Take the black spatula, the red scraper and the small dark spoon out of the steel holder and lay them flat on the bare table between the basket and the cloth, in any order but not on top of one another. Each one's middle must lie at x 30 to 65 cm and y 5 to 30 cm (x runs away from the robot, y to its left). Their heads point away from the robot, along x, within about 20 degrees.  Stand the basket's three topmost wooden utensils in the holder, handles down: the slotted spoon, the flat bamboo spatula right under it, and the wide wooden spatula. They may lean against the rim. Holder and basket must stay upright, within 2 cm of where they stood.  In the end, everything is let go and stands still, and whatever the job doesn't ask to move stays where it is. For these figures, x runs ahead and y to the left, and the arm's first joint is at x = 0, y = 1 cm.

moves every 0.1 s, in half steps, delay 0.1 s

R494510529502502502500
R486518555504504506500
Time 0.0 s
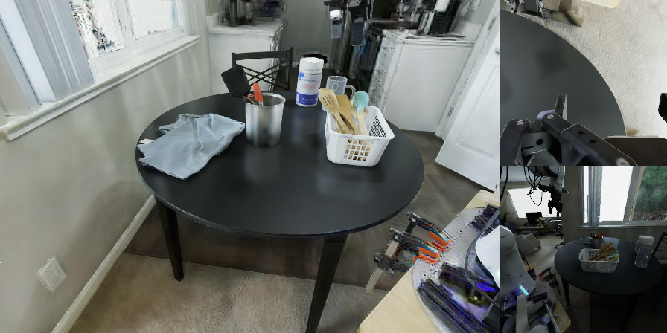C534 R543519375503596471437479425088e641447328

R480526582507506508500
R479532598509504509500
R479534602509504509500
R477532602511504507500
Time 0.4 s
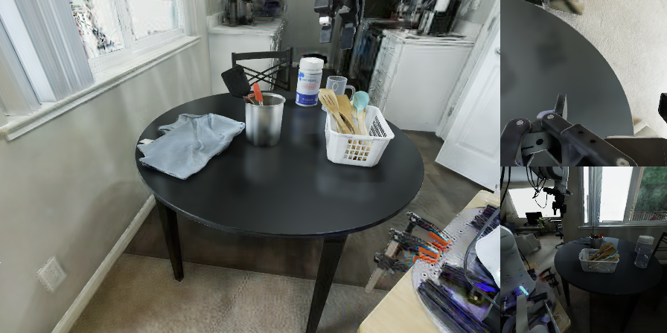C534 R541522385498597474435479427088e639447331

R475528602511504507500
R473526602511504507500
R473524602511502509500
R474526604511502509500
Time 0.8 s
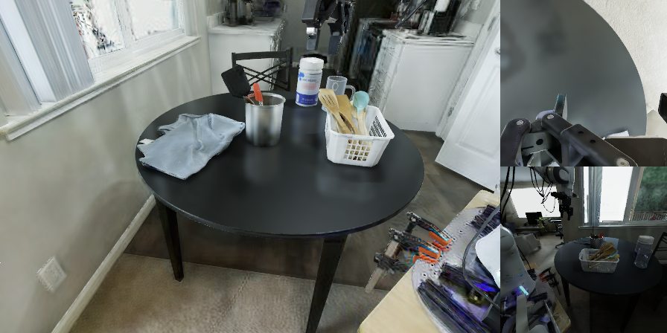C534 R538528398493597478433479429088e634447335

R474526606511502507500
R474526604511502507500
R474526606509504507500
R472526606509504507500
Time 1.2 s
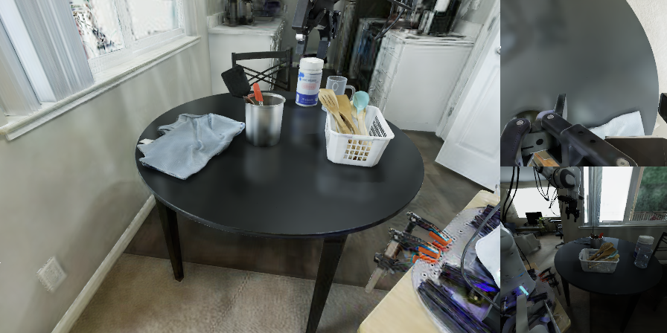C534 R535532412488598483432479430088e630448341

R472526606511504507500
R472526606511502509500
R472526604511502509500
R472526604509502509500
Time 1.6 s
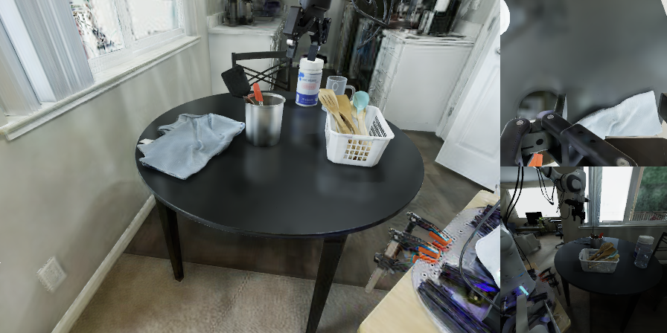C534 R531537426483598488430480431088e625449348

R470526605509504509500
R468526605509504509500
R467526603509504511500
R465526603507504512500
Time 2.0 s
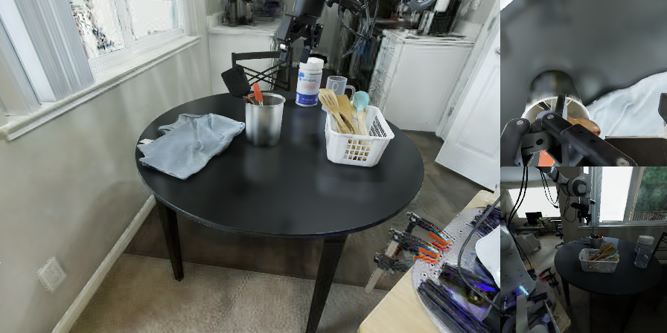C534 R529541440479598494429481432088e620452355

R465526603507504512500
R466526605507504512500
R466526605507504512500
R466528605509504511500
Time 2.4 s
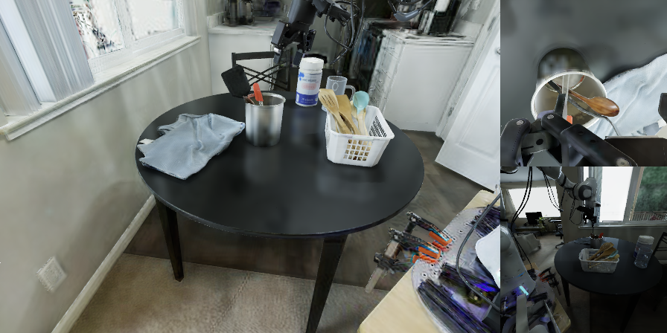C534 R526546453475597498428480434088e615456362

R467526601509502511500
R472518578507500510500
R475514568505500510500
R476510560505500508500
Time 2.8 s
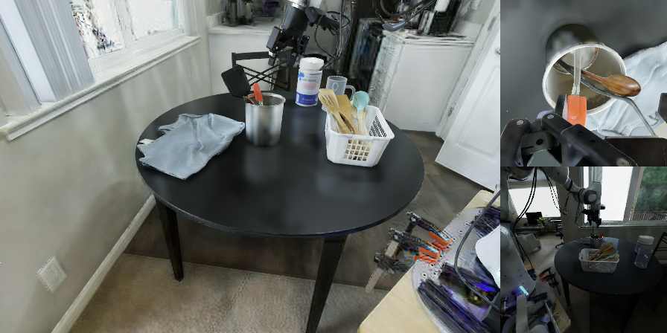C534 R523550465471596502427480435088e610460369

R478506556505502508500
R480506552505500508500
R483506545504500506500
R485506539502500506500
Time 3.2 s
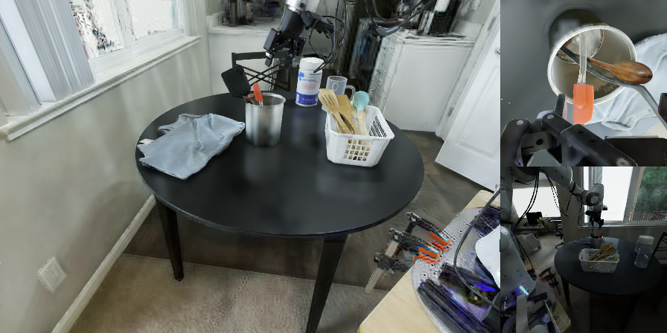C534 R521552471469595504427479435088e608463373

R487504535502500506500
R486502533502500506500
R488502533504500506500
R488502533504498506500
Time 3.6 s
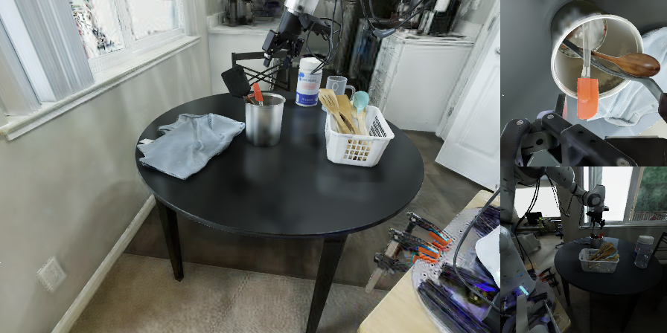C534 R520553475468595505426479436088e607465375

R490502527
R492500521
R493498517
R493496513
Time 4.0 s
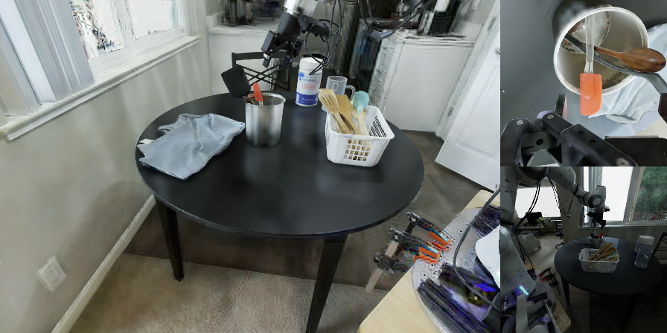C534 R519554477468594506426479436088e607466376

R495498510
R497498508
R498500504
hold
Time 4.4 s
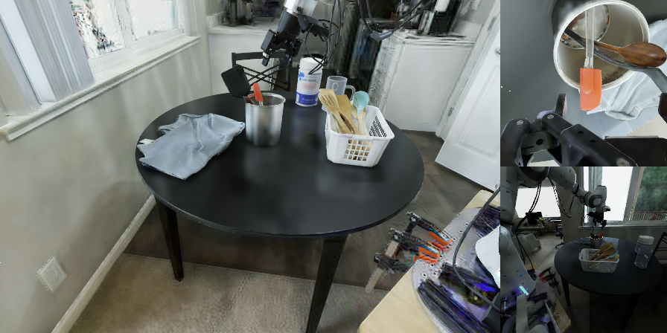C534 R518553478466594507427478435088e606467377

hold
hold
hold
R487518517507504508474
R473538536515506517474
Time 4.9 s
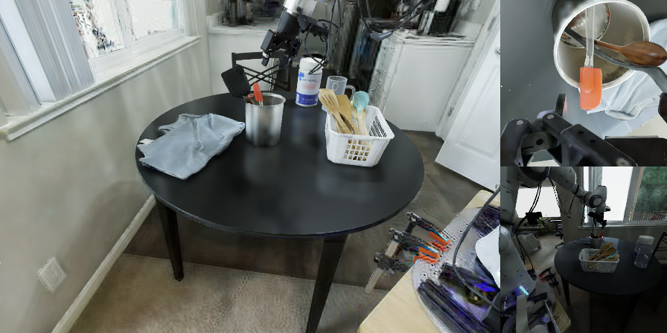C534 R518553479466594507427478435086e606467377

R467550541517506519478
R463564541519504519487
R461564539519504519500
R466552533517504517500
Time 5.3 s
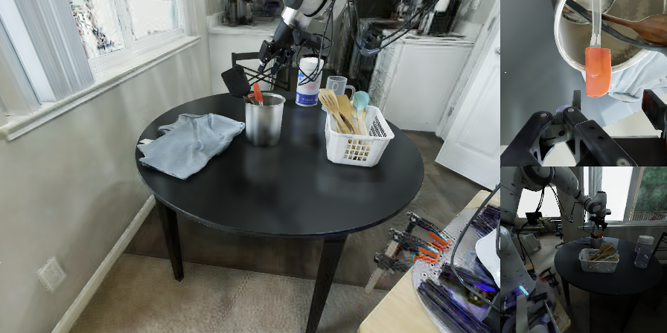C534 R513560487457589517427477435062e604471380

R472548524511502511500
R475540514507500508500
R477532510504500506500
R479520508
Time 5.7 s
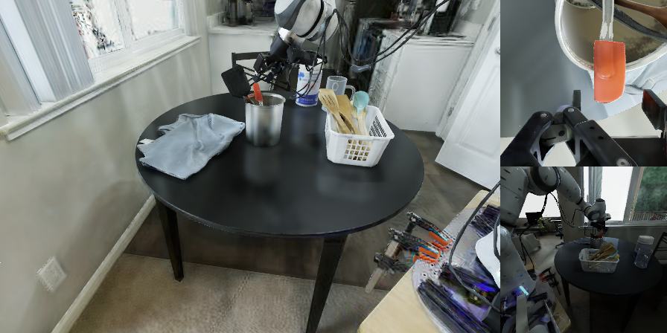C534 R509568491453585523427478435062e601475384

R480516507
R480514505
R480512505
R480514503
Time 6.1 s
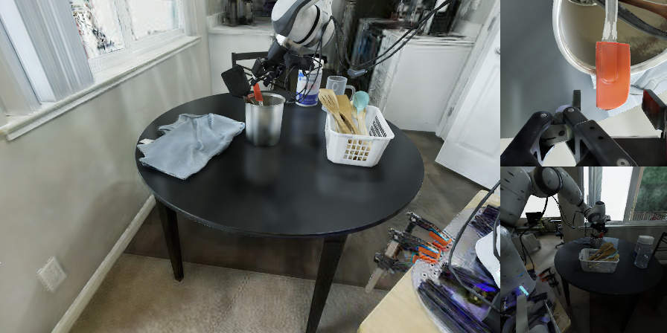C534 R507571492452584524427477435062e600478385

R480514503
R480516503
R482512503
R486508501
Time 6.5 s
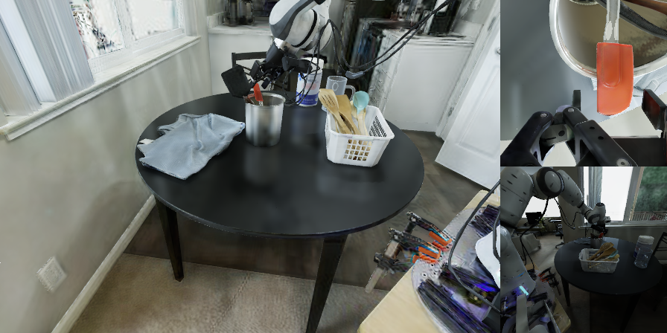C534 R506574493452584524428477435062e599480386

R488502499
R490500499
R490498497
R490498497
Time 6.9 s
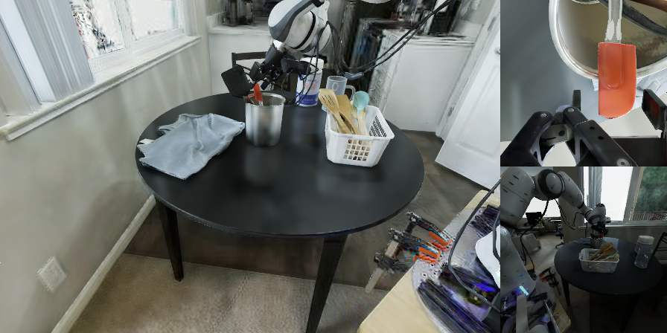C534 R505574493452584524428477435062e598481387

R492498497
R496500498
hold
hold
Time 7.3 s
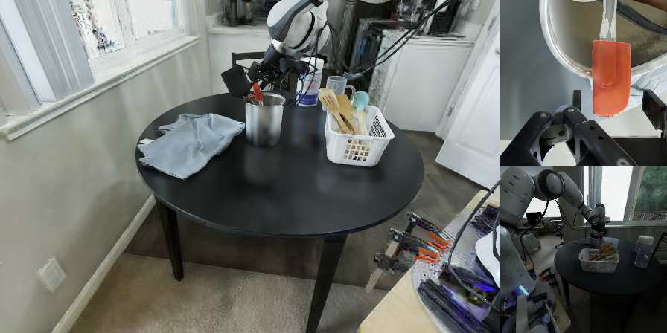C534 R504574493451584524428477435062e598481387

hold
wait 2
R502500500500500500460
R502498500500500500460
R500498500500500500460
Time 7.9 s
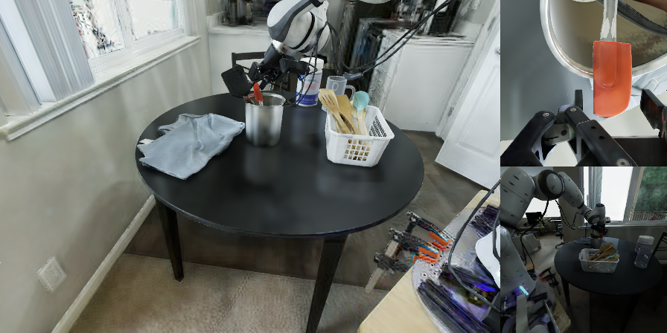C534 R504574493451584524428477435054e598481387

R500500500500500500460
R500500498500500500460
R500500498500500500466
R500500498500500498466
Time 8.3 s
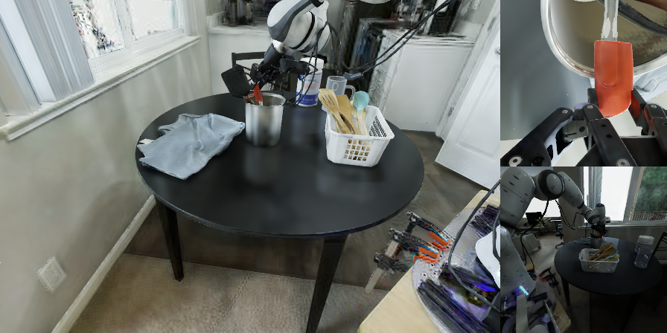C534 R504574493451584524428477435035e598481387

R498480506500500498466
R495458512
R495430514
R497412514
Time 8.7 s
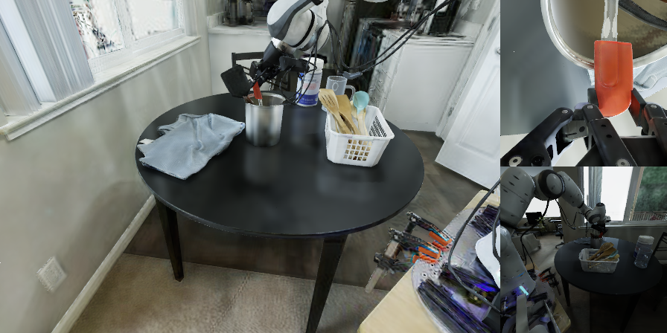C534 R503571494450583525428477434034e598481387

R501390508494500496490
R504374502494502496490
R506362498494502496490
R508360493494502496490
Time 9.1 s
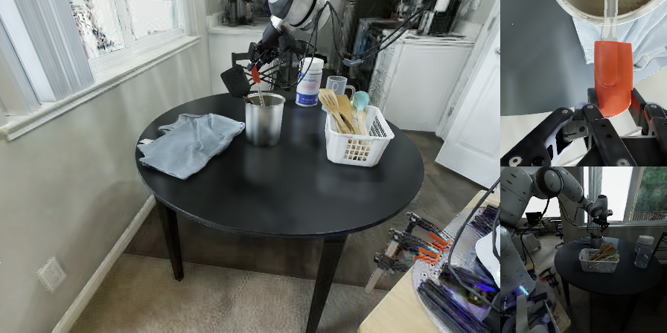C534 R501556498449582526429477433034e600479386

R507362491494502494490
R508364493494502494490
R507408491494504494490
R507450491496504494490
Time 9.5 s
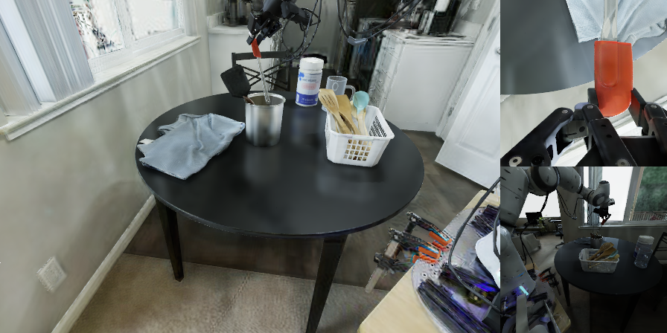C534 R501534499448582525430476433034e602475384

R507488489495504492490
R507504489493504492490
R505506490493504492490
R505504492494504494490
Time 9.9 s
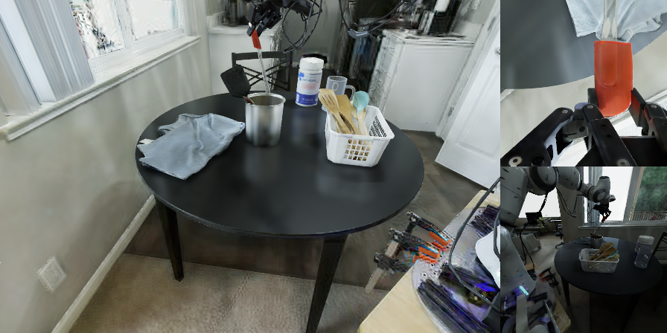C534 R501530498449582525429477433034e602474383

R504502494496502496490
R502500496
hold
hold
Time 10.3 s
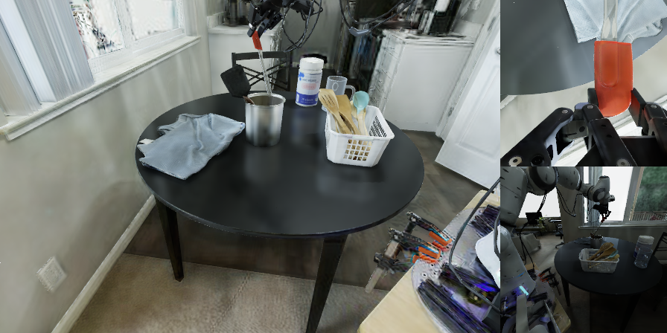C534 R502531497451584524428477434034e601474383

hold
hold
hold
R498498470495500492490
R498496440491500485490
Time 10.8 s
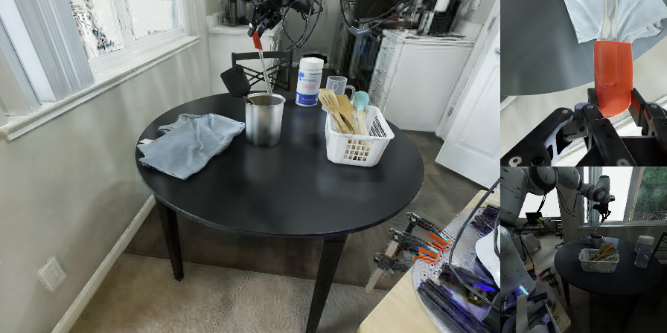C534 R502531497451584523428477435034e601474383

R496490416487498481490
R497490400484498479490
R502496396482498477490
R509502405484500479490
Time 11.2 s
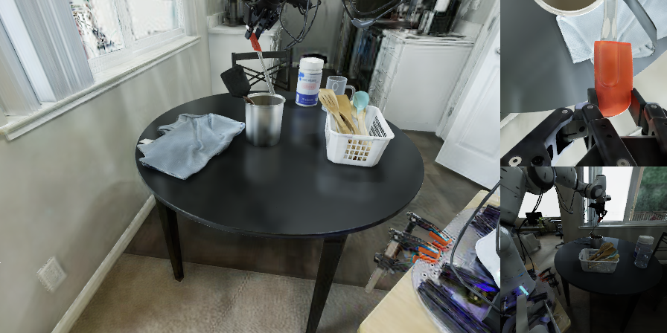C534 R500531486460590517427479435034e600473380

R509518409484500479490
R511530409484500479490
R512536415487500481490
R512546417487498483490
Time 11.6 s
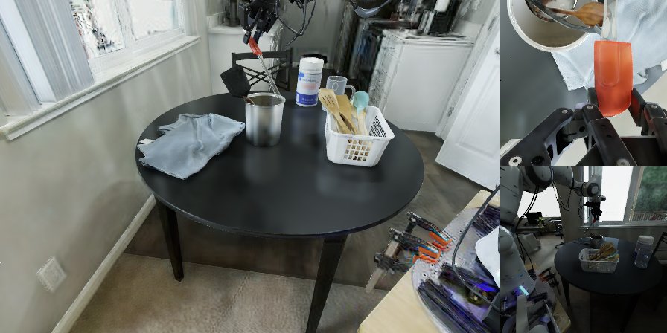C534 R499534474470595509425483437034e598471376

R512554417487498483490
R514556421487498483490
R512564421489498485490
R512568423489498485490
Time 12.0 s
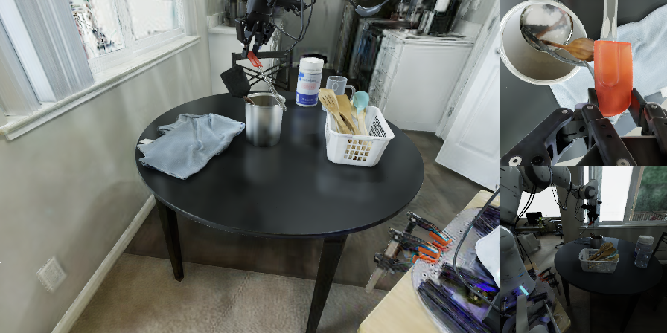C534 R499542464479598503423485437034e596471374

R510572423489498485490
R512552443491500491490
R508552445491500491490
R508558443491498491490
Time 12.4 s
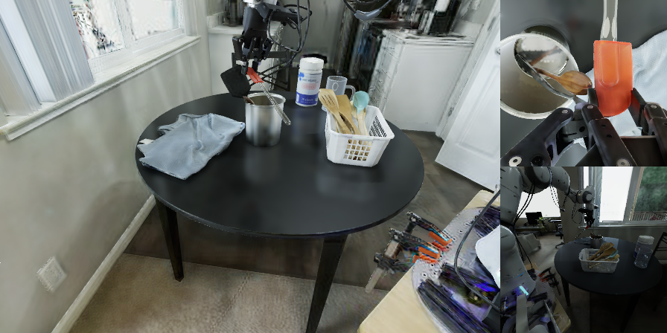C534 R499552455486599498423488438034e595471372

R505570435489498487490
R504556448493498490490
R502558446491498491490
R502562442491498491490
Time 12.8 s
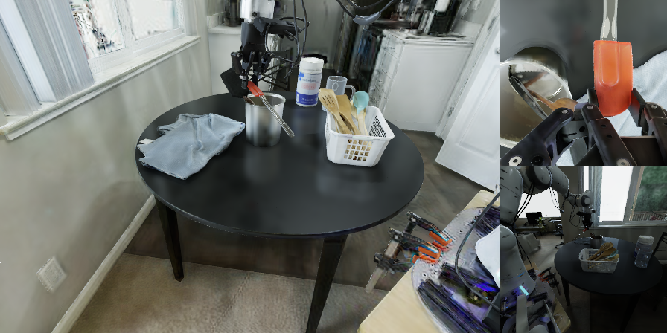C534 R500560448492599494422490438034e593472372

R501570436489498489490
R500554448491498491490
R500558446491498491490
R500560442491498489490
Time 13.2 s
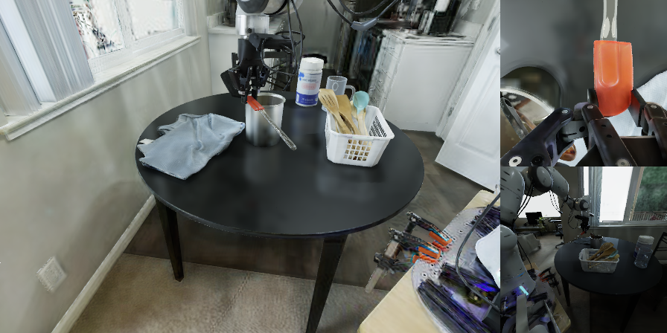C534 R500569441498599489422492438034e590474371

R501570434489498489490
R500554446491498491490
R500558444491498491490
R502560442489498491490
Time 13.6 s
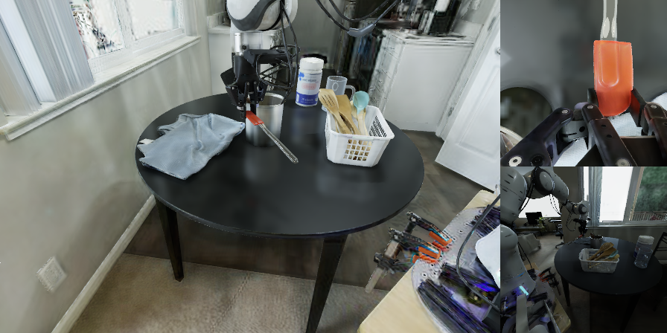C534 R499578434504599485421494438034e587477371

R501568434489498489490
R500552448491498491490
R500556446491498491490
R500558442489498489490
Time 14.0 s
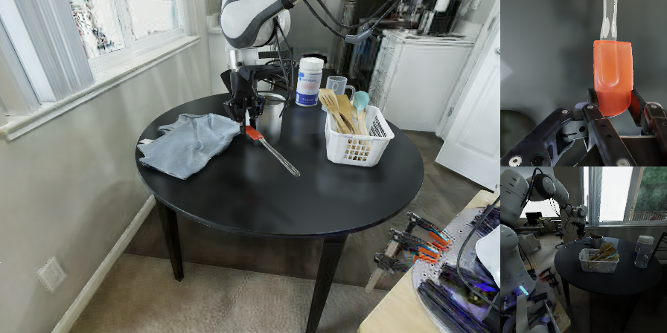C534 R500587427510598481421496438034e584480371

R497566436487498489490
R495578436487498489490
R492580442489500491490
R490574453491500493490
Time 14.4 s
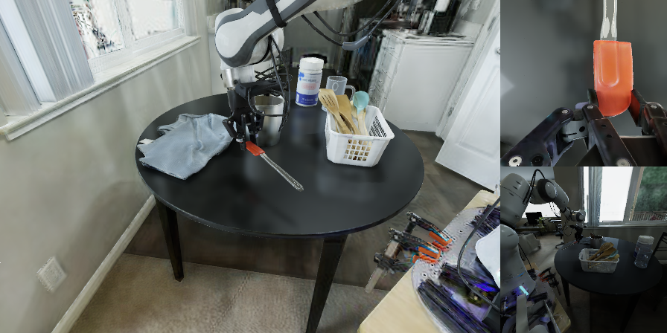C534 R500597419516596477422498438034e581484371

R489554465492500495490
R488544477494500498490
R489536485
R489532487
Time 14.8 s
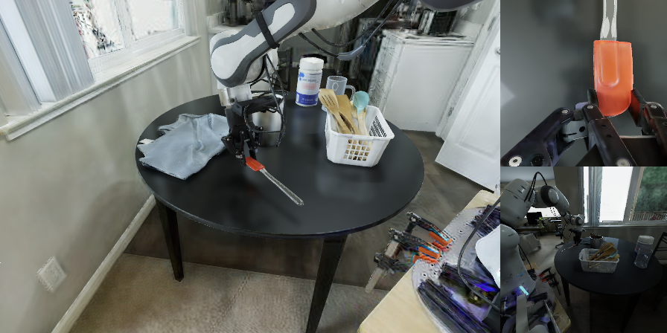C534 R501607414520595475422500438034e578490372

R489530487
R487526487
R485524489
R483524489
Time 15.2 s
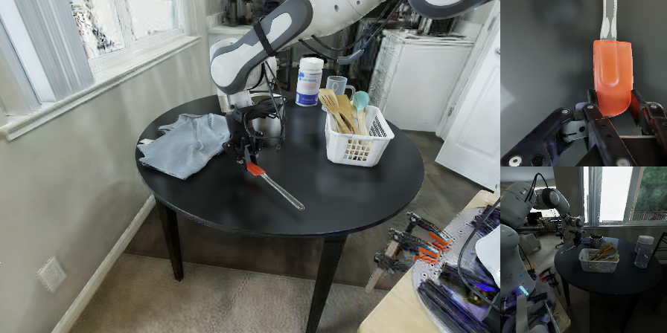C534 R501611414522594474422501438034e576492373

R483524489
R483526489
R483520491
R481514491
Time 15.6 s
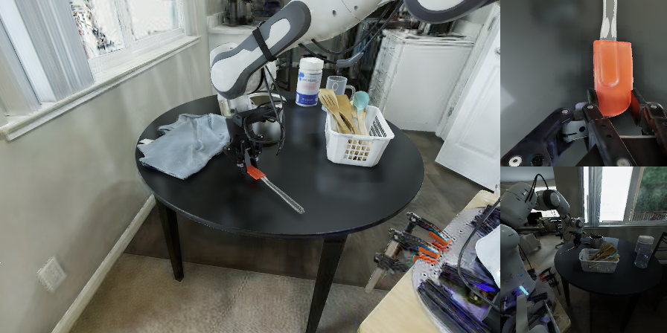C534 R502613413522594473422501438034e576493373

R481508491
R481506491
R483506491
R483506491
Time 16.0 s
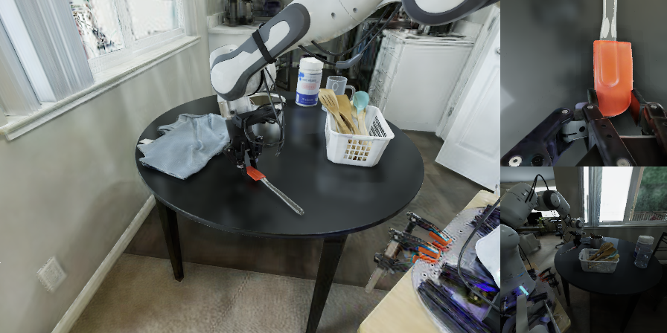C534 R501614413522594474422501438034e576494373

R487506491
R493504492
R498502496
hold
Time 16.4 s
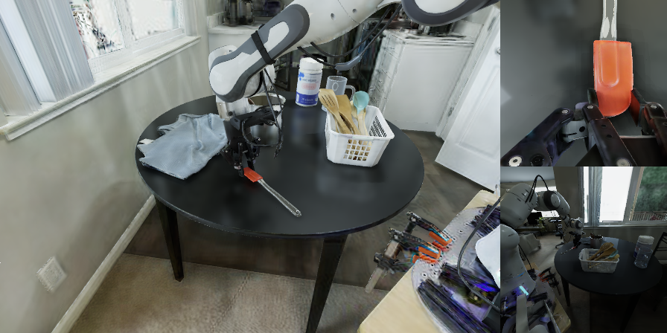C534 R499615413520594474422500437034e575494373

hold
hold
hold
hold
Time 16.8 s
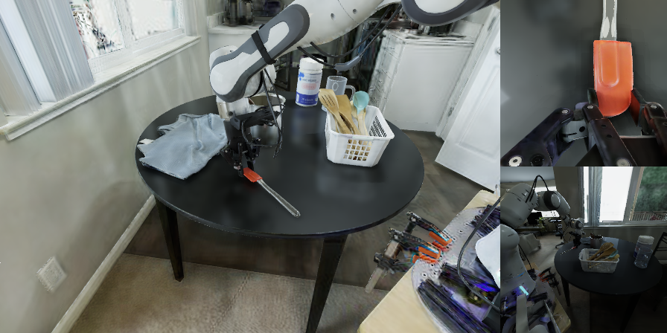C534 R499615413519594473421499438034e576494373

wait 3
R502496500
R502496500
R502496500
R502496500
R502496500
R502496500
hold
hold
R502498500500498498526
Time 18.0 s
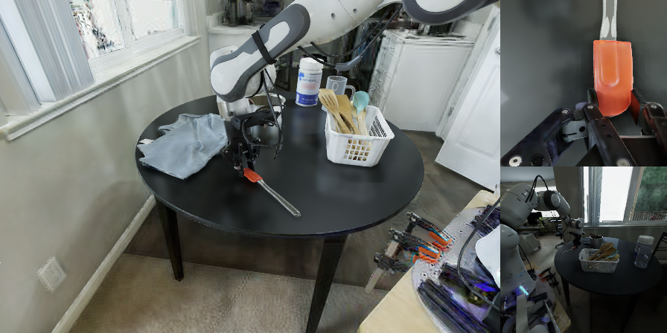C534 R499615412519594473421498438034e576494373

R502500500500500498526
R502500500500500498526
R502500500500500498518
R502500500500500498510
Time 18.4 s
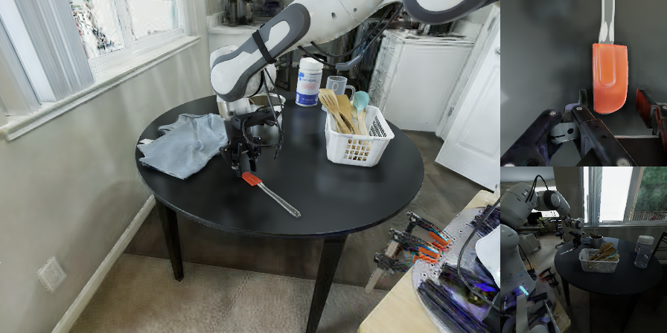C534 R499615412519594473422498438055e576494373

hold
hold
hold
R502460506502498500500
R503422512504496504500
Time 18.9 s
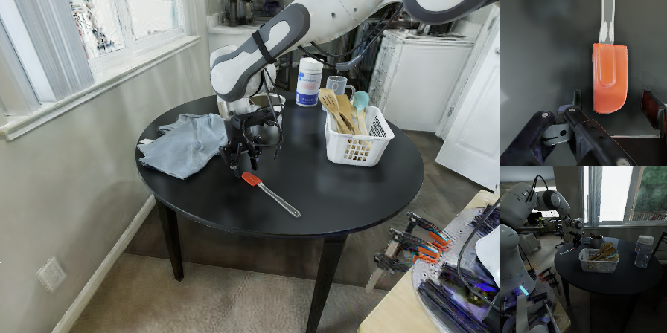C534 R499615412519594473422498438060e576493373

R509388537511488513500
R518368559518480521500
R530362576524476528500
R534368586529472534500
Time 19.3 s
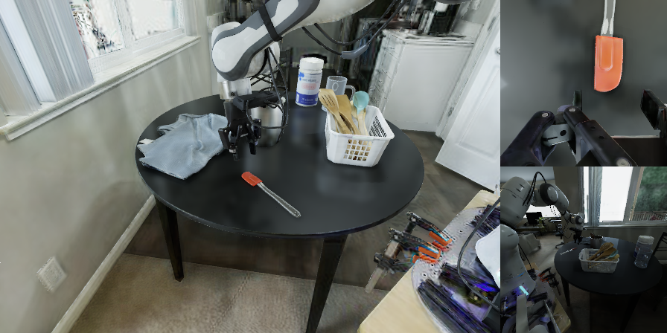C534 R498600418514597478425496434060e581485371

R537374588531470536500
R538378585531470538500
R536380586533470538500
R534380584533470538500
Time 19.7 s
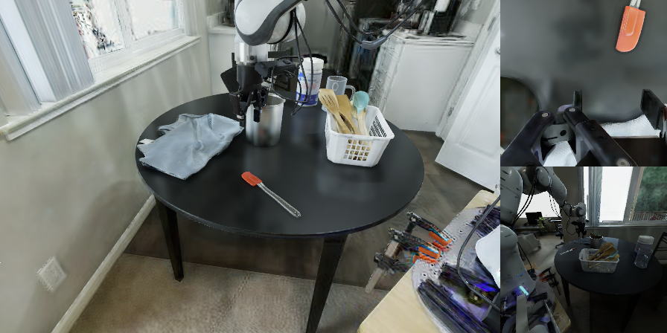C534 R501580433497600493436493423060e592471368

R530378582533468538500
R526378580531468540500
R522376579531468540500
R520376579531470540500
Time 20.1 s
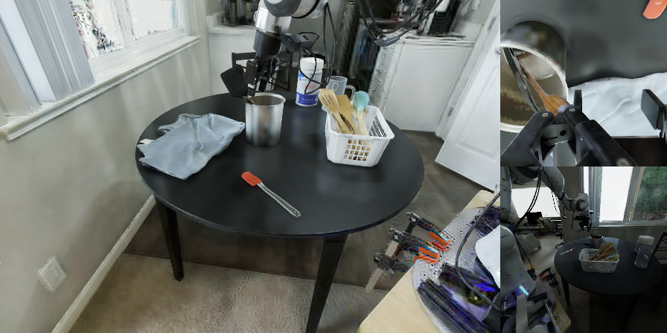C534 R505561447479597507450495414060e603462365

R520376581531470540500
R518376581531470540500
R510414557522478528500
R504452532515488517500
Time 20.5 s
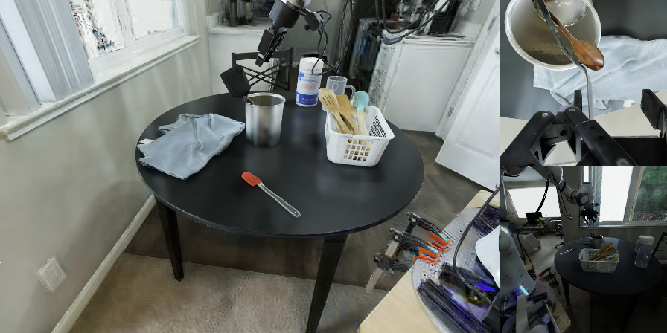C534 R509542459459590515464499407060e612457363

R495482510509494509500
R488498501506496506500
R488500503506498504500
R492498507506498504500
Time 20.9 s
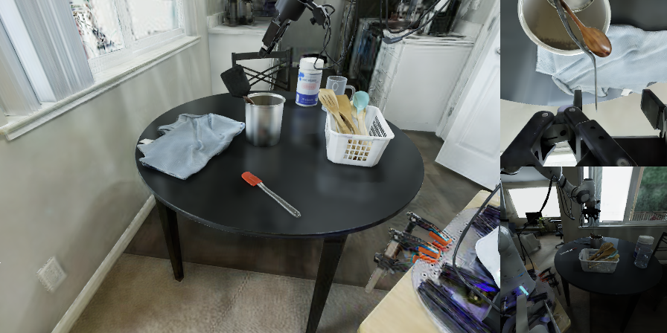C534 R510539461455588516467500406060e614456362

R497496508
R498498506
R500498504
hold
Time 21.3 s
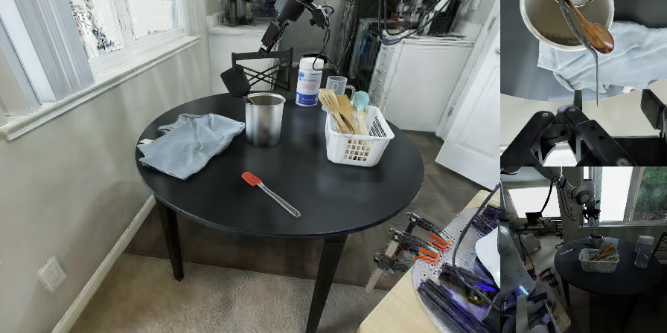C534 R509538462453587518468502405060e614456362

hold
hold
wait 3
R477516512501496514486
R454532523502490526486
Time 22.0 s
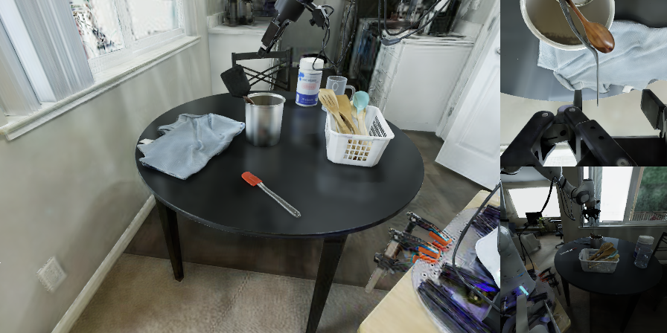C534 R509538462452586518468502405059e614456362

R454540527504490526489
R447552536504490524500
R441552536506490524500
R442538532504490522500
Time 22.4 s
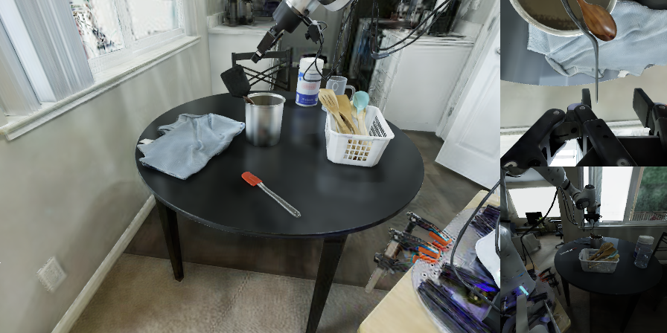C534 R503543464441579516472499404046e612459366

R444534530503492516500
R448528528503496510500
R450524526503498508500
R457518521
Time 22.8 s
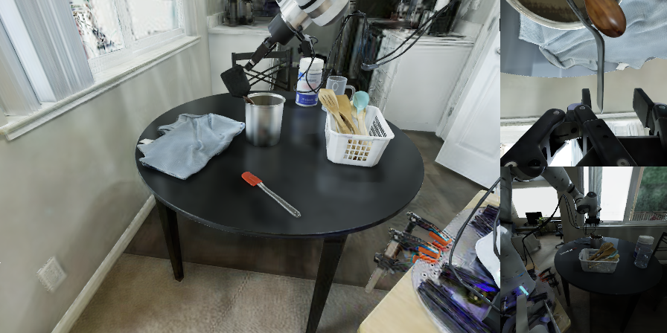C534 R498549466435574516476499403046e609462372

R463516519
R467514518
R469514516
R469514516
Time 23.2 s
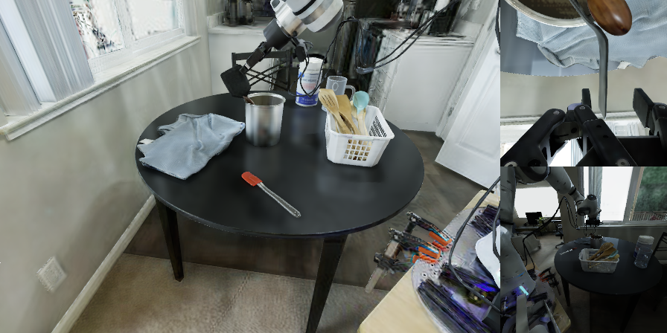C534 R494552467434573516476499403046e607465374

R467514514
R467514514
R469512512
R473510512
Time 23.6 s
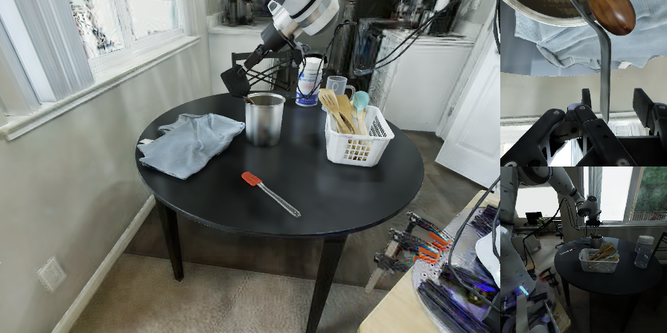C534 R493554468434573515476498403046e606466376

R477506512
R481504509
R481502509
R480502507
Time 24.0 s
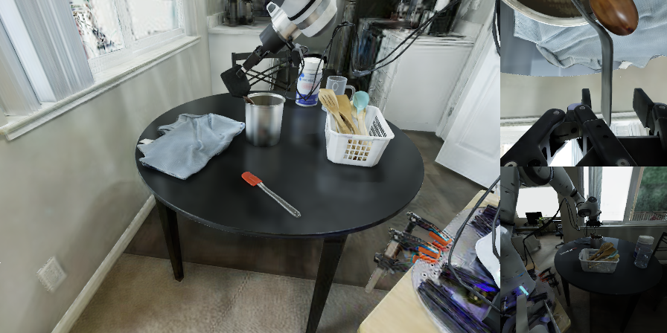C534 R492555469433573515476498403046e605467377

R484502507
R490504507
R496504506
R500502504
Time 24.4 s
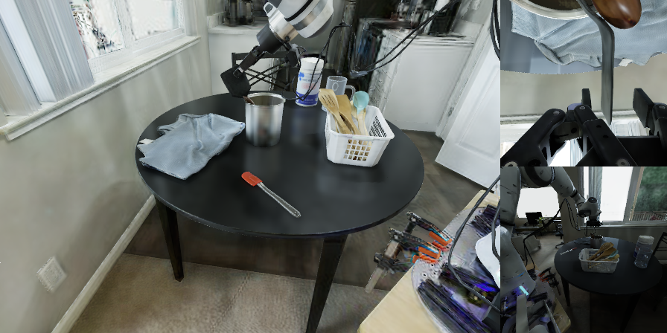C534 R489555469433572515476498403046e604469377

hold
hold
R504498498
R504500498
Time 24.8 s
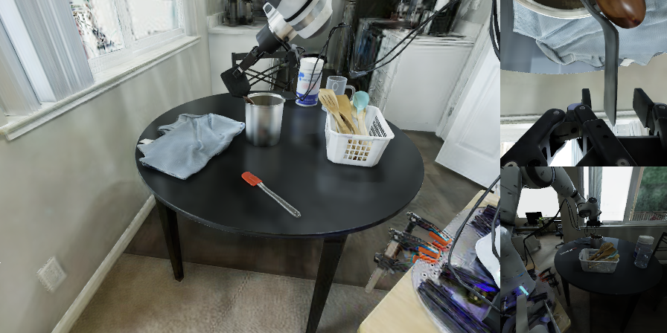C534 R489555470433572516476499403046e604469378

R504500498
R504500498
R504498498
R504498498
R502498496
R502498496
R502498496
R502498496
R502498496
R502498496
R502498496
R502500496
R502500496
R502502496
R502502496
R502502496498498498460
R502500498498498498460
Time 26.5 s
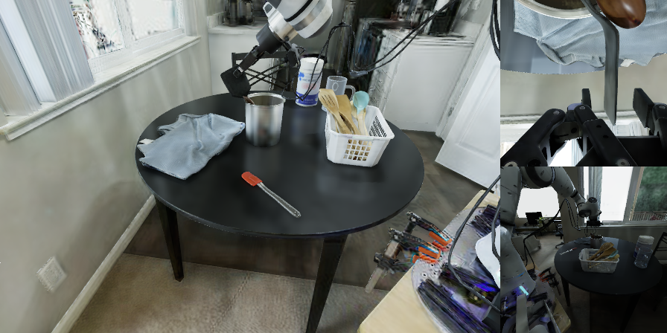C534 R489555470433573516476499403044e604469378

R502500498498498500460
R502498500500500500467
R502500502500500500476
R502500502500500500485
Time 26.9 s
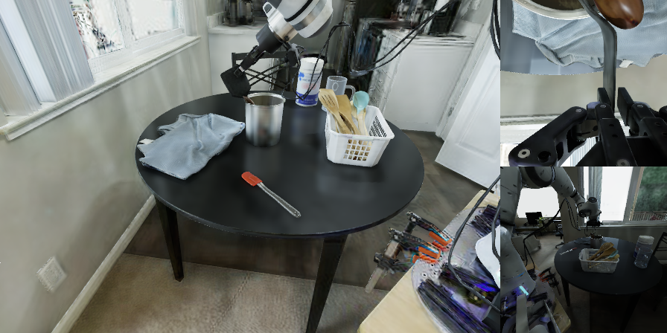C534 R489555469433573515476499403011e604469378

R502500500500500500494
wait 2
R494480498
R488460495
R481432493
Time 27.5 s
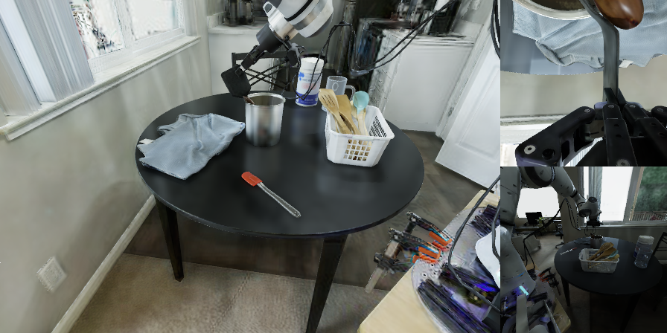C534 R490554469433573515476499403003e604468377

R477410494
R478386496
R480372499
R482364501
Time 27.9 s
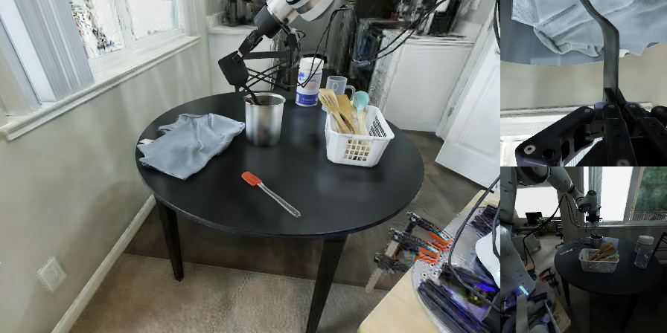C534 R488542468434573515476499403003e605465373

R484362503
R482364503
R480366503
R480408505
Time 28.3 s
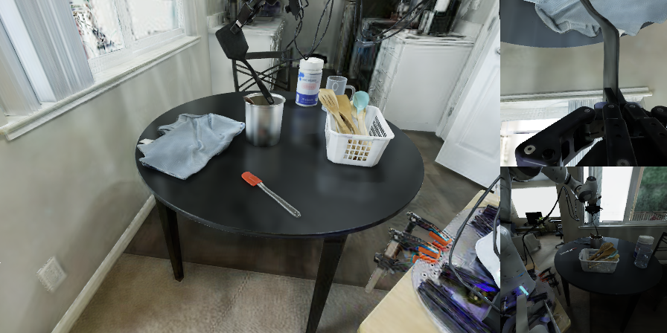C534 R487521467434573515476499403003e608461369

R482448507
R483484509
R483500511
R483502511
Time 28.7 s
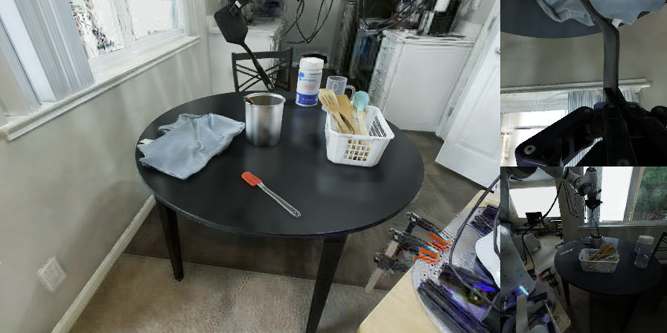C534 R487512467433573515476498403003e609460368

R483502511
R483500511
R485500509
R491498509
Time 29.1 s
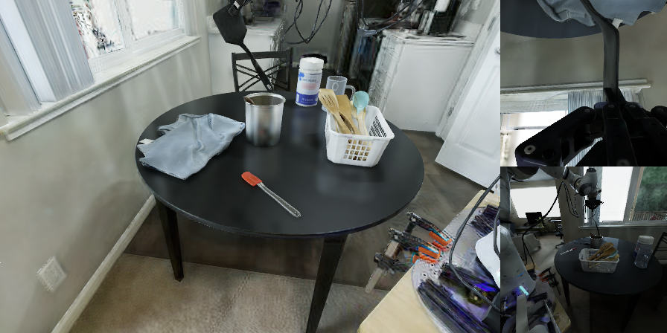C534 R486512467434573515476499403003e608461368

R494498504
hold
hold
hold
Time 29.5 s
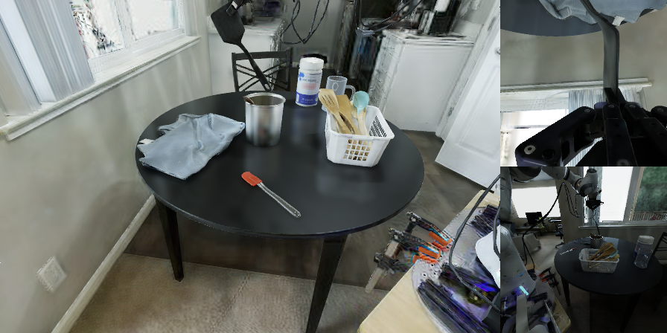C534 R484512468433573515476499403003e607462369

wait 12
R517502487501512490497
R532502474505526480497
R543504461508536473497
R547502452510542471497
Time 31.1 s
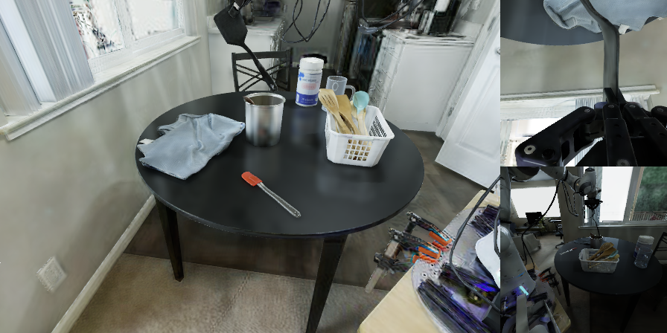C534 R487513467440577520470502405003e607461367

R551512452512544471497
R555522454512544473497
R555536456510542473497
R555548456510542471497
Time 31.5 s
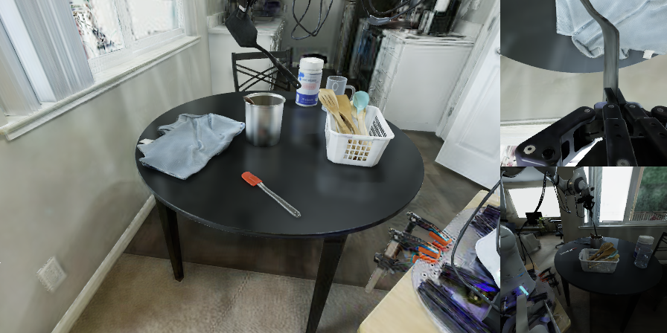C534 R494515461461584537450514414003e609457359

R555558454508542469497
R553564452508542469497
R547572452508540471497
R545576457508538471497
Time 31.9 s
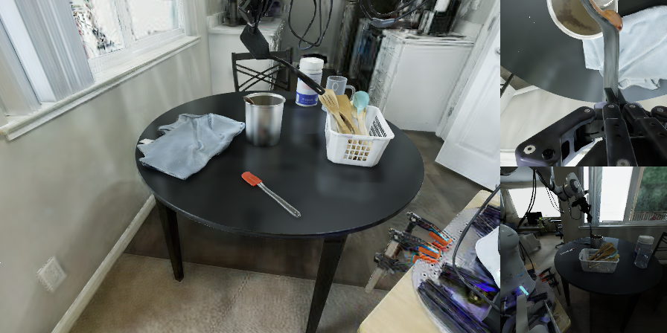C534 R502523455485587547436528429003e609455354

R532560466506528477497
R526564472507526479497
R524572474507528479497
R520574476505526480497
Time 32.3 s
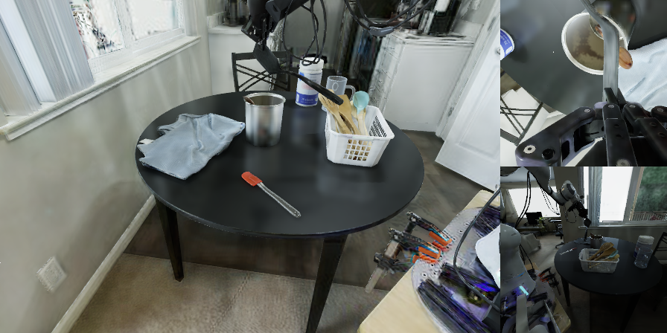C534 R509533449505586551428539442003e607456353

R518582473504526478497
R518586473506526477497
R516582473506524477497
R514584473506526477497
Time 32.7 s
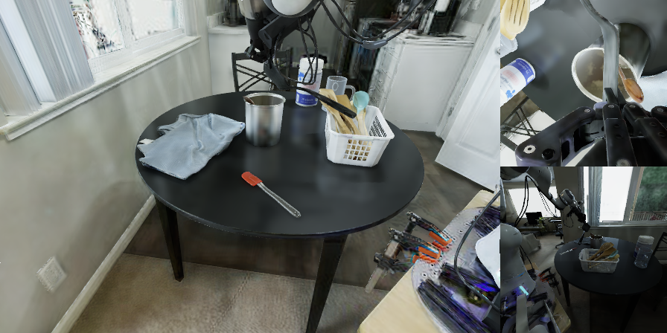C534 R515544445522583552425548454003e602458353

R514586473506526475497
R512580477506526477497
R510584477506526475497
R510586477506528475497
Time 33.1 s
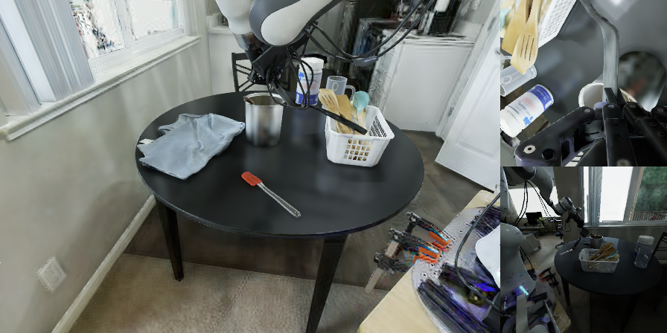C534 R521556440539578550425558467003e595463354

R506584477506526475497
R506586475504526476497
R508590473504528476497
R508588471502528478497
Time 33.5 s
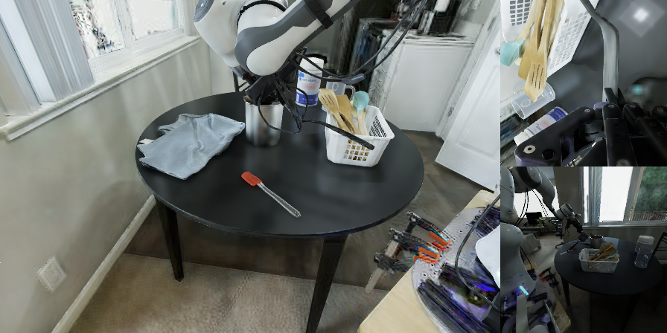C534 R526567437555570546429568481003e586470355

R508594467502530478497
R507598465500530478497
R507594465500528478497
R506600467499528480497
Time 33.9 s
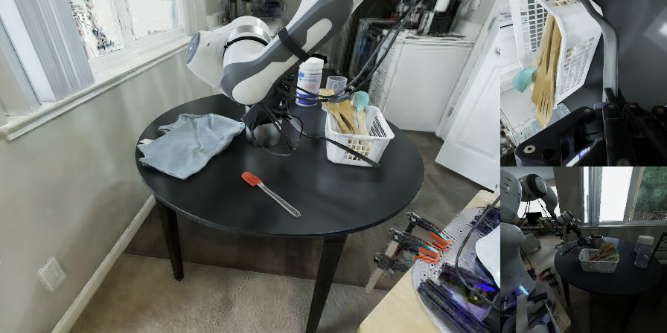C534 R531579433569561540436577494003e577480356

R502600470499526482497
R500596472499522486497
R492574479497516490497
R489566481496510494497
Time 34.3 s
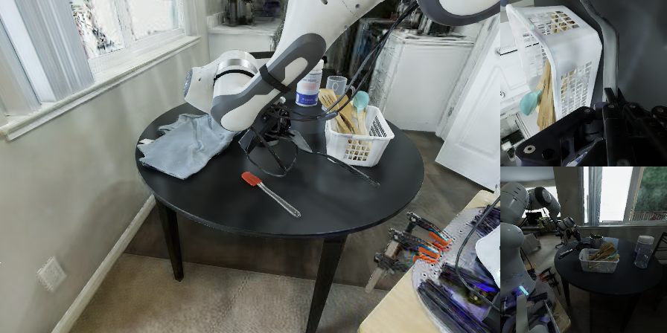C534 R534591430578553533443582503003e570491358

R487558483494508496497
R487554483492506499497
R489552483492506499497
R491548483492506499497
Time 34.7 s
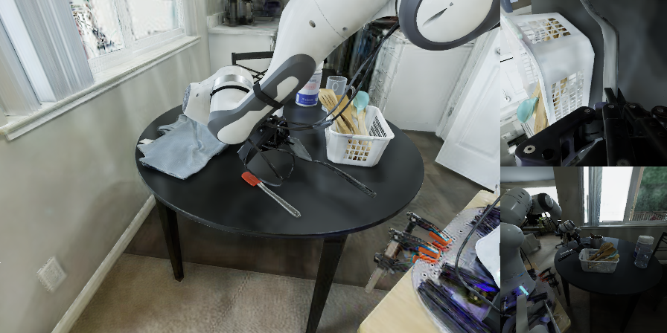C534 R534597429580551531445583506003e567498359

R491544485492504499497
R491542485492504499497
R491542485492504501497
R491542483492506501497
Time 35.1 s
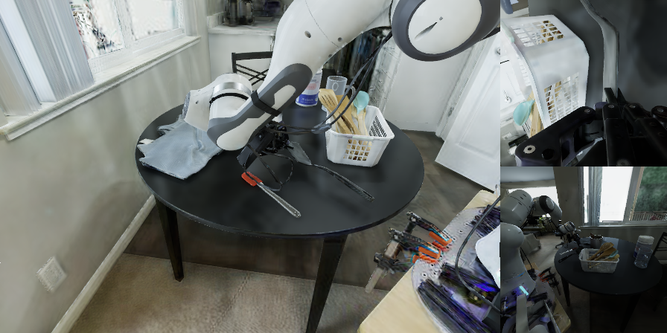C534 R534600429581550531446584506003e566501359

R493540482492504501497
R493534484492504501497
R493530484492504501497
R491526485490504501497
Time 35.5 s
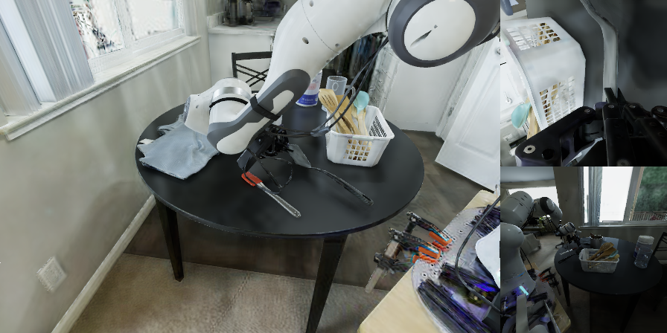C534 R534602429581550531446584507003e565502359

R491524485490504501497
R491524485490504501497
R493524484490504501497
R493520488492502501497
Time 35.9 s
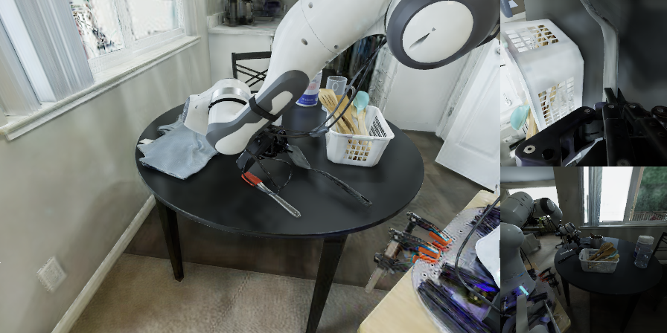C534 R534603428581550529446584507003e565503359

R496514494494500498497
R498506498
hold
hold
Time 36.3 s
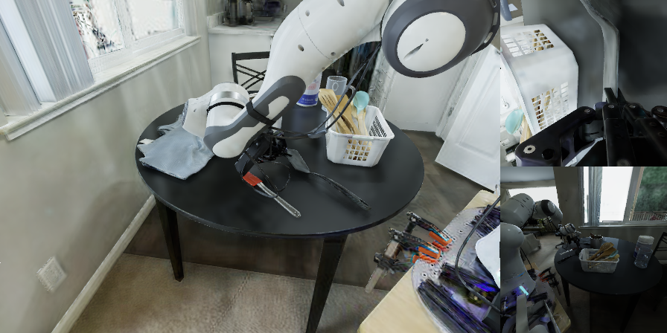C534 R533606427582550528446584505003e564506360

hold
R502498500498500502540
R502498500498500502540
R502498498500500502540
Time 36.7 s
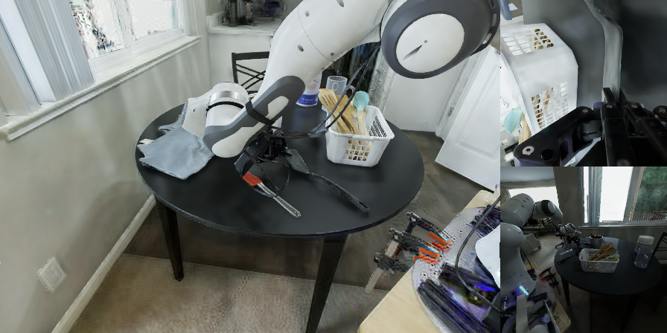C534 R533605428582551528446584505010e564506360

R500498498500500502540
R500498496500500502540
R500498496500500502534
R502498498500500502525
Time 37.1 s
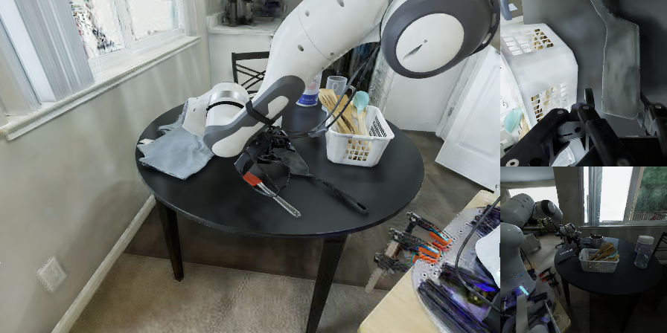C534 R533605427582551527446584504045e564506360

R502500498500500502517
R504500500500500500508
R504502500
R504502500
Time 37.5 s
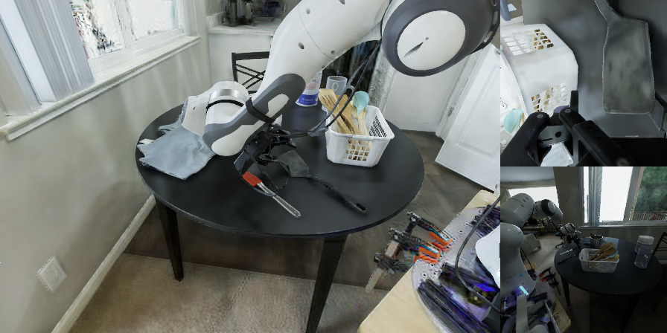C534 R533605427581551527446584504066e565505360

hold
hold
hold
hold
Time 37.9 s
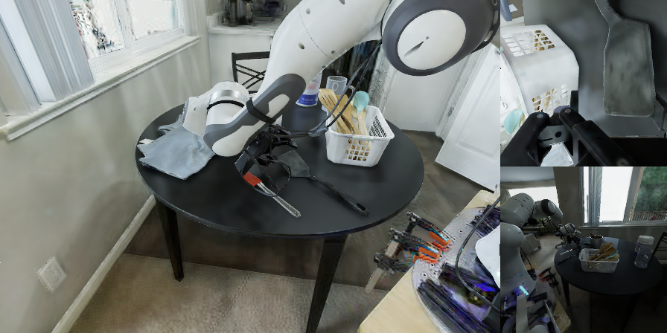C534 R533605427582551527446584504066e565505360

hold
R477500488
R456498473
R439480464
R433464461
R442428472
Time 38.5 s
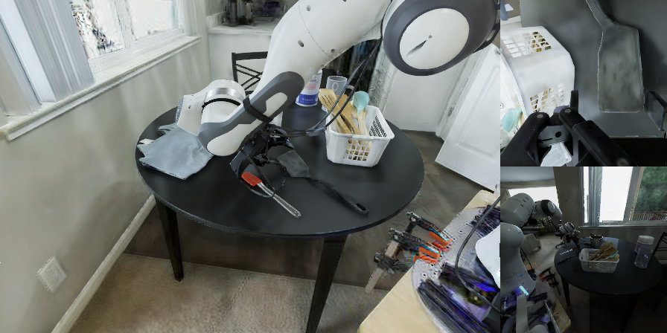C534 R528603424580553528444583503066e564505359

R453400483500498496500
R465400511494488498500
R476404532488476501500
R488414555486464503500
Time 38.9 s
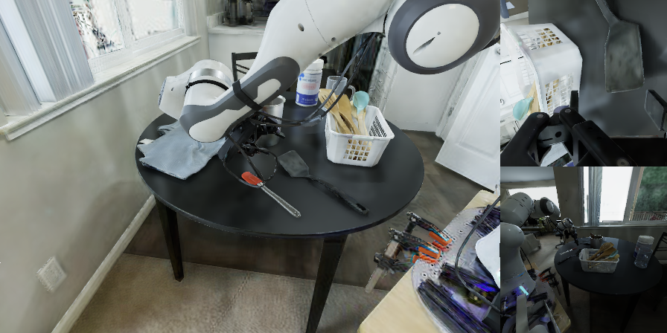C534 R521592422579554529443582501066e564503357

R497428568482456503500
R505442574480450505500
R510448575478448506500
R511450571478446506500
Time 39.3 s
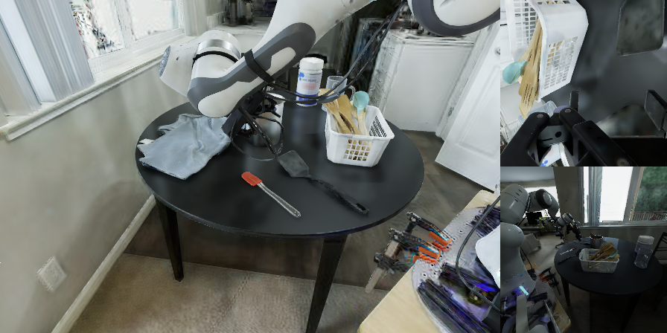C534 R518581432569560540441579483066e570492357

R511452565478446506500
R510456559478446506500
R508460554478446506500
R508466550479446508500
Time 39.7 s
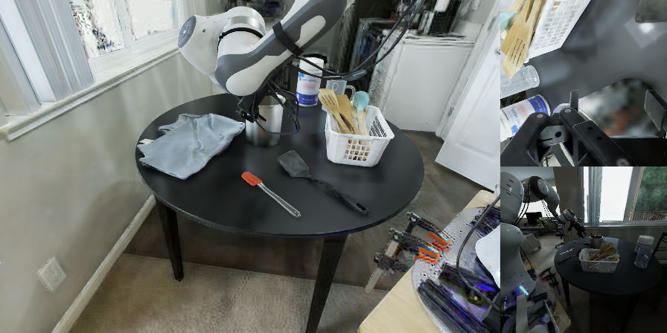C534 R517574442554568549444573460066e578479358

R506470548479446508500
R507474544478446506500
R505478542480446505500
R505482538480444505500
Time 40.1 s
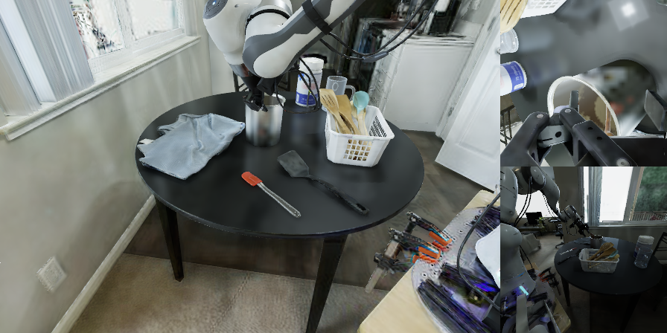C534 R517570450536577552453564439066e588470360

R505488536480444507500
R504490534480446507500
R504492532480446507500
R502494530479448508500
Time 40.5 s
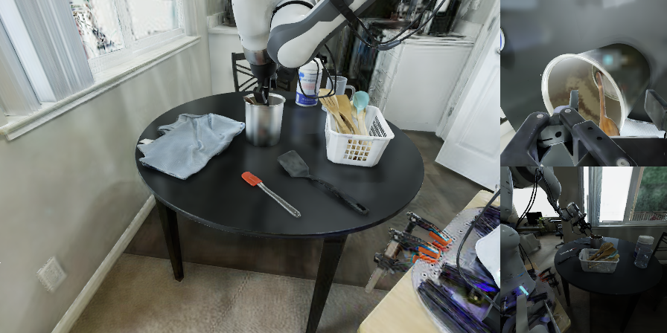C534 R517568455518584552468554423066e596464362

R500496530479448508500
R500496530479448508500
R498496532480446507500
R498496532480446507500
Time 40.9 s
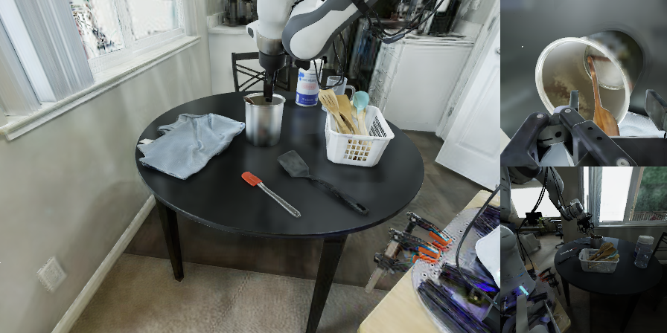C534 R516568459501590544486544411066e603462365

R497496534480446507500
R497496534481448509500
R495496536481448509500
R493498541481446509500
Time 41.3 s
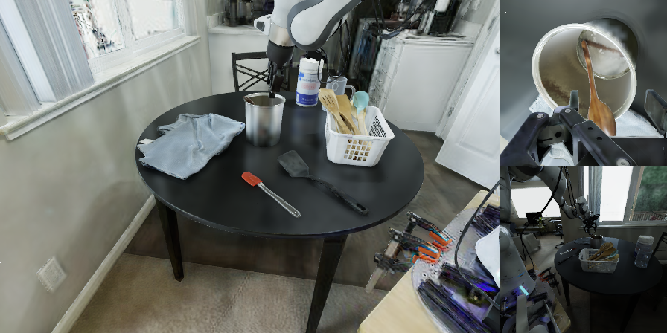C534 R517567462486594532508533406066e607462369

R489498543483446511500
R485502547481446511500
R483506547479446510500
R481506546479450510500
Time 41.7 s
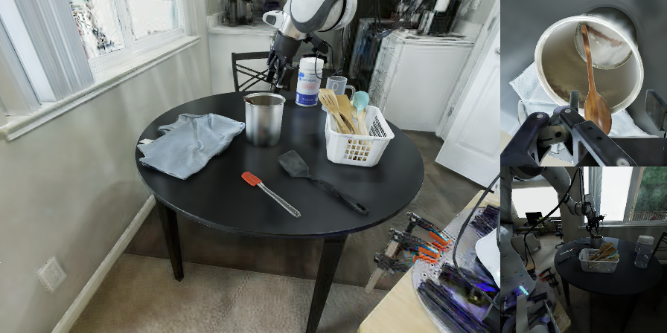C534 R518565466474595519530527408066e612462374

R479506544479454510500
R479508542481460509500
R479508540481462509500
R481506538483464509500
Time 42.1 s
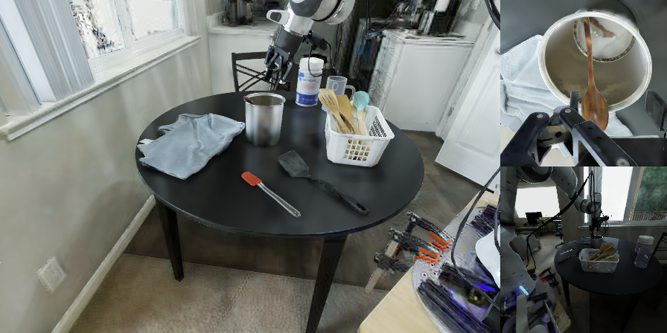C534 R517564469468595505548521415066e614467381

R481506538483464509500
R484506533484472507500
R486508529488482507500
R488508523492488505500
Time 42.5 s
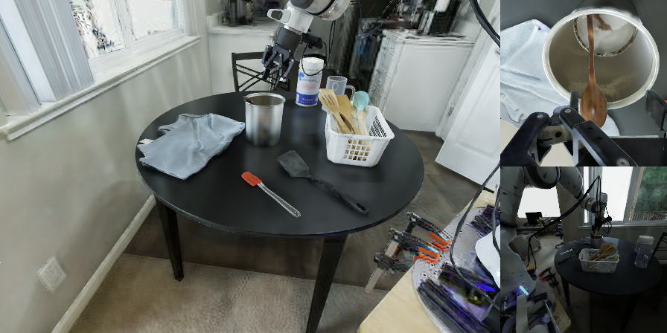C534 R516564472466594495559517421066e614471387

R489508517492492505500
R491506515494494502500
R495506514494494502500
R495504516
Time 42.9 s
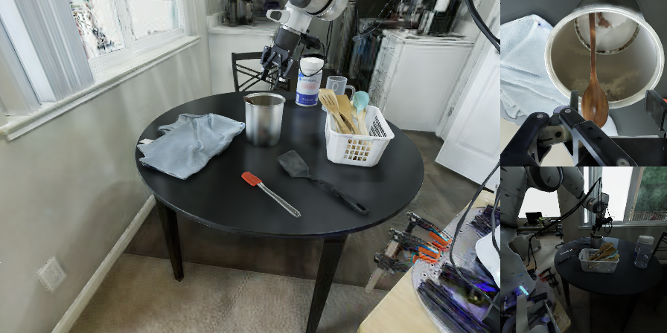C534 R516565472466594492562516423066e614474389

R495500516
R497496514
R499494508
R500494502
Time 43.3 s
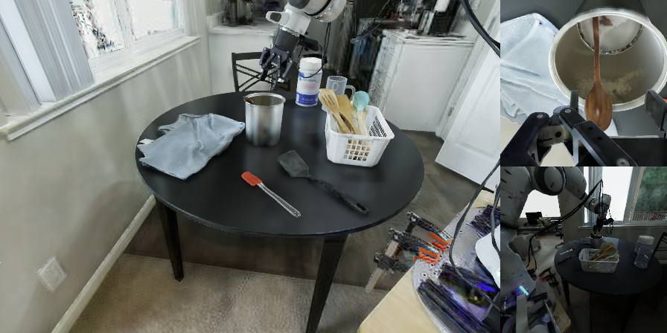C534 R515566474464593490563515424066e613476391

hold
R502500496
R502500496
R502500496
R502500496
R502500496
R504500496
R504500498
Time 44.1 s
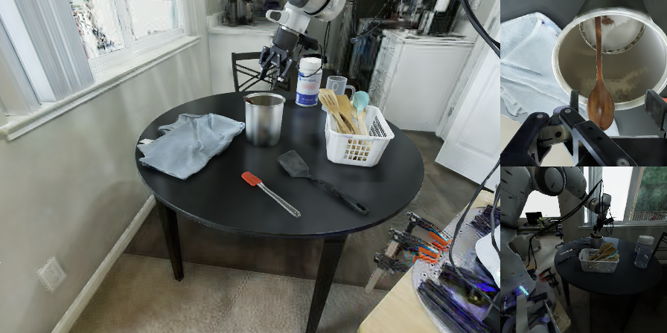C534 R514565475464593490563516424066e613476392

R504500498
R506500498
R504500498
R504500498
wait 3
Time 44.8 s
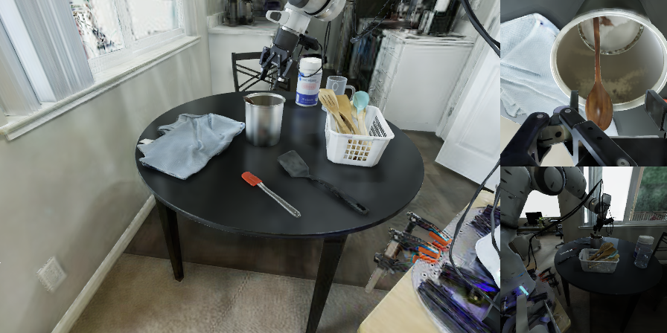C534 R515565474465593490563515424066e613476391

hold
hold
hold
hold
R488528501502502500472
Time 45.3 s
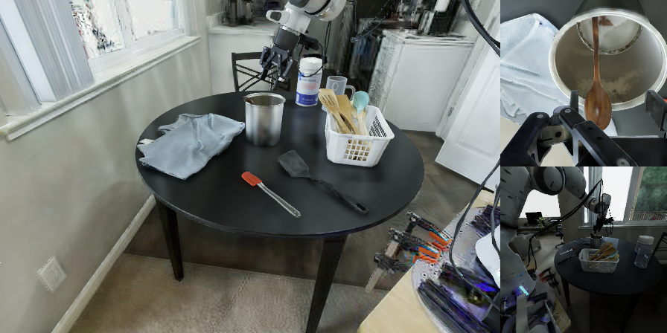C534 R515565474465593490563515424066e613476391

R478556498502504500472
R474564498502504500476
R468578500502504502485
R466580504504504502494
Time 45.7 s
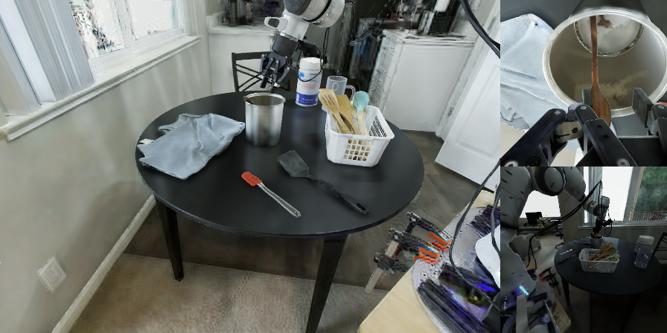C534 R514571473465593490562515423041e612477391

R471568508
R473562508
R475552510
R477546510
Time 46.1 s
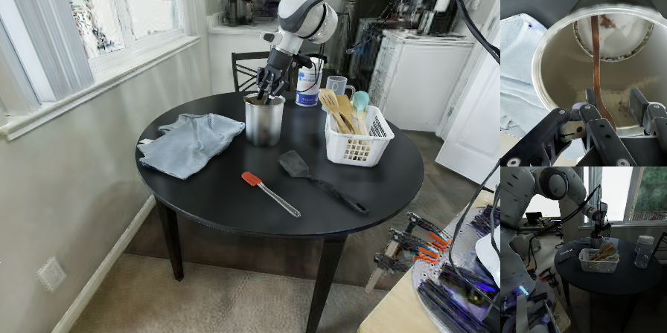C534 R510580471465593491562516423038e609480393

R481536511
R483532513
R483528515
R483528515
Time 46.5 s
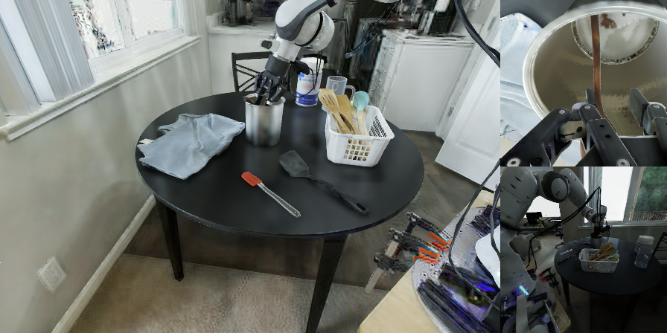C534 R509584471465593491562516423038e608482394

R481528515
R481530515
R481530515
R481526517
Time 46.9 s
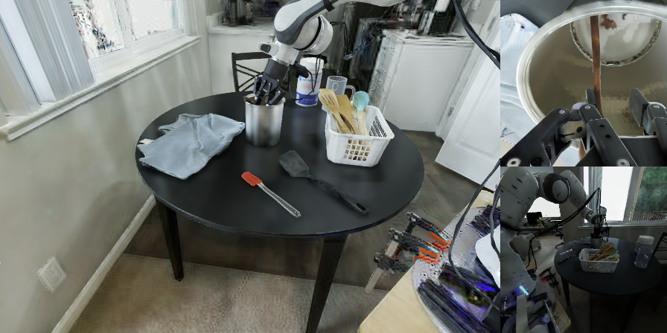C534 R508587470465593491562516423038e607483395

R483520517
R485514519
R485510519
R485510519
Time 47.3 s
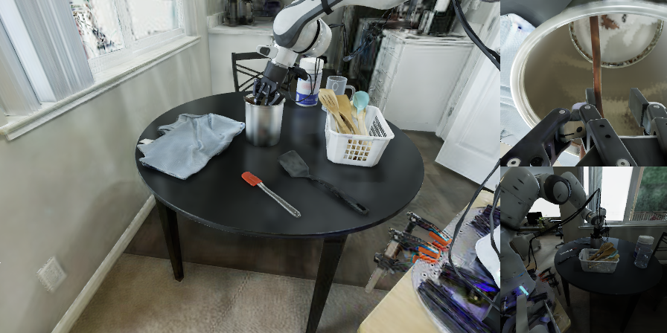C534 R508589470465593491562516423038e607484395

R485510519
R487510515
R489508511
R492504507
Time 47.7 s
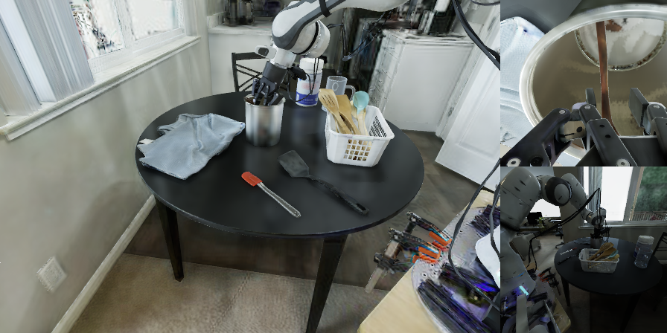C534 R507590472465593492561517423038e606486396

R496500502
R498496498
R500496496
R502496496
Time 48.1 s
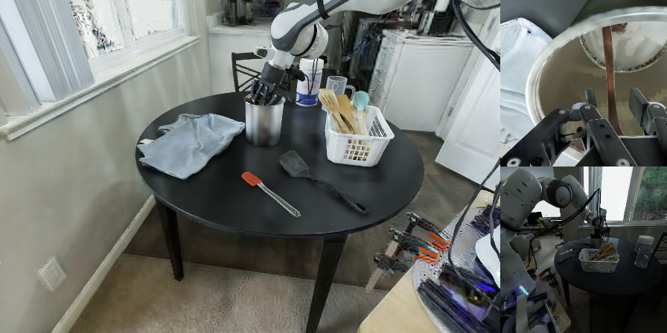C534 R506590473465593493561517423038e606487396

R504498498
R506498498
R506498498
R506498498
R506498498
R504498498
R504498496
R504500496
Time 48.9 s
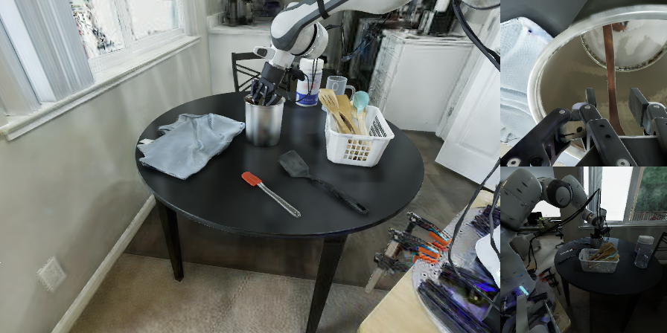C534 R506590473464593493561517423038e606487396

R504500496
R504500496
R504500496
R504500496
R504498498
R502498498
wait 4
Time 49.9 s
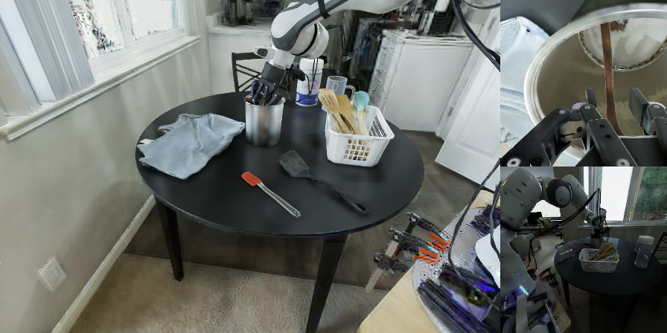C534 R506590472465593492561517423038e606487396

hold
hold
R500500502500500500462
R500500502500500500462
R500500502500500500465
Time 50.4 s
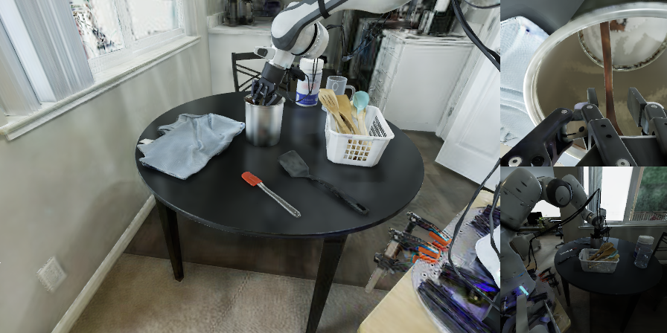C534 R506590472465593492561517423030e606487396

R500500502500500500474
R500500500500500500484
R500500500500500500490
R500500500500500500491
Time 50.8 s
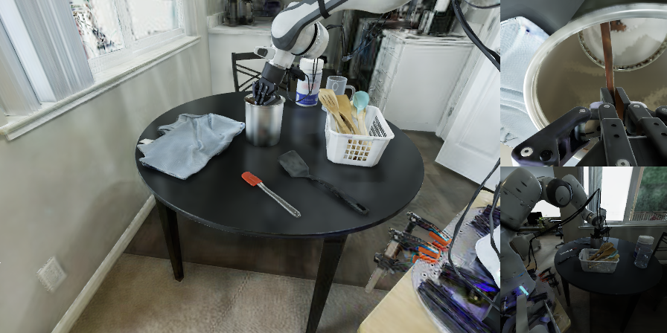C534 R506590472465593492561517423010e606486396

R496476494500500500490
R491454489
R487424489500510500491
R485402487498520498491
R487384491498532498490
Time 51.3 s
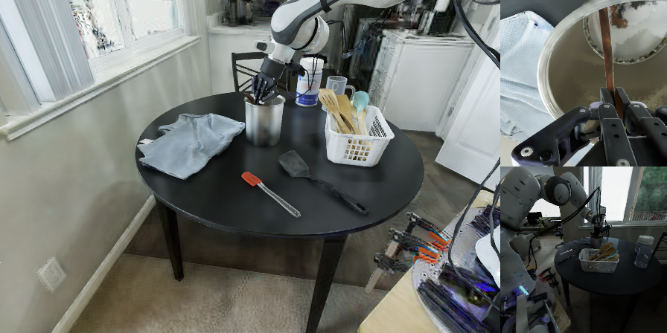C534 R505584473464593494559518422010e606484394

R489374493496542498491
R494372496496548496490
R496372500496552496491
R496372500496554498491
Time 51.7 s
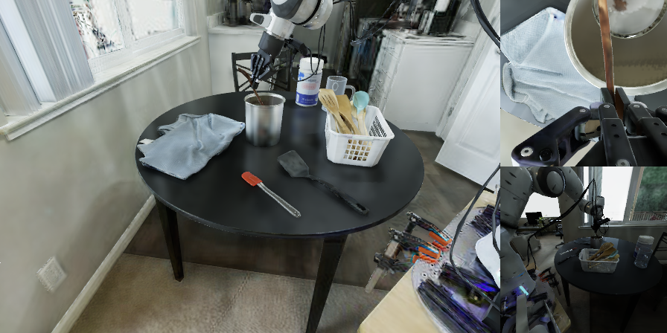C534 R502565474463593502542518411010e607476388

R492374503496554498491
R494414500496538498491
R496452500498522498491
R498486502498510498491
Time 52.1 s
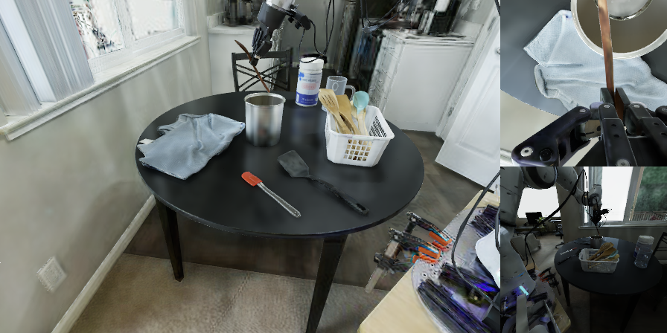C534 R502547474464593509521518404010e607470382

R498506504498506496491
R496510504
R494508502
R490506501
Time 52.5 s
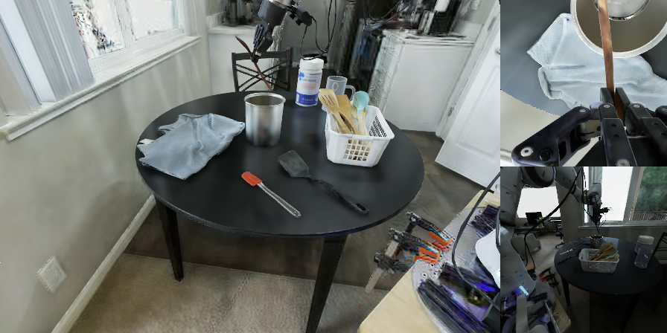C534 R503546474465593510518517403010e607469381

R490502503
R492500507
R494500506
R498500506
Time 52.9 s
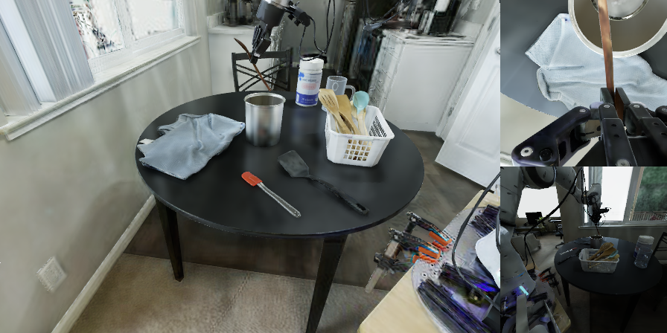C534 R502546474466594510517517403010e606470381

hold
hold
hold
hold
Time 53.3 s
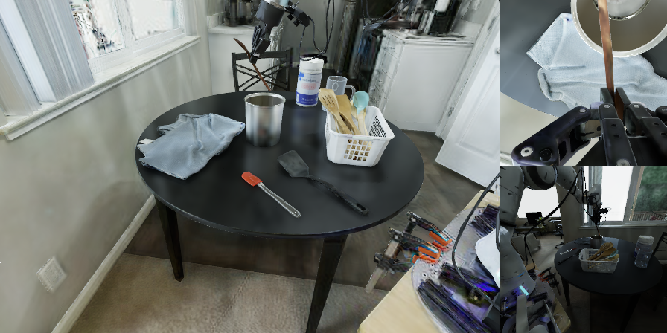C534 R501546475466593510517517403010e606471381

hold
R510490471493510492491
R518480447487522483491
R527476426484532475491
R532472415482536471491
R536484411482538469491
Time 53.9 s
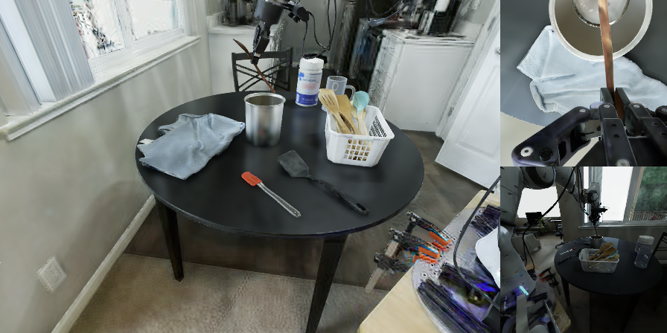C534 R503546468475597506508508401010e605470379

R540496413482538469491
R540516415482538469491
R538532417482540469491
R530526444486528479491
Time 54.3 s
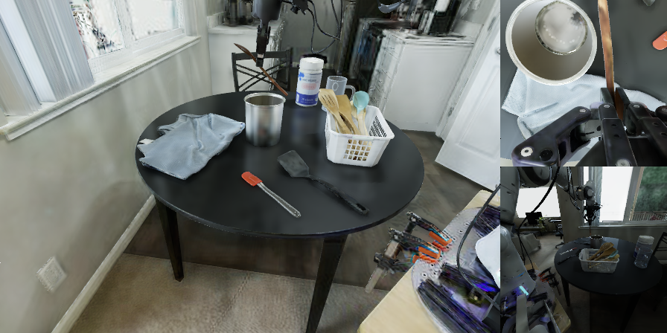C534 R507546455492600499490498401010e603467375

R526536446489526481491
R528548444487526481491
R526548448489524483491
R524560444489524481491
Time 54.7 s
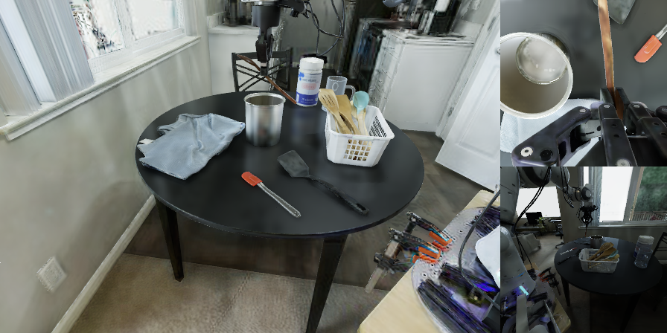C534 R511550446502600492475493403010e601468374

R524566442487524481491
R524568442487524481491
R524574440487524481491
R524576438487526481491
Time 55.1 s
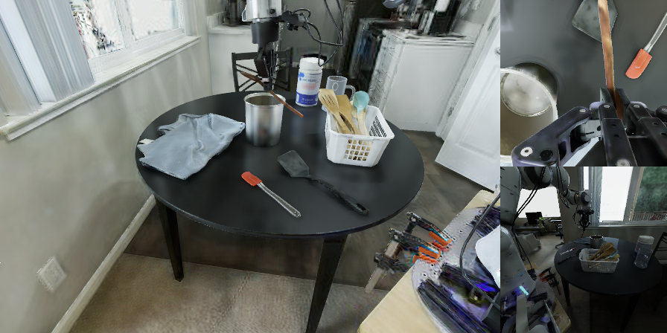C534 R514559439511598485463490408010e599469374

R523576436485526481491
R523576434485526481491
R523578432483528481491
R521576432483528483491
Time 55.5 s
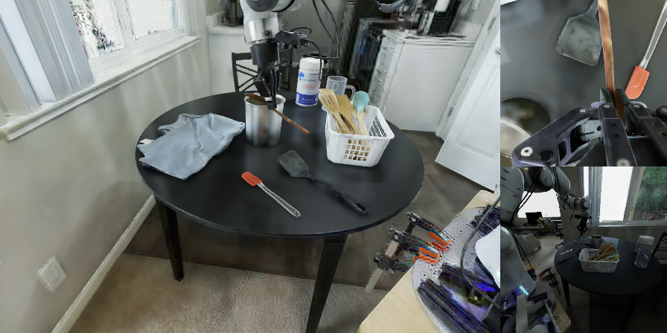C534 R517571431520596478450490414010e596472375

R519576430483528483491
R519576428483528483491
R519574430483528483491
R519574428483528481491
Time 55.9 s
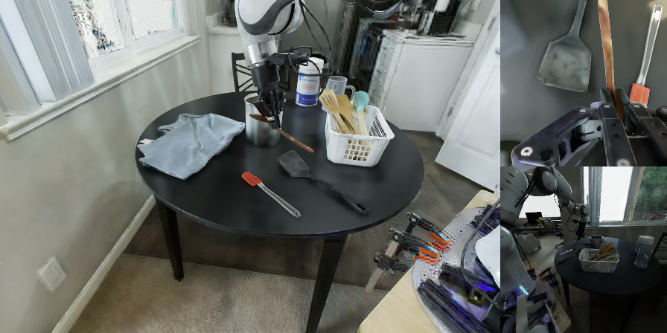C534 R520582422526591468438490422010e593476376

R521574428483530481491
R519572430483528483491
R517576435483528485491
R516574441485524487491
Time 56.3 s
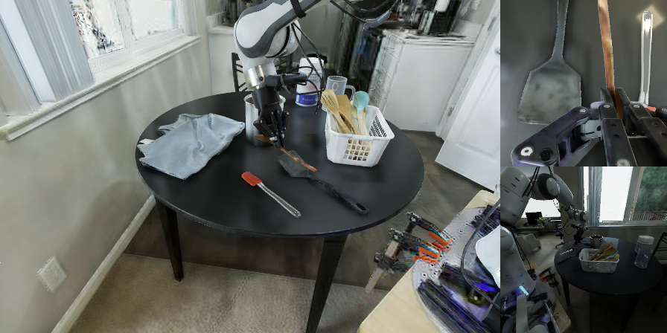C534 R523594414530586458428492431010e590480378

R512570449487522489491
R507550461491516493491
R502544472494512496491
R497538480496510500491
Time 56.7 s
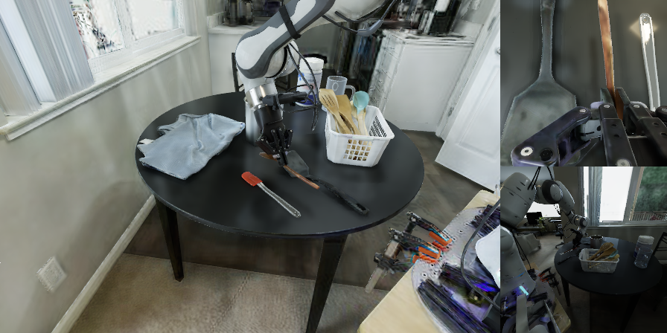C534 R526604408533581451422494438010e587485380

R493536484496508502491
R491536489498508504491
R489532489498508504491
R487530491498506504491
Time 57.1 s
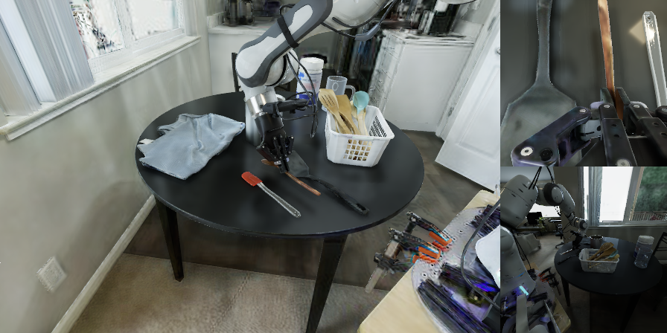C534 R527608406533580450421495439010e586487381

R487528491500506504491
R485526491500506504491
R485526493500506504491
R485522493500506506491
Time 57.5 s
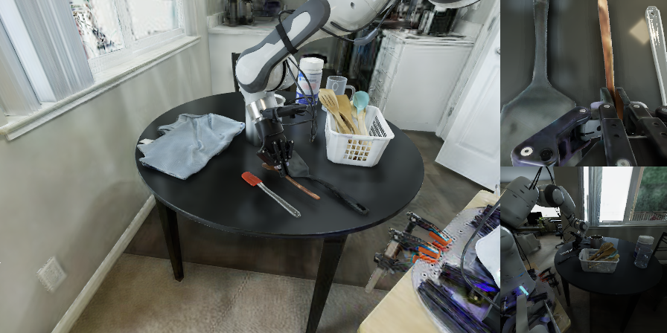C534 R527611406534579449421495439010e585489382

R486516495500506506491
R488512495498506506491
R488508495498506506491
R488508495498506506491
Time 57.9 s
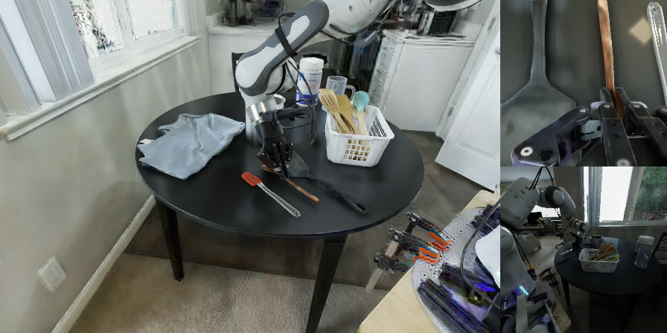C534 R527613406534579449421495439010e585490382

R486506495498506506491
R490506495
R496504496
R500504496
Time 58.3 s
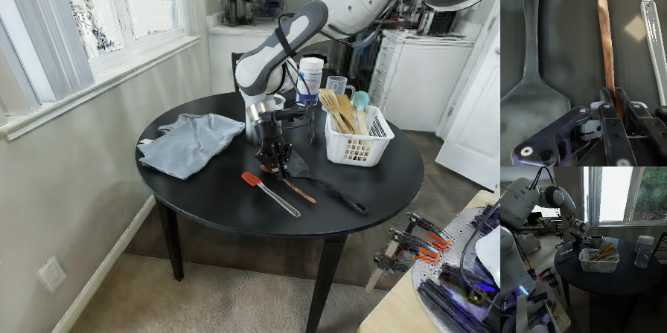C534 R526613405531580448419493441010e585490382

hold
R504500498
R504498498
R504498498
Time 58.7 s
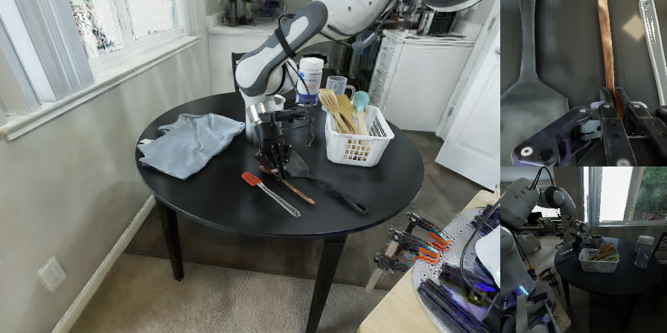C534 R525614405530580448419493442010e585490382

hold
hold
R502496500
R502496500
R502496500
R502496500
R502496500
R502496500
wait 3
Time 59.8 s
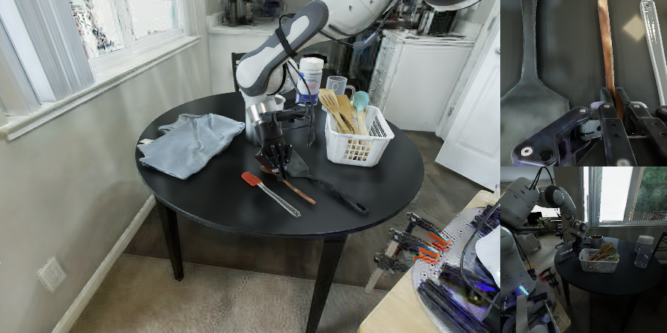C534 R526613405530580448419493442010e585490382

R500500500500500500527
R498500500500500500527
R498500500500500500525
R498500500500500500516
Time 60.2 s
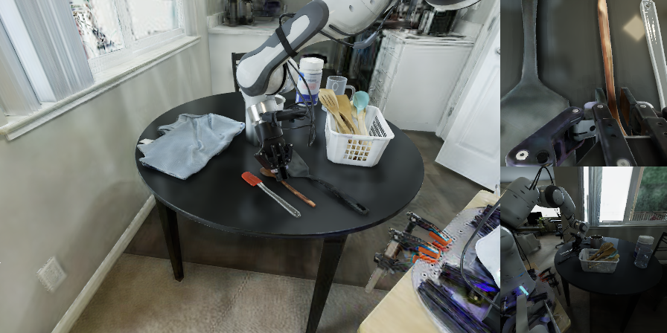C534 R526613405530580448419493442024e585489382

R498500500500500500508
hold
hold
R505464508502500500500
R509430513
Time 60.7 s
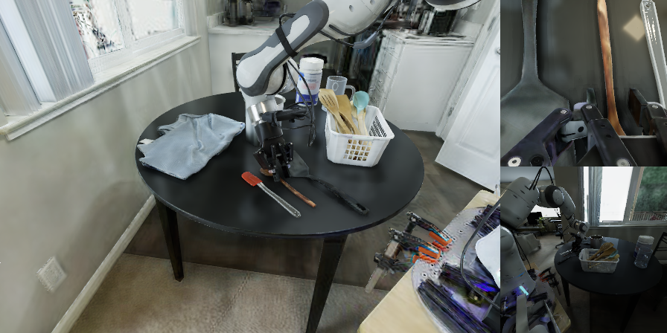C534 R526613405530580448419493442036e585489382

R533406540508504503500
R561396560512506505500
R586396578516508505500
R599404589519510507500
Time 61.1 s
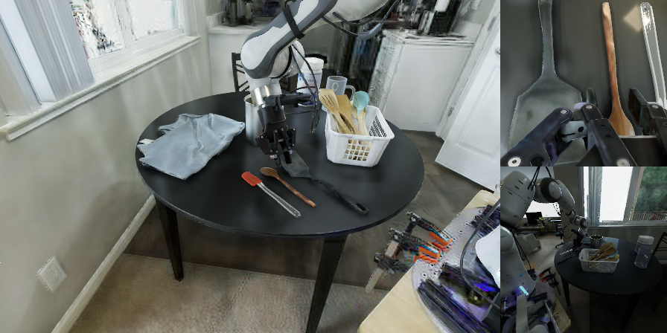C534 R528602412527584452418493443036e590482380

R603414593521508507500
R601420593523508508500
R599424593525508508500
R597424591525506506500
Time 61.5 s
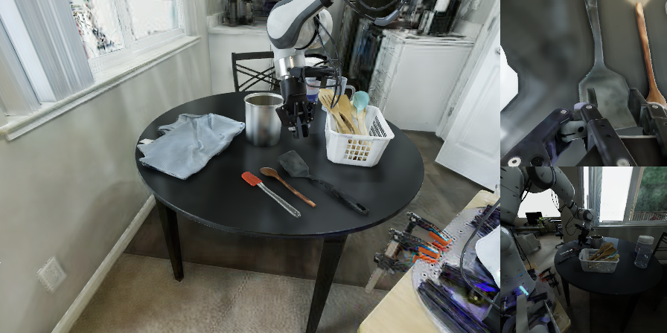C534 R541588427519589459415494448036e600471377

R595424591525506506500
R593424593525506506500
R591424596525506506500
R591424596525506506500
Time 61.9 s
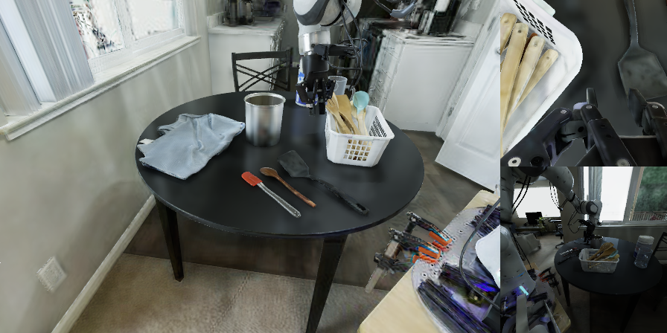C534 R555576443512594469412496452036e609463373

R591424598525508506500
R589424598525508506500
R589424598525506506500
R588426600523506506500
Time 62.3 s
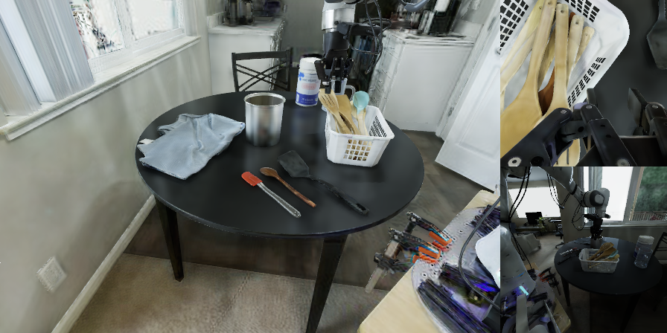C534 R568564458505598480410496457036e617459370

R561450570516504503500
R535474542510500499500
R509492519506498498500
R497502510504496496500
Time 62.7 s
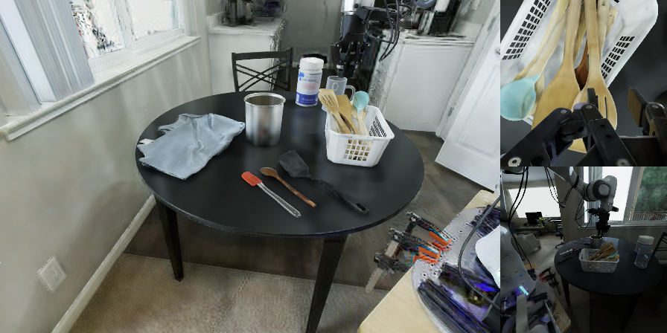C534 R578555467501599487408496460036e621456368

R497504508
R499506508
R499506508
R501504508
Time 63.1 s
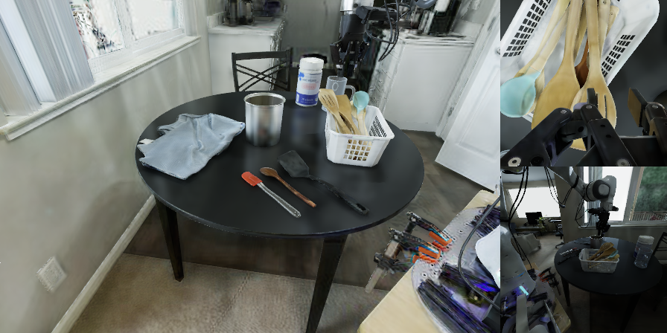C534 R577555468502599488409497459036e621456368

R501504508
R500502506
R500500506
R498500506
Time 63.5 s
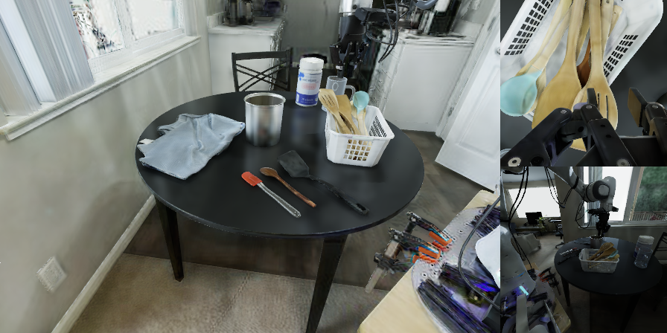C534 R577556468503599489409498458036e621457368

R498498504
hold
hold
hold
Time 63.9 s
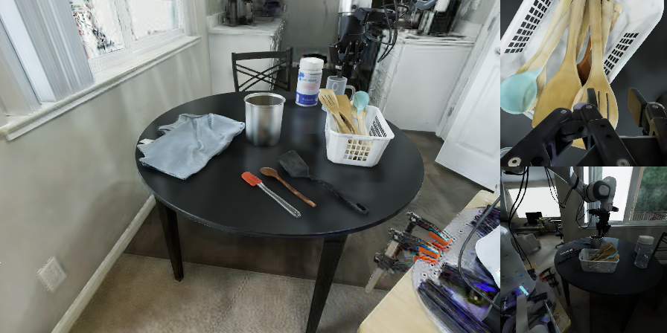C534 R577556469503599489409498458036e621457369

hold
hold
hold
R503528490
R507556481
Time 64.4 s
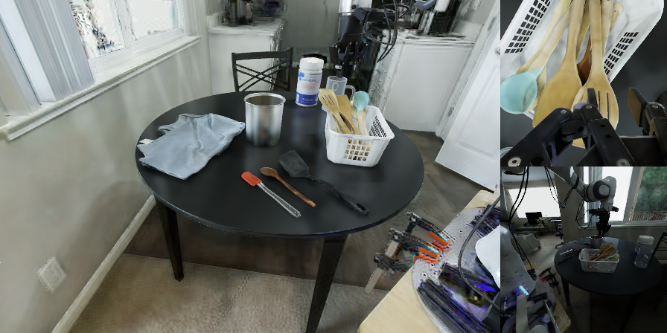C534 R577556469503599489409498458036e620457369

R508570477
R510586473
R512590469500498500500
R512582469
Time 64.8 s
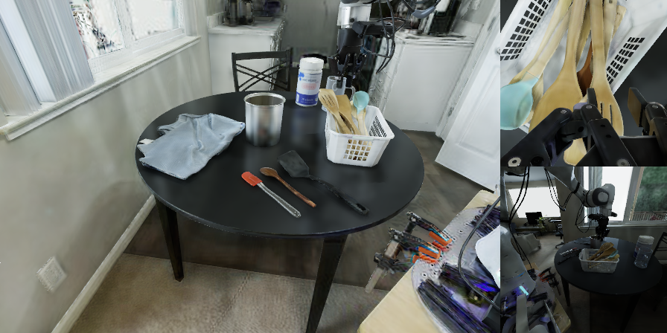C534 R578566467504599488409499458036e620458370

R512582469
R510580469
R510568473
R508562477502498502500
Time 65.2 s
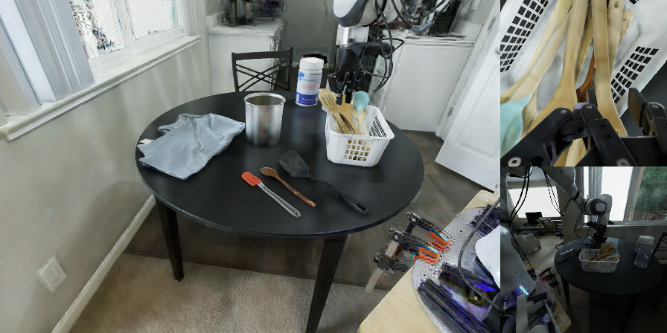C534 R579578463505599487409499458036e618459372

R507554481
R505546486
R503534488
R501528490
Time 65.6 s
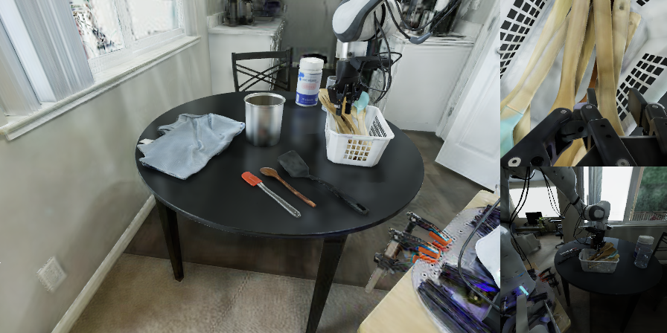C534 R580586461505599487409500458036e617460374

R501524490
R501522490
R501522490
R501524490
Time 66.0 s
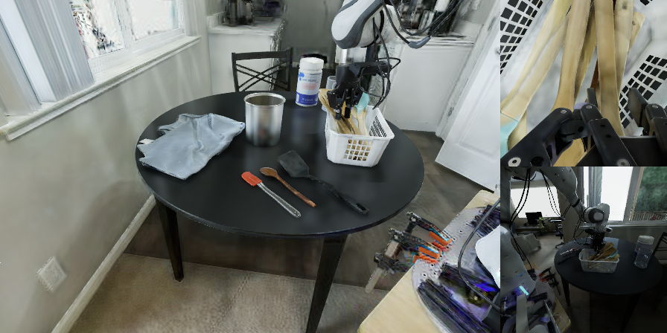C534 R580589461506599487409500458036e617461375

R501524490
R501520490
R501514490
R499508492
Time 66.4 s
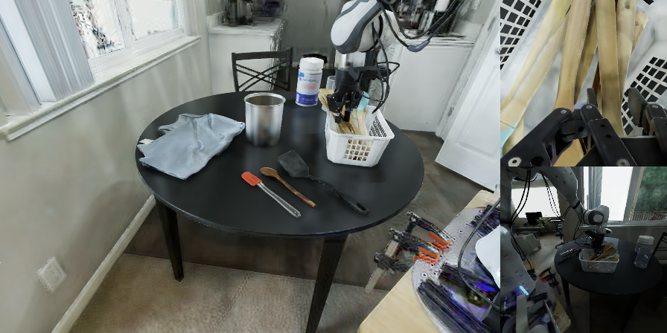C534 R580592461506599488409500458036e616462376

R499504492
R499502492
R499502492
R499502492
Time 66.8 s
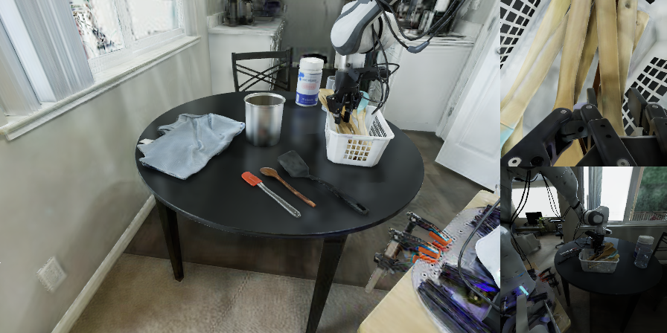C534 R580593461506599488409500458036e616462376

R499498492
R502496494
R502494496
R502492496
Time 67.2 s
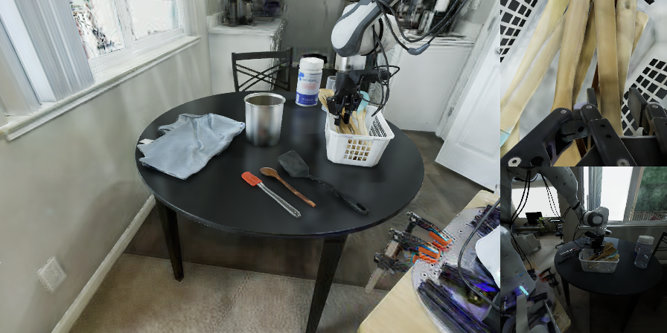C534 R580594460504599488409499458036e616462376

R502494498
R502496498
hold
hold
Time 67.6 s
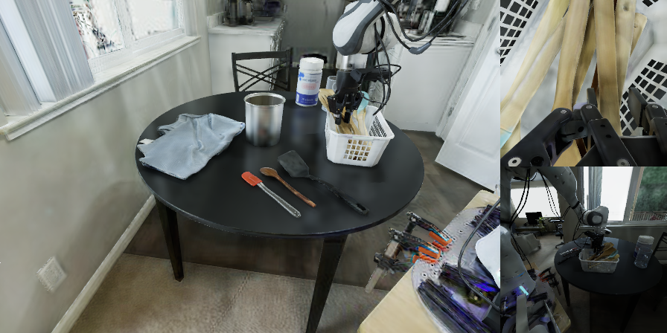C534 R580593460504599488410498457036e617461375

hold
hold
hold
hold
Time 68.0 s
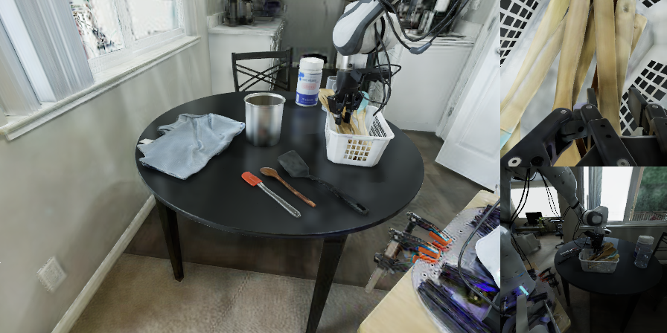C534 R580593459504599488410499457036e617461375

hold
R500502502500500498464
R500500502500500498464
R500500502500500498468
R500500502500500498477
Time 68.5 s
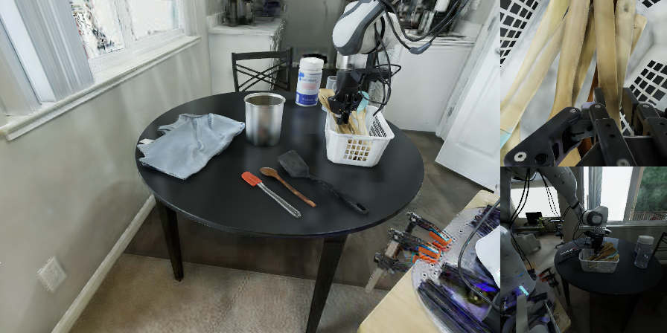C534 R580593459504599488410499457021e616461375

R500500502500500498481
R500500502500500498481
R502500502500500498481
R502500502
R499472508
R497442516
R485414519502498502490
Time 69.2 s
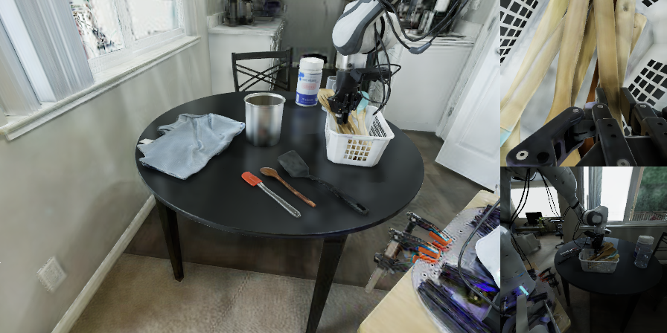C534 R580592460504599489410499457019e617461374

R473392520504496504490
R445380516511490509490
R421376514515486513490
R401378511517482515490
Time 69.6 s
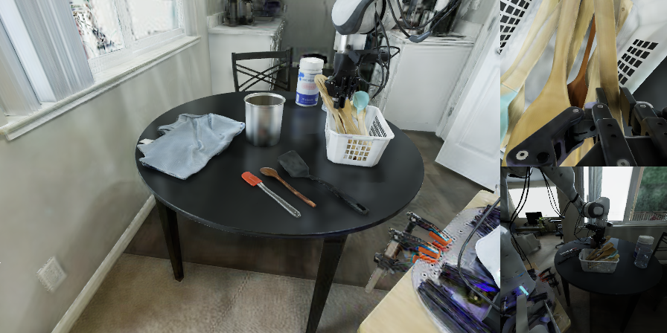C534 R574578465501600493411498455019e618459371

R392380508517480517490
R388386510517478519490
R387392514520476521490
R381402519520476523490
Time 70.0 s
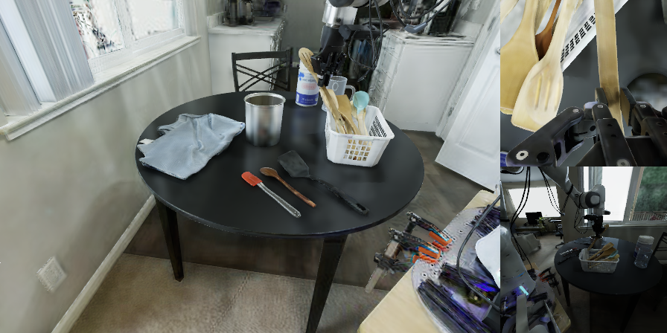C534 R558560467493600504415497447019e619456365

R373410523522476524490
R382430525522476522490
R391446524520478521490
R400458525520480521490
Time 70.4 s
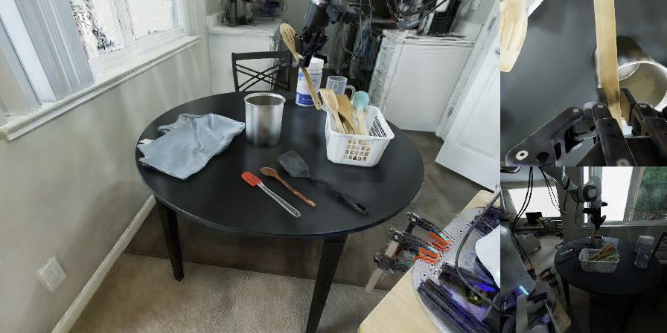C534 R540547469482597514423495437019e617455363

R426474524513486515490
R424482526513486515490
R416482526515484517490
R404480529517482519490
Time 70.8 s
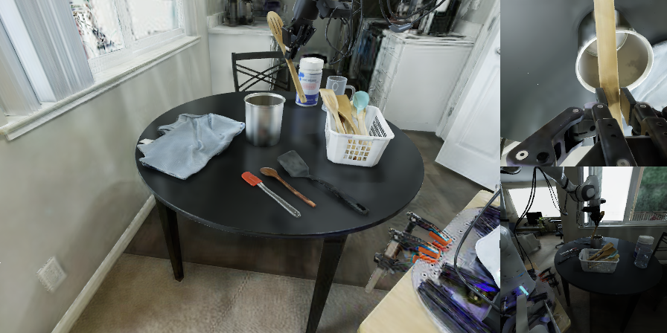C534 R529542471475595520428495431019e616456363

R418484524513486517490
R424488524511486515490
R434490523511488513490
R440490525511488513490
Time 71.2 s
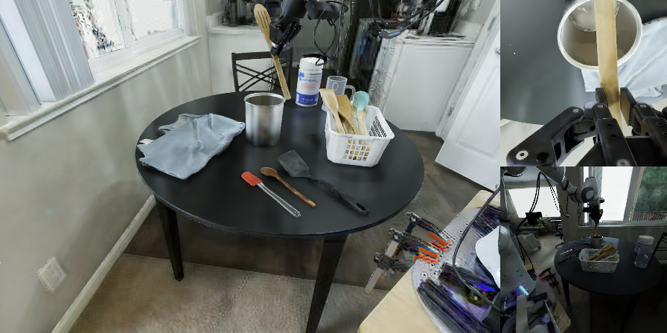C534 R518539473467591524433495426019e613458365

R445492522509490511490
R451494520509492509490
R457494517507492510490
R461494515507492510490
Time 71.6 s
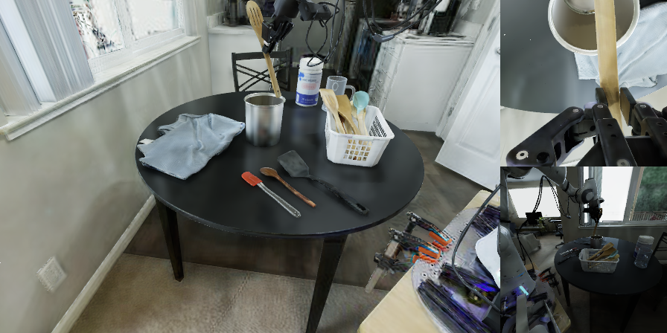C534 R512538474463589527436496424019e611459367

R465494515505494508490
R469494514505494508490
R469494516505494508490
R471496514505494508490
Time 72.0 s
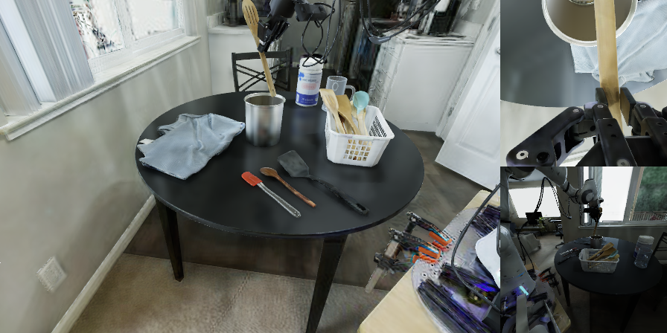C534 R509537475461588528437497422019e610460368

R477498514505496508490
R483500511502496506490
R487500511502496506490
R487498509502498506490
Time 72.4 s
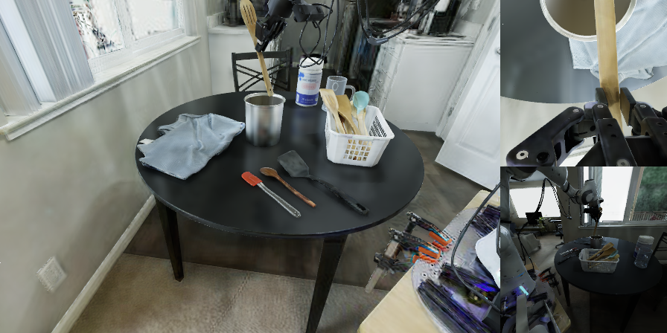C534 R507537475460587528438497421019e609460368

R487498509
R491500509
R494500506
R498500506
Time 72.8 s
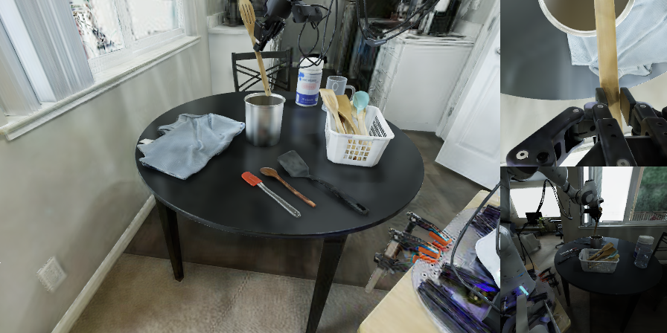C534 R506537476458586529439497421019e609461369

hold
hold
hold
hold
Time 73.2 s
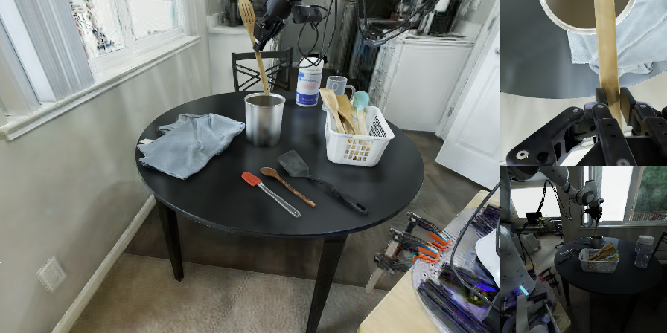C534 R505537477457586529439496421019e609461370

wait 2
R502530496
R504560494
R504576494
R505592492
R507596491
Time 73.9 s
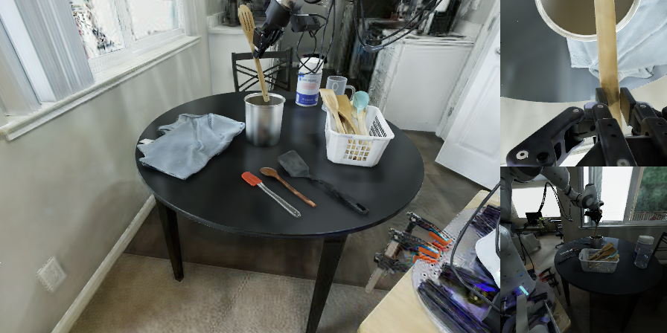C534 R505544477457586529439496421019e608463371

R509586489498500498490
R509588489
R509588487
R509576489
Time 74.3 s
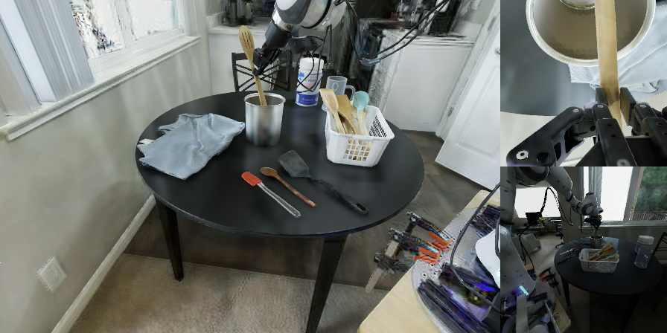C534 R505558476458586528439496421019e605466374

R509572487
R509562487
R507554487
R507538487
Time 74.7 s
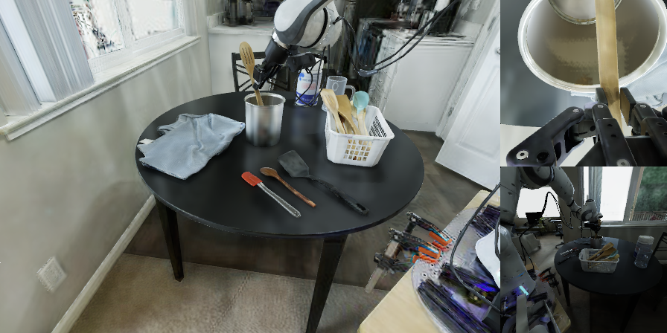C534 R506569476458586528439496421019e603469377

R507532487
R507528487
R509526487
R509524489
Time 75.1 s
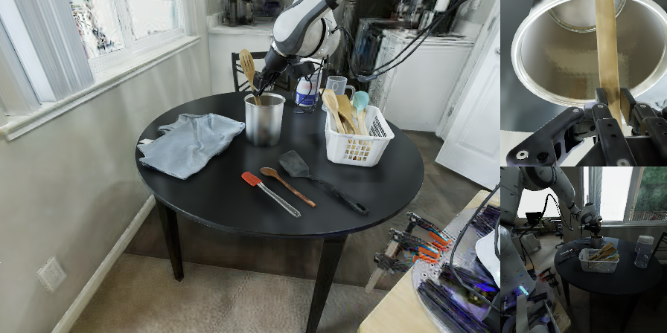C534 R506574475458586528439495421019e602470379

R509522489
R507522489
R507522489
R507518489
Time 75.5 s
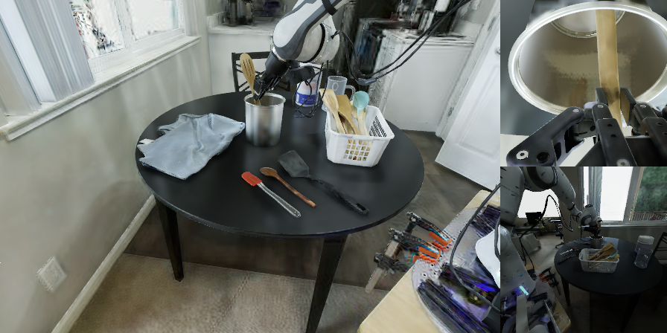C534 R506577475458586528439495421019e602471379

R507512489
R507506491
R507504491
R507502491
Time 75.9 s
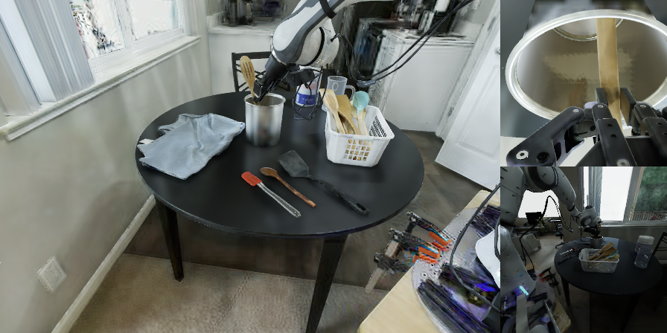C534 R506579474458586528439495421019e601472380

R505502492
R505500492
R504498494
R504496496
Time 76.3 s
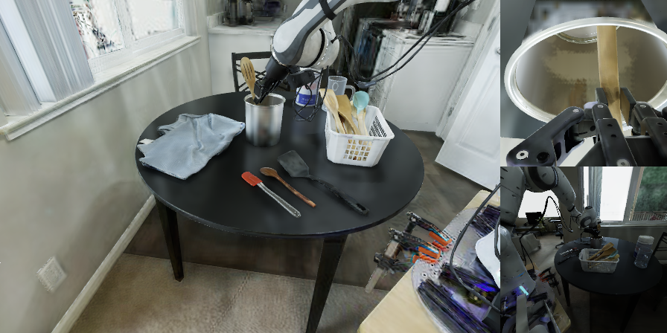C534 R507580474458586528439496421019e601472380

R504494496
R502494498
R502496498
hold
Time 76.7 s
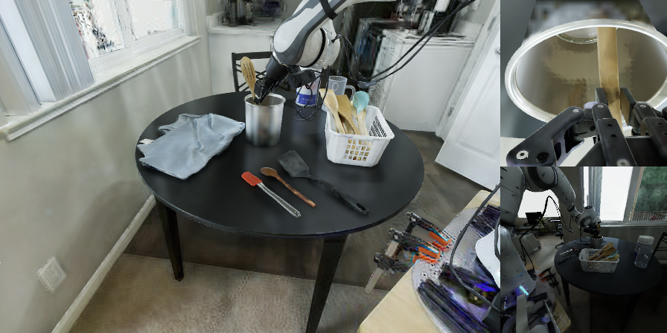C534 R507579473458586528439496421019e602472380

hold
R500500500500500500517
R500500500500500500517
R500500500500500500517
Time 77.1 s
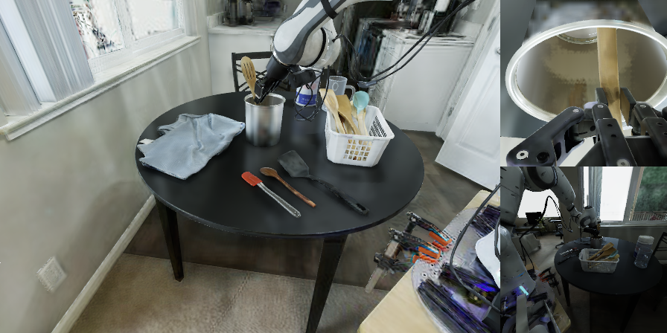C534 R507579473458586528439496421023e602471379

R500500500500500500509
hold
hold
hold
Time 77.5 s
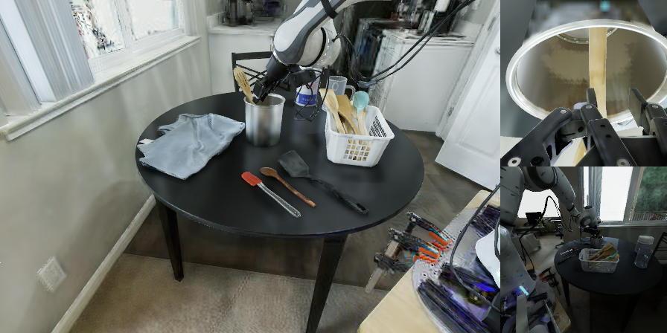C534 R507579473458586528439496421036e602471379

hold
R512472493
R521442486
R543424481496504500500
R562418473494506498500
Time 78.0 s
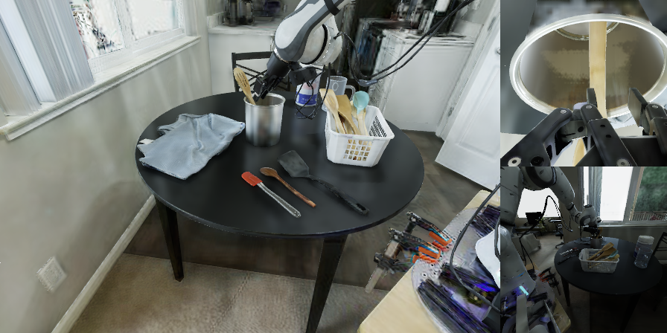C534 R508575473457586529439496421036e603469378

R586442472488512495500
R600466473481516493500
R608486474479520492500
R609494478477522492500
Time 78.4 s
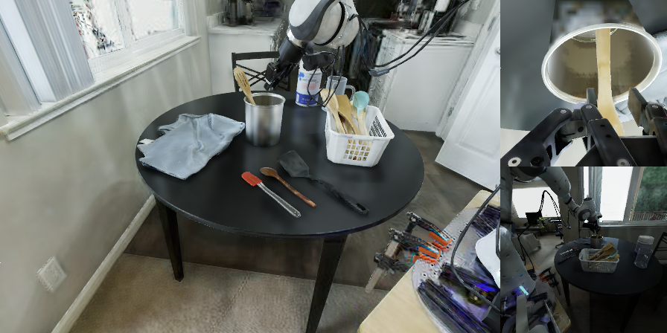C534 R518566471459587528435494424036e610462371

R607496480477524494500
R605496480477524494500
R575494482484518495500
R575494482484518495500
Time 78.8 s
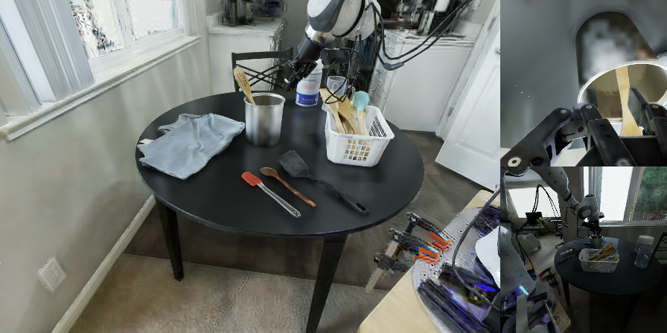C534 R534566470465591524427490432036e615458367

R577494482482520495500
R589494483479524493500
R571492489484520495500
R573490489484520495500
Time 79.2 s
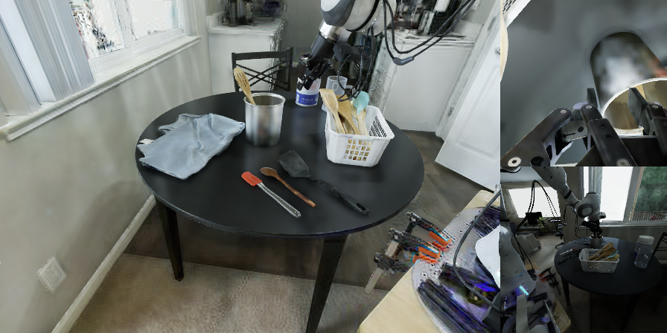C534 R545566468469593520422487439036e619455364

R579492486482520495500
R591492485479522493500
R572492491484518495500
R574490491484520495500
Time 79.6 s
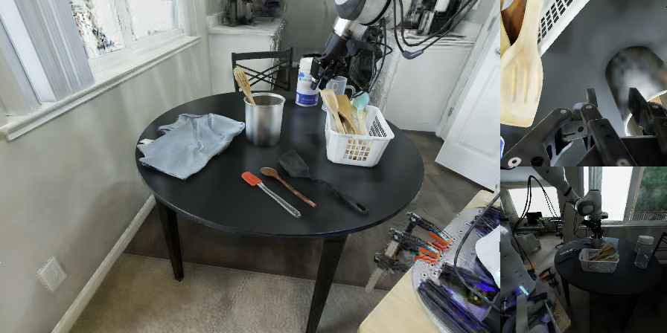C534 R557565467472595515417484447036e623453361

R577492488483522493500
R585492488481522493500
R574492491485518493500
R568492493487516493500
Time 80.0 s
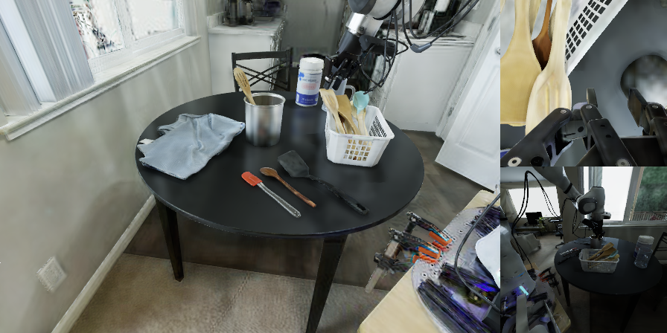C534 R568565466474596511412481456036e626452359

R558492492487516493500
R554494492487514493500
R548494494489512493500
R544494497491510493500
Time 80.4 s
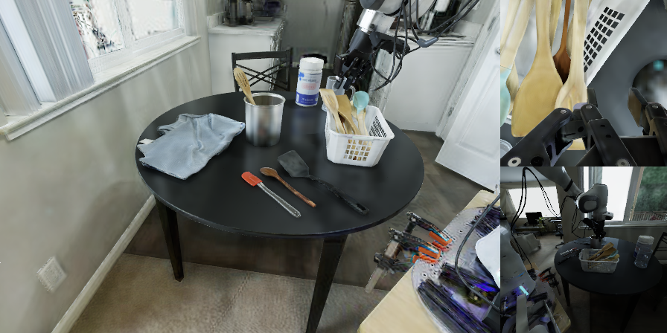C534 R575564465475597507410480462036e628451358

R538494497493510492500
R534494497493510492500
R532494498493508492500
R532494498493508492500
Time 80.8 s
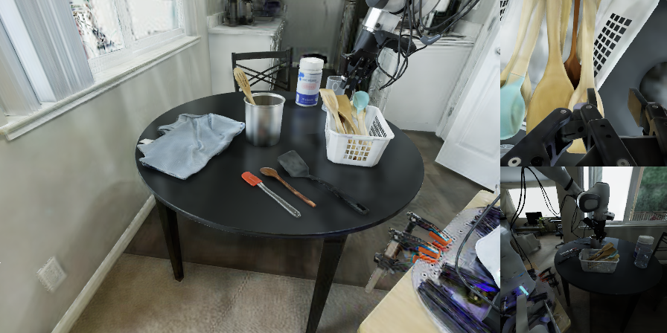C534 R580564464476597506408479466036e629451357

R532494500493508492500
R526494500493508492500
R520494501495506492500
R514494501496504494500
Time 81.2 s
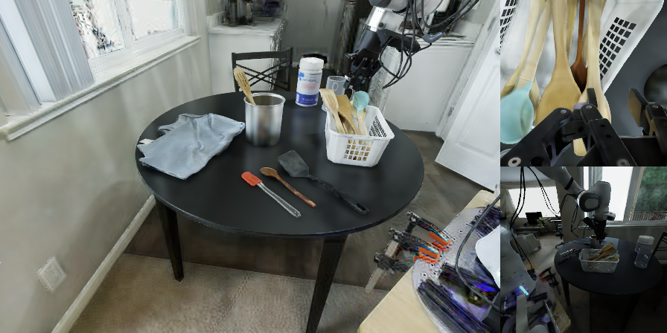C534 R582564464477597505408479468036e629451357

R512494501498504494500
R512494501498504494500
R512494503498504494500
R510494503498504494500
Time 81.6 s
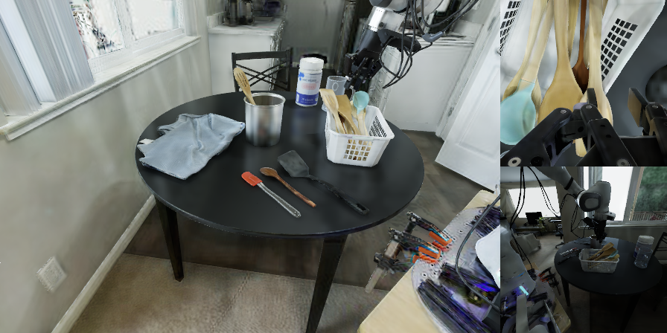C534 R583564464478597504407480468036e629451357

R506494504
R502496506
R498498506
R498500504
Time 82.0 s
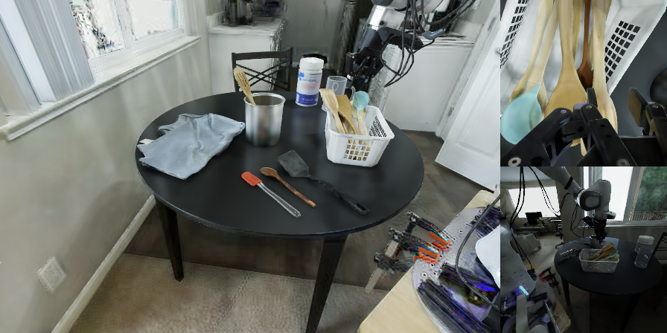C534 R584563464480598504406482470036e630451356

R498502504
R498504504
R498504502
R498504502
R498504502
R498504502
R498504502
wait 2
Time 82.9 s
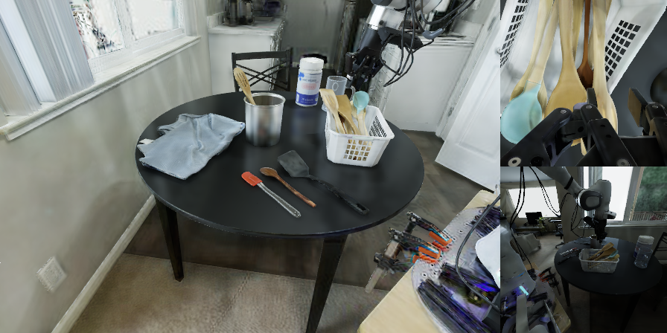C534 R584563464480598504406482470036e630451357

hold
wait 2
R495528492494500498505
R491556483490498495505
R491564481487498493500
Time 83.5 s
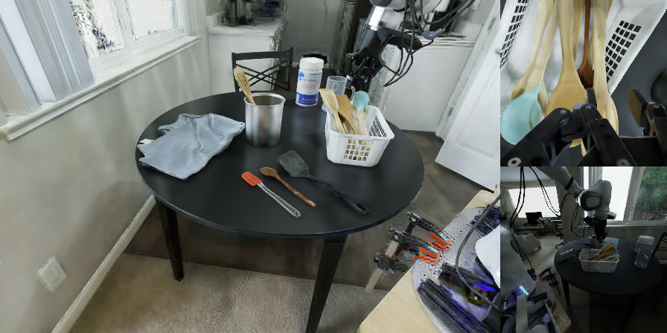C534 R584565464480598503406482470039e629451358

R486578479485500491500
R482584477483500491500
R483572481487500493500
R483574483487500493500
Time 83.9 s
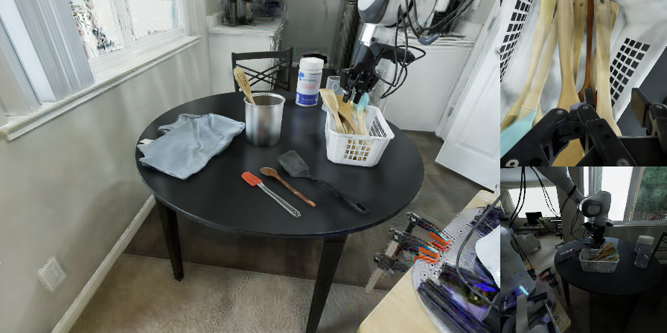C534 R583576460484599495406484471041e626453363

R485570485489500493500
R487558489492500495500
R487552493496502496500
R488546497
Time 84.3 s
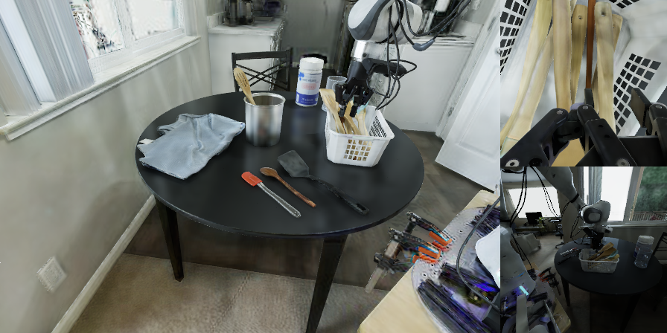C534 R582586457488599489405485471041e623457369

R488540501
R488530503
R488526503
R488522503
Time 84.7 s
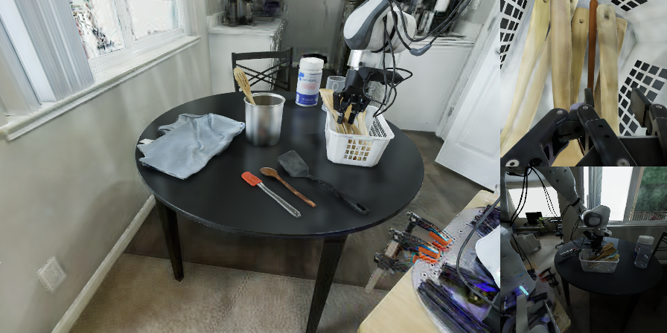C534 R581592456489599487405486472041e621459372

R488522503
R488522503
R488524501
R488524501
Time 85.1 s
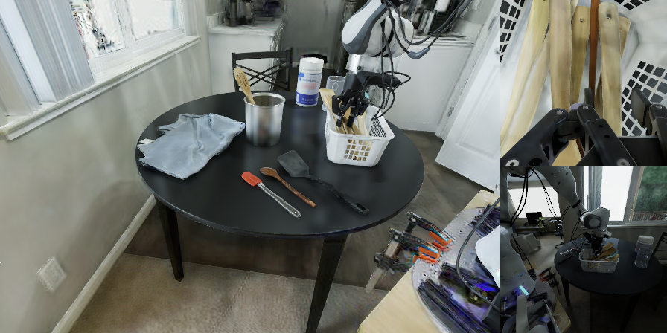C534 R581595456490599487405486471041e620460374

R488518501
R488512501
R488506501
R488504501
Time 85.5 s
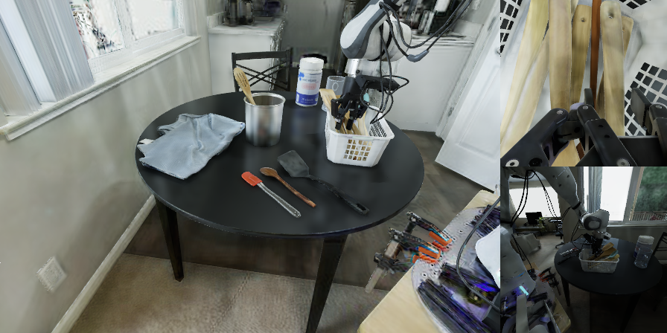C534 R581597456490599487405487471041e619460375

R492502499
R496502496
R500502496
R502502496
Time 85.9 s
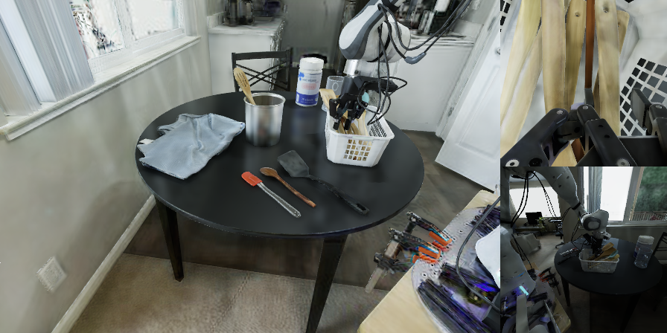C534 R579597457488599489405486472041e619461375

R502500496
hold
hold
R500496500
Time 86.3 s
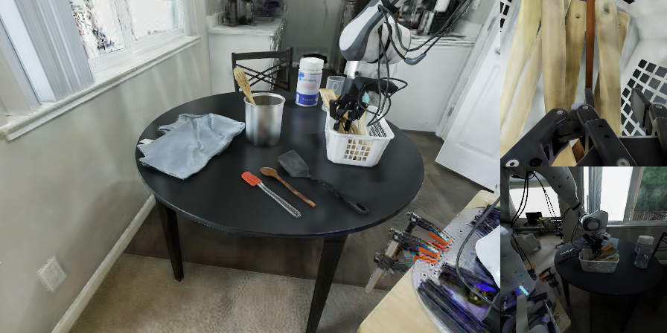C534 R579598456488599489405486473041e619460375

R500496500
R500496500
R500496500
R500496500
R502496500
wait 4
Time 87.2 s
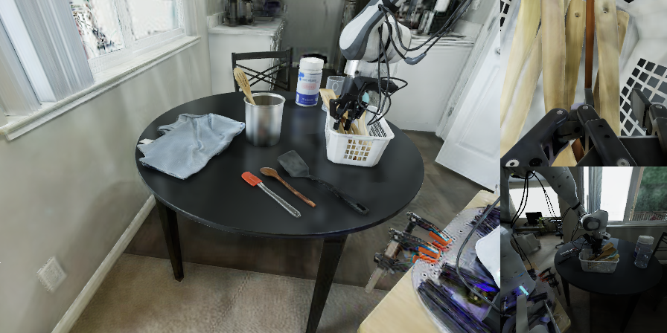C534 R579597456488599489405486472041e619460375

hold
R502500498498498500460
R502500498498500500460
R502498498498500500462
R502498498498500500472
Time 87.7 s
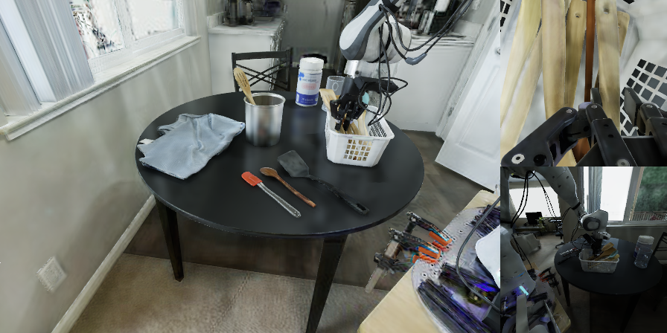C534 R579597456488599489405485472024e619460375

R502500498498500500481
R502500498498500500481
R500470504498500500481
R501442512
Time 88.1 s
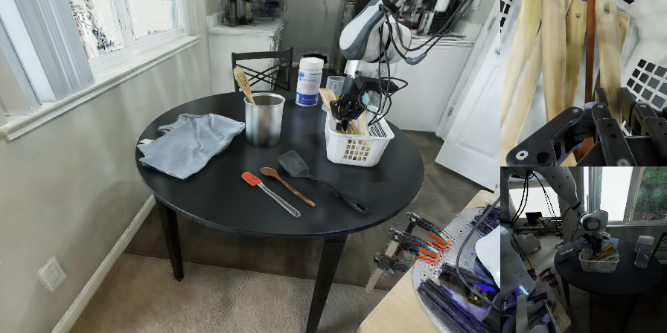C534 R579597456488599489405485472020e619460374

R493412519500494500490
R486394525504490502490
R468384526510476505490
R456380525515464507490
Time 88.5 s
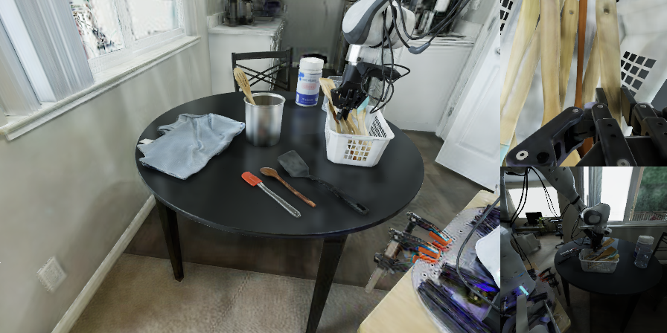C534 R577586458486598489406483469020e621457370

R441380522517456509490
R433380521519452509490
R426388524519452511490
R420396526519452511490
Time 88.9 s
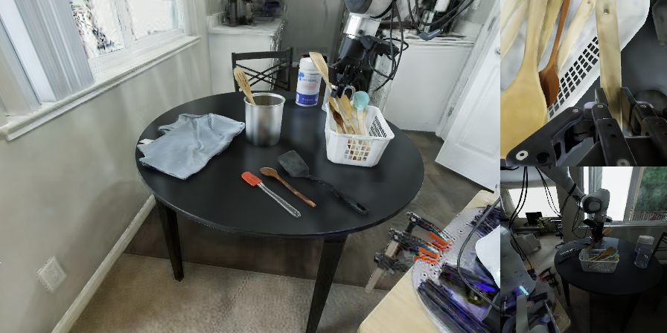C534 R569567461481598494416481449020e624454364

R408412529519452511490
R396424532517452513490
R392444532515456511490
R392460536513460511490
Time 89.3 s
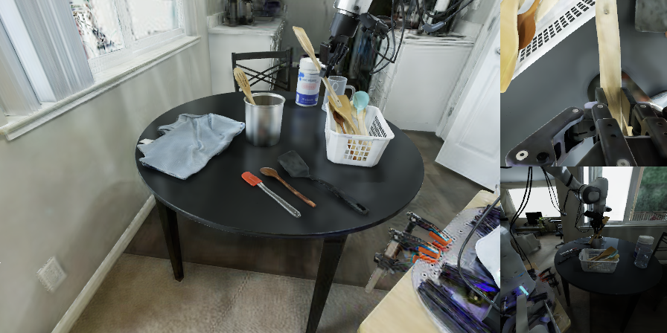C534 R556553463475597499432482428020e624453361

R400476537511466509490
R399490542511468509490
R397498544511468507490
R391502544511470509490
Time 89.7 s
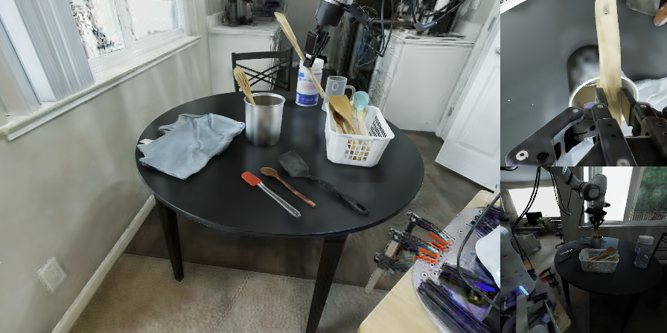C534 R543547465470596501448484416020e621455364

R413506541506478506490
R411506541507478508490
R407506543509478507490
R399504544509476509490
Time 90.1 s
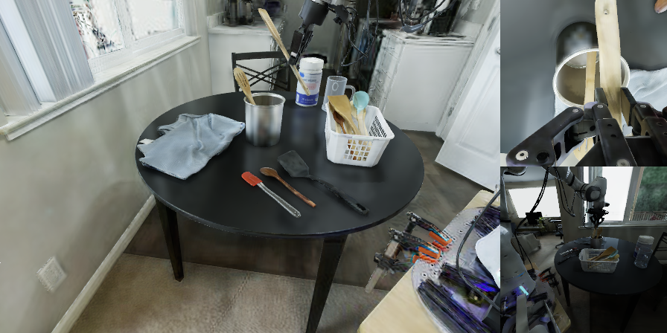C534 R532546468467594501460487410020e617458369

R411506539509480507490
R417508538507482508490
R426508536506484506490
R432508535506484506490
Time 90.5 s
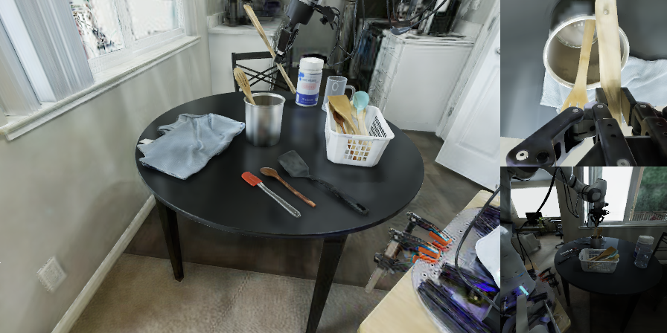C534 R521545471464593501470489405020e613462373

R440508530504486504490
R448510528504490504490
R456510525502492502490
R460510523502492502490
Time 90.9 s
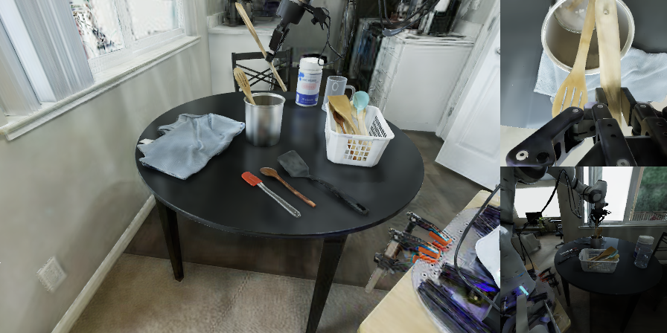C534 R514545473461592501476491403020e610465377

R463510521502492502490
R465510521502494502490
R465510519502494502490
R469510518
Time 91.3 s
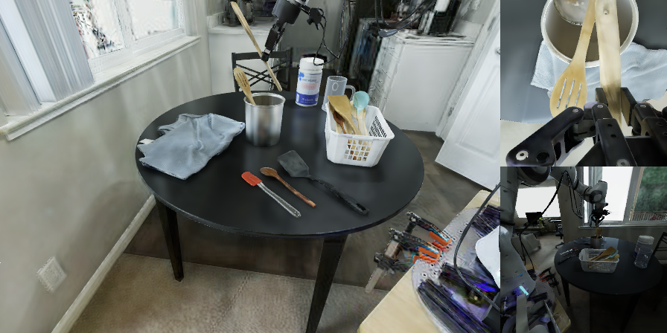C534 R511545474460592501480492402020e609467378

R475512516
R481512515
R485512513
R485512513
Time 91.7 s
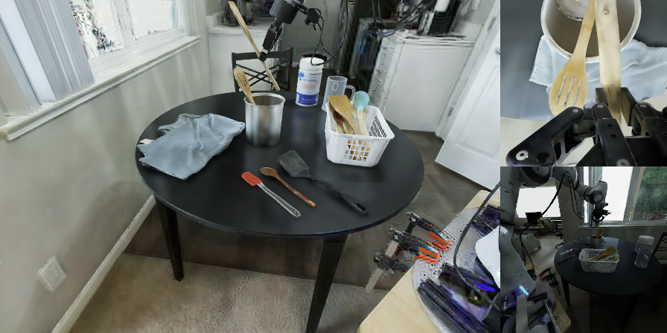C534 R509545475460591500481492402020e608468379

R487512513
R487512511
R491508509
R496504506
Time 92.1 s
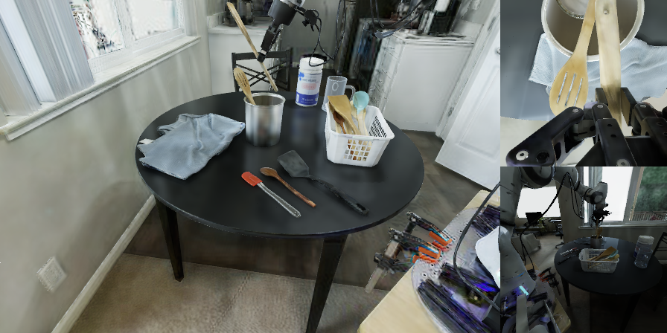C534 R508546476459591500481492402020e607469381

hold
R504498502
R504498500
R504498498
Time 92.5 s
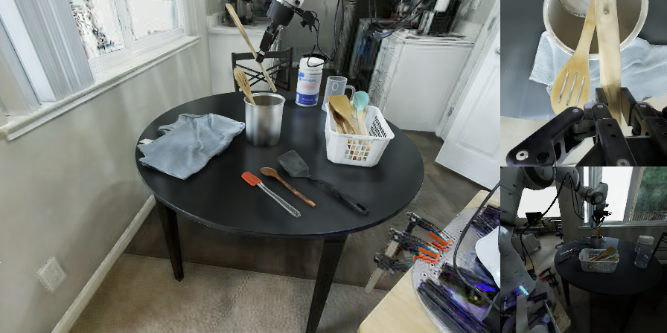C534 R507546476459591500482492402020e606470381

R504500498
R504500498
R504500498
R504500498
R504500498
R504500498
R504500498
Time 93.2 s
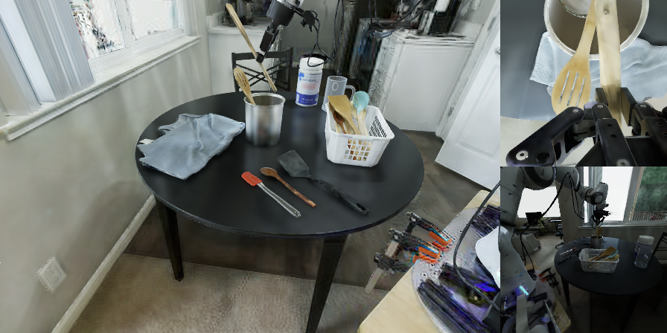C534 R507546477460591500482492402020e606470381

R504500498
R504500498
R504500498
R504500498
R504500498
R504500498
R502498498
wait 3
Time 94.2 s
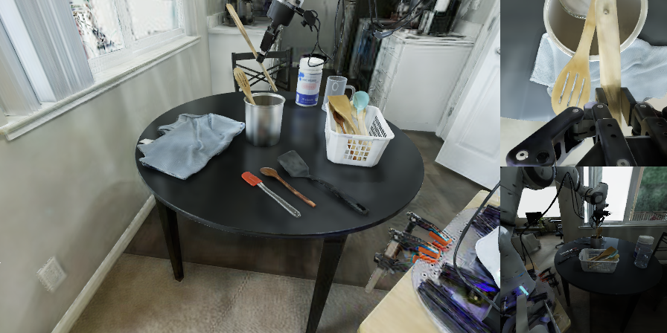C534 R507546476460592500481492402020e606470381

hold
hold
R500532500
R500560500
R500570502
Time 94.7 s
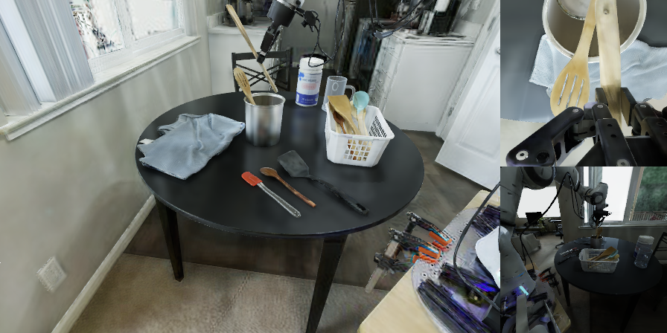C534 R508547476460592500481492402020e607470381

R495584508504502504490
R491592513506502506490
R489584511507500508490
R487588509505500508490
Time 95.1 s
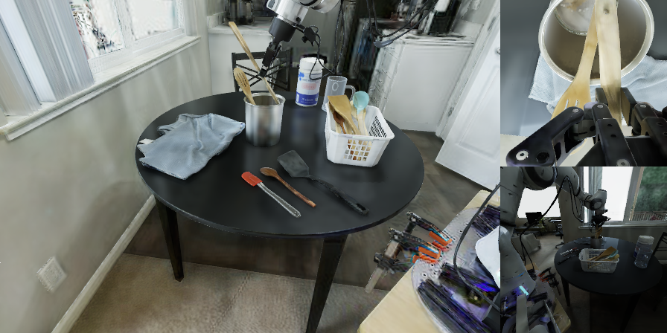C534 R510559475462593500479492403020e606471382

R482588507505498510490
R481572509503498510490
R483568509503498510490
R485560511503500508490
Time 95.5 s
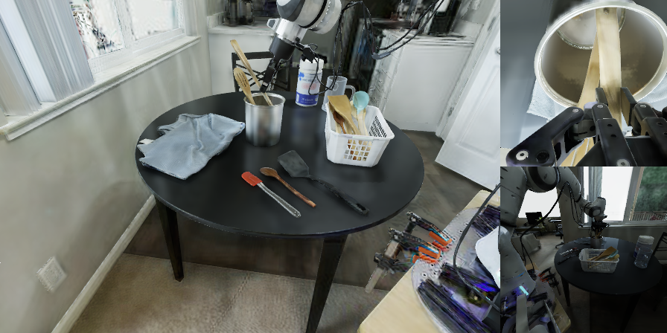C534 R511571474462593501479492403020e605473384

R485554511505500508490
R483540509505500510490
R483534509503498510490
R485530509503498510490
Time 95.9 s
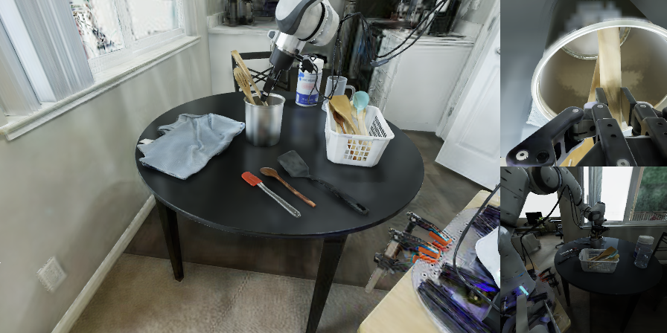C534 R511579474462593501479492403020e604475386

R485528511503498508490
R487528511503498508490
R487526511503498508490
R487526511503500508490
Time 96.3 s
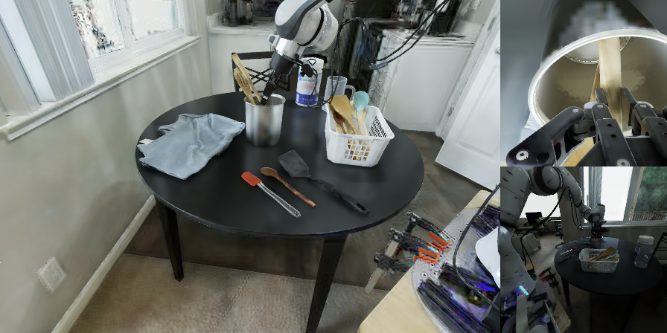C534 R511582474462592501479492403020e603476386

R487528509503500508490
R487522509503500508490
R485518509503498508490
R485512509503498510490
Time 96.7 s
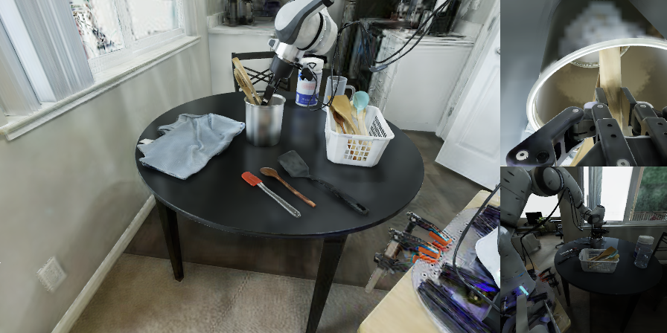C534 R512584474462593501479493403020e603477387

R485508511503498510490
R485508511503500508490
R485506511503500508490
R487506511503500508490
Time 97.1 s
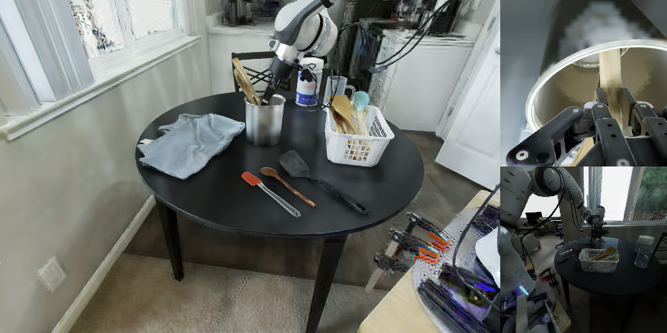C534 R511585474461592501479493402020e603478387

R491504509
R494502506
R496500504
R496498502
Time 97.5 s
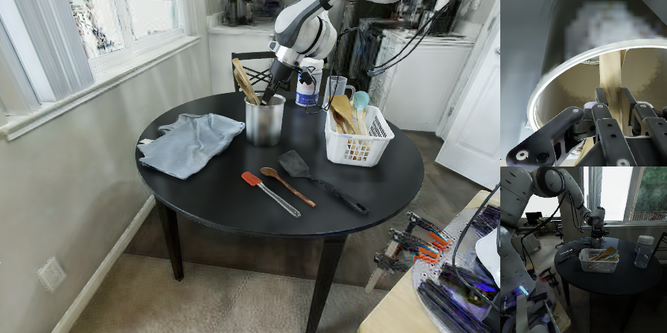C534 R510586475458591502479493402020e603478388

R496496500
R496498502
R498498502
hold
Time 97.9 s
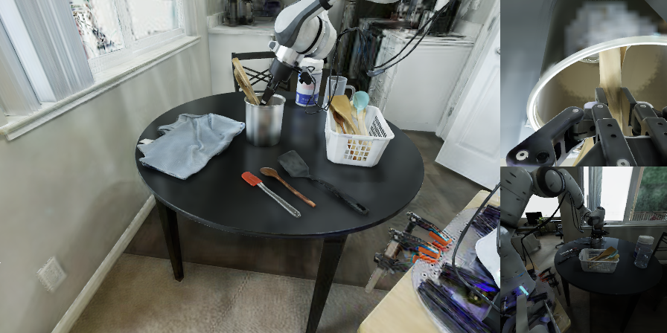C534 R510586475458591502480493402020e603479388

hold
R500502500498500498517
R500502500498500498517
R500500498498500498517
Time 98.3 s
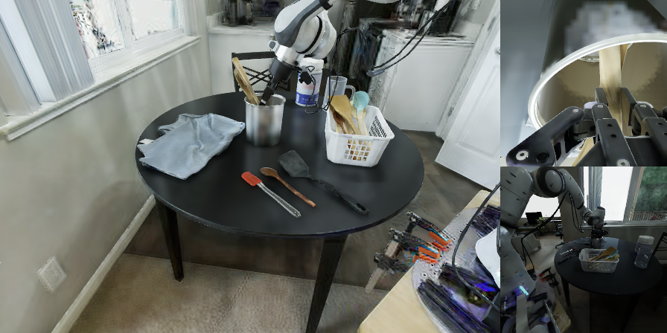C534 R510585476458591503479493402023e603479388

R502500498498500498509
R502500496
R504502496
R504502496
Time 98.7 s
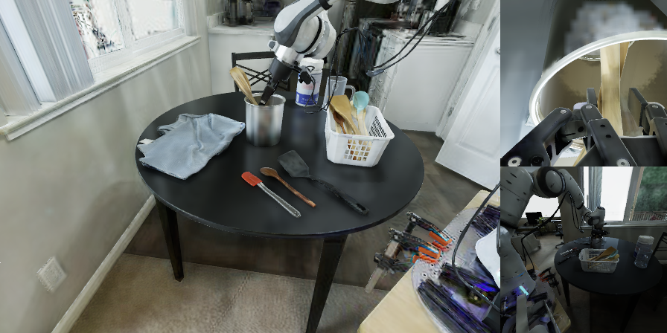C534 R509585476458591502480493402036e603479388

hold
hold
hold
hold
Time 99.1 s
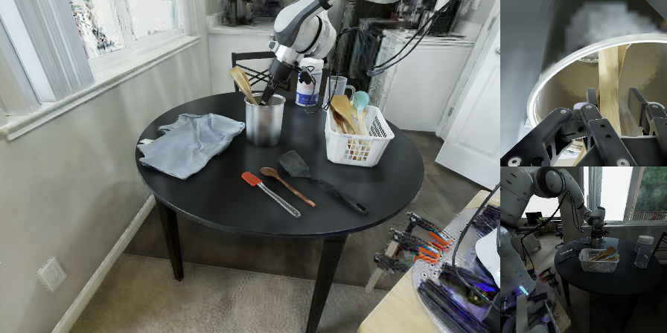C534 R510586475458591502480492402036e603479388

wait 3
R510468499
R522438498
R542416497500504498500
R558404494498506496500
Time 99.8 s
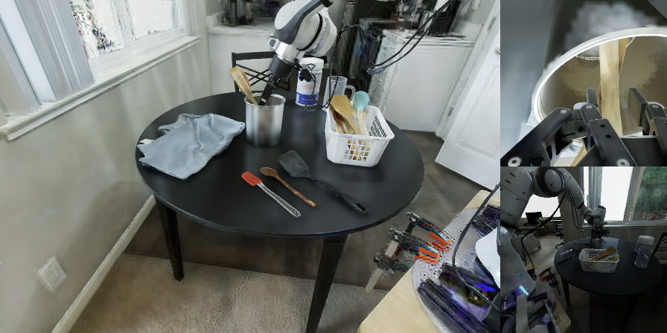C534 R510582476458591502479492403036e604478388

R581420490491516493500
R599440487487524487500
R599464483487524487500
R601474483487526485500
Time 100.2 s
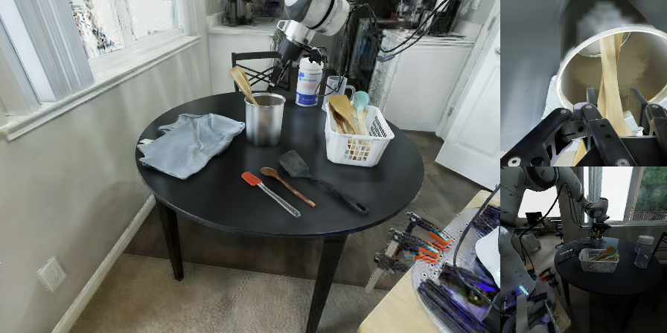C534 R519570478461592502471489405036e607471383

R603478480485528485500
R597478481485526487500
R599476483485528487500
R603476482485530485500
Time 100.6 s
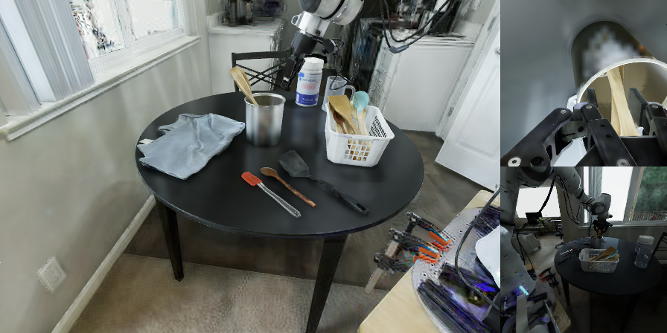C534 R532567478468595499457485411036e611467380

R595480483487528487500
R597482483485528485500
R601484481485530485500
R591488483487528487500
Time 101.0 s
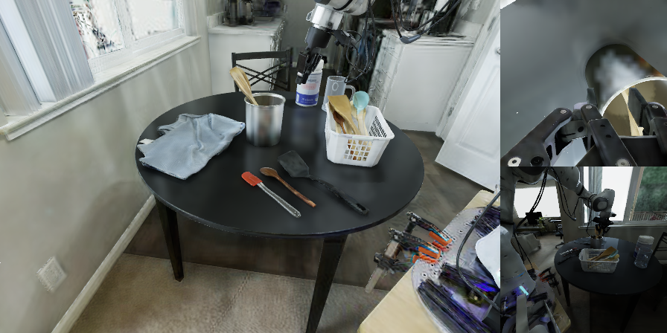C534 R545564478474596496443482420036e614464378

R595490483485528487500
R597494483485530487500
R589496483485526487500
R591500483485528487500
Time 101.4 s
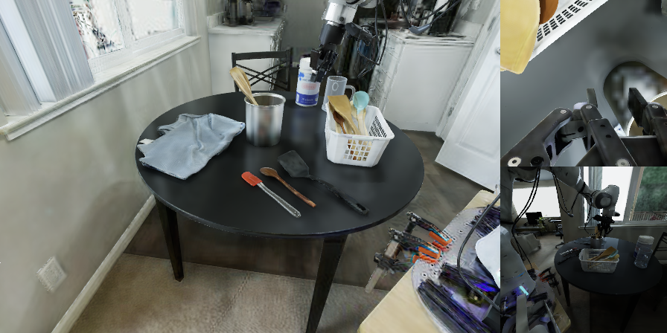C534 R558563478480598492430480432036e617463377

R595502483485530487500
R585502486487526487500
R589504485487528487500
R587506486487528487500
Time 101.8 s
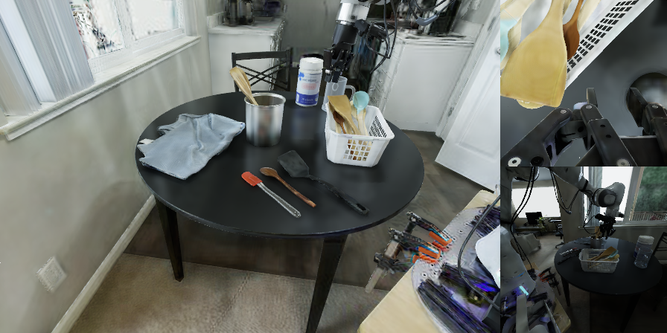C534 R571563478485598488419481445036e619462377

R581506486487526489500
R557504486489518493500
R549502486491514493500
R541502489494514494500
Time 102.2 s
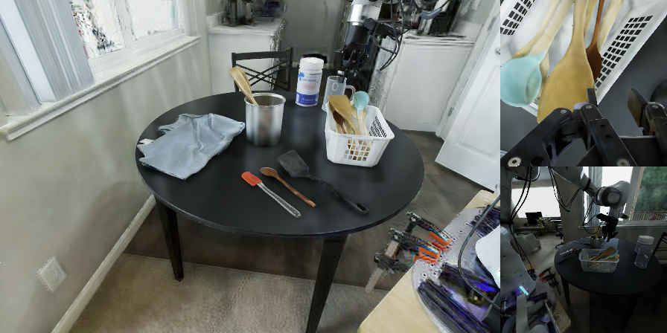C534 R582564478488598483412482457036e621462378

R539502491494512494500
R537502491494510494500
R533502492494508494500
R528502494496508496500
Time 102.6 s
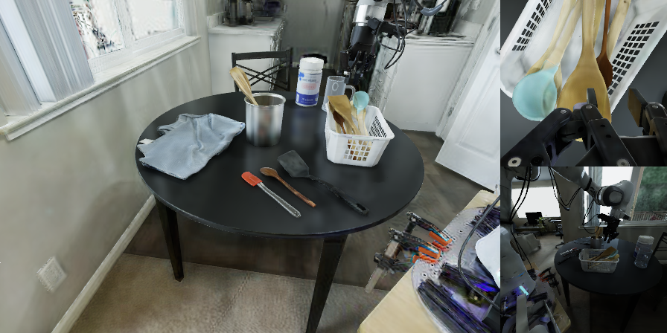C534 R587564477490598481409483463036e621462378

R524502496496506496500
R524502498496506496500
R524504498496506496500
R518504499
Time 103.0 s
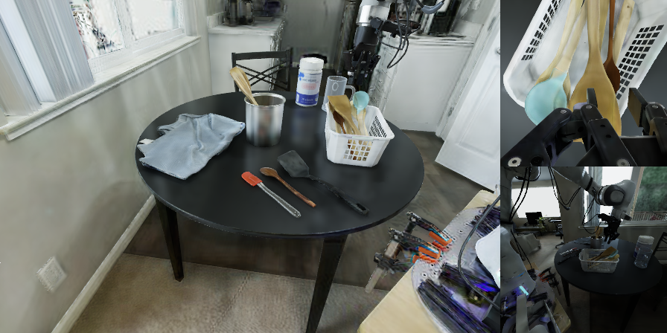C534 R591564477491597479407484467036e622462378

R512504499
R508504499
R506504500
R506504500
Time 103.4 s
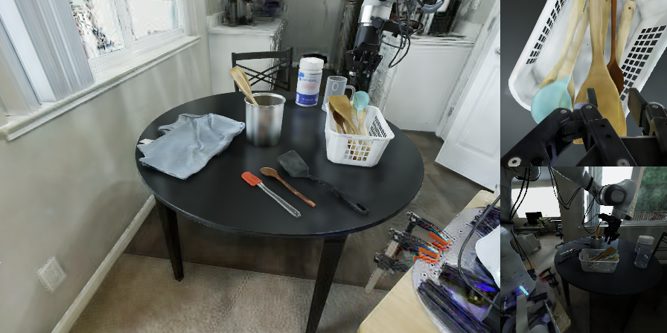C534 R592564477491597479406484469036e622462379

R504504500
hold
hold
hold
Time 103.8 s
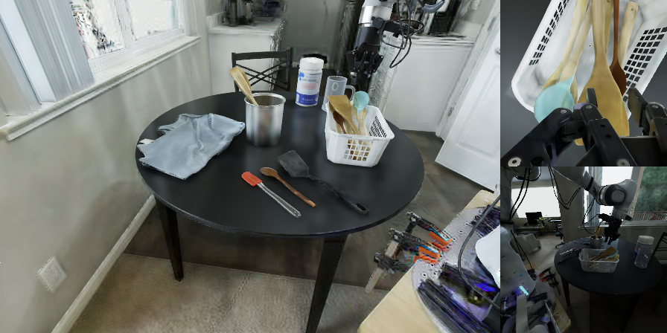C534 R593564477491597478406485469036e623462379

hold
hold
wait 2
R497526490500502496500
R494554476499502492500
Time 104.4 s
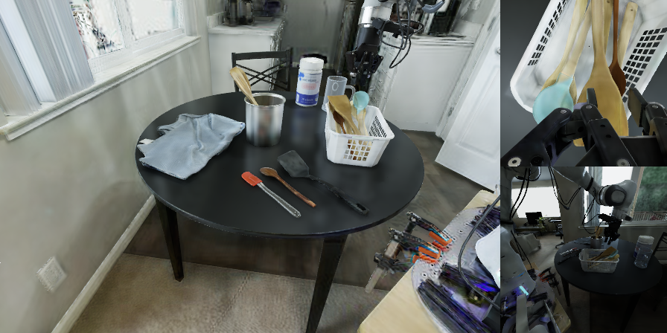C534 R593565476492597478406485469036e623462379

R494560474499502492500
R492576469499504490500
R489584465501504488500
R492572471503504490500
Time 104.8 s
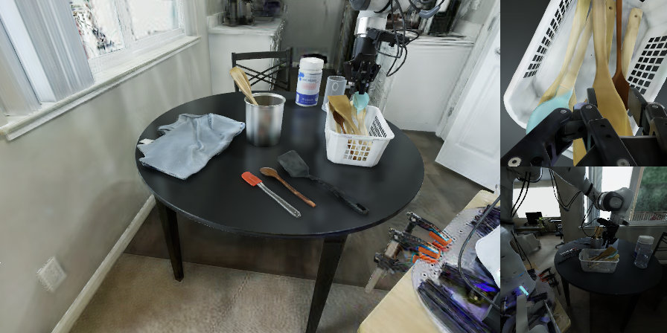C534 R592573473495597475405488470036e621463380

R490574469503504492500
R492568471503504492500
R496556476506502494500
R499552480506502496500
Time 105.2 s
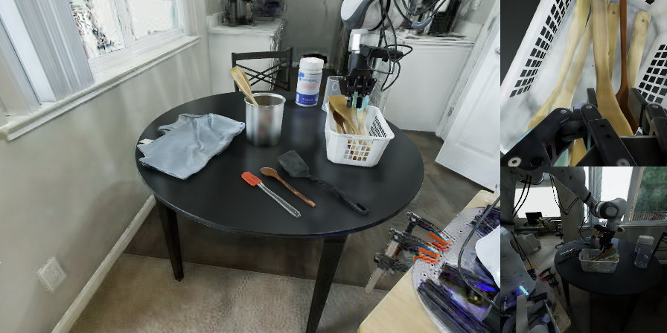C534 R591583468500596474404492472036e619465382

R499546484506502498500
R501542486
R499532490
R499528492
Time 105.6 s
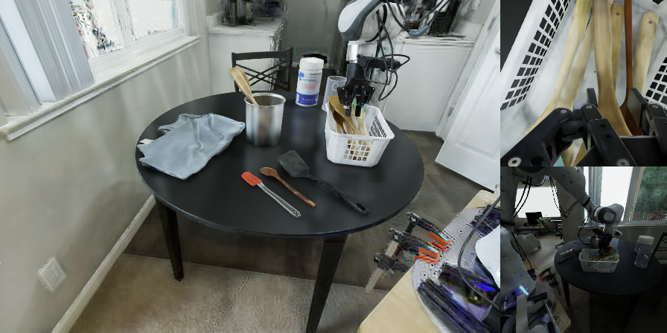C534 R591590466501596474404493472036e618466382

R497524492
R497524492
R497524492
R497526492
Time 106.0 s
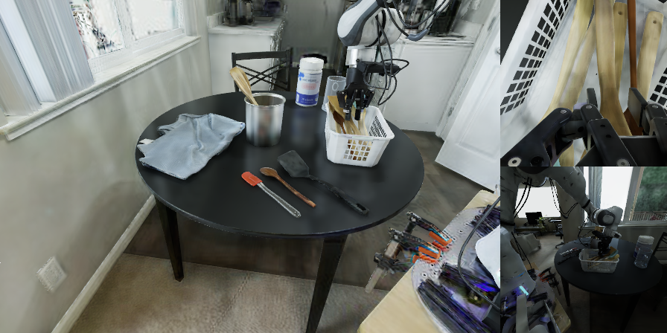C534 R591593466501596474404494472036e617467383

R497526492
R495520492
R496514494
R496508494
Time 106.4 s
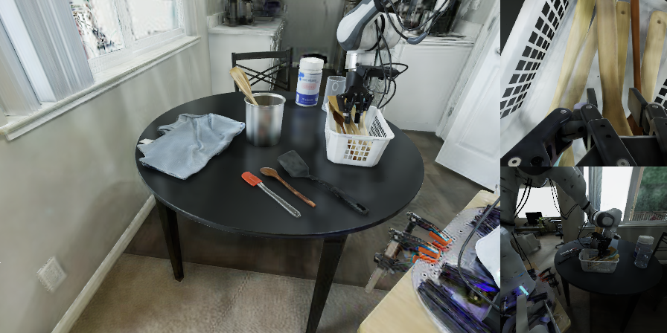C534 R591595465502596474404494472036e617467384

R496506496
R496506496
R498504494
R500500494
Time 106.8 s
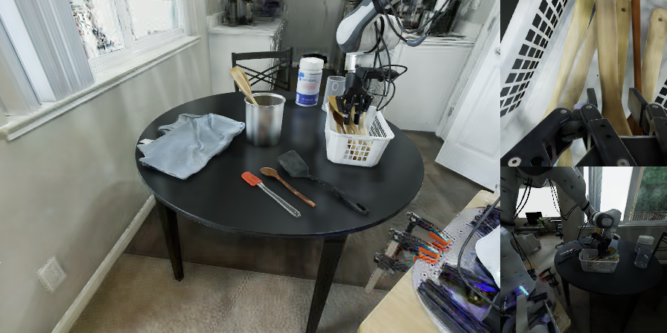C534 R591597465502597475404494472036e617467384

R500496496
R502494496
R500492498
R500494498
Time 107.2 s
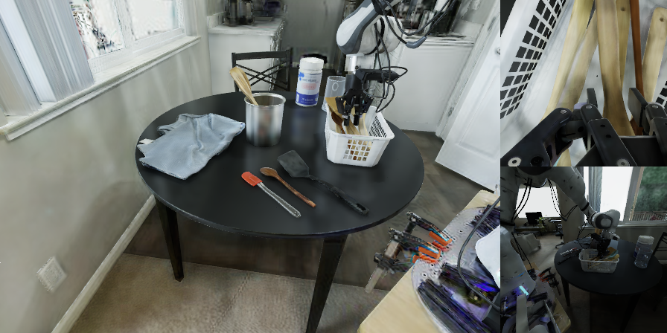C534 R591597465501597476404495472036e616467383

hold
hold
hold
hold
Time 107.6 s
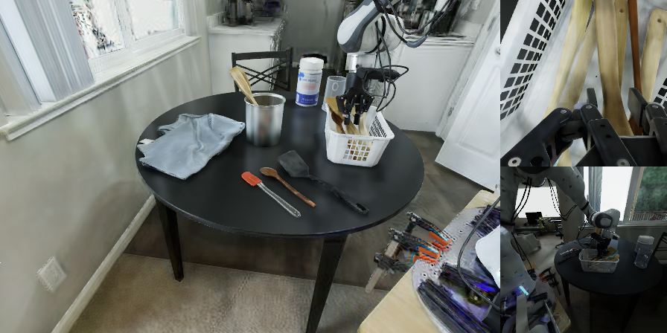C534 R591596465501597476404494473036e617466382

R500502500500498500464
R500500500500498500464
R500500502500498500468
R500500502500498500477
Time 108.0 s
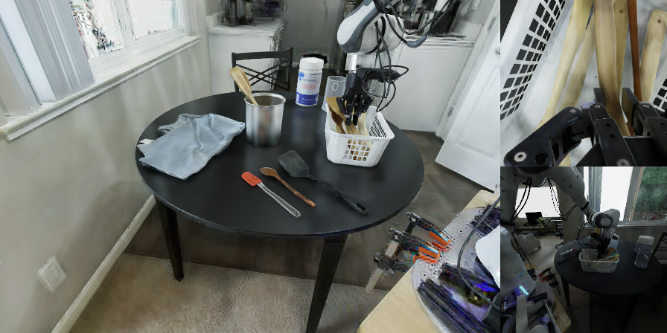C534 R591596464501597476404494473023e617466382

R500500502500498500477
R500500502500498500478
R501474508
R499446514
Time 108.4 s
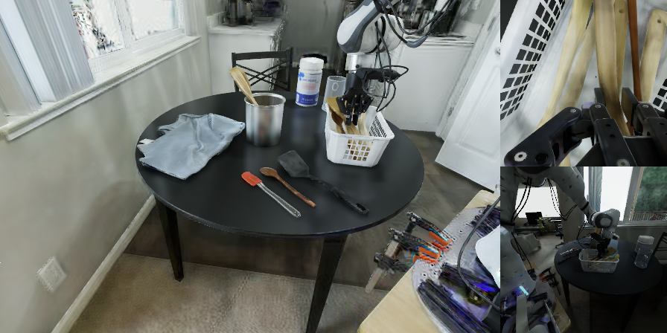C534 R591596464501597476404494472023e617466382

R490420521502494502490
R480400522502490504490
R453394517507480510490
R431394513513470513490
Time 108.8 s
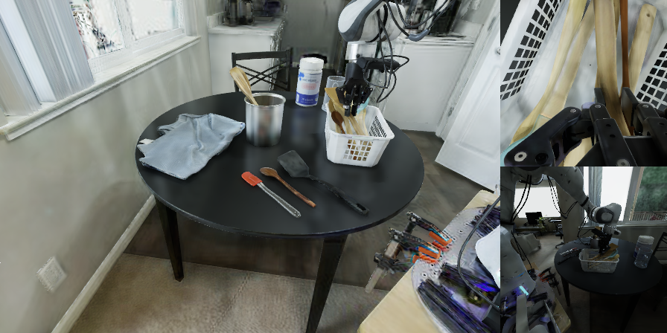C534 R588587468499598479405492470023e618464380

R411398511515462517490
R400400507517460519490
R396402510518458523490
R397404516520458523490
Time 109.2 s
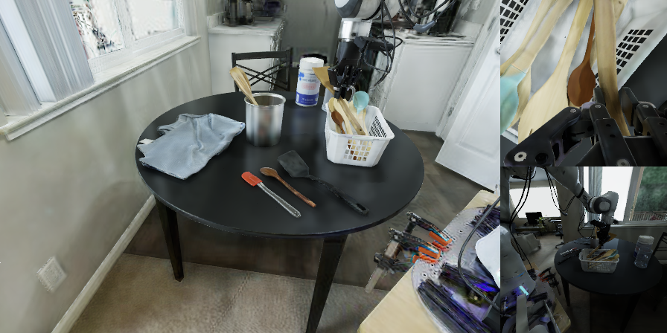C534 R575572470493599487413488452023e619460374

R397404520522458524490
R397406522522460524490
R395406522522460524490
R395408522524458524490
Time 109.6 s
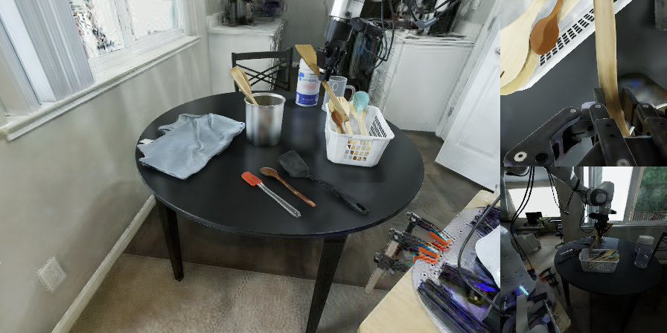C534 R559558471483598496427485433023e619458370

R393414524524458524490
R393418524524458524490
R397432524522460522490
R403442523520462523490
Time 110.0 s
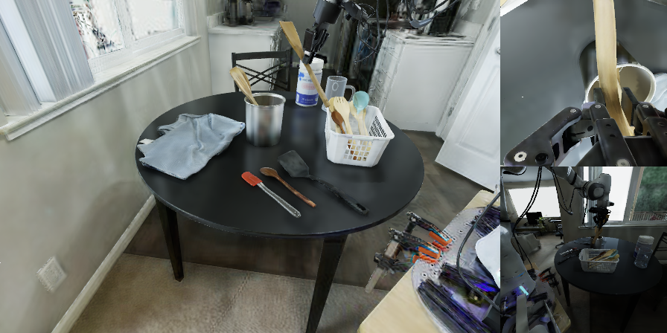C534 R544545473471596503445486418023e619457368

R422458524515470517490
R420468526515470517490
R412474531517468519490
R424482530515474517490
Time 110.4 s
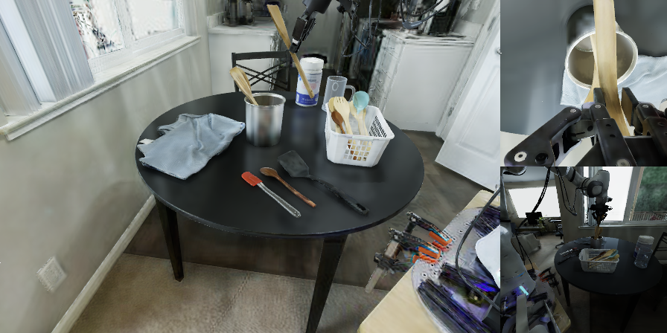C534 R532537474462592505461489408023e617457368

R422486530515474517490
R424488530515474517490
R426490530513474517490
R444492528509482513490
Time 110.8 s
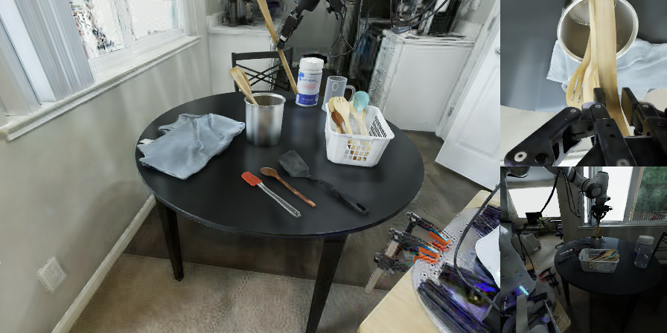C534 R522535475454589507475495403023e615459370

R452496528509484511490
R458496529507486512490
R460496527507486512490
R462498525507488512490
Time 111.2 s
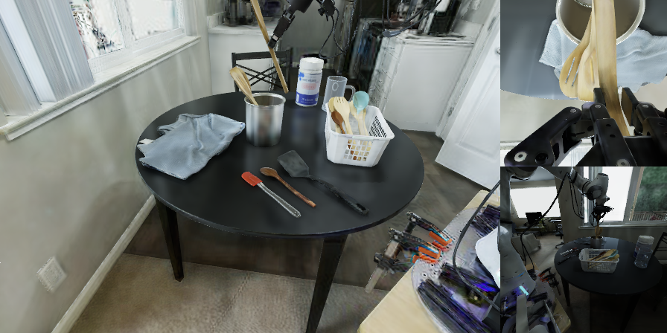C534 R515534476450586506484498401023e614461373

R466498525505490510490
R468498522505490510490
R470496522505492510490
R470496522505492510490
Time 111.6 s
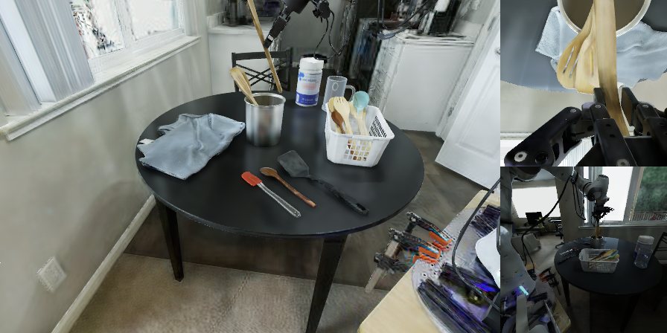C534 R511534477447585506489500401023e613462374

R476496522503494508490
R480498522502496506490
R486498521500498506490
R489498519
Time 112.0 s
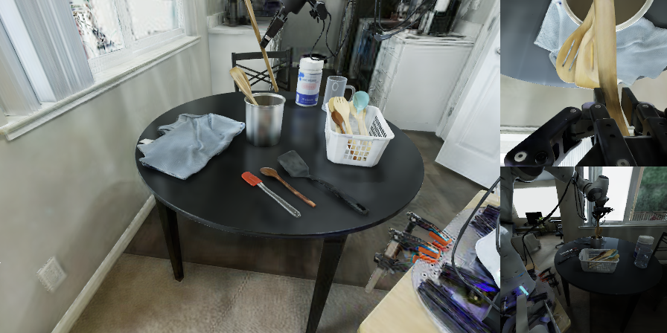C534 R509534477446584506492502400023e612463375

R489498519
R491496519
R491498517
R493500511
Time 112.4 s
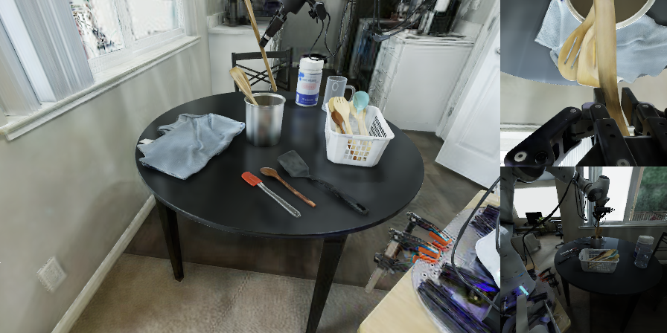C534 R509534478445583506492502400023e612464376

R494500504
hold
hold
R502498496
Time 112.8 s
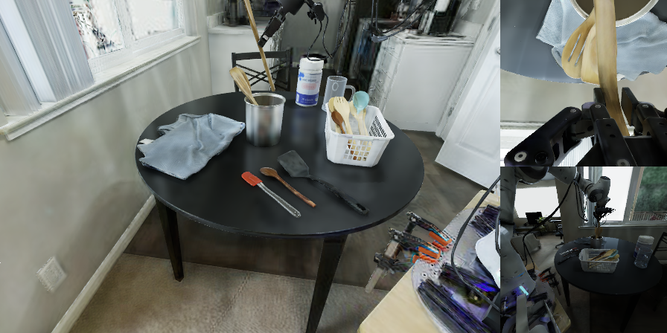C534 R508534480443582506492501400023e611465378

R504500496
R504500498
R504500498
R504500496
R504500498
R504500498
R504500496
R504500498
R504500498
R504500496
R504500496
R504500496
R504500496
R504500496
R506530498
R508560497
R506576500
R504588506
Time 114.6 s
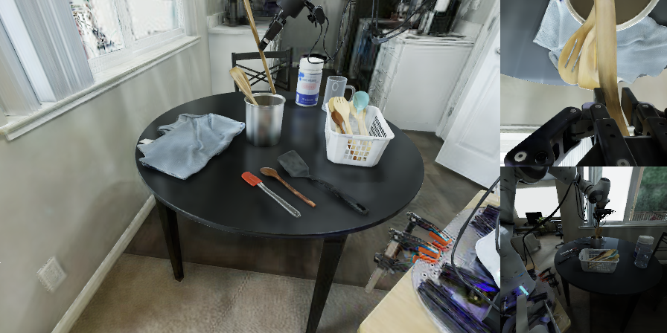C534 R509538479444583504492500400023e611465378

R501596510
R497590512
R495592514
R493594515504500504490
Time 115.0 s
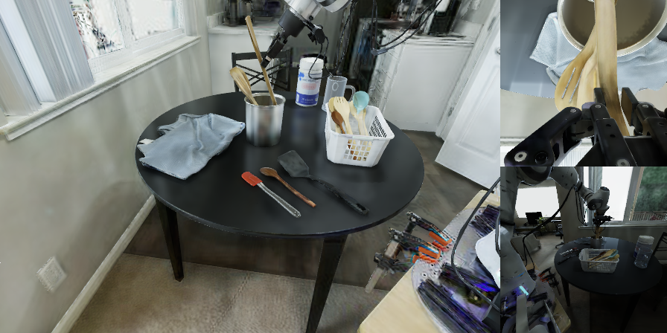C534 R511551478445583504492500400023e611467380

R491582513504500504490
R493578515504500504490
R493568515504502504490
R493558515504502504490
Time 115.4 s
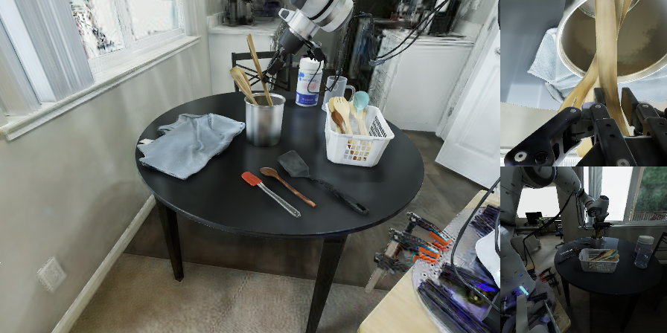C534 R511564479445583504492500400023e609470383

R491542515
R489536513
R489532513
R489530513
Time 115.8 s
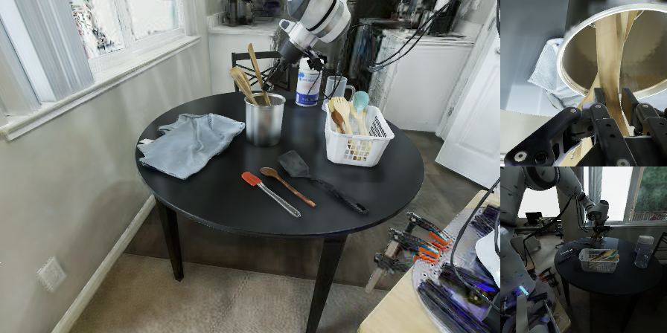C534 R512570479445583505492500400023e609472385

R489528513
R489528513
R489526513
R491526513
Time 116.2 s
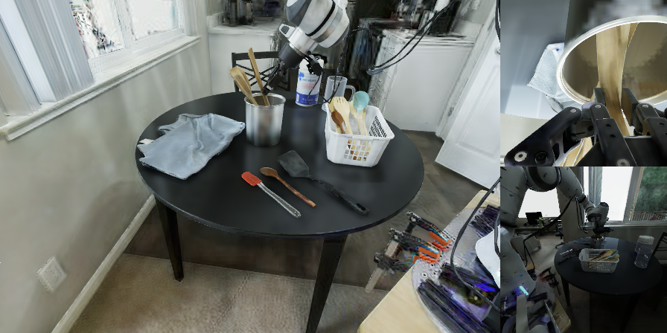C534 R512573479445583505492500400023e608473386

R491522513
R491518513
R489512513
R489508513
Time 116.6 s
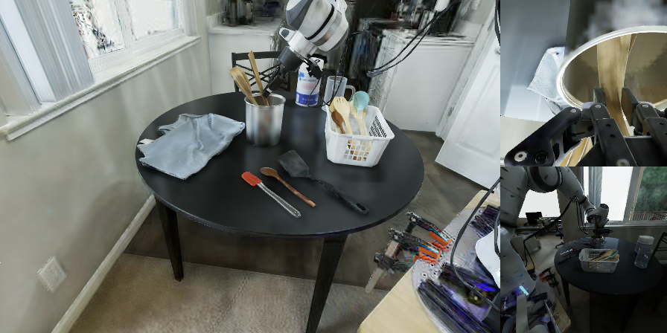C534 R513576479444583504492500400023e608474387

R489506513
R489506513
R491506511
R491506509
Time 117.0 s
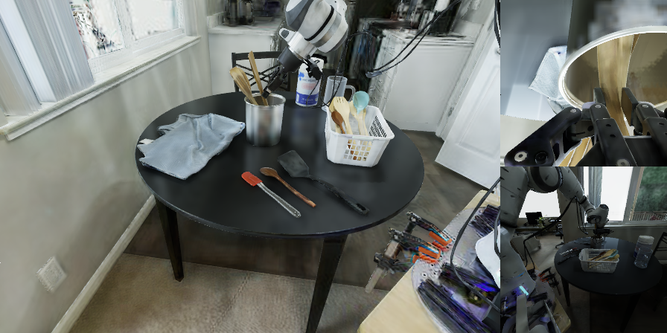C534 R512576480444583506492501400023e608474387

R492502507
R494498504
R494496504
R496496502
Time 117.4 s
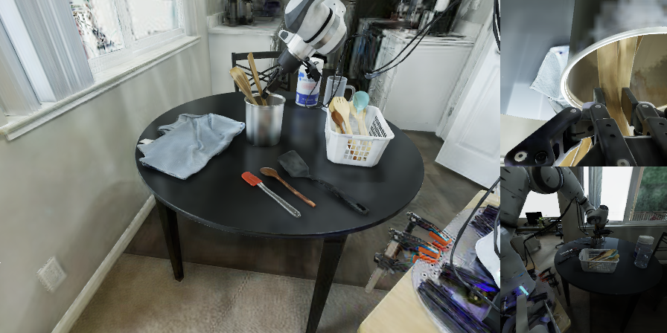C534 R511577481444582506491502400023e608475388

hold
hold
hold
hold
R502500498500498500514
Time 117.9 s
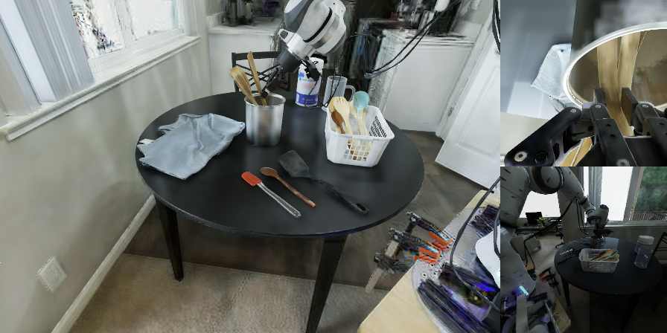C534 R511576481443582506491502400023e608475388

R502500498500498500514
R502500498500500500514
R502500498498500500507
hold
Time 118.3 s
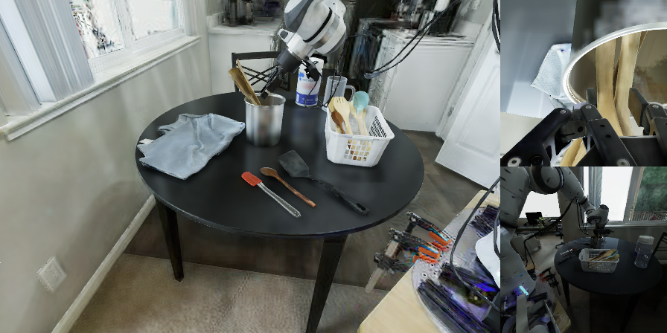C534 R511576481443582506492502400037e608475388

hold
hold
R516472495
R530444494
R545414491
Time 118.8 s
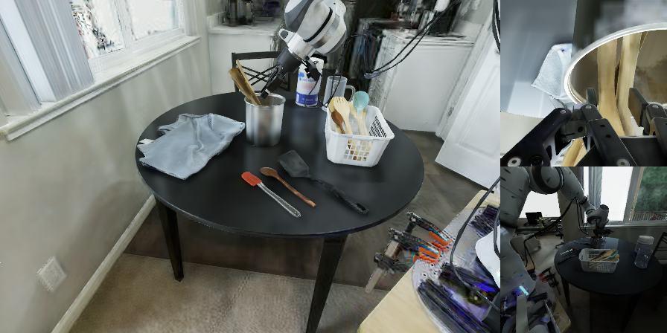C534 R511576482443582507491502400037e608475388

R555390486
R565372479
R570366473
R574362468
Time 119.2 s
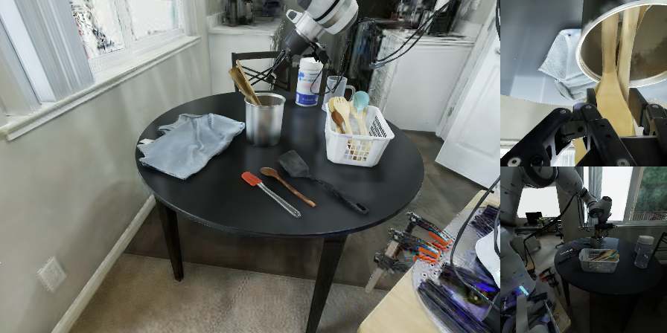C534 R516560483441581506493502400037e613469384

R576364468498502494500
R562408469497502492500
R546454473497502490500
R532494476497504490500
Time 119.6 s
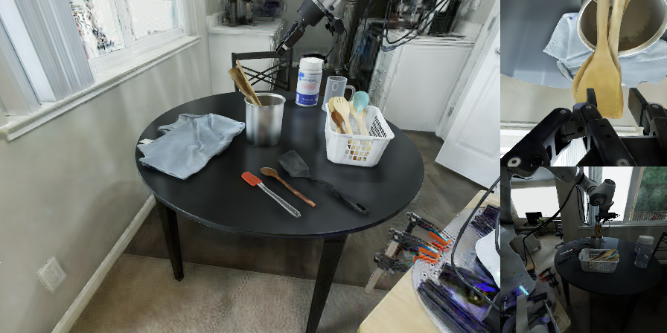C534 R523540482440580506493503400037e618462376

R523514480497504490500
R519516485497504492500
R517510489497504492500
R515502491500504494500
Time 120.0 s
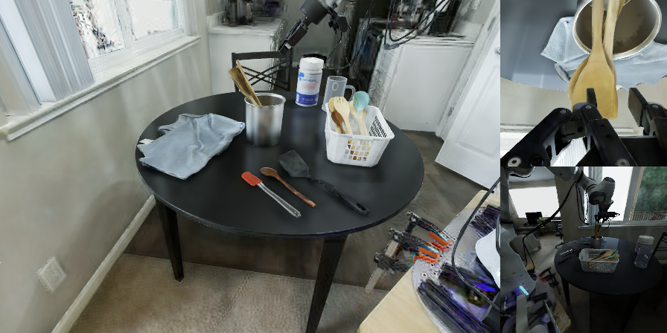C534 R525540480441581505493502400037e619460374

R512496493
R506496496
R502496498
hold
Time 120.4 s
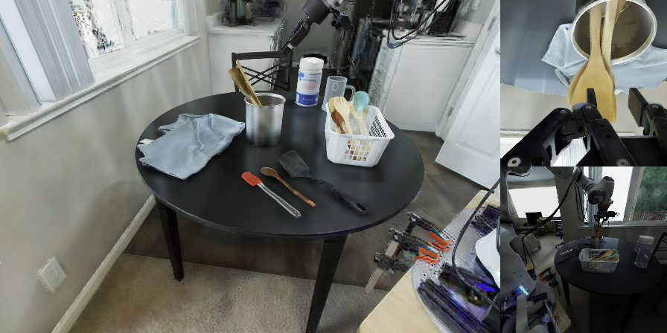C534 R527540479443582506492501400037e619459373

R496502502
R496504504
R496502504
R496502504
R496502506
R498502506
R498502506
R496502506
R496502504
R496502504
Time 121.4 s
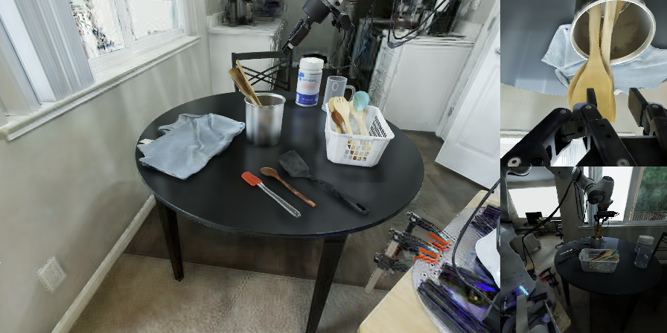C534 R527540479443582506492502400037e619459372

R496502502
hold
hold
hold
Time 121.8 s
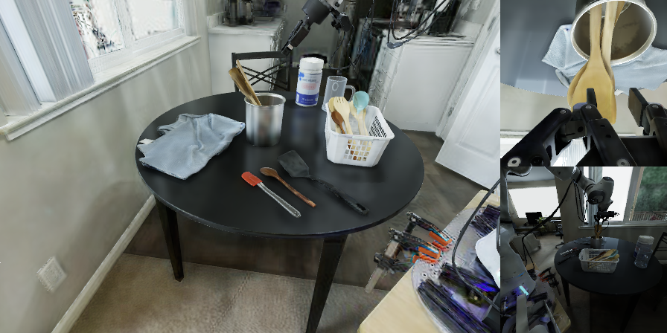C534 R527540479444582506491502400037e619459373

hold
hold
hold
hold
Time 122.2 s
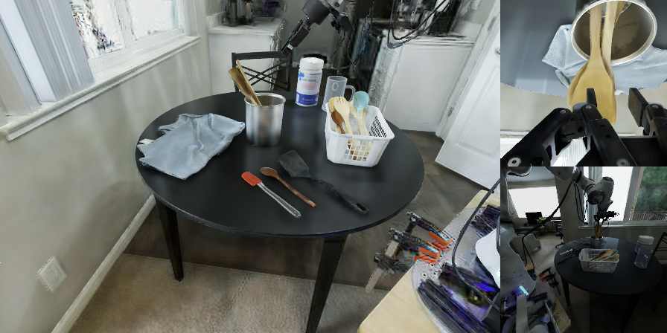C534 R527540479443582506491502400037e619459373

hold
hold
hold
hold
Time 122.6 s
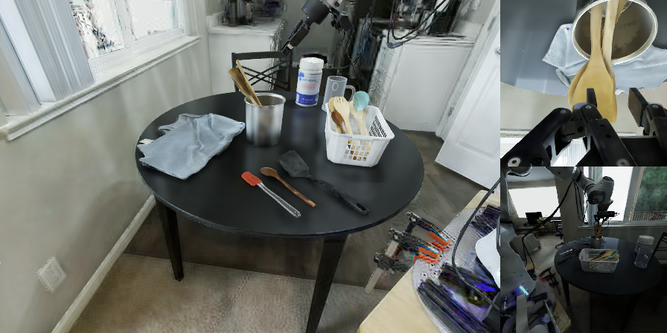C534 R527540479443582506491502400037e619459373

hold
hold
hold
hold
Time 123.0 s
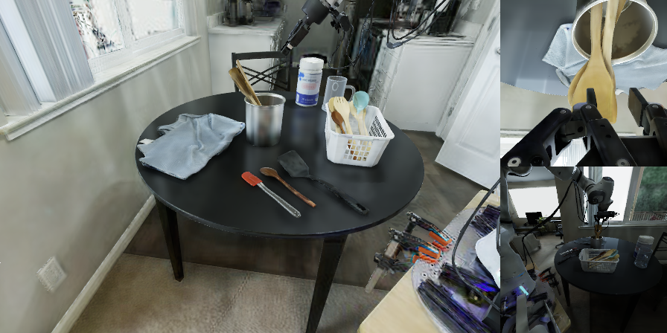C534 R527540479443582506491502400037e619459373

done
